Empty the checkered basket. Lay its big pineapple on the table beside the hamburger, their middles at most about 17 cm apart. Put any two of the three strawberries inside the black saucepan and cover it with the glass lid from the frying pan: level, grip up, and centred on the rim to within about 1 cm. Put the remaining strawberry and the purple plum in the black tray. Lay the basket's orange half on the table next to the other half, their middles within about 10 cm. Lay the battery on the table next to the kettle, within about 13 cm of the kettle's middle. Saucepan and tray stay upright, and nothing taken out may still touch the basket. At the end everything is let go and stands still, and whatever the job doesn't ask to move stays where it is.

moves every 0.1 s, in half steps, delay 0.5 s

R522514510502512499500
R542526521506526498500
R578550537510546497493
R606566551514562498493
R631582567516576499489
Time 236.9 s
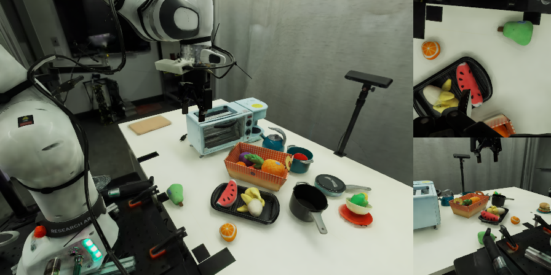C529 R486572403491599488437503577088e411461334

R647592577519586500495
R655598582520590502490
R660600585520592502495
R662600586521592500491
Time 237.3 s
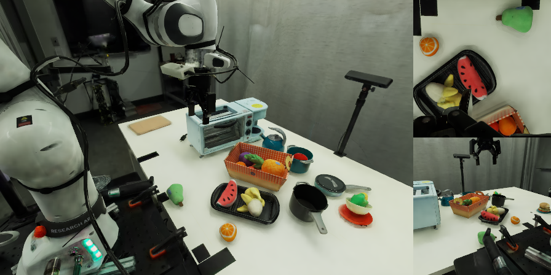C529 R494577406493600494451502587081e418461338

R663600588521592500495
R655598584521590500491
R650598582521588500495
R631592573515568500495
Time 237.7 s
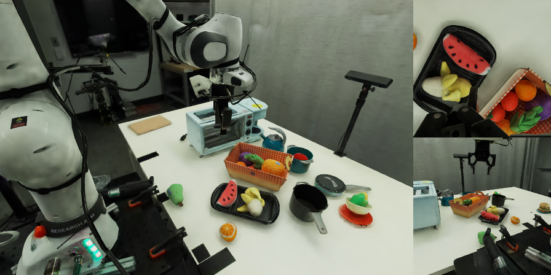C529 R515590416496600508492492599070e435464349

R615586568511550501500
R585576558507530502500
R563566550504518501500
R542542535504510501500
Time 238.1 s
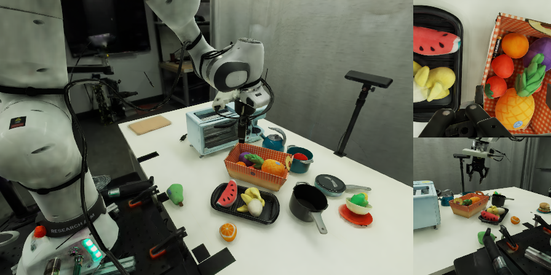C529 R537605426504598519536481591060e454473360

R528520525502506501500
R518504518
R512496513
R509494510
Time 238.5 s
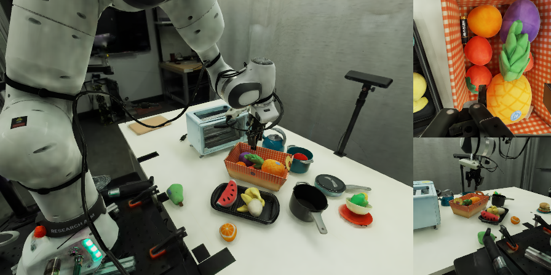C529 R549617433508597521553478582059e466483367

R506496506
R504498505
hold
hold
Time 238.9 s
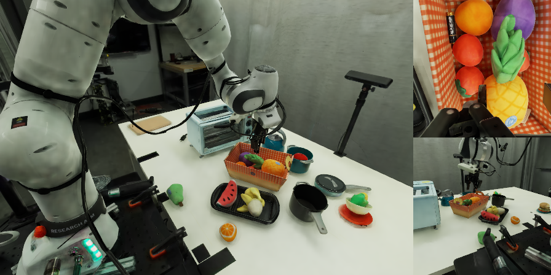C529 R552620435508597522553477582059e469487370

hold
hold
hold
hold
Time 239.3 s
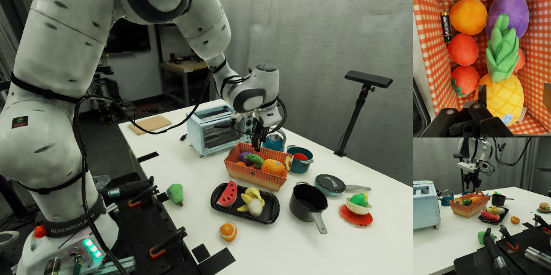C529 R553620436509597522555477580059e469488370

hold
R503524503500502500500
R506548506500504500500
R512576511499506498500
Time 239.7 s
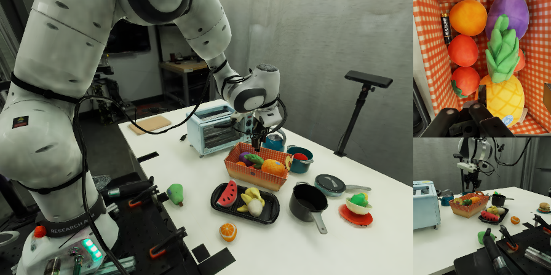C529 R553620436508597522555477580059e469488371

R518596518501506498500
R522602523501504496500
R522600525
R523586527
R522572525503502495500
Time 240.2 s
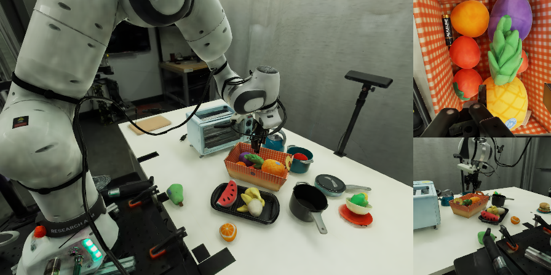C529 R553624436507597521556479580059e471491372

R522552523505502494500
R518538519505502494500
R512524513
R510512512
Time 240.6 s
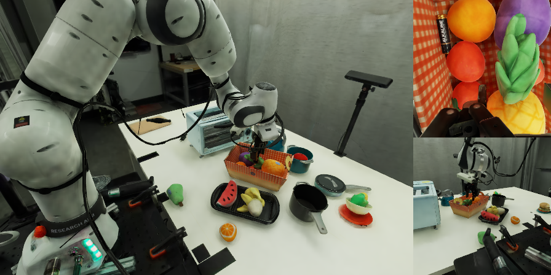C529 R553639438507598520557480579059e476500376

R507502510
R507500508
R505498509
R504500507
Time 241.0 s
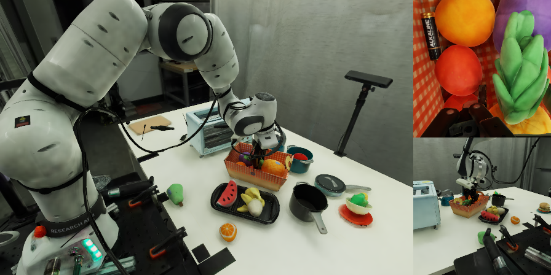C529 R555647440507598520558479579059e479506379

R502500508
R499502504
R501500502500500500460
R499498498500500500460
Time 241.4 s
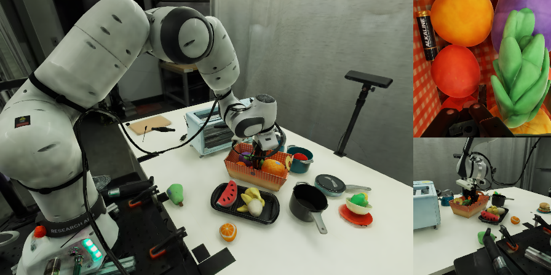C529 R556647441508597521558479579059e479507379

R499494498500500500460
R499492498500500500460
R499494498501500502460
R499494498501500502460
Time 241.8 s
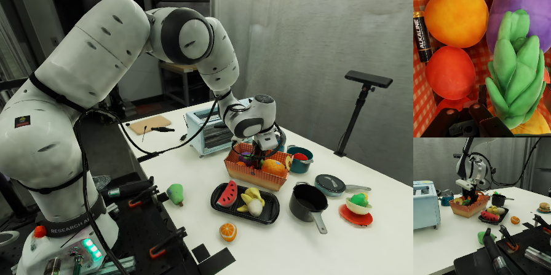C529 R556647442509597522558477578056e479508379

R499494498501500502460
R499494498
R499494498
R499494498
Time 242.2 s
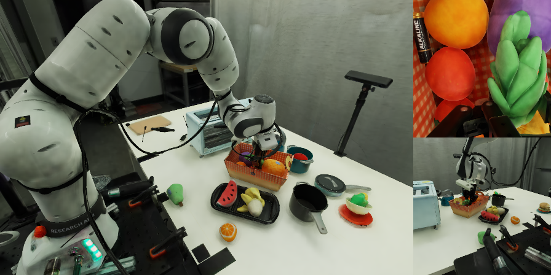C529 R556647442509597522558477578040e479508379

R499494496
R499494496
R497496497
R497496497
R495496497
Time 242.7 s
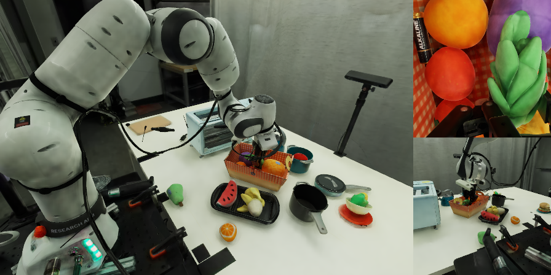C529 R556647442509597522558477578040e479508379

R496496499
R498498499
hold
hold
hold
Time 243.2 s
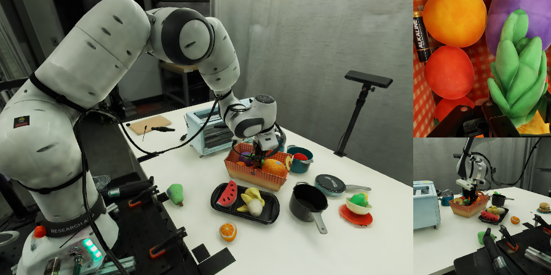C529 R556647442509597522558477578040e479507379

hold
R498480494
R496460493
R494420487
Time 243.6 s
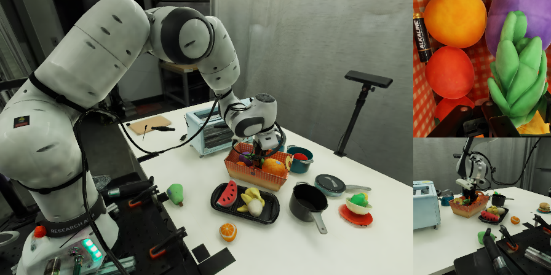C529 R556646442509597522558477578040e479506378

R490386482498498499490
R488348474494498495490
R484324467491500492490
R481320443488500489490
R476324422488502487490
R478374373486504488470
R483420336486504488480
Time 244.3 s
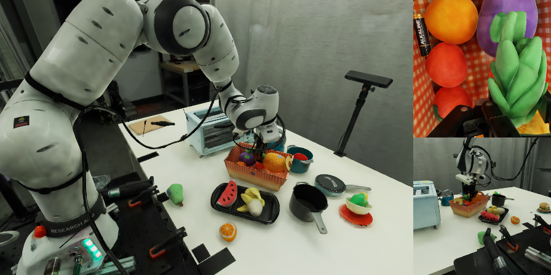C529 R557633442509597523557476578040e475498376

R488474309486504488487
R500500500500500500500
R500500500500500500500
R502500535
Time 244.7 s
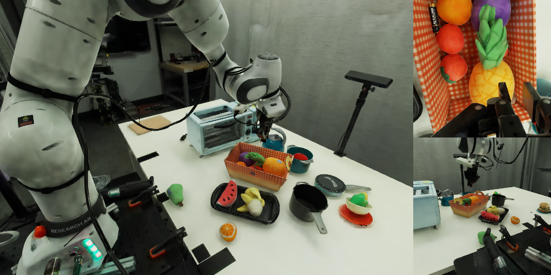C529 R557606434514597520554475580013e464483369

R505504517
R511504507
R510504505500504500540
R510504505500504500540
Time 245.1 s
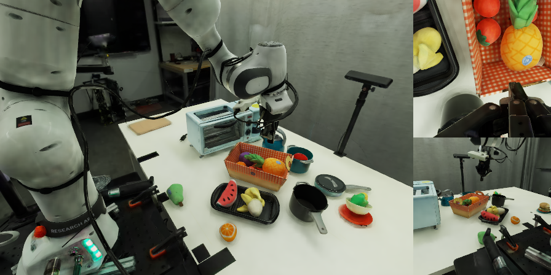C529 R556601418516597516555477580000e458475362

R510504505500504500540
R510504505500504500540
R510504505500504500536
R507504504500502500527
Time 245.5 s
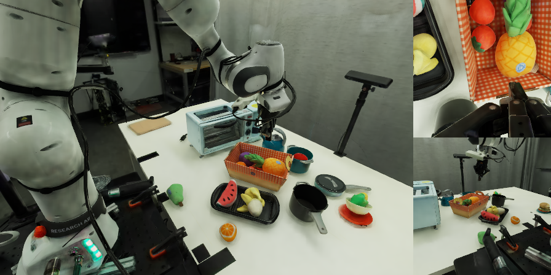C529 R555601420516597517554477581003e458476362

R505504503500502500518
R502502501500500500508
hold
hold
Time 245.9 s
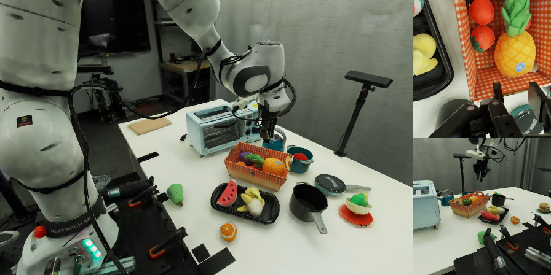C529 R556601420516597517555477580040e458476363

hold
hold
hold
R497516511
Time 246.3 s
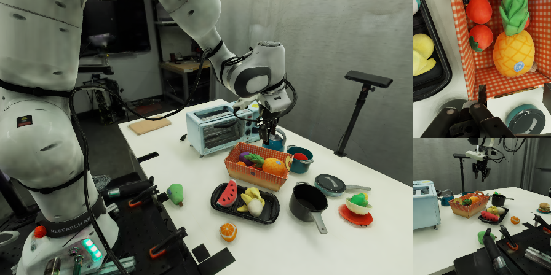C529 R557602421516597517556477580058e459477363

R495532525500496500500
R494556542500492500500
R497574557502492499500
R500586567504490499500
R503592572504488499500
R506586567504488499500
R509576562503488497500
R510560553505490496500
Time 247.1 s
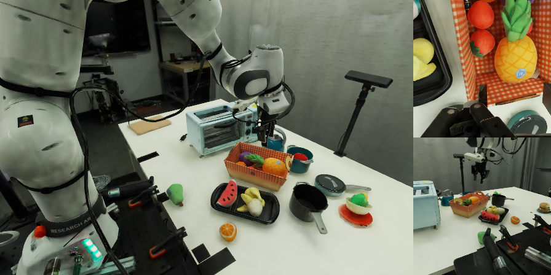C529 R555609425514598516554479581058e462480367

R510548545505490496500
R510528533505492496500
R511514522505494496500
R510504514505496496500
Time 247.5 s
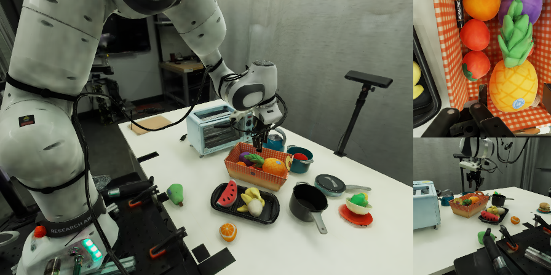C529 R553621434512598516551480583058e467487372

R507500510505496496500
R505500509503496497500
R504500507503496497500
R504502507503496497500
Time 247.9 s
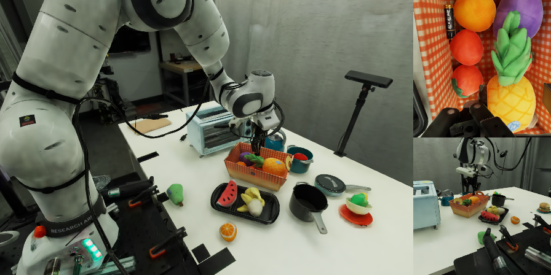C529 R553626437511598517550480584058e469491375

R503502503
hold
hold
hold
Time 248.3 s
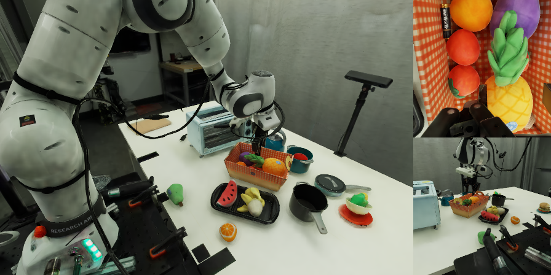C529 R554626438512598518549479584058e470492375

hold
hold
hold
hold
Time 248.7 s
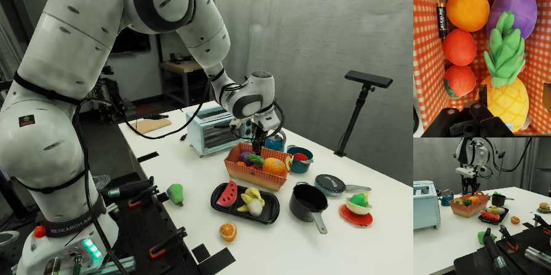C529 R555626438512597519548477585058e470492375

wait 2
R501518504500502500505
R504538505501502502505
R509560510501502502505
R515578514
R518582518
R518580519
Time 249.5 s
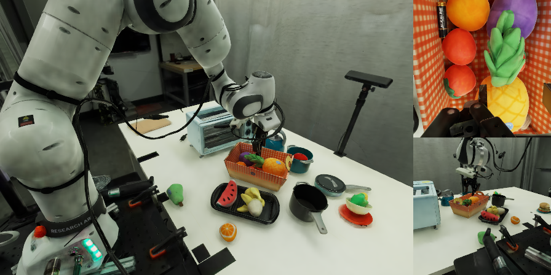C529 R555626438512597519548477585059e471493375

R518568519
R518556519
R517542516
R515532514
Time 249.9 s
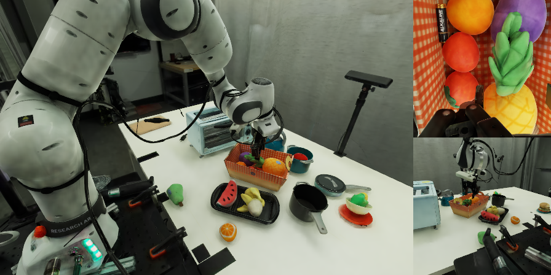C529 R555636439511598519549478584064e474499378

R512520511
R509510510
R508506506
R506504506
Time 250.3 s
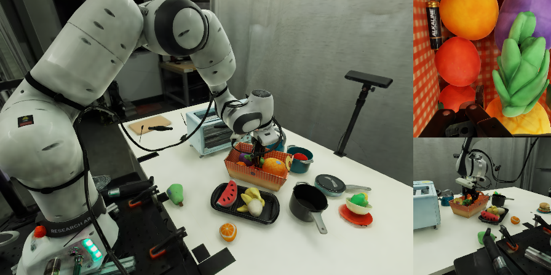C529 R556644441511598519549478584064e477504380

R506504505
R504504505
R503504503
R502504501
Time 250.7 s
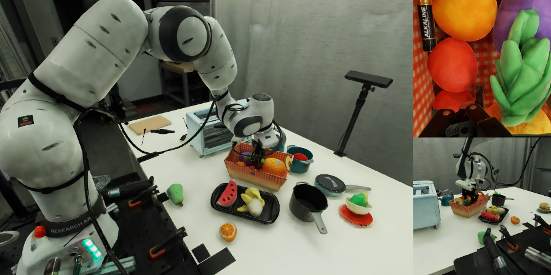C529 R557646441512597519549478584064e478507381

R500502500500500500460
R500498500498500501460
R500496500498500501460
R500494500498500501460
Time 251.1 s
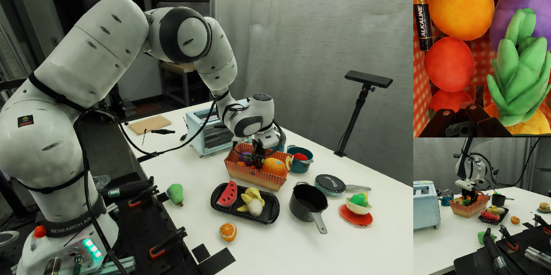C529 R557647442512597519549477584064e478508381

R498494499498500501460
R497496497498500501460
R497496497498500501460
R497496497
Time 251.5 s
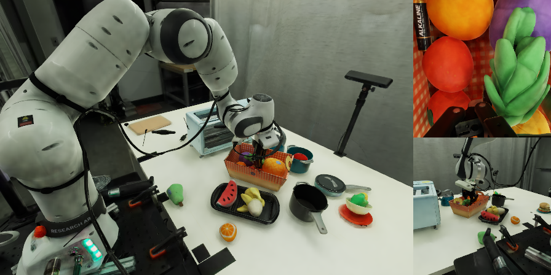C529 R557647442512597519549477584041e478508381

R497496497
R497496497
R497496497
R497496497
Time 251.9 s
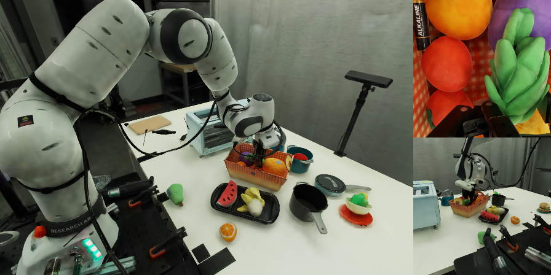C529 R557647442512597519549477584041e478508381

R497496497
R497496497
R497496497
R497496497
R497496497
R499496498
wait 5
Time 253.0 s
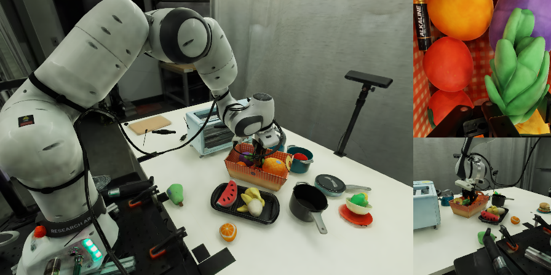C529 R557646442512598519548478585041e478507381

R497480497
R494458495
R493418490
R490384486
R483346480497502497490
R478322475494502494490
R475320451493502490490
R472326427490502488490
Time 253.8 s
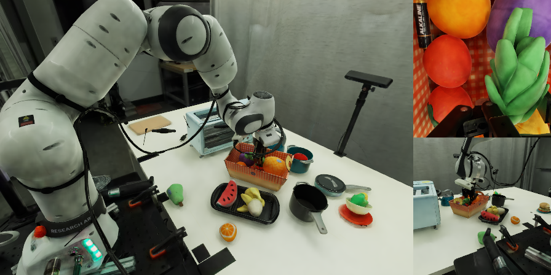C529 R558642442512597519548478585040e476504380

R475376378490502488490
R480422339490502488490
R487476312490502488490
R493508306492500488490
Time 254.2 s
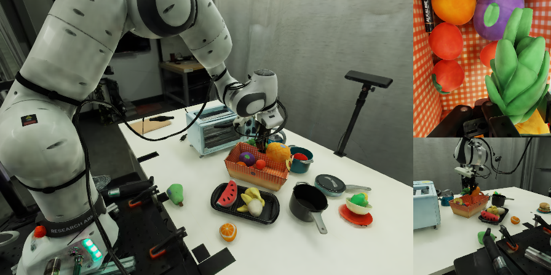C529 R558615439516597517548477584040e466489374

R498524308492496486490
R504526313493494483490
R505524319493494483490
R508520322493494483490
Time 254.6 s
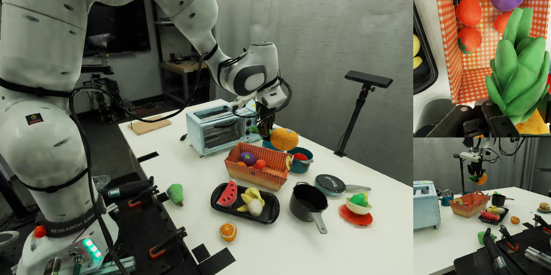C529 R557602417521597511551479583040e457476365

R509516324493494483490
R511514323492494481490
R514522326492494481490
R513530331493494483490
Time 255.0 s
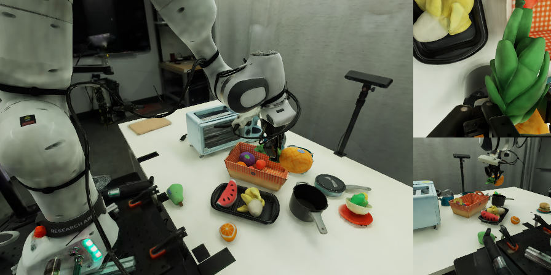C529 R558607386527596507552480583040e456473356

R515560349493494485490
R519592363496494487490
R520626408497494490490
R522652449498494492490
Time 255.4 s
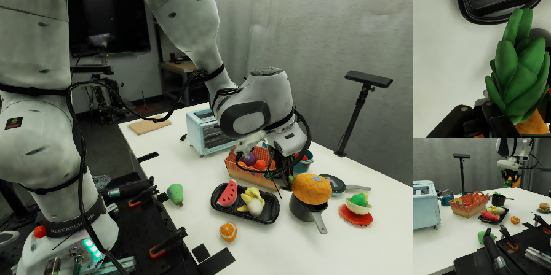C529 R558610361532595503551480584040e458472349

R528652487500494494490
R535646510502492493490
R538624516501492491490
R539604511501494491490
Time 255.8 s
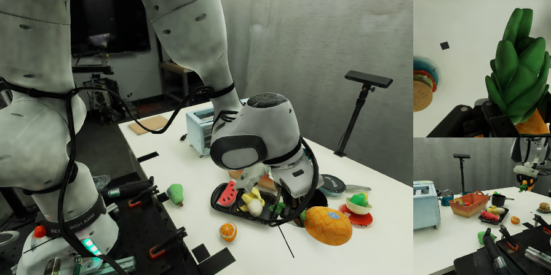C529 R557620337536593500550481584040e466476340

R537580505500494492490
R537560505500494492490
R535538506500494492490
R531522505500494492490
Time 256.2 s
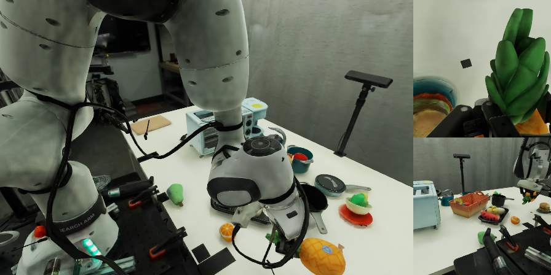C529 R556640334535594500550481584040e480488334

R529512506500494492490
R525508507500494492490
R523506506500492494490
R523508506500492494490
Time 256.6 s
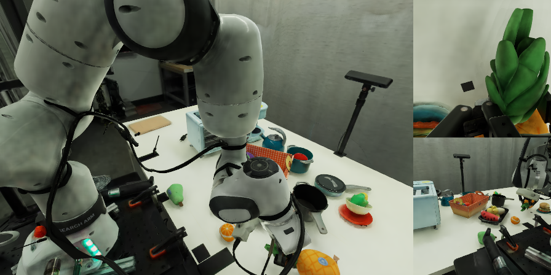C529 R557651334536593500550481584040e487497334

R518508505500494494524
R513506502501498496524
R506504500501498498524
R502502499502500499517
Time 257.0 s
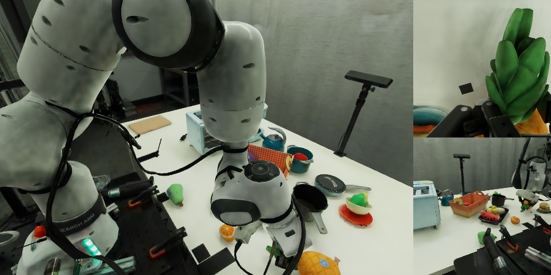C529 R559651335537593500549481585040e488499333

R500498500500500500507
hold
R497498503
R497498503
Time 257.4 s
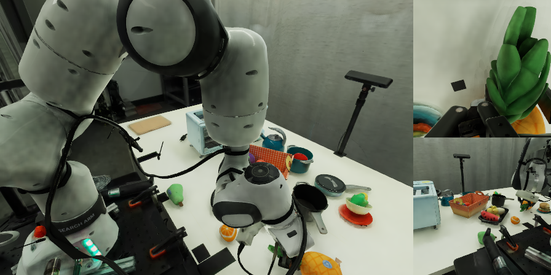C529 R561652335539592501547479586056e489501332

R496498501
R496498501
R496498501
R496498501
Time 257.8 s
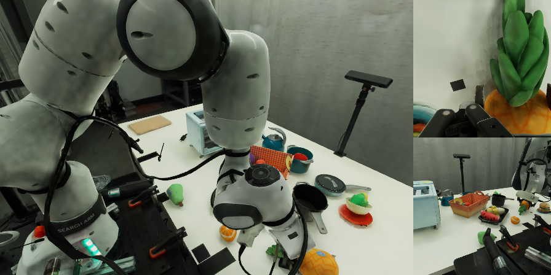C529 R561652335539592501547479586063e489501332

R498498499
R497498497
R496498495
R496498495
R496498495
R497498497
R498496499
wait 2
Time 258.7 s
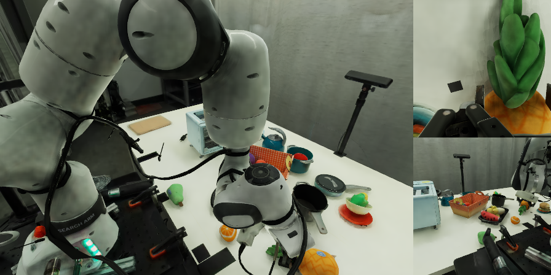C529 R561652336539592501547479586063e489501332

hold
hold
hold
hold
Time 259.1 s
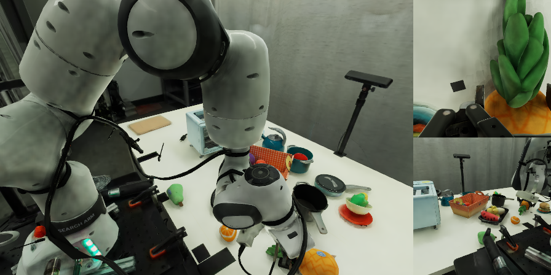C529 R561653335539592501547480586063e489501332

hold
hold
R500476500
R500448500
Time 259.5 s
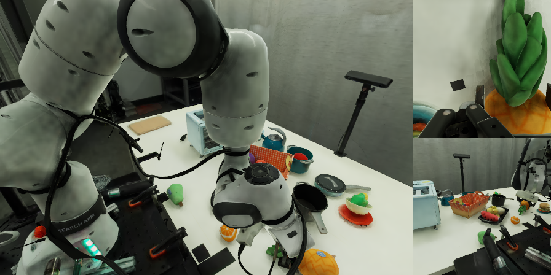C529 R561652335539592501547480586063e489500332

R498404501502508506500
R494368502501514510500
R491348517499522517500
R487370527500520515500
R484378543500522515500
R481408539502520514500
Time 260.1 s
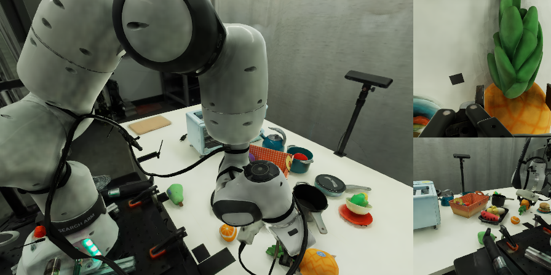C529 R562647335540592500548479585063e485496335

R479428561501526516500
R483452555500522515500
R486450590497528518500
R489466622494532523500
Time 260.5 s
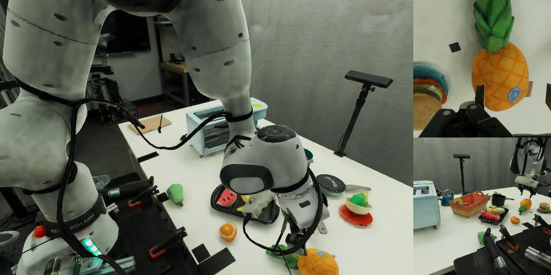C529 R562627337533594496558483580063e473482345

R495474650492538523500
R503486666491540524500
R510498664487542525500
R517508658485542526500
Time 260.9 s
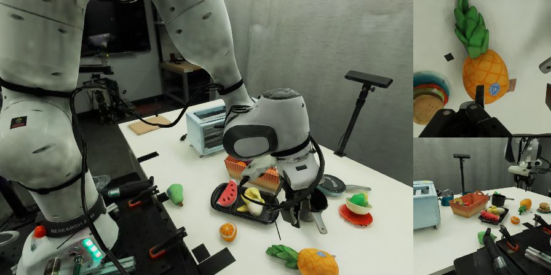C529 R559616347525597494569487571063e461476357

R524514654482542524500
R526518659484544524500
R524522668487544525500
R521530673487544525500
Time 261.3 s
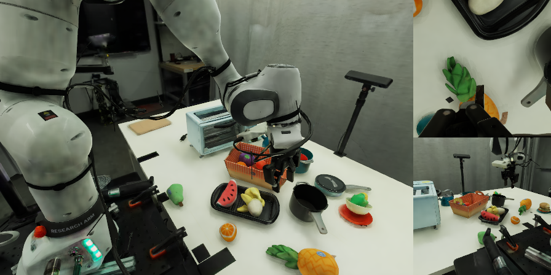C529 R553611378507599491585498553063e455477369

R520534676487544527500
R517560664489538524500
R513582653490534522500
R511610605492522515500
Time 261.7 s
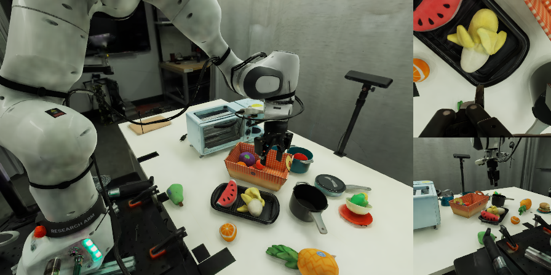C529 R551610401493599488593511535063e457484378

R506628567492512509500
R506622527495506506500
R504606507497504503500
R515572500
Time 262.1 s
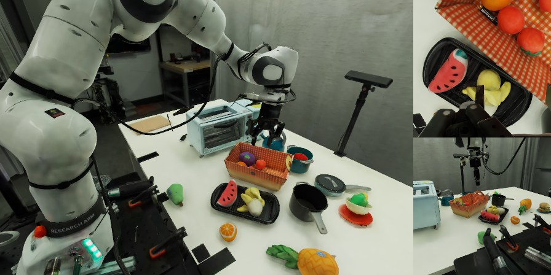C529 R548612428478597488596523514063e462498388

R519544500
R521526502
R520520504
R520520502
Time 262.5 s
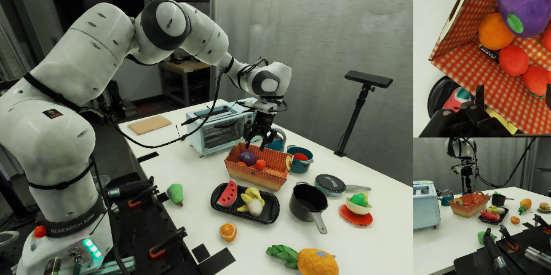C529 R545627436474596486596527509063e467509394

R517522501
R512520498
R506514500
R502506501
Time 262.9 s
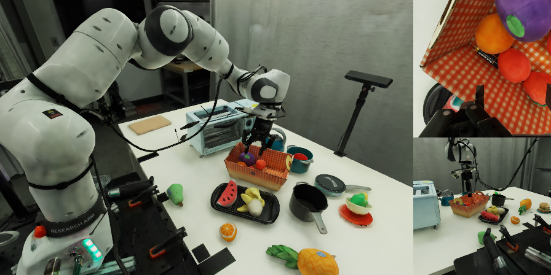C529 R546630436474596486596527509063e468513394

hold
R498494501
R499494496
R496496495
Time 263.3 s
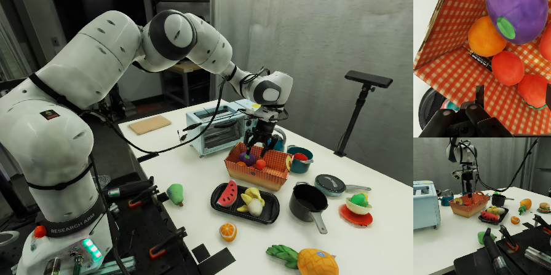C529 R548633436474596487596528508063e470514394

R496496495
R496496495
R496496495
R496496495
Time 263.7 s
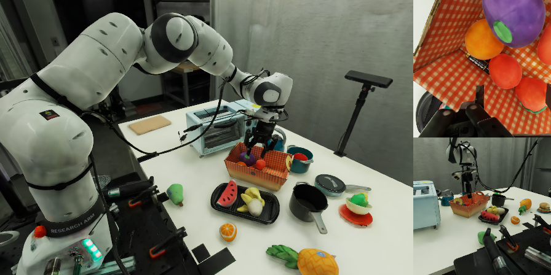C529 R548633437474596487596527508063e470515394

R496496495
R496496495
R496496495
R496496495
R497496497
R489522493503498495500
R482546489505496490500
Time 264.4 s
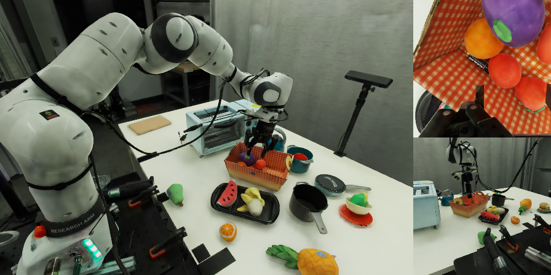C529 R548633436474596487596527508063e470515394

R477572486507496489500
R471586486508494491500
R474582489507494496500
R480574496508496500500
R490560501508496500500
R498552507508498500500
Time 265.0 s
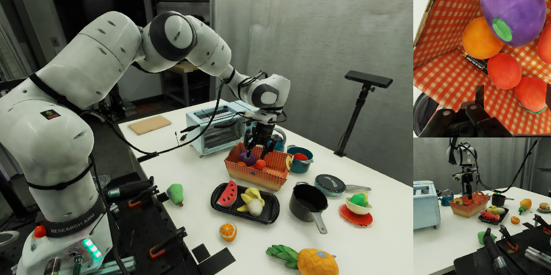C529 R547638435478597487597523508063e469515395

R503538510508498500500
R505528511509498501500
R508522512509498501500
R508518512509498501500
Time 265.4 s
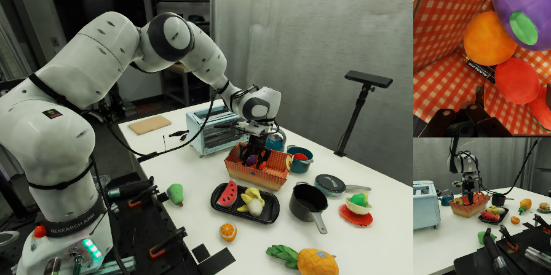C529 R542648432480597486597521509063e467515396

R508518512509498501500
R508518512509498501500
R507518508506498500500
R506514506
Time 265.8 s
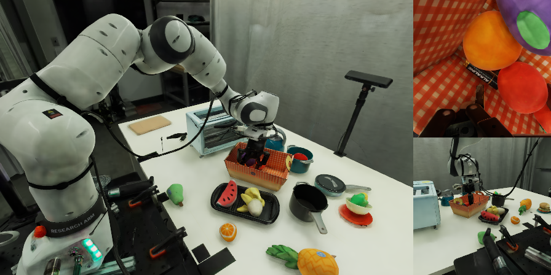C529 R542650431480597486597521509063e467516397

R506506506504498499460
R504500507502500499460
R504494505502500499460
R501492504500500500460
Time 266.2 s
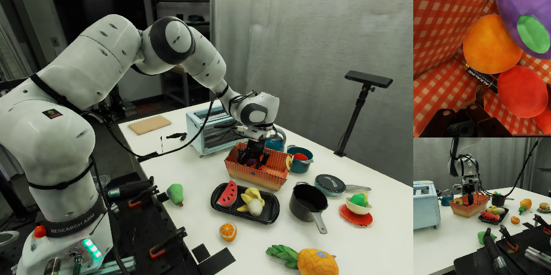C529 R542651432480597488597521510063e467517397

R499494502500500500460
R496494501501500502463
R496494501501500502463
R496494501501500502464
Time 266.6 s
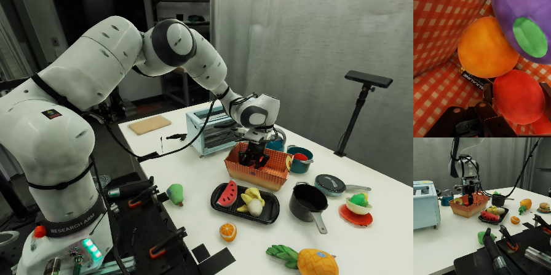C529 R543653433480597489597521511040e468518397

R496494499
R496494499
R496494499
R496494499
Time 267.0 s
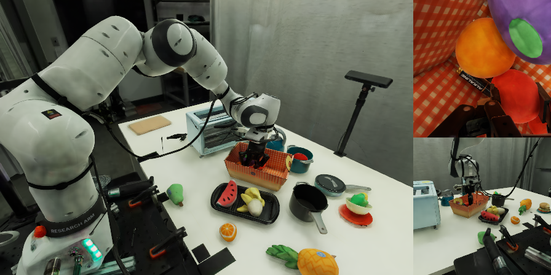C529 R543652433480598490597521512036e468518397

R496494499
R496496499
R496496499
R496496499
R496496499
R498496499
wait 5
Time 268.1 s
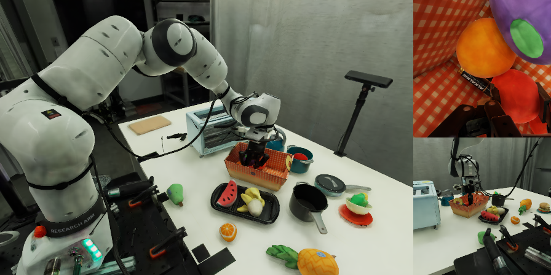C529 R542652433480597490597521512036e468517396

R500482500
R502464499
R505430503
R509400501
R515364495494498495490
R520342490494496494490
R538344461491496490490
R554356438490496488490
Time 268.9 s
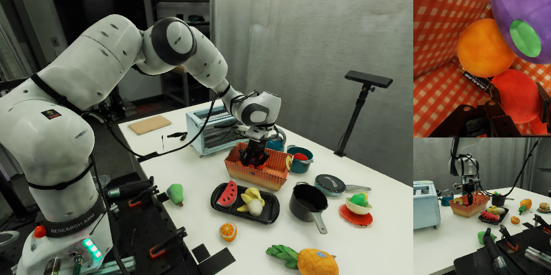C529 R543649434479597491597522511036e468515395

R577400401490496486490
R592438378490494488490
R602476362490494488490
R609498356490492488490
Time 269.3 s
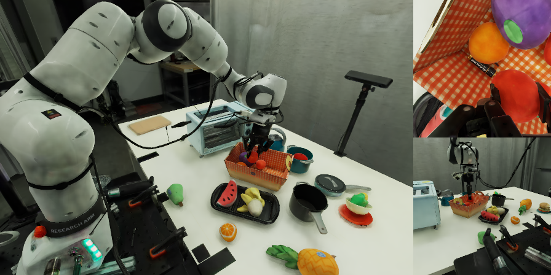C529 R547627435480598492597521514036e466506392

R612510359490492486490
R618516366489490485490
R613534378489490485490
R608548388490490486490
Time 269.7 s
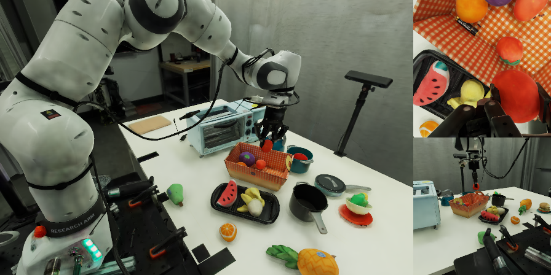C529 R560613421486598490598516515036e467499386

R592566409490492488490
R576578427491492490490
R554578456491494492490
R539576478494496494490
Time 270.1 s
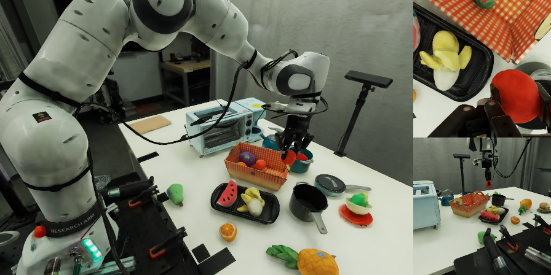C529 R574613399489599489598512517036e473500380

R530552497494496494490
R529532506496496493490
R528516510498496492490
R526508511498496492490
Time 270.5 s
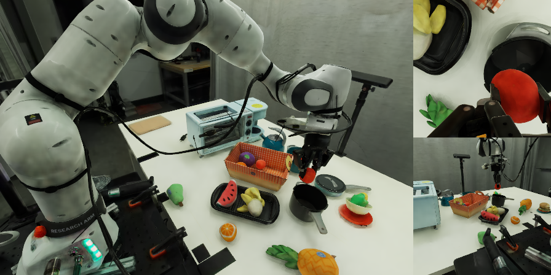C529 R582622384492599486598511519036e479505377

R526506509498498494490
R523508508498498494490
R520508504
R515510502
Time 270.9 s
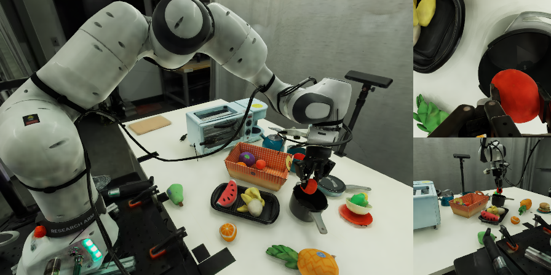C529 R583628382492598485598511519036e481509377

R508508500
R505504496
R501498498
R499496498
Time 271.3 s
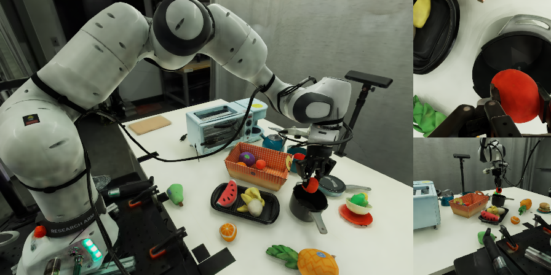C529 R585628384494599485598509520036e482510377

R499494498
R498496499
R496496499
R496496499
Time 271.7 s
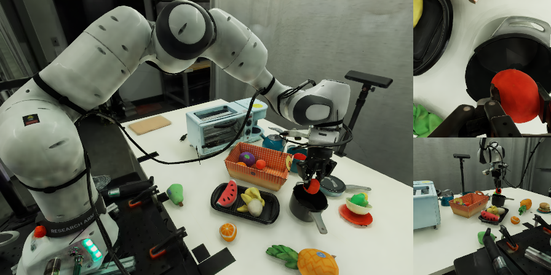C529 R586629384495599484597508521036e482512378

R496498499
R496498499
R494498502
R496518493
R496540487
R496562480
R497578478
R500580479
R500574485
R500560492
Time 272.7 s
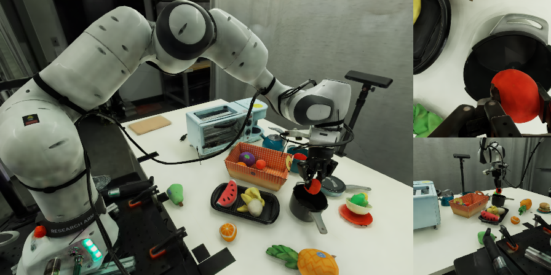C529 R586629383495599484598509520036e483513377

R501546498
R502530501
R506518505504496499490
R506512506504496499490
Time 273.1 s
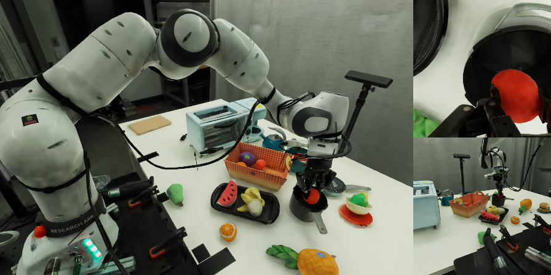C529 R586639379494598482598509519036e484516378

R504512507504496499490
R504512507504496501490
R504512507504496501490
R504512507
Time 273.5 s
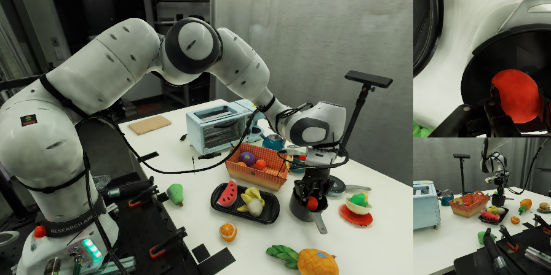C529 R585644377494598482598509518036e485519378

R504512505
R506510505504496499516
R507506502504496499516
R505502503502498499516
R502500501502498499510
hold
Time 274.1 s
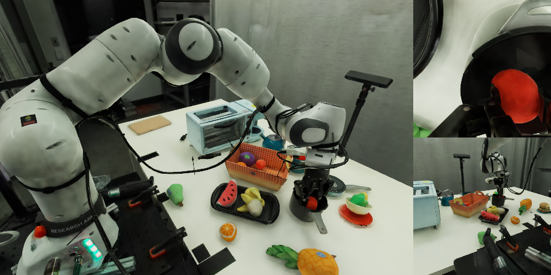C529 R585645378495598483598509519036e486519377

hold
hold
hold
hold
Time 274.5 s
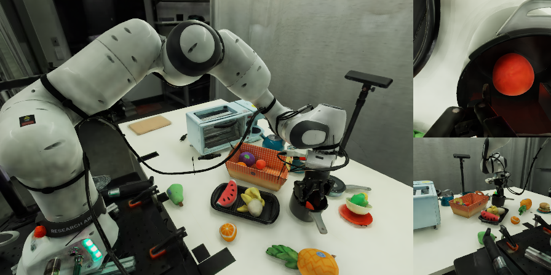C529 R586645378495599484598508520052e486520377

R500474506
R502450514
R502406527500506500500
R497368537502510501500
R472346561505520503505
R450340582507528502505
R413370606509534501507
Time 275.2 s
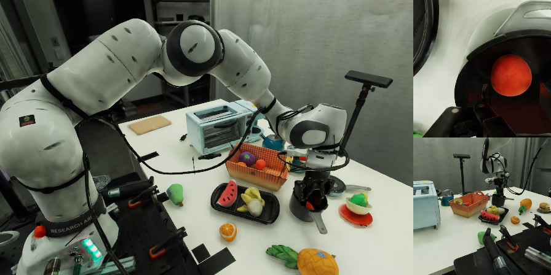C529 R587643380496599485598507521052e485518377

R384404619509536501500
R358450623509538501506
R347480622509538501500
R355512607508536500505
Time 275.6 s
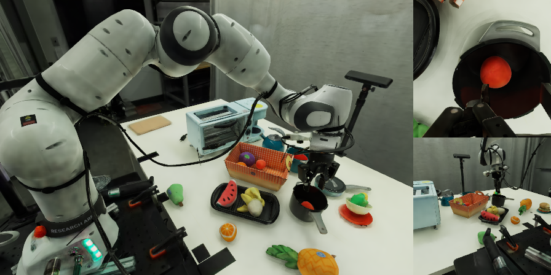C529 R588624391497600490599504515057e481509378

R366534595508534500500
R392558564504526499500
R417574542502518499500
R446572514500512500500
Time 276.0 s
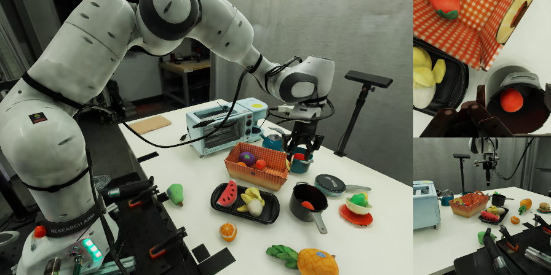C529 R574615411497600497600503502064e472500381

R470568499498510501500
R487544491498508501500
R493524492498508501500
R494508495500508500500
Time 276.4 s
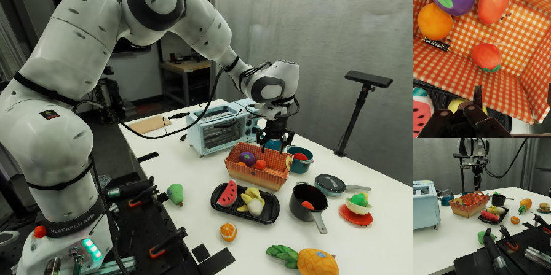C529 R558623426497600501600503492066e465498387

R495500497500506500500
R495498497500506500500
R495498497500506500500
R495498497
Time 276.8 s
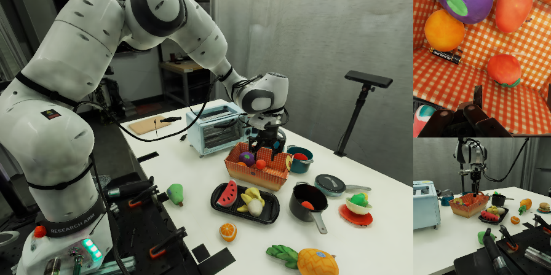C529 R555632426497600501600503491066e465500389

R493498498
R493498498
R495498497
R495496497
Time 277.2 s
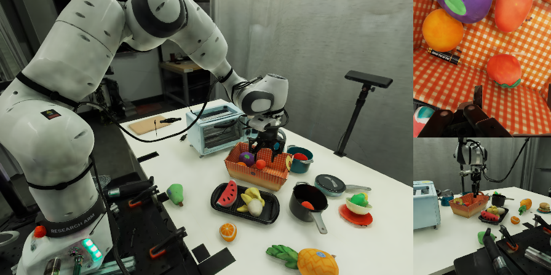C529 R555632426497600501599503490066e465500389

R497494497
R498494499
R498496499
hold
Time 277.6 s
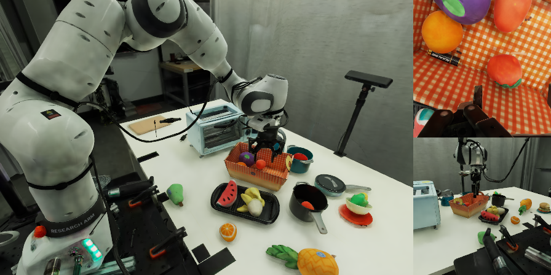C529 R555632426497600501599503488066e465500389

hold
hold
hold
hold
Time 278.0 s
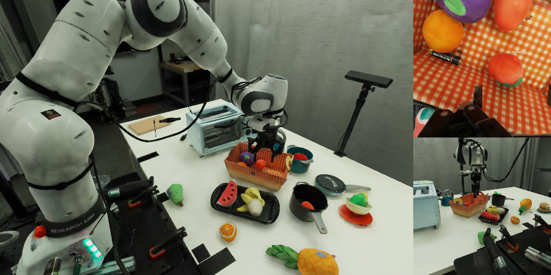C529 R554632426497600501599503487066e465500389

R500526500
R500552500
R500580500
R504600501
R506602500
R511594503
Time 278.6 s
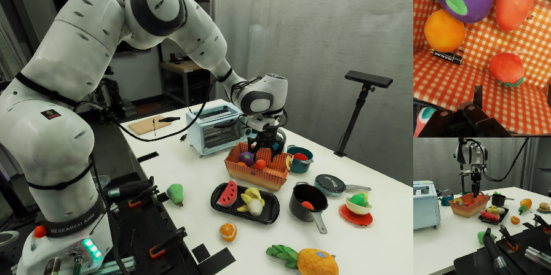C529 R554632426497600501599503487066e465500389

R517574507
R520558511
R521538513
R520526511
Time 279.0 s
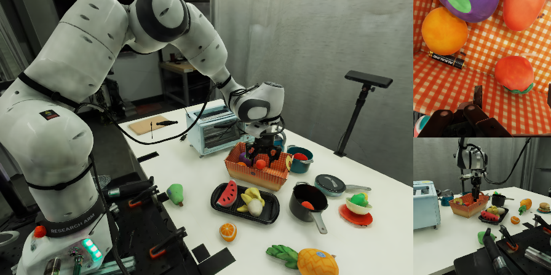C529 R552642425497600500599503487066e467504390

R518518511
R517514509
R516516510
R513516509
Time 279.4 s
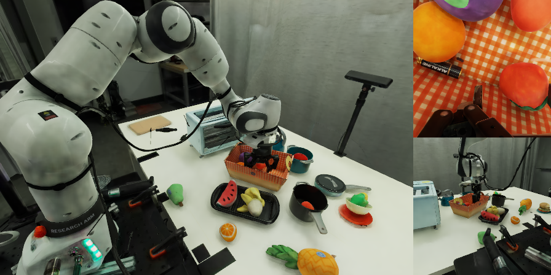C529 R551650425497600500599503486066e469509392

R512516507
R507514504
R504506501499498502460
R500498500499500502460
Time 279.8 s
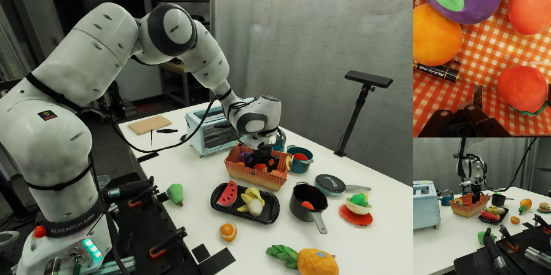C529 R552651425498600500599502486066e469510392

R498492501499500502460
R498488499499500502460
R495490497499500502460
R494492495499500502460
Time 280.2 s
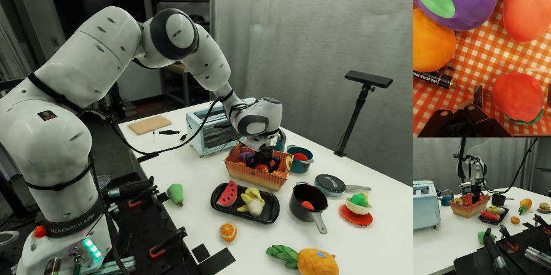C529 R554653426498600501599502488063e470512392

R494492494499500502460
R494492494499500502460
R496492493
R496492495
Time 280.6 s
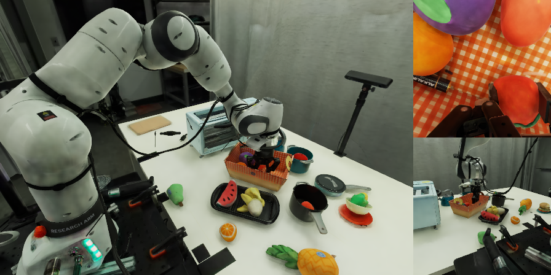C529 R554653427498600501599503488040e470513392

R496492495
R497492497
R498494499
R498494499
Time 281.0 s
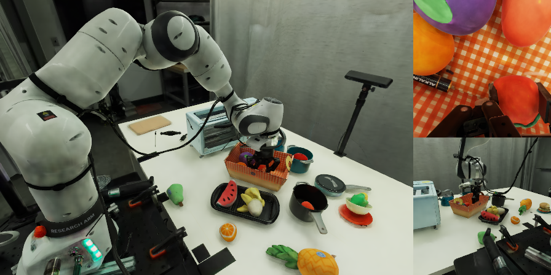C529 R554653427497600501599503488040e470513392

R497496497
R497498497
R497500497
R494500495
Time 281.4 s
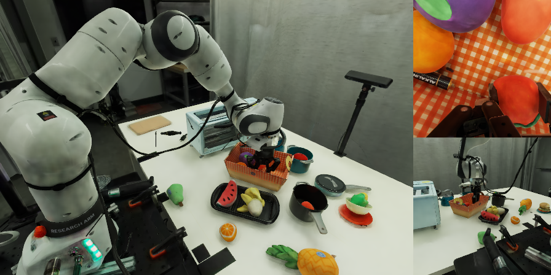C529 R554652426496600501599504488040e470513392

R495500497
hold
hold
hold
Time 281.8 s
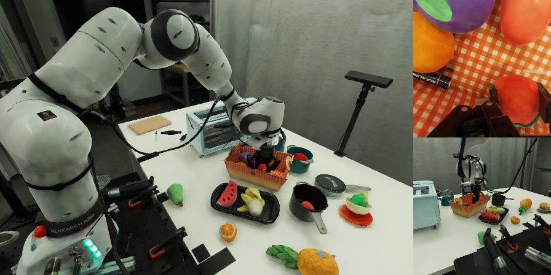C529 R554652427496600501599504488040e470513392

hold
hold
hold
R504502499
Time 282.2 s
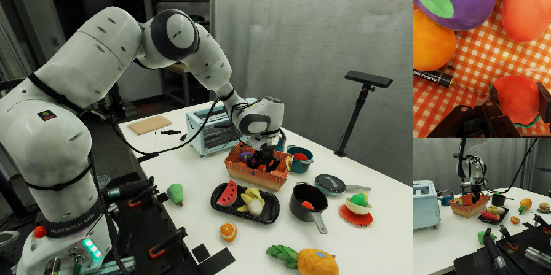C529 R554652426496600501599504488040e470512392

R504502499
R504482499
R504462499
R504422499
R500390500
R498354494507496502490
R497330490514490504490
R516338455521482506490
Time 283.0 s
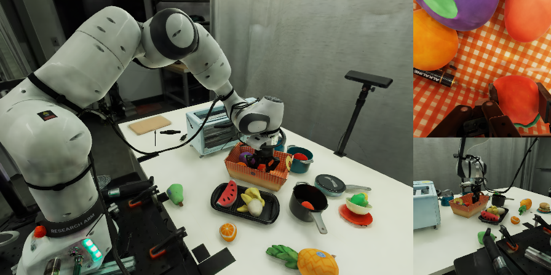C529 R554651426497600501599503488040e469510392

R536356420528476508490
R562404381530472510490
R581446360534470508490
R590482362536470508490
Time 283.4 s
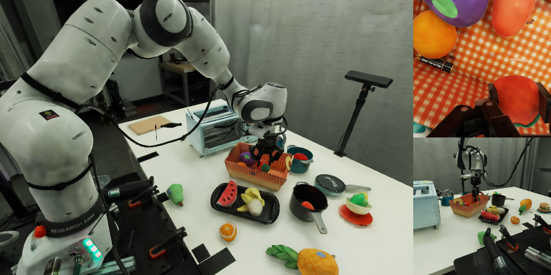C529 R557633427499600502600502491040e467501387

R595502373538468507490
R599516392538470507490
R606528407537470505490
R597556435528478504490
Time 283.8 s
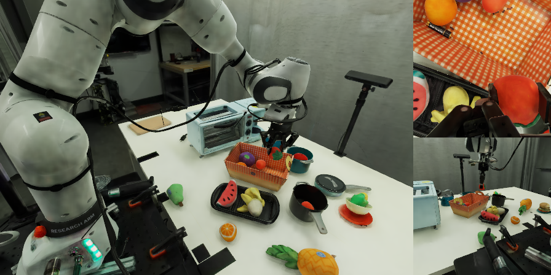C529 R565614410495599513600504505040e468491375

R586580459521486502490
R561590496515492502490
R541590525511496501490
R529562535509498501490
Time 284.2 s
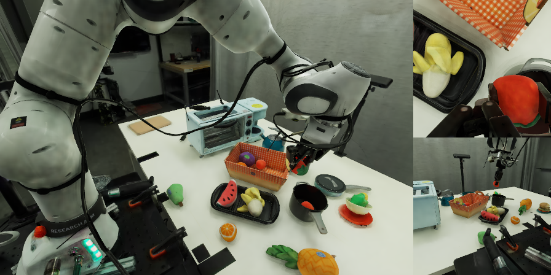C529 R578613384487595529597506523040e480494361

R527536534506500500490
R528516525508500498490
R526506517508502498490
R523506514506502498490
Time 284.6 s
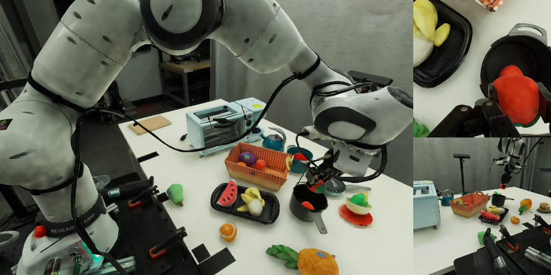C529 R584623377485593533596506528040e487502356

R521508513506502500490
R518510511506502500490
R511510507
R505506503
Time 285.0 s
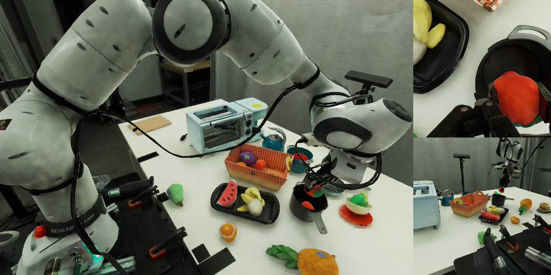C529 R584626380484593533595506529040e490506356

hold
hold
R499496502
R499496502
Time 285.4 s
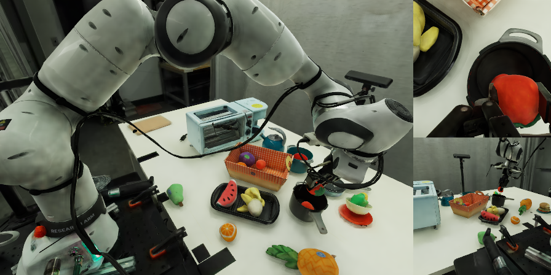C529 R587627381485593535596504528040e490508356

R496498501
hold
R496500499
R496500499
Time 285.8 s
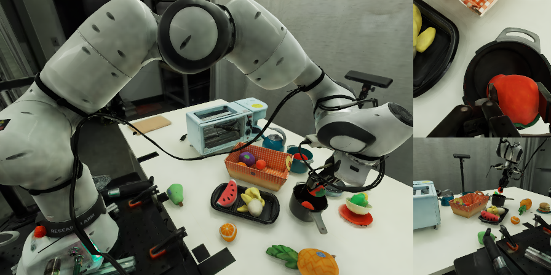C529 R587627381485592536596505528040e491509356

R496500499
R496500499
R492516507
R488532516
R486550521
R489562524
R494562521
R497558518
R502546514496500495490
R505536509496500495490
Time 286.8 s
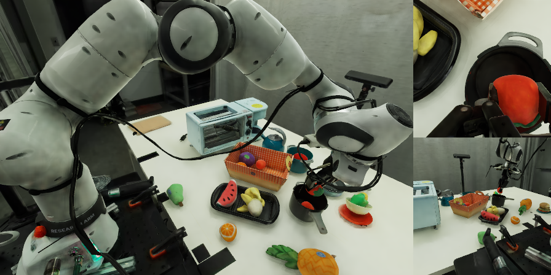C529 R585629384483592537596506529040e491510356

R508524506498502494490
R511516503498502494490
R511510501
R510510499
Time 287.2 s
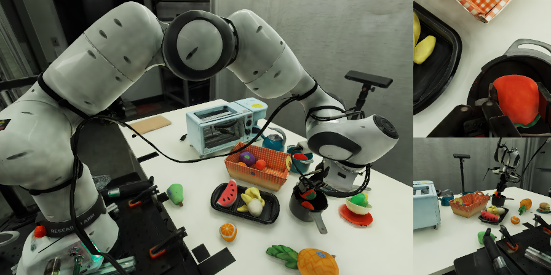C529 R583638387483592536595507529040e492514358

R510508499
R510508499
R506508500
R502506501
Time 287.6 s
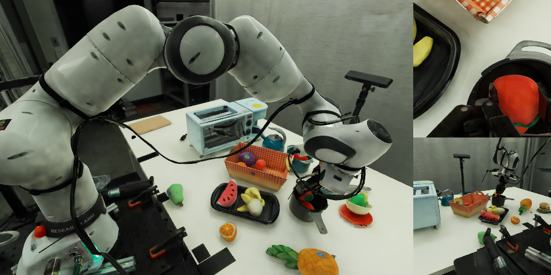C529 R583640387483592536596506528040e493515358

R502504501499500498516
R500500500500500500516
R499498498500500500516
R499498498500500500510
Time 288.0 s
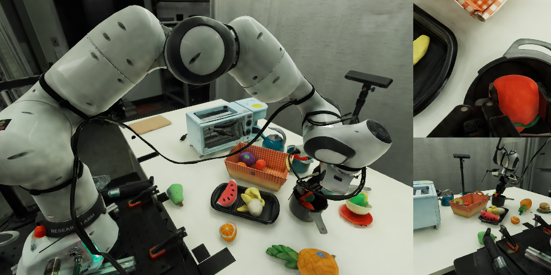C529 R584640387485592536596505528040e493515358

hold
hold
hold
hold
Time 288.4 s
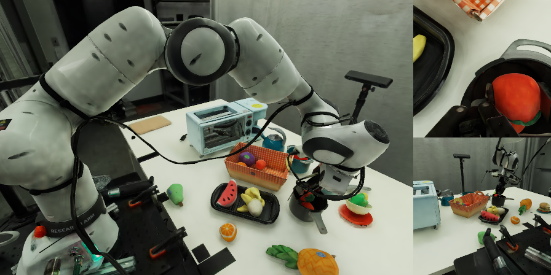C529 R584641388485592536596504528055e493515359

hold
hold
hold
hold
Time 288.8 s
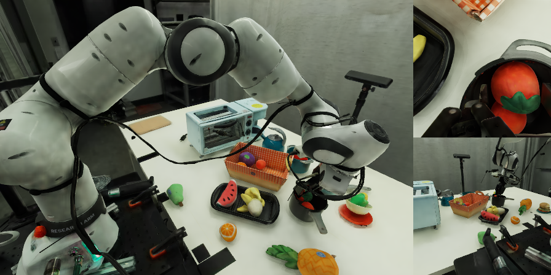C529 R584641387486592536596504528056e493514358

hold
R501476491
R505456484
R513418473506508498500
R515388466511514497500
R531362470527536492486
R546346473538552486486
R577376499545566482478
R599412530548570479488
R597486571537554485487
R590546596527538492500
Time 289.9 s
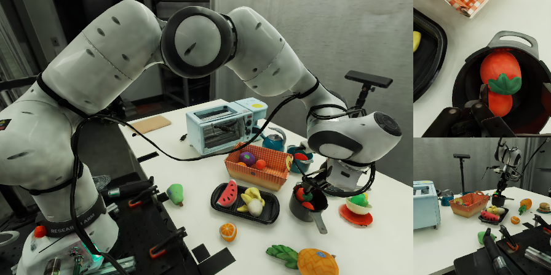C529 R590629384493591540598499521053e491509356

R574590605513522496500
R574612605508512500500
R567610590504508501500
R566596578504508501500
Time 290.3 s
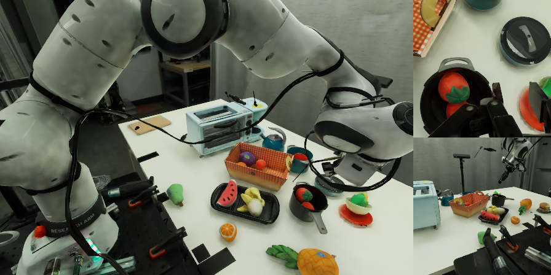C529 R605612384520578559598486485031e489504351

R559574564504508501500
R554558553504506501500
R544534535504506499500
R536518521502506499500
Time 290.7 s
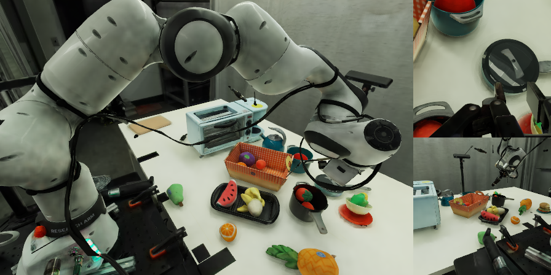C529 R611625399525575561597486479028e493514354

R528506510
R521500506
R516500505
R514504504
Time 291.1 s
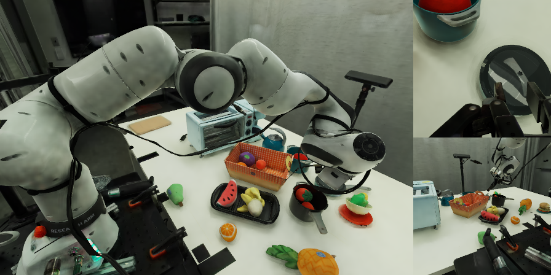C529 R615635407525575561596486478028e496527357

R511506503
R507506502
R504504501
hold
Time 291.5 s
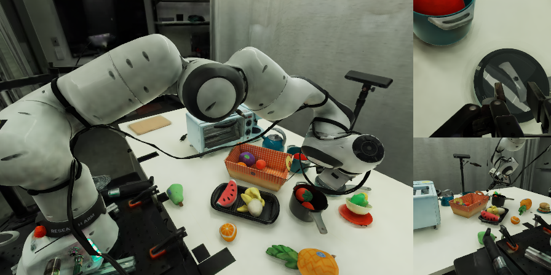C529 R618635408527574562596485477028e497531358

hold
hold
hold
R496498501
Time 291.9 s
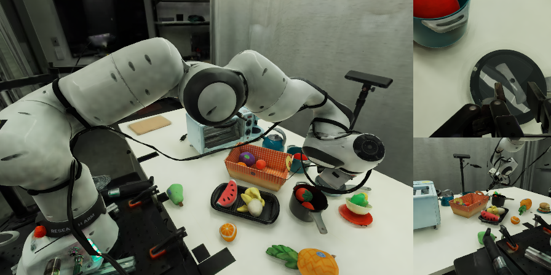C529 R619636408527575561596486475028e497533358

R496500501
R496500501
R496500501
hold
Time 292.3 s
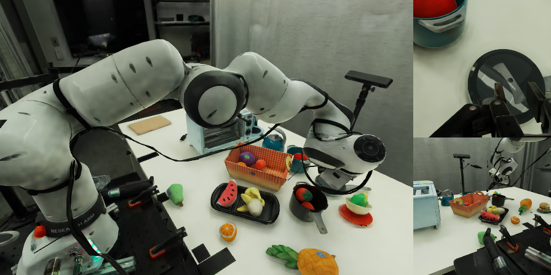C529 R619636408527574561596486475028e497534357

hold
R503512510502502501500
R508522520504506501500
R515534529504506501500
R523540533504506499500
R524540530503506497500
R525536528
R522528525
R521520521
R520516519
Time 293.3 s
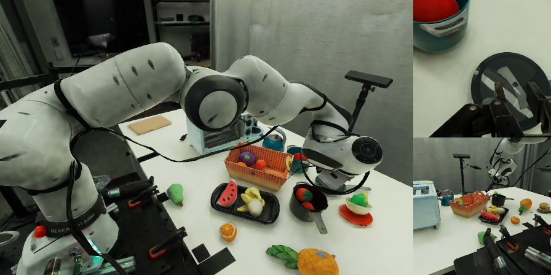C529 R619639411527574562596488474028e498538358

R518514518
R515516514
R512516511
R509518508
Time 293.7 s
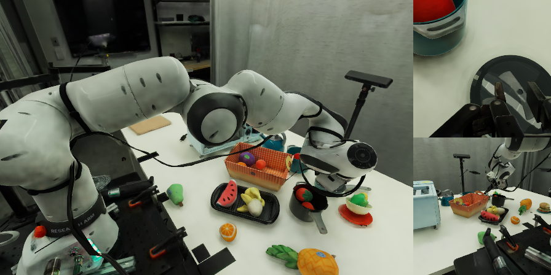C529 R621643414528573563595488472028e498545359

R506516506
R506514506
R506512506
R506510505
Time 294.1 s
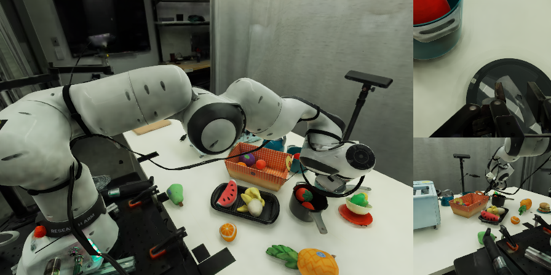C529 R622645415529573563595487472028e497550359

R504510505
R504508505
R503508503
R501510504
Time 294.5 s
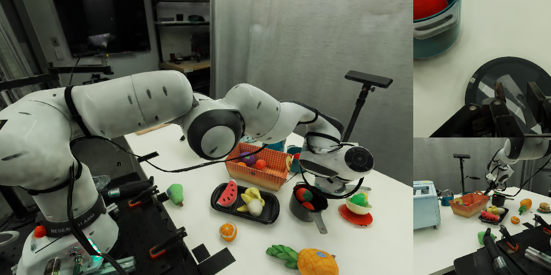C529 R623647416529572563595487471028e497553359

R501510504
R501508504
R501506504
R501506504
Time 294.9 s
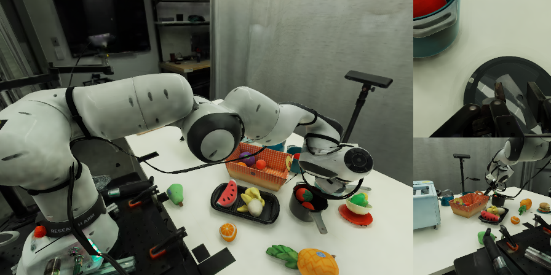C529 R623648416529572563595486471028e497555359

R501506504
R501506504
R501506502
R499506502
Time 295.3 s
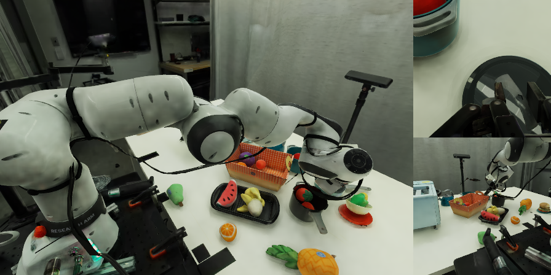C529 R623648416529572563595486471028e497555359

R497506503
R496506501
R496506499
R496506499
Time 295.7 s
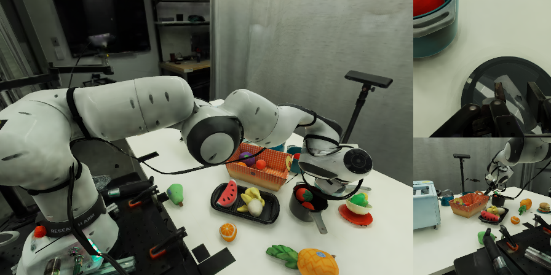C529 R624648416530572563595486471028e496556359

R496506499
R496504499
R496502499
R496500499
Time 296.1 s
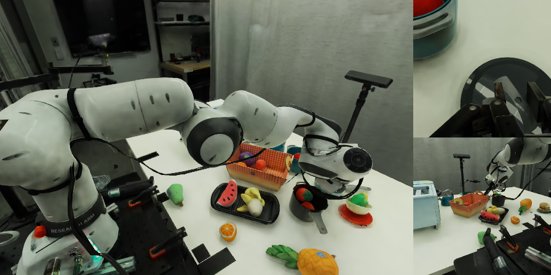C529 R624648416530572562595486471028e496557359

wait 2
R496500499499500502472
R496500499499500502472
R498500499499500502475
R497500497500500500484
R497502497500500500485
R497502497500500500485
R497502497500500500485
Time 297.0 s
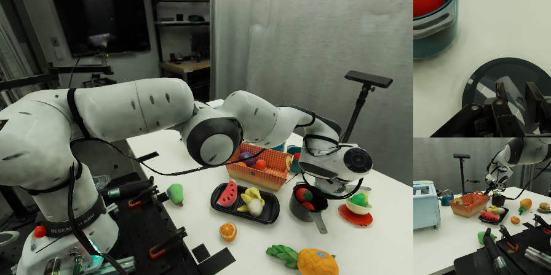C529 R624648417529572562595486471016e496557359

R497502497
R497502497
R497502497
R497502497
R497502497
R497502497
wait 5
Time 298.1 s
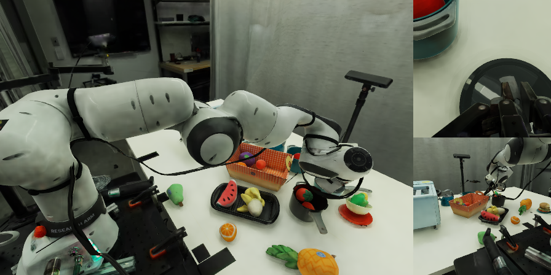C529 R623648417529573562595486471015e496557359

hold
hold
hold
hold
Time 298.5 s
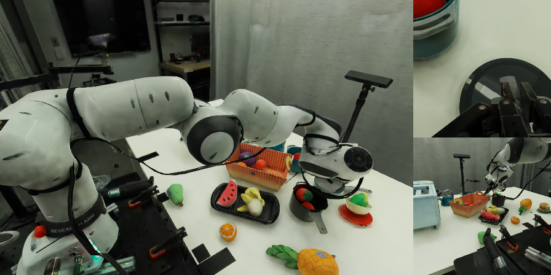C529 R623648416529573562595487471015e496556359

R499484498
R499466496
R498432494502502501490
R500400494505504503490
R497356482507508504490
R489324472511512503490
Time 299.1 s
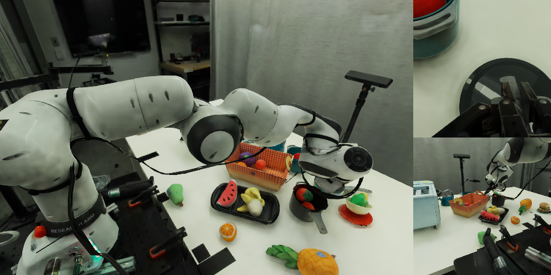C529 R623648416529573562595487471015e497554359

R465324442514516506490
R439340416514516506490
R412376391513516509490
R397406375513516509490
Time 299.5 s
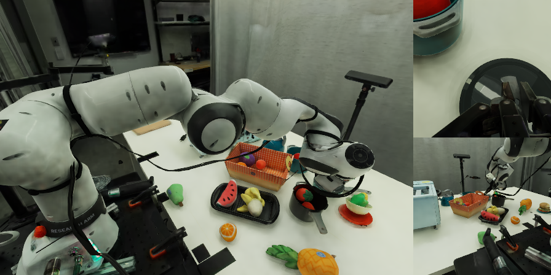C529 R622643414528574561595489471014e497544359

R396436377512516507490
R402452384512514505490
R421474407509510501490
R442488428508508500490
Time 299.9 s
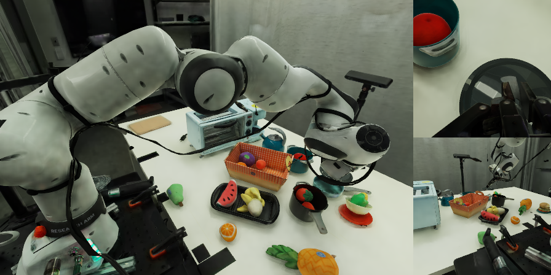C529 R615623401530572562592495462014e494518353

R471498459508506498490
R494506481507504496490
R516492497506502494490
R531478505508502491490
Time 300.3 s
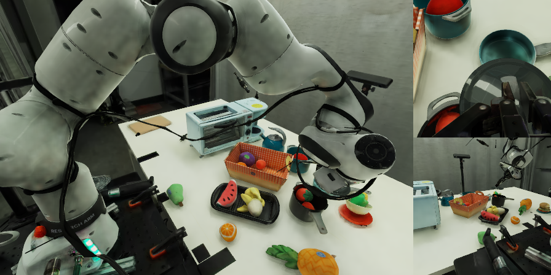C529 R601622383530572562590500457014e490504346

R540470507508504491490
R543468504508504491490
R544468501506504492490
R544468501506504492490
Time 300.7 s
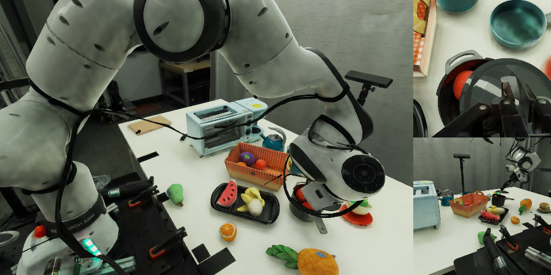C529 R592627377528573562590502456014e489500343

R540472500506504492490
R530480501505502494490
R518490503
R507498504
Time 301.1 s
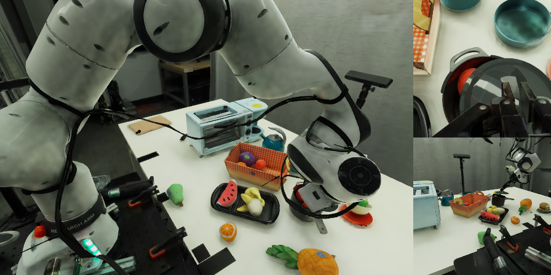C529 R592627378529572563590502456014e489500342

R503504503
R499508502
R498508501
R500506500
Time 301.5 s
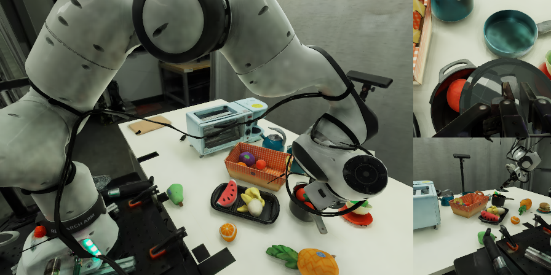C529 R597623377532570564589500455014e489500342

hold
hold
hold
hold
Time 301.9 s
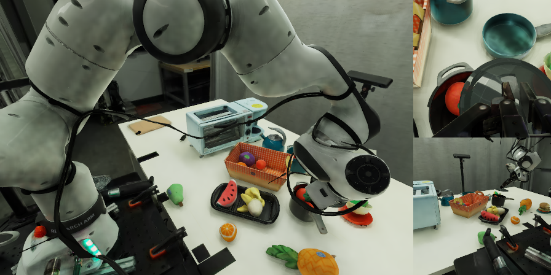C529 R597623378532570564589500455014e489500342

hold
hold
R483506507502500501490
R471512515
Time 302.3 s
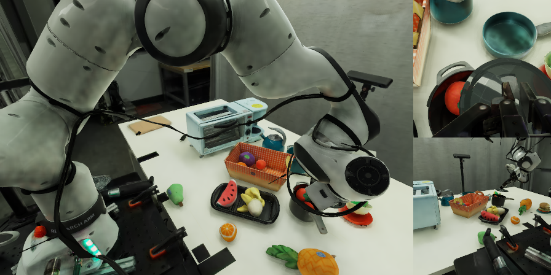C529 R597624378532569565589501455014e489501342

R460518519504500501490
R452520521504500501490
R453522516504500501490
R455520511
R464520505
R469520501
R479520498
R484522496
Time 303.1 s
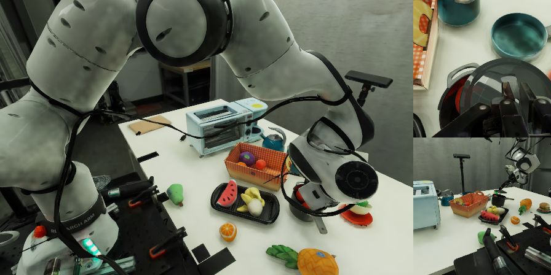C529 R593627382532567567589502455014e489501342

R489522493
R491520492
R494514494
R496510495
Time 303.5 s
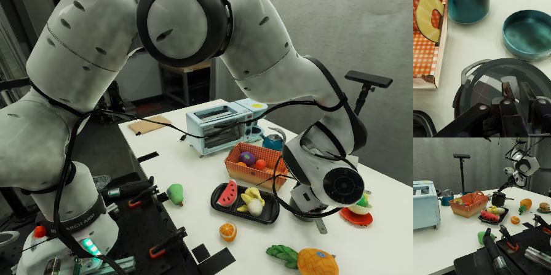C529 R590630384531566568590503456014e489501342

R496510495
R496510495
R496510493
R496510493
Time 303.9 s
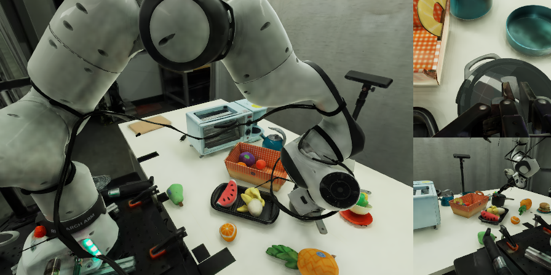C529 R589632384531566568590503456014e490502342

R496510495
R494508495
R493508498
R493508496
R493508496
R493508496
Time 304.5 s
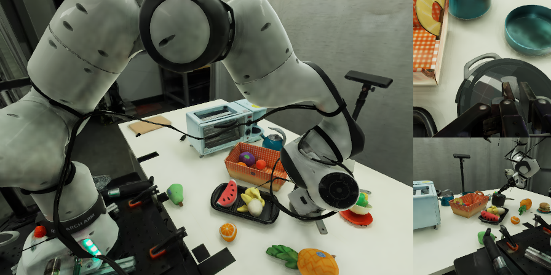C529 R589632383532567568589503455013e490502342

R493506496
R493506496
R494506495
R494506495
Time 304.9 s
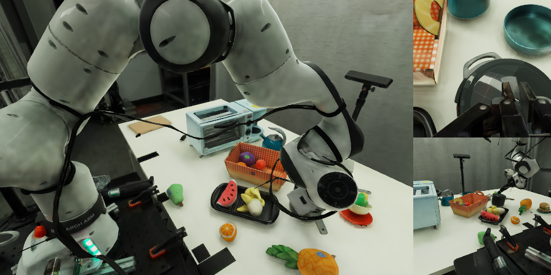C529 R589632383532567567589502455013e490502341

R494506495
R494506495501502502514
R494504495501502502512
R494504495501500502512
R496504495498500501511
R502496499
R501496502
R501496504
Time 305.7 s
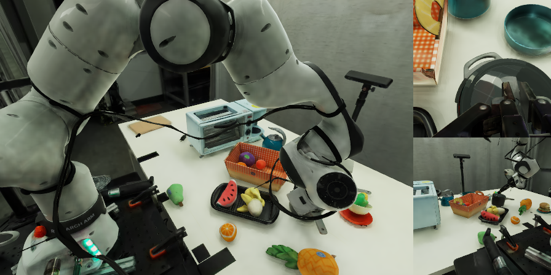C529 R589632384532566567589503455014e490502341

R501496504
R501496504
R501496504
R501496502
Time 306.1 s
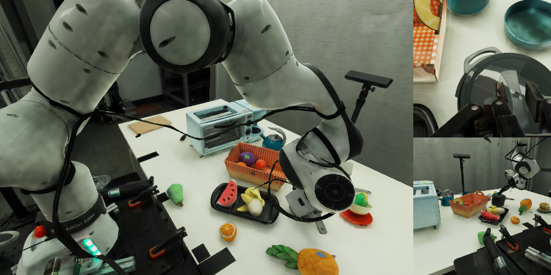C529 R588633382532567567589503454025e490502341

R502496501
R502496501
R502496501
R501496502
R498474494
R493452485
R478416477497494497500
R462386472492488494500
R427386514481474487513
R395400559474464483513
R372432602466456477519
R362460624461452474510
R362478632460450472518
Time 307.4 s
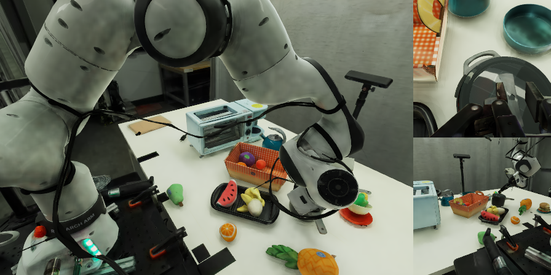C529 R588627381532568566590499457025e486497342

R369488626460450472510
R386502620462450470518
R400514618462450470509
R429540611473466479508
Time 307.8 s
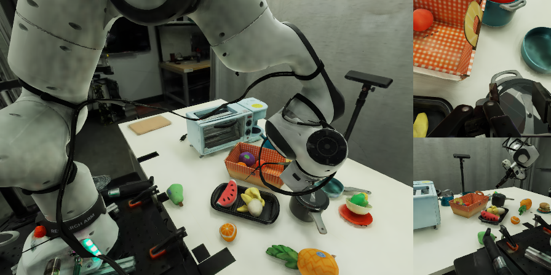C529 R572615396526575561596481482047e476485348

R456562603486480488500
R491582580494492495500
R523594562
R543588543
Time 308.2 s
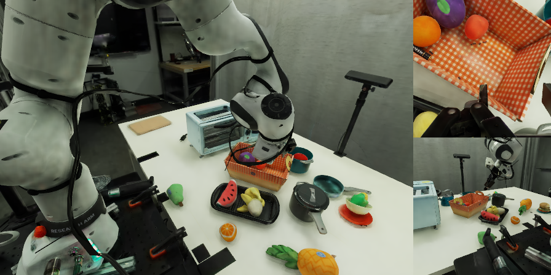C529 R556616416524582552594467509066e469482358

R547578538504506499500
R540550528503506497500
R531526520503506497500
R524508516503506497500
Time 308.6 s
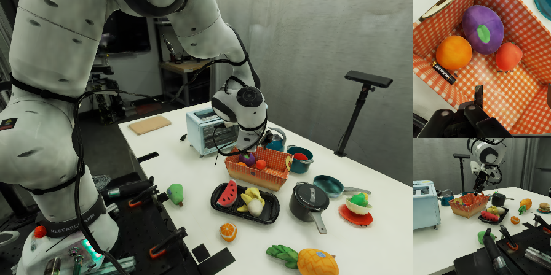C529 R547625431522585548591464522065e470486365

R518498511503506497500
R516496510
R512498507
R510502505
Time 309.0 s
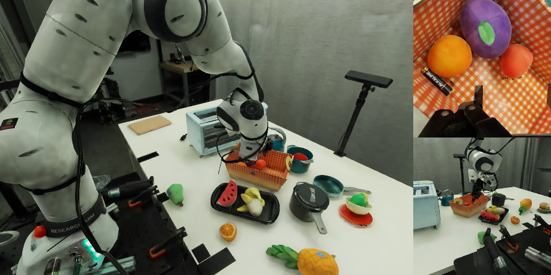C529 R551635434522585548591464522065e476494369

R507504502
R504504501
hold
hold
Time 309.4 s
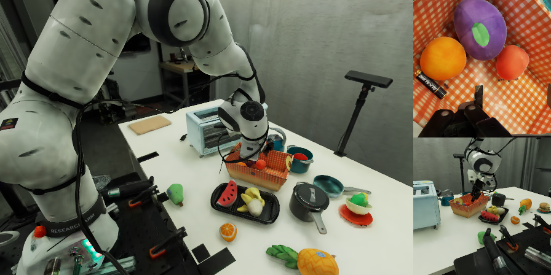C529 R552634435523584548591463520065e477496369

hold
hold
hold
R505514509
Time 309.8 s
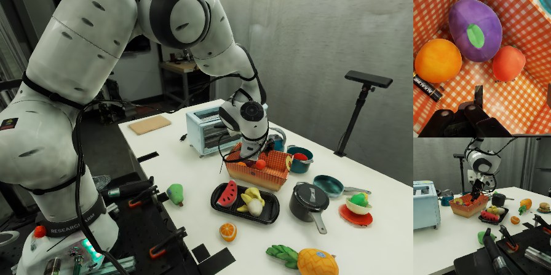C529 R553634435524584548591463519065e478497370

R510530518
R516552531
R520568538
R522572539
R523572541
R522562537
R521552533
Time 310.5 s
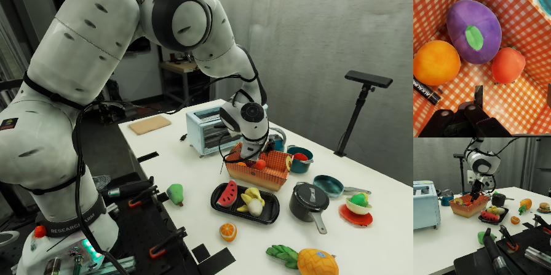C529 R554638438524584549591463519065e480501371

R518540526
R518530519
R514520512
R511512509
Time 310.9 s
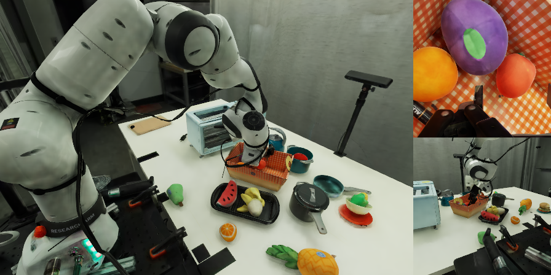C529 R556646442523584549591464518065e483508374

R508506506
R506504505
R503504503
R503504503
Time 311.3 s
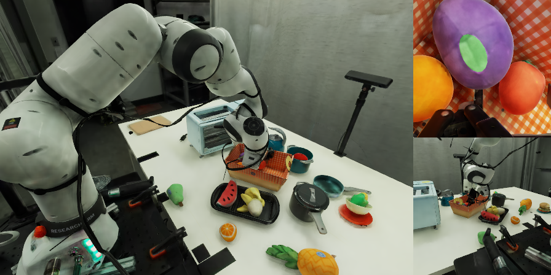C529 R557651445524584549592464517065e484513376

R501506502
R499504502
R498502501501502502460
R500498500502502501460
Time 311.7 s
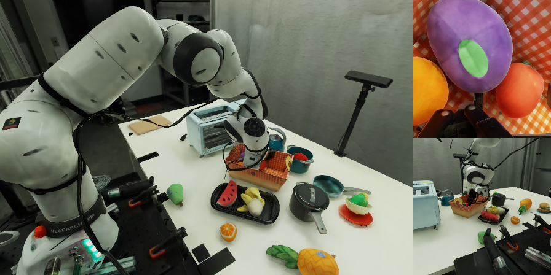C529 R558651445524583550591463518065e484515377

R501496498502502501460
R499494498502502501460
R498496499502502501460
R495496497502502501462
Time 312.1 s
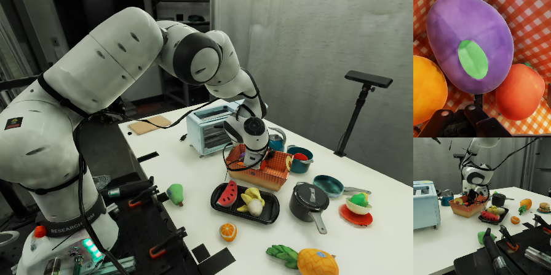C529 R558652446524584548591463519062e484515378

R495498497502502501462
R495498497502502501462
R495496497
R495496497
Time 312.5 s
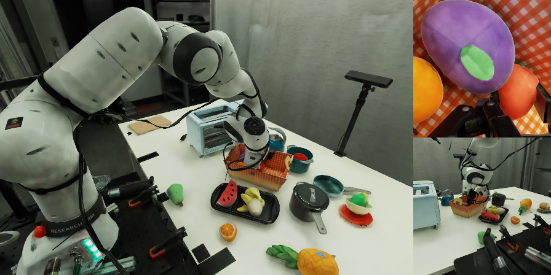C529 R559652446525584548591462519038e484515378

R495496497
R496496499
R498496499
R498496499
R498498499
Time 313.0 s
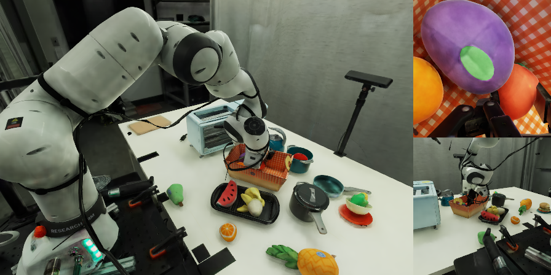C529 R559652446525584549591463518038e484515378

R498498499
hold
hold
hold
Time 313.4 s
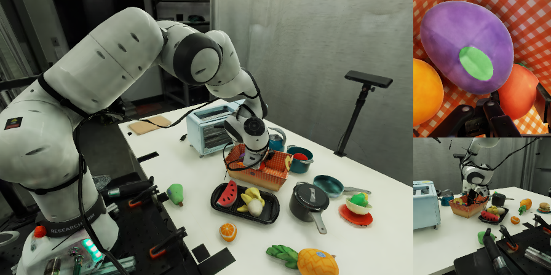C529 R559652446525584549591463517038e484515377

hold
hold
R494480494
R493462490
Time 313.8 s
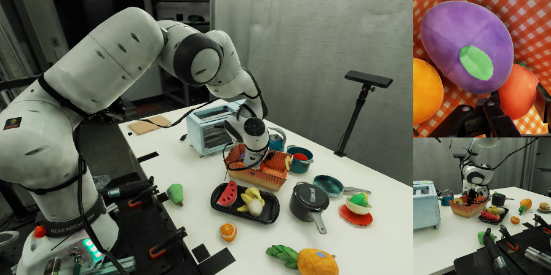C529 R558651446525584549591463518038e484513376

R488428481
R486398473
R478364463497492503490
R471340454494486506490
R451340429490474509490
R431350404485468513490
R408386371484464515490
R394416350480462517490
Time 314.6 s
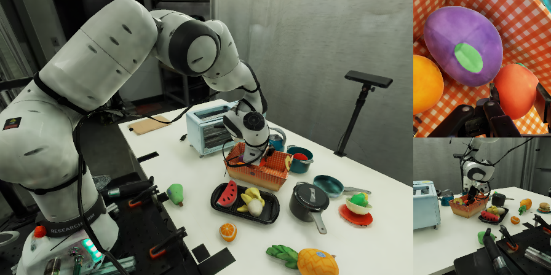C529 R558641443526583549590461519038e480505374

R386452338480462517490
R385474336480460517490
R388492338481458514490
R395500340483456513490
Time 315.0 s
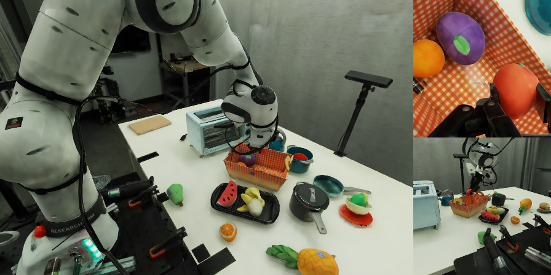C529 R555619433517586548586463536038e470487367

R405524351485460511490
R412542364486466510490
R434572399492476507490
R452594431495486506490
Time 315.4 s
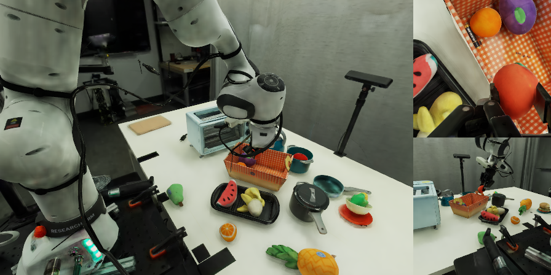C529 R541615409503591541578473556038e460475358

R479604465497492503490
R498610488
R509604501
R517592509
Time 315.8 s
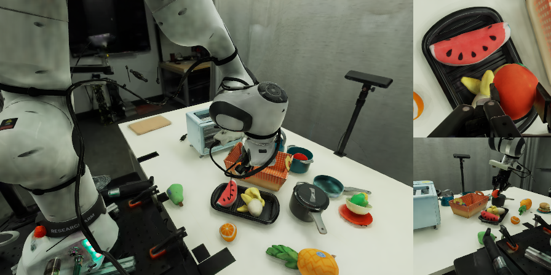C529 R528621388493594534568480570038e458473353

R524574509
R528558508
R529538506
R527524506
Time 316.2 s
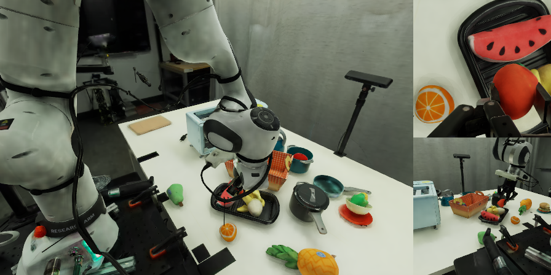C529 R522635382491594532566482573037e464477354

R525514507
R523510508
R521508508
R521508506
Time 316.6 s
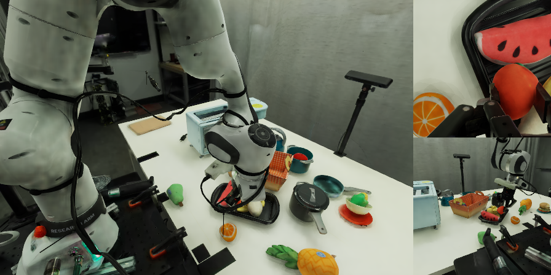C529 R522644382490594531566483573037e471482356

R516508505502502499515
R511506503500502500515
R504504501500502500515
R502502499500500500510
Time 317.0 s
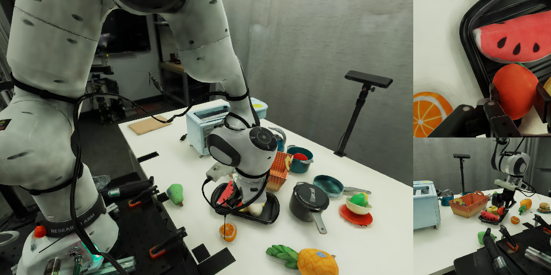C529 R523644383490594532566482573037e473484356

hold
hold
hold
hold
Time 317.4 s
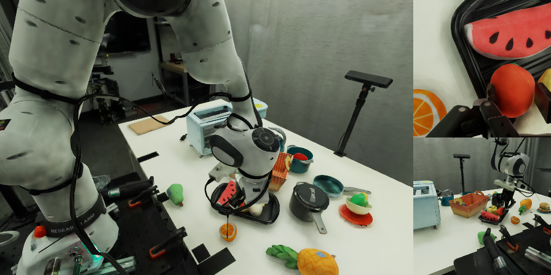C529 R525645383491594532566481573052e474485356

hold
hold
hold
hold
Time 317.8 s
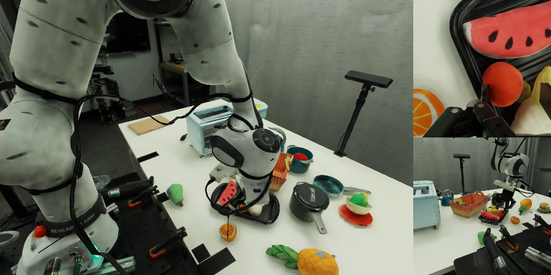C529 R526645383491594533566481573053e472484356

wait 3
R498472501
R498448501
R498408501503494497500
R492374500509486495500
R496348522517472488510
R502334541525460480510
R519358578530450474514
R532390605533444471507
R547440632533442471512
R561480651535442471507
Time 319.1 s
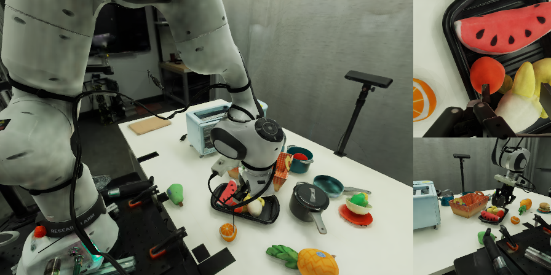C529 R529630386494593537558473577059e465477353

R565520660534446473511
R568550661532450476505
R556582650523466485500
R546598638515480493500
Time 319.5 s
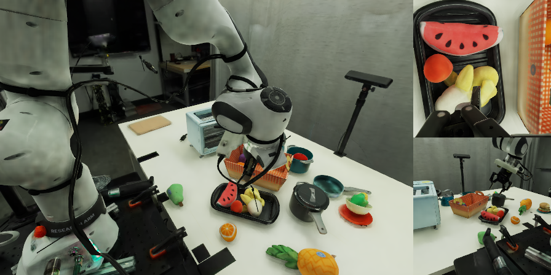C529 R534613399497587549533455583071e459473351

R531604616508492500500
R521604598
R515590577
R513576563
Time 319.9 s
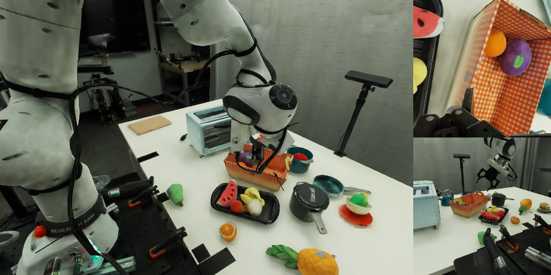C529 R542614421496580560503440580082e466479355

R513550542
R512530526
R511516515
R507510510
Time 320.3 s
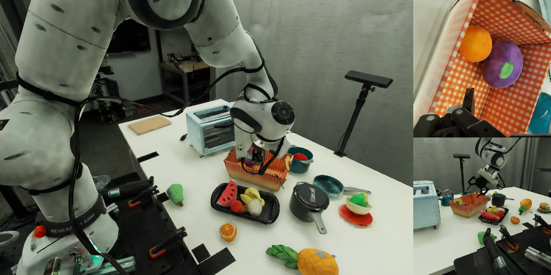C529 R543627436493578563500437578082e477490360

R505510509
R502510508
R502512506
R502510506
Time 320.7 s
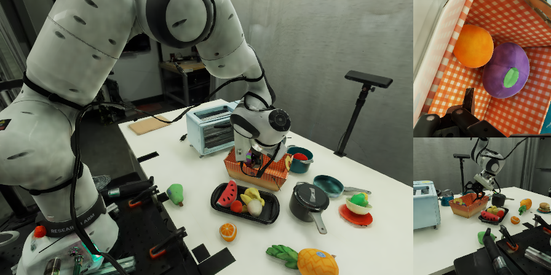C529 R544632440493577563500437578082e480496363

R501508502
R502504499
hold
R501498498
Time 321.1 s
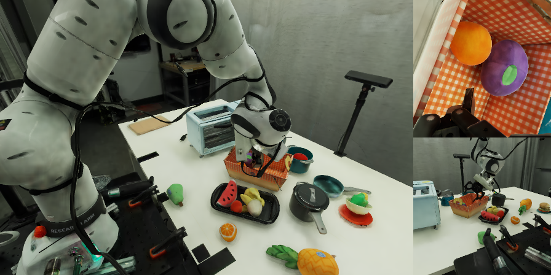C529 R545633441494577563501437577082e481496364

hold
hold
hold
hold
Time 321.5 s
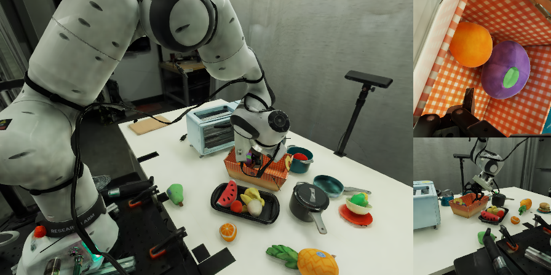C529 R545634441494578563501437578082e481497364

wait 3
R495512512499496498500
R493528525499494496500
R491546540498492494504
R492564550498494494500
R497570553
R501570552
R506562546
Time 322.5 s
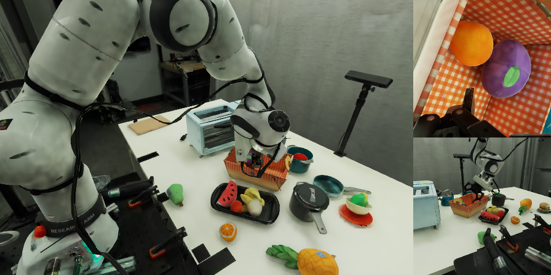C529 R544634442494578563499437578082e481498366

R510552541
R512540532
R511532528
R508522520
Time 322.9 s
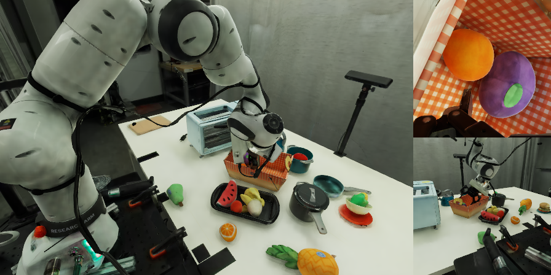C529 R542642449493579561495438579086e483503370

R507514517
R506510513
R505506511
R505506509
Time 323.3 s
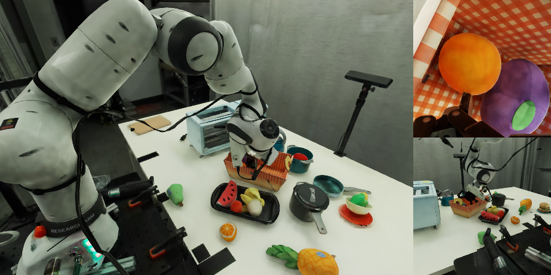C529 R542648453493579561495439579086e484509373

R504506507
R504508505
R502508499
R503504497502500499460
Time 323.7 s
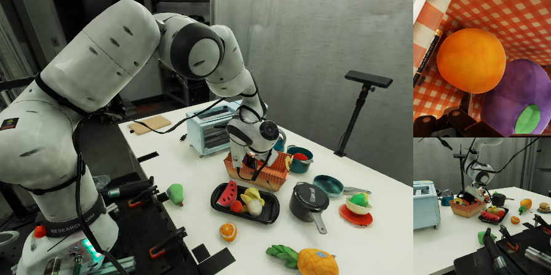C529 R542649454493579561495438579086e485511373

R503498495502500499460
R503494497502500501460
R503492497502500501460
R501494498502500501460
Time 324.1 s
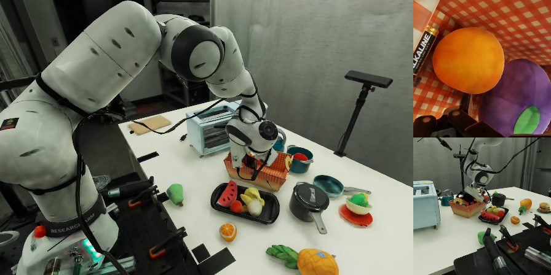C529 R542650455494579561495438579086e485512373

R499494496501500502460
R499494496501500502460
R499494496501500502460
R499494496
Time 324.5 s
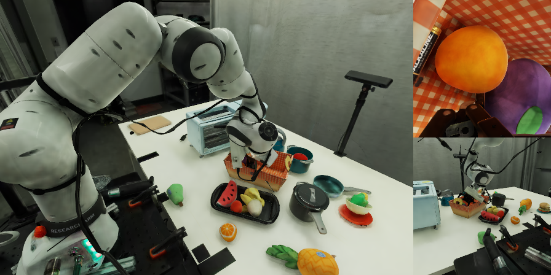C529 R543651455494579562495438578059e485513373

R499496496
R497496497
R497496497
R496496499
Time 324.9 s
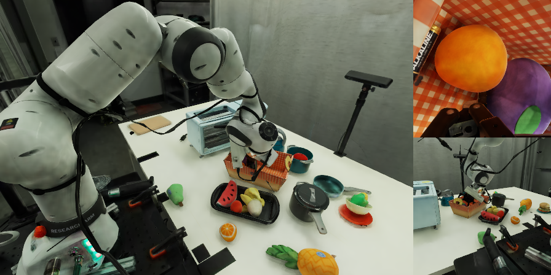C529 R543651455494579562495438578059e485513373

R494498500
R494498500
R496498499
R496498499
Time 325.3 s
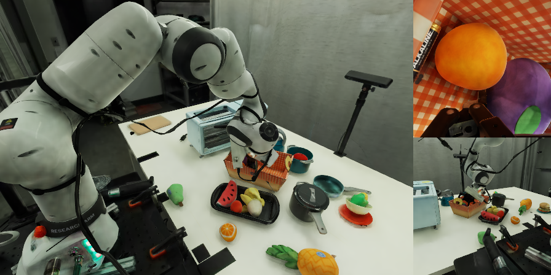C529 R544650454494578562496438578059e486513373

R496498499
R498498499
R497498497
R497498497
R499480490
R500462485
R503428474
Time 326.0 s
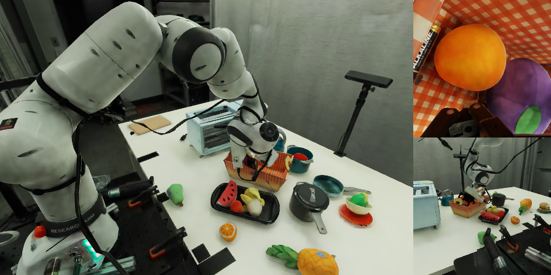C529 R543650454494578562495438578059e486512373

R503400463
R502380451493484496490
R500370444484466490490
R499376434474446485490
R497386428469434480490
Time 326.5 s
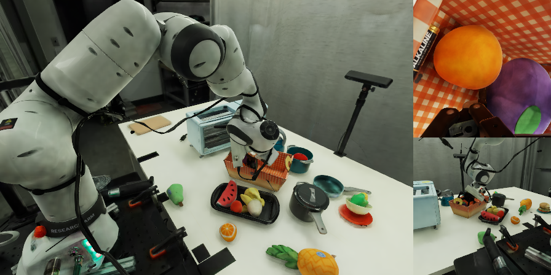C529 R543647454493578562495438578059e484508371

R500408416466428477490
R504428409465424475490
R509452399465422475490
R514466395466418477490
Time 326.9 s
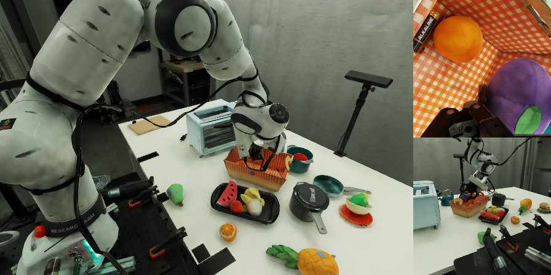C529 R545627445486583554476444579059e478496367

R518482394468414476490
R522490395468412476490
R525496398470412476490
R524498399470410478490
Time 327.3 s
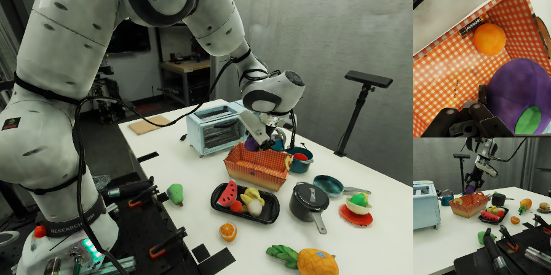C529 R545616431479592533446461574059e472488365

R522502399468410478490
R524504399470410478490
R523520405472414477490
R522536408475420480490
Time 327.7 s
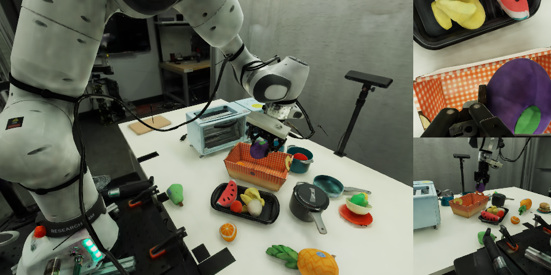C529 R548614412482598505416482550059e469484364

R518566428485442486490
R515592447496464493490
R516604476501478496490
R520610498503486497490
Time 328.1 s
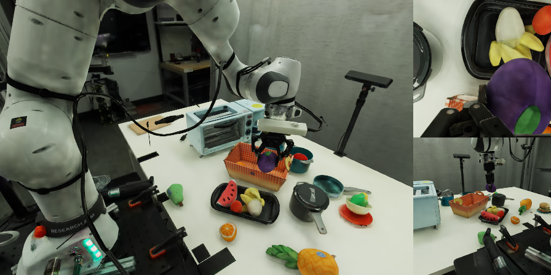C529 R551616393495598481401497512059e467483364

R525602513503488497490
R527592519503490497490
R534570521503492497490
R536554522503492495490
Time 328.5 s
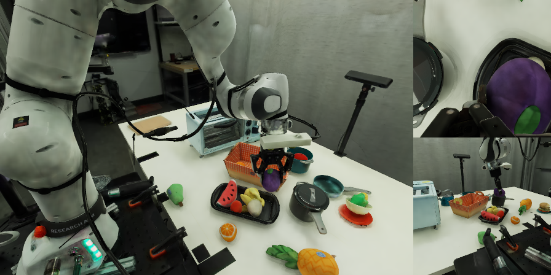C529 R550626381504596473400502492059e468484365

R539536524505494494490
R536524522505494494490
R536516521505494494490
R534512521505494494490
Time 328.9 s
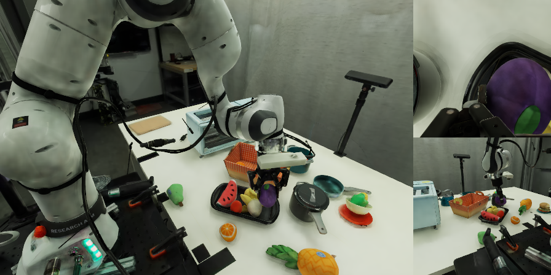C529 R549641379503596473401500490059e473490368

R532510522503494495490
R532510522503494495490
R532510522503494495522
R526510517503496497522
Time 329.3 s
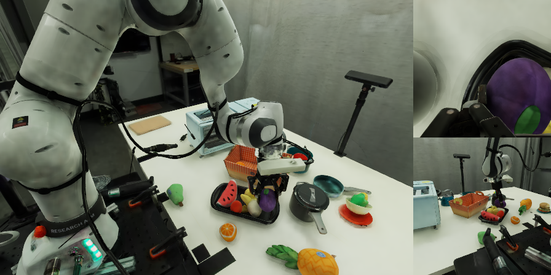C529 R549643380503596473401501490059e475493369

R516510512501496498522
R507506508502496499515
R502502506500498500505
hold
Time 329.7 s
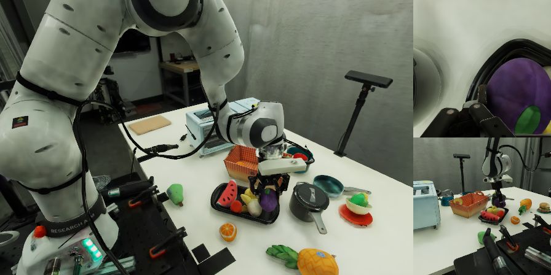C529 R551643381505597474401502489059e476493369

R496496501
R496496499
R495496497
R495496497
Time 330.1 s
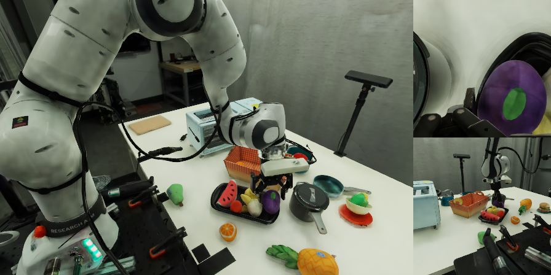C529 R554645382507597475401503487080e477495370

R495496497
R495496497
R495496497
R495496497
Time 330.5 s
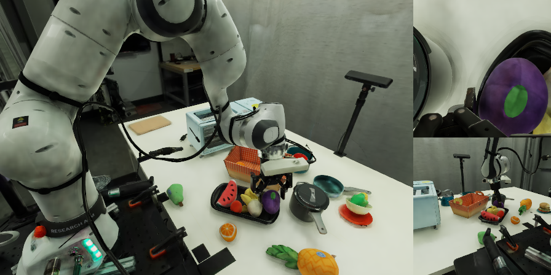C529 R554645383507597475401504487080e476495370

R495496497
R495470497
R495446497
R494402502504496505500
R491368505505492509500
R483350539509486516500
R472346573513482521500
R465380617514478525495
R466416648514476525495
R470462670514474527494
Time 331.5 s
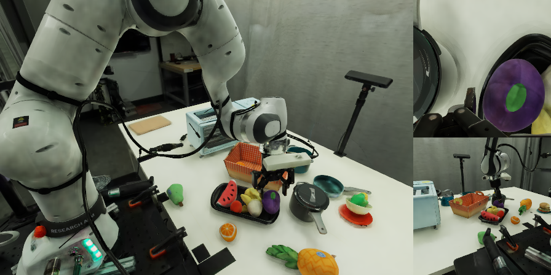C529 R555636383506596474401502486080e473490368

R476494677514474527500
R483518679514476527500
R488532681513476528500
R490558666511480524500
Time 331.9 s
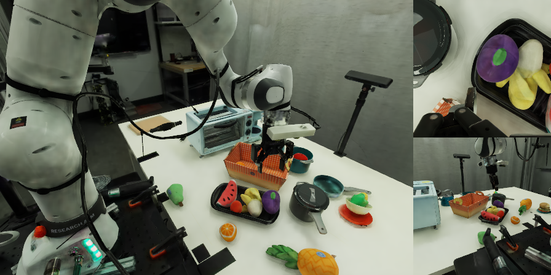C529 R550614397498598480403493475074e467483364

R490580653510484520500
R491602609506490513500
R495614573505496509500
R501604537
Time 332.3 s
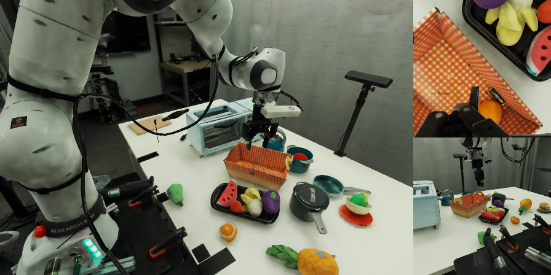C529 R542611423487598485409482461072e468487370

R508590520
R515556514504504499500
R519530515506504498500
R521512514505504496500
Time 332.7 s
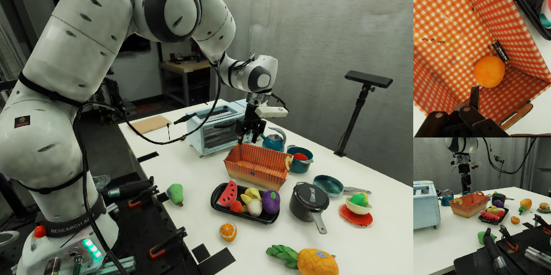C529 R537622441481597486415476454072e474498377

R521506514505504496500
R519506513504504499500
R516508512
R513510509
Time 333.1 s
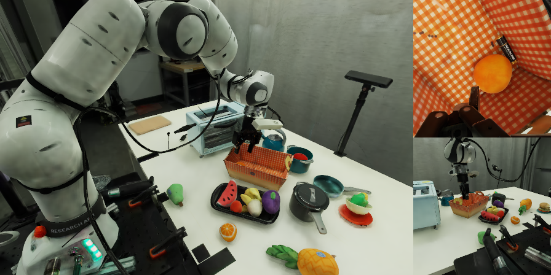C529 R535633441479597486415475454072e476504380

R511510507
R506508505
R501504504
hold
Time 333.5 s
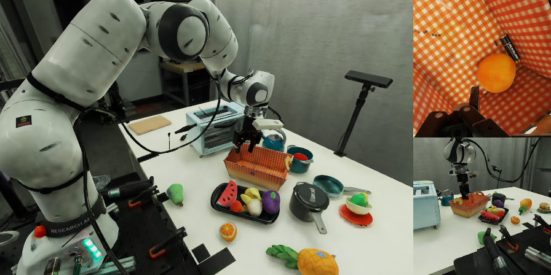C529 R537632442480597487415476454072e477505380

R497498503
R498496501
hold
hold
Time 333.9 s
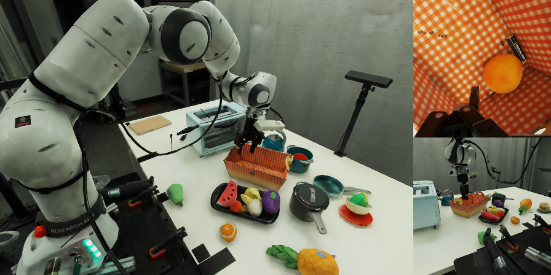C529 R538634443479597488414476454072e478507380

hold
hold
hold
hold
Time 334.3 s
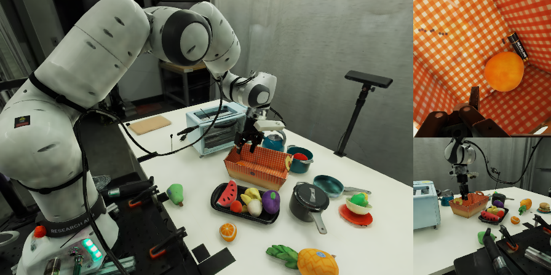C529 R538634443479597488414476455072e478507380

hold
R495518497501488498500
R491538497504478499500
R486562494504472499500
R485580492504468499500
R486584490501474498500
R489580491501482498500
R491568492501488498500
R494556494501490498500
R496542493499490498500
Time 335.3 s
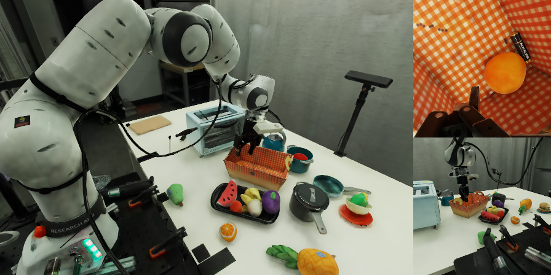C529 R536641443480597488418477447072e479510381

R496534495499490498500
R499522496499490498500
R501514498499490498500
R504510499499490498500
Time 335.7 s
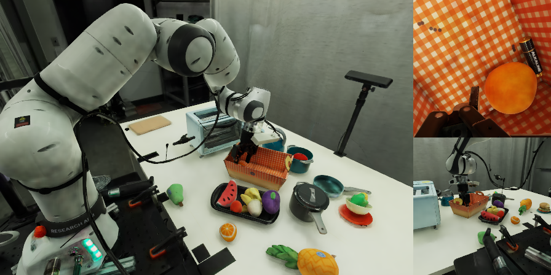C529 R535650442481597488420477445072e480513382

R504508499501490498500
R504508499501490498500
R504508499499492498500
R502508499499494498500
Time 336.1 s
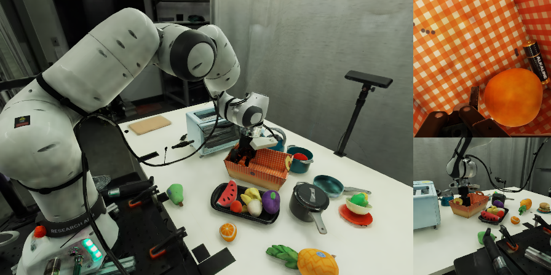C529 R534653442480597488420477445072e481515382

R502506501
R502502501500496500460
R502498501500498500460
R502496501500500500460
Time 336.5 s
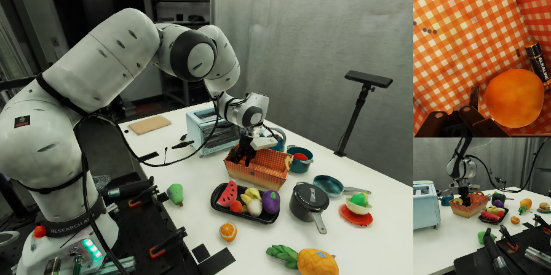C529 R534654442481597488421478443072e481516383

R502494501500500500460
R502494501500500500460
R502494501500500500460
R502494501500500500460
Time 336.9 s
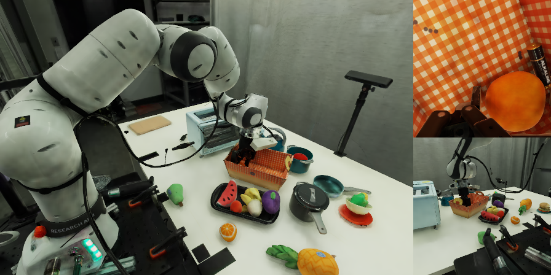C529 R534655441482597487422478441059e481516383

R502494501500500500460
R502494501
R502494501
R500496500
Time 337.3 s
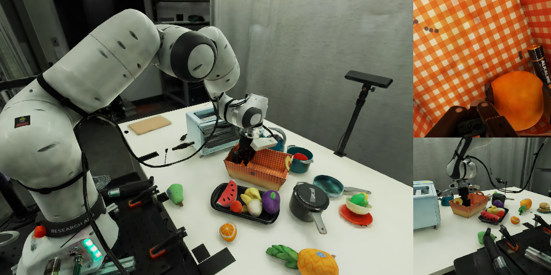C529 R534654441482597488422478441047e481516383

hold
hold
hold
hold
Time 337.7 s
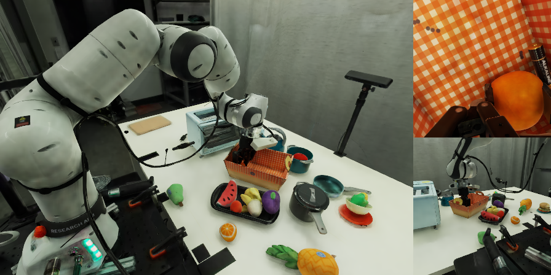C529 R535654442482598488422478441047e481516383

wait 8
R502478501
R505458503
R507420504
R510390505
R509356503
R508334500502504499490
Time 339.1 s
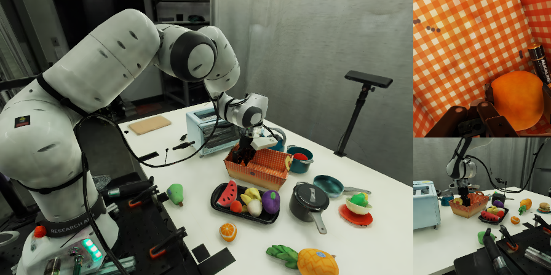C529 R535653442482597487422478441047e480514382

R502338458
R491352417502506501490
R478400365503506503490
R467442330504508505490
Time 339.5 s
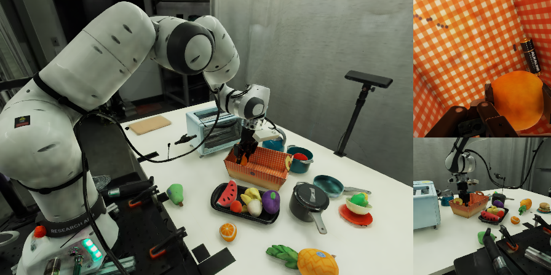C529 R537640443482598487423478441047e478508380

R458478314504508505490
R456496313507508502490
R455502317508508500490
R455502319508508498490
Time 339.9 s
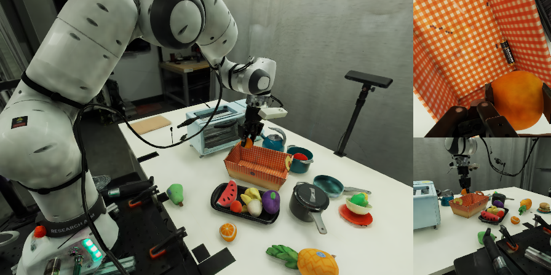C529 R540616436484598486422479442047e473495373

R458498320508508498490
R461496324507508496490
R464506327509508495490
R467516330509506495490
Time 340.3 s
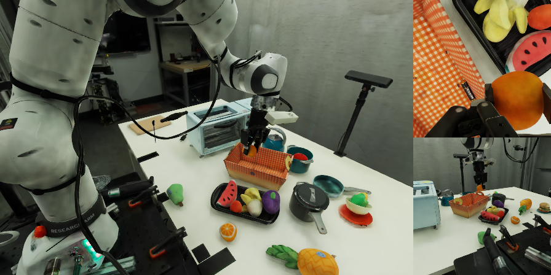C529 R536614403480597485421475444047e467481360

R470556354509506495490
R475592376506504494490
R484624426506504494490
R493644464505502496490
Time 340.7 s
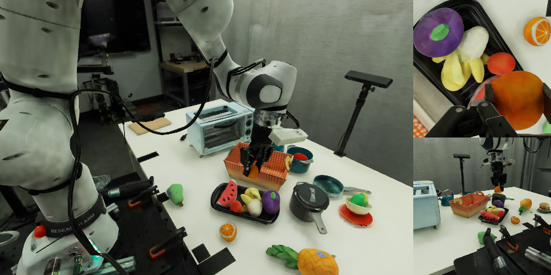C529 R532615375479597486420475446047e462475350

R503646491
R513640500
R518622499
R525604499
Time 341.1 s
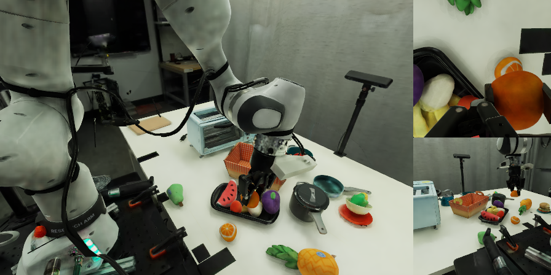C529 R528624356480597489418477447047e463475346

R528582496498502494490
R526564496498502494490
R526542496498504494490
R522528497498504494490
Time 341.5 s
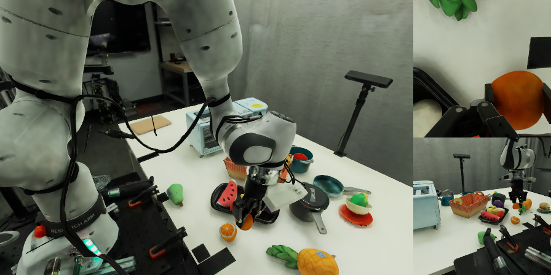C529 R525643356479597490419477446047e473482346

R522518497498504494490
R520514496498504492490
R518514497498504494490
R515514495498504494490
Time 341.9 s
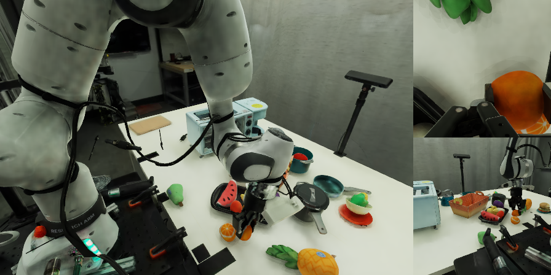C529 R525652356479597490420477445047e480489347

R511512497496504495525
R508510498497504497525
R504506501499502498525
R502500501500500500518
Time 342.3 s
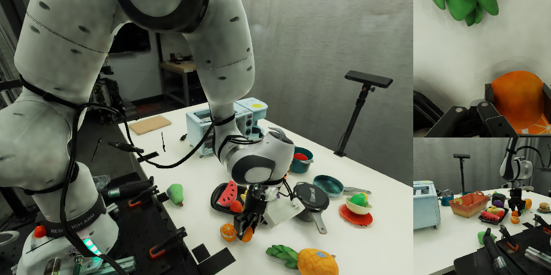C529 R527653356480597490419478445047e481491348

R502498499500500500509
hold
hold
hold
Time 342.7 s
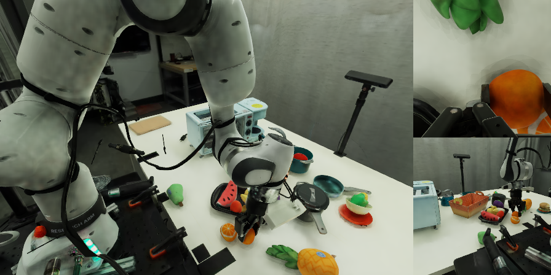C529 R528655355481598490418479447063e482492348

hold
hold
hold
hold
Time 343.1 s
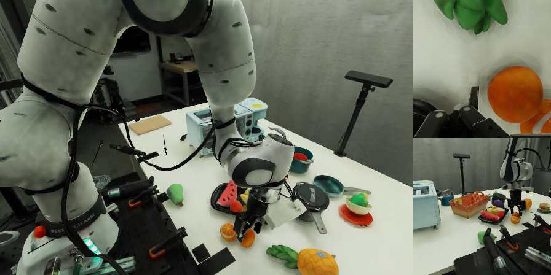C529 R529655355482598490418479447072e481491348

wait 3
R498472499
R498446499
R496402499500508500500
R494366500500518500500
R490332509499534498500
R486314521501548498500
R487326567503556497500
R488346604503560497500
R492396647503560497494
R499438674502562499495
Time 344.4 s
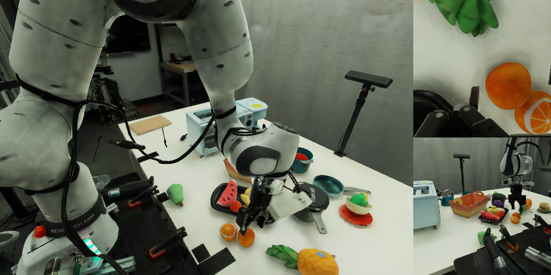C529 R531641354481598488415478453072e474484347

R510474689502562499494
R518496691502562501500
R527508690502562501500
R530514689502564501500
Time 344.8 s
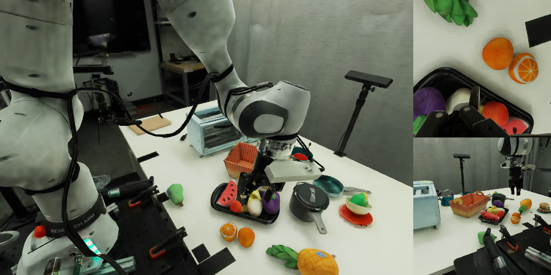C529 R532615368482598494403482484069e461473348

R533522691503564503500
R532528693503564503500
R525552678503554503500
R520574663502544506500
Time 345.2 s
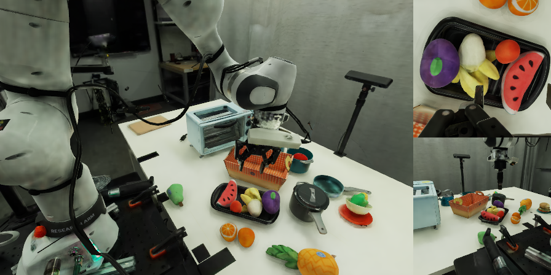C529 R533611392484599498402485510065e459474353

R511596624504528505500
R507612592504516505500
R507604556505510503500
R505592538505506503500
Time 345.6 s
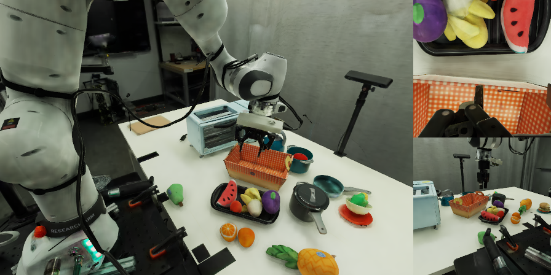C529 R537613418487599502409487540065e464480363

R506558527507506502500
R508530525506504500500
R505512524506504500500
R504504522506504500500
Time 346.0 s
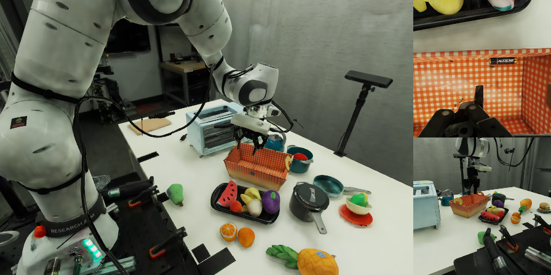C529 R536627432485599502414486549065e470489371

R502504520504504501500
R500504521505504503500
R499506517
R500508513
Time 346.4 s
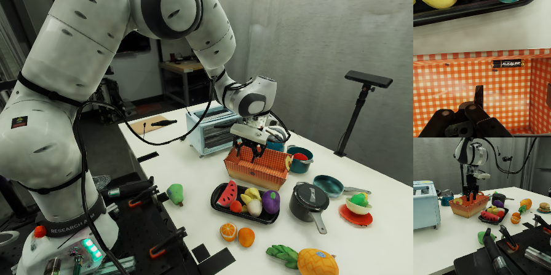C529 R537633432485599502414486550065e474494373

R500506506
R501504504
hold
hold
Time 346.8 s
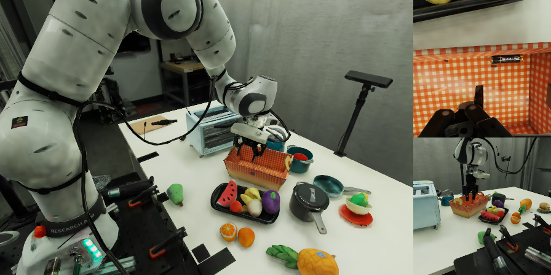C529 R537633434485599504415485551065e474495374

hold
hold
hold
hold
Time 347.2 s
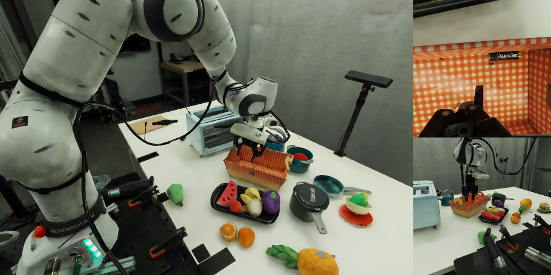C529 R537634435484599505416484551065e474496374

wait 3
R493518492
R488536487502498501500
R481560485
R479578486502498501500
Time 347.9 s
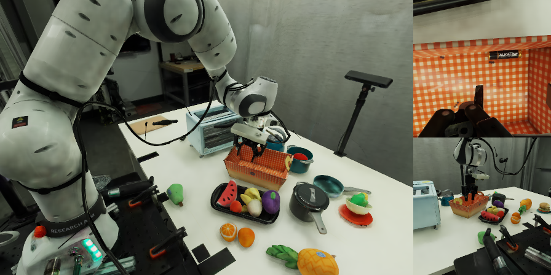C529 R538634435485599505415484551065e474496374

R480582489
R484578495
R489564499
R492554502
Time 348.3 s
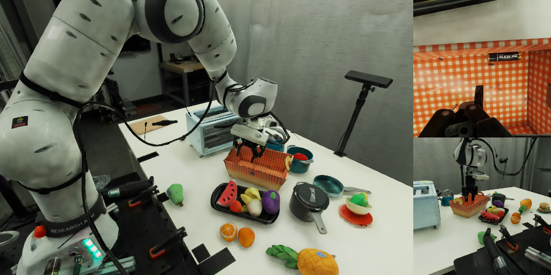C529 R536637435484599505415484550065e475498375

R497540505
R502530506
R504518505
R506510505
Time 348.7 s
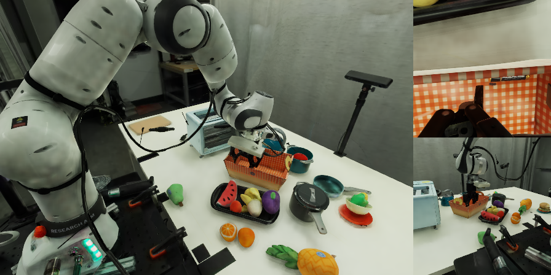C529 R533649433483598505415483549065e478502376

R506506505
R506504505
R505504503
R505504503
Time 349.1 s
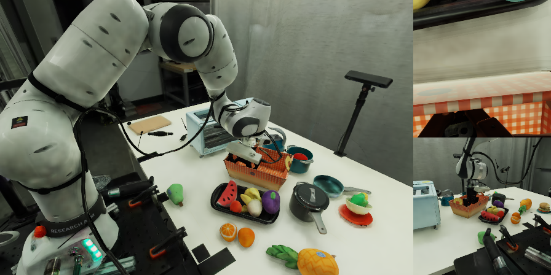C529 R532654433483598505415483550065e479506377

R502504501
hold
hold
hold
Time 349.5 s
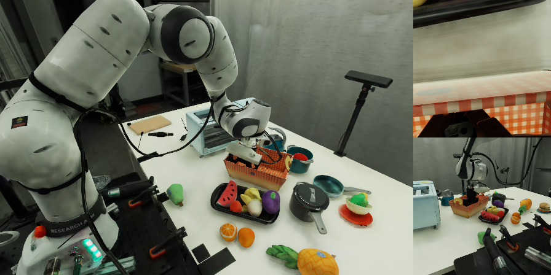C529 R532654434483598505415483550065e479506378

hold
R500502494497500497500
R499504490496500493500
R499504490496500493500
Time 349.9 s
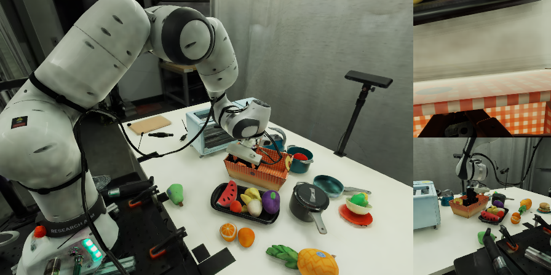C529 R533655434483598506415483550065e480507378

R497502489494500495500
R494500487494500495460
R496498487495500497460
R496498487495500497460
R494498487493500498460
R494498487493500498460
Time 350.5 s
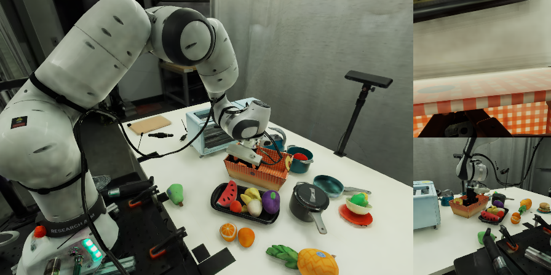C529 R533655434485599507415484550063e480507378

R494498487493500498460
R494500487496500499460
R495500489
R495500491
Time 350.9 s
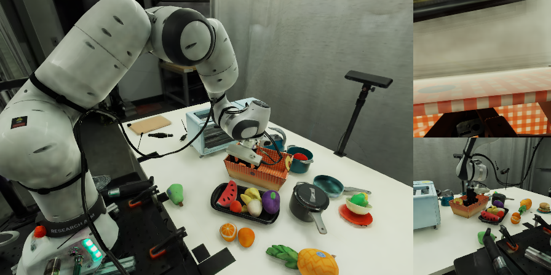C529 R534655434485599507415484550049e480507378

R498500494
hold
hold
hold
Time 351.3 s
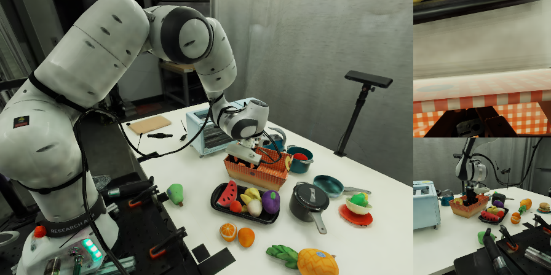C529 R533655433486599504414486549049e479506379

hold
R503478503
R506458505
R511416507
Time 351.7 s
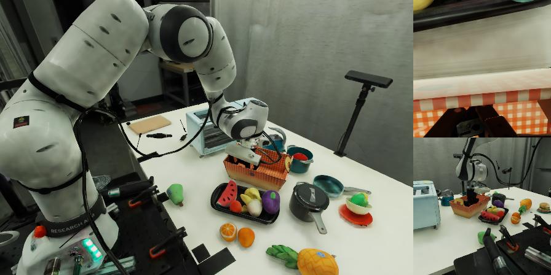C529 R533655432486599504414486550049e478505378

R514376510
R518334511503506497490
R519306513508510493490
R536312535514518490490
R550326560519524486490
R573380597524528484490
R589430628527530486490
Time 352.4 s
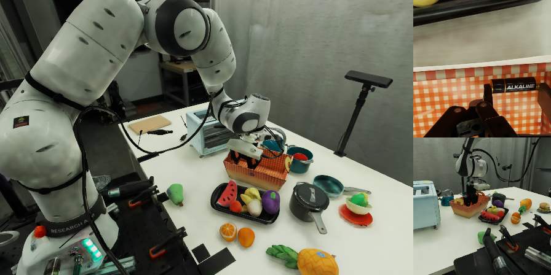C529 R536644434487599504415487550049e475499376

R605484654531530484490
R619524671530530482490
R615578666526524488490
R608616655519516492490
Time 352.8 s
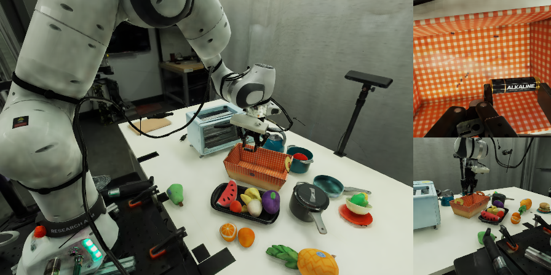C529 R544618439498599512419491558049e470490372

R588644624513510496490
R572656599510506497490
R555648577510504497490
R548632567507502496490
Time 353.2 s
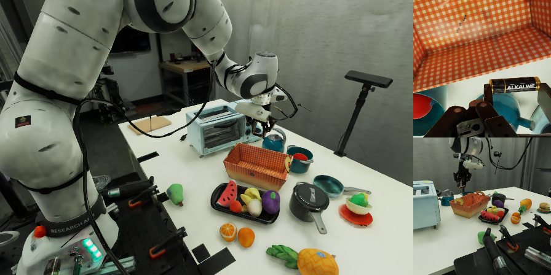C529 R557615458509597523427491568049e472497377

R541604559507502496490
R538584555507502496490
R532560549507500496490
R527546542505500496490
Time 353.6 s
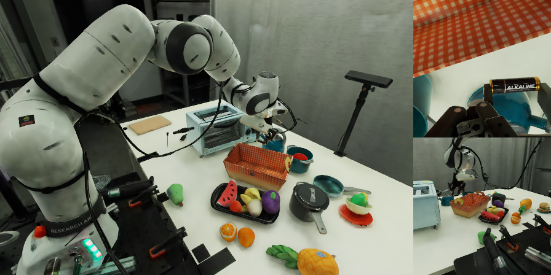C529 R565638469510596525430489571049e479518385

R523526533
R518512526
R515502523
R512498519
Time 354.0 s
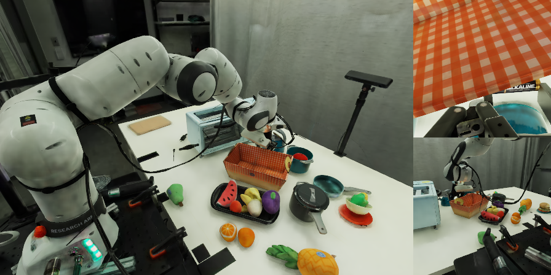C529 R567653473511596526430489571049e481535388

R509496516
R507498515
R508496514502500499514
R508492514504500499508
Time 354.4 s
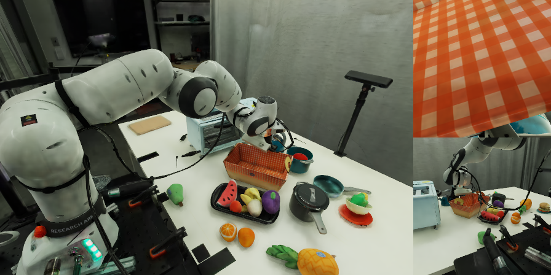C529 R569657475512596527430489571049e481543389

R508492512504500499508
R506492506
R503494503
hold
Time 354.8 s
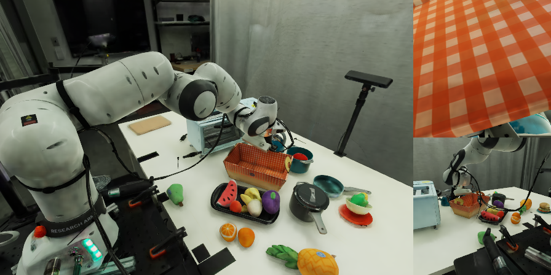C529 R569658476512596526430489571049e481544389

hold
hold
hold
R496476493
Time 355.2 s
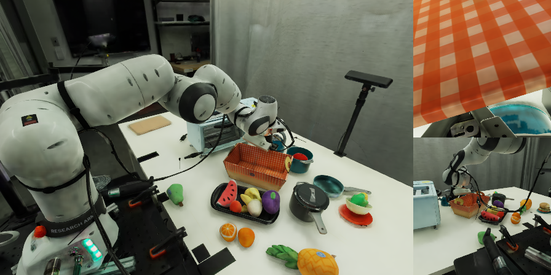C529 R570657477513595527430489570057e481546389

R495454489
R490414480
R485380471
R477346459499498502514
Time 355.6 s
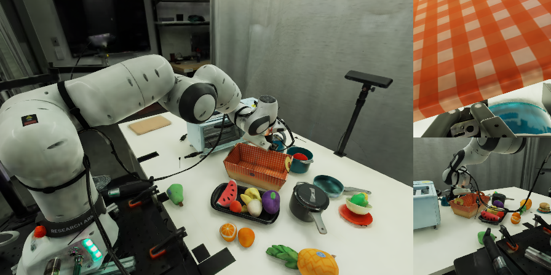C529 R570656478512595528430488571057e481545389

R465328448499498502514
R446334433497498503519
R428350422495496504510
R416378417495496506514
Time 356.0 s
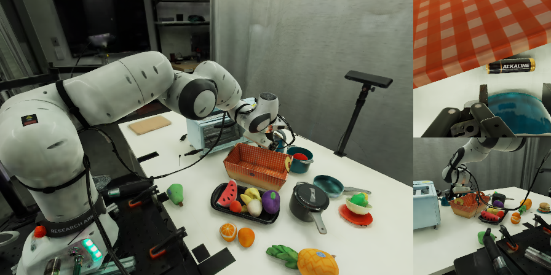C529 R572649478513595529431488571057e481539389

R412402416497496505506
R418428424497496503508
R426442437
R443464457
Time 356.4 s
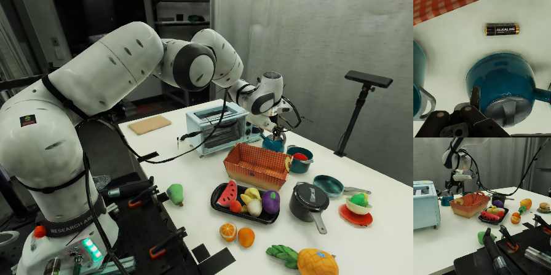C529 R572625474514595529431488572079e479519385

R456478472
R467488481502494499500
R475494487502494499500
R478494490503494497500
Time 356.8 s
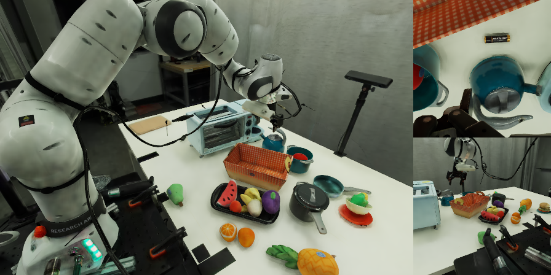C529 R565613466512595527432488572088e474502380

R481492491503494497500
R481494491
R483496491
R488500493
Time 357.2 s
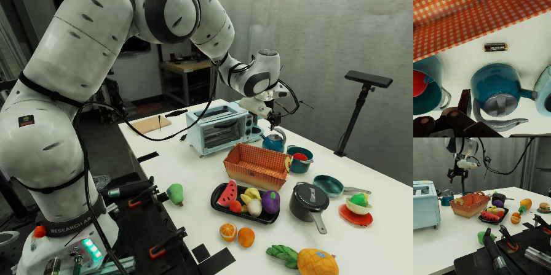C529 R561611463512596527432488572088e472496378

R493502496
R498504501
R502504501
R505502503
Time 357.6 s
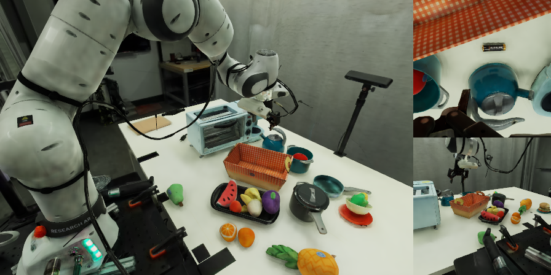C529 R560610462512595528430488571088e471495377

R505502503
R505502503
R505502503
R505502503
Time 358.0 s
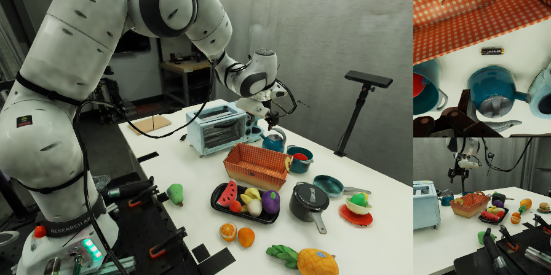C529 R558610462512595528430488570088e471494376

R505502503
R503502503
R504502505
R504502505
R504502505
R503502503
R503504503
R503504503
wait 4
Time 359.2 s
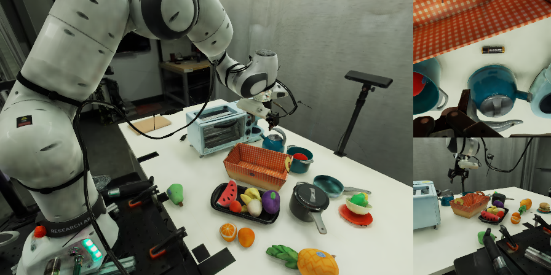C529 R559610462512595528430488570088e471495377

done
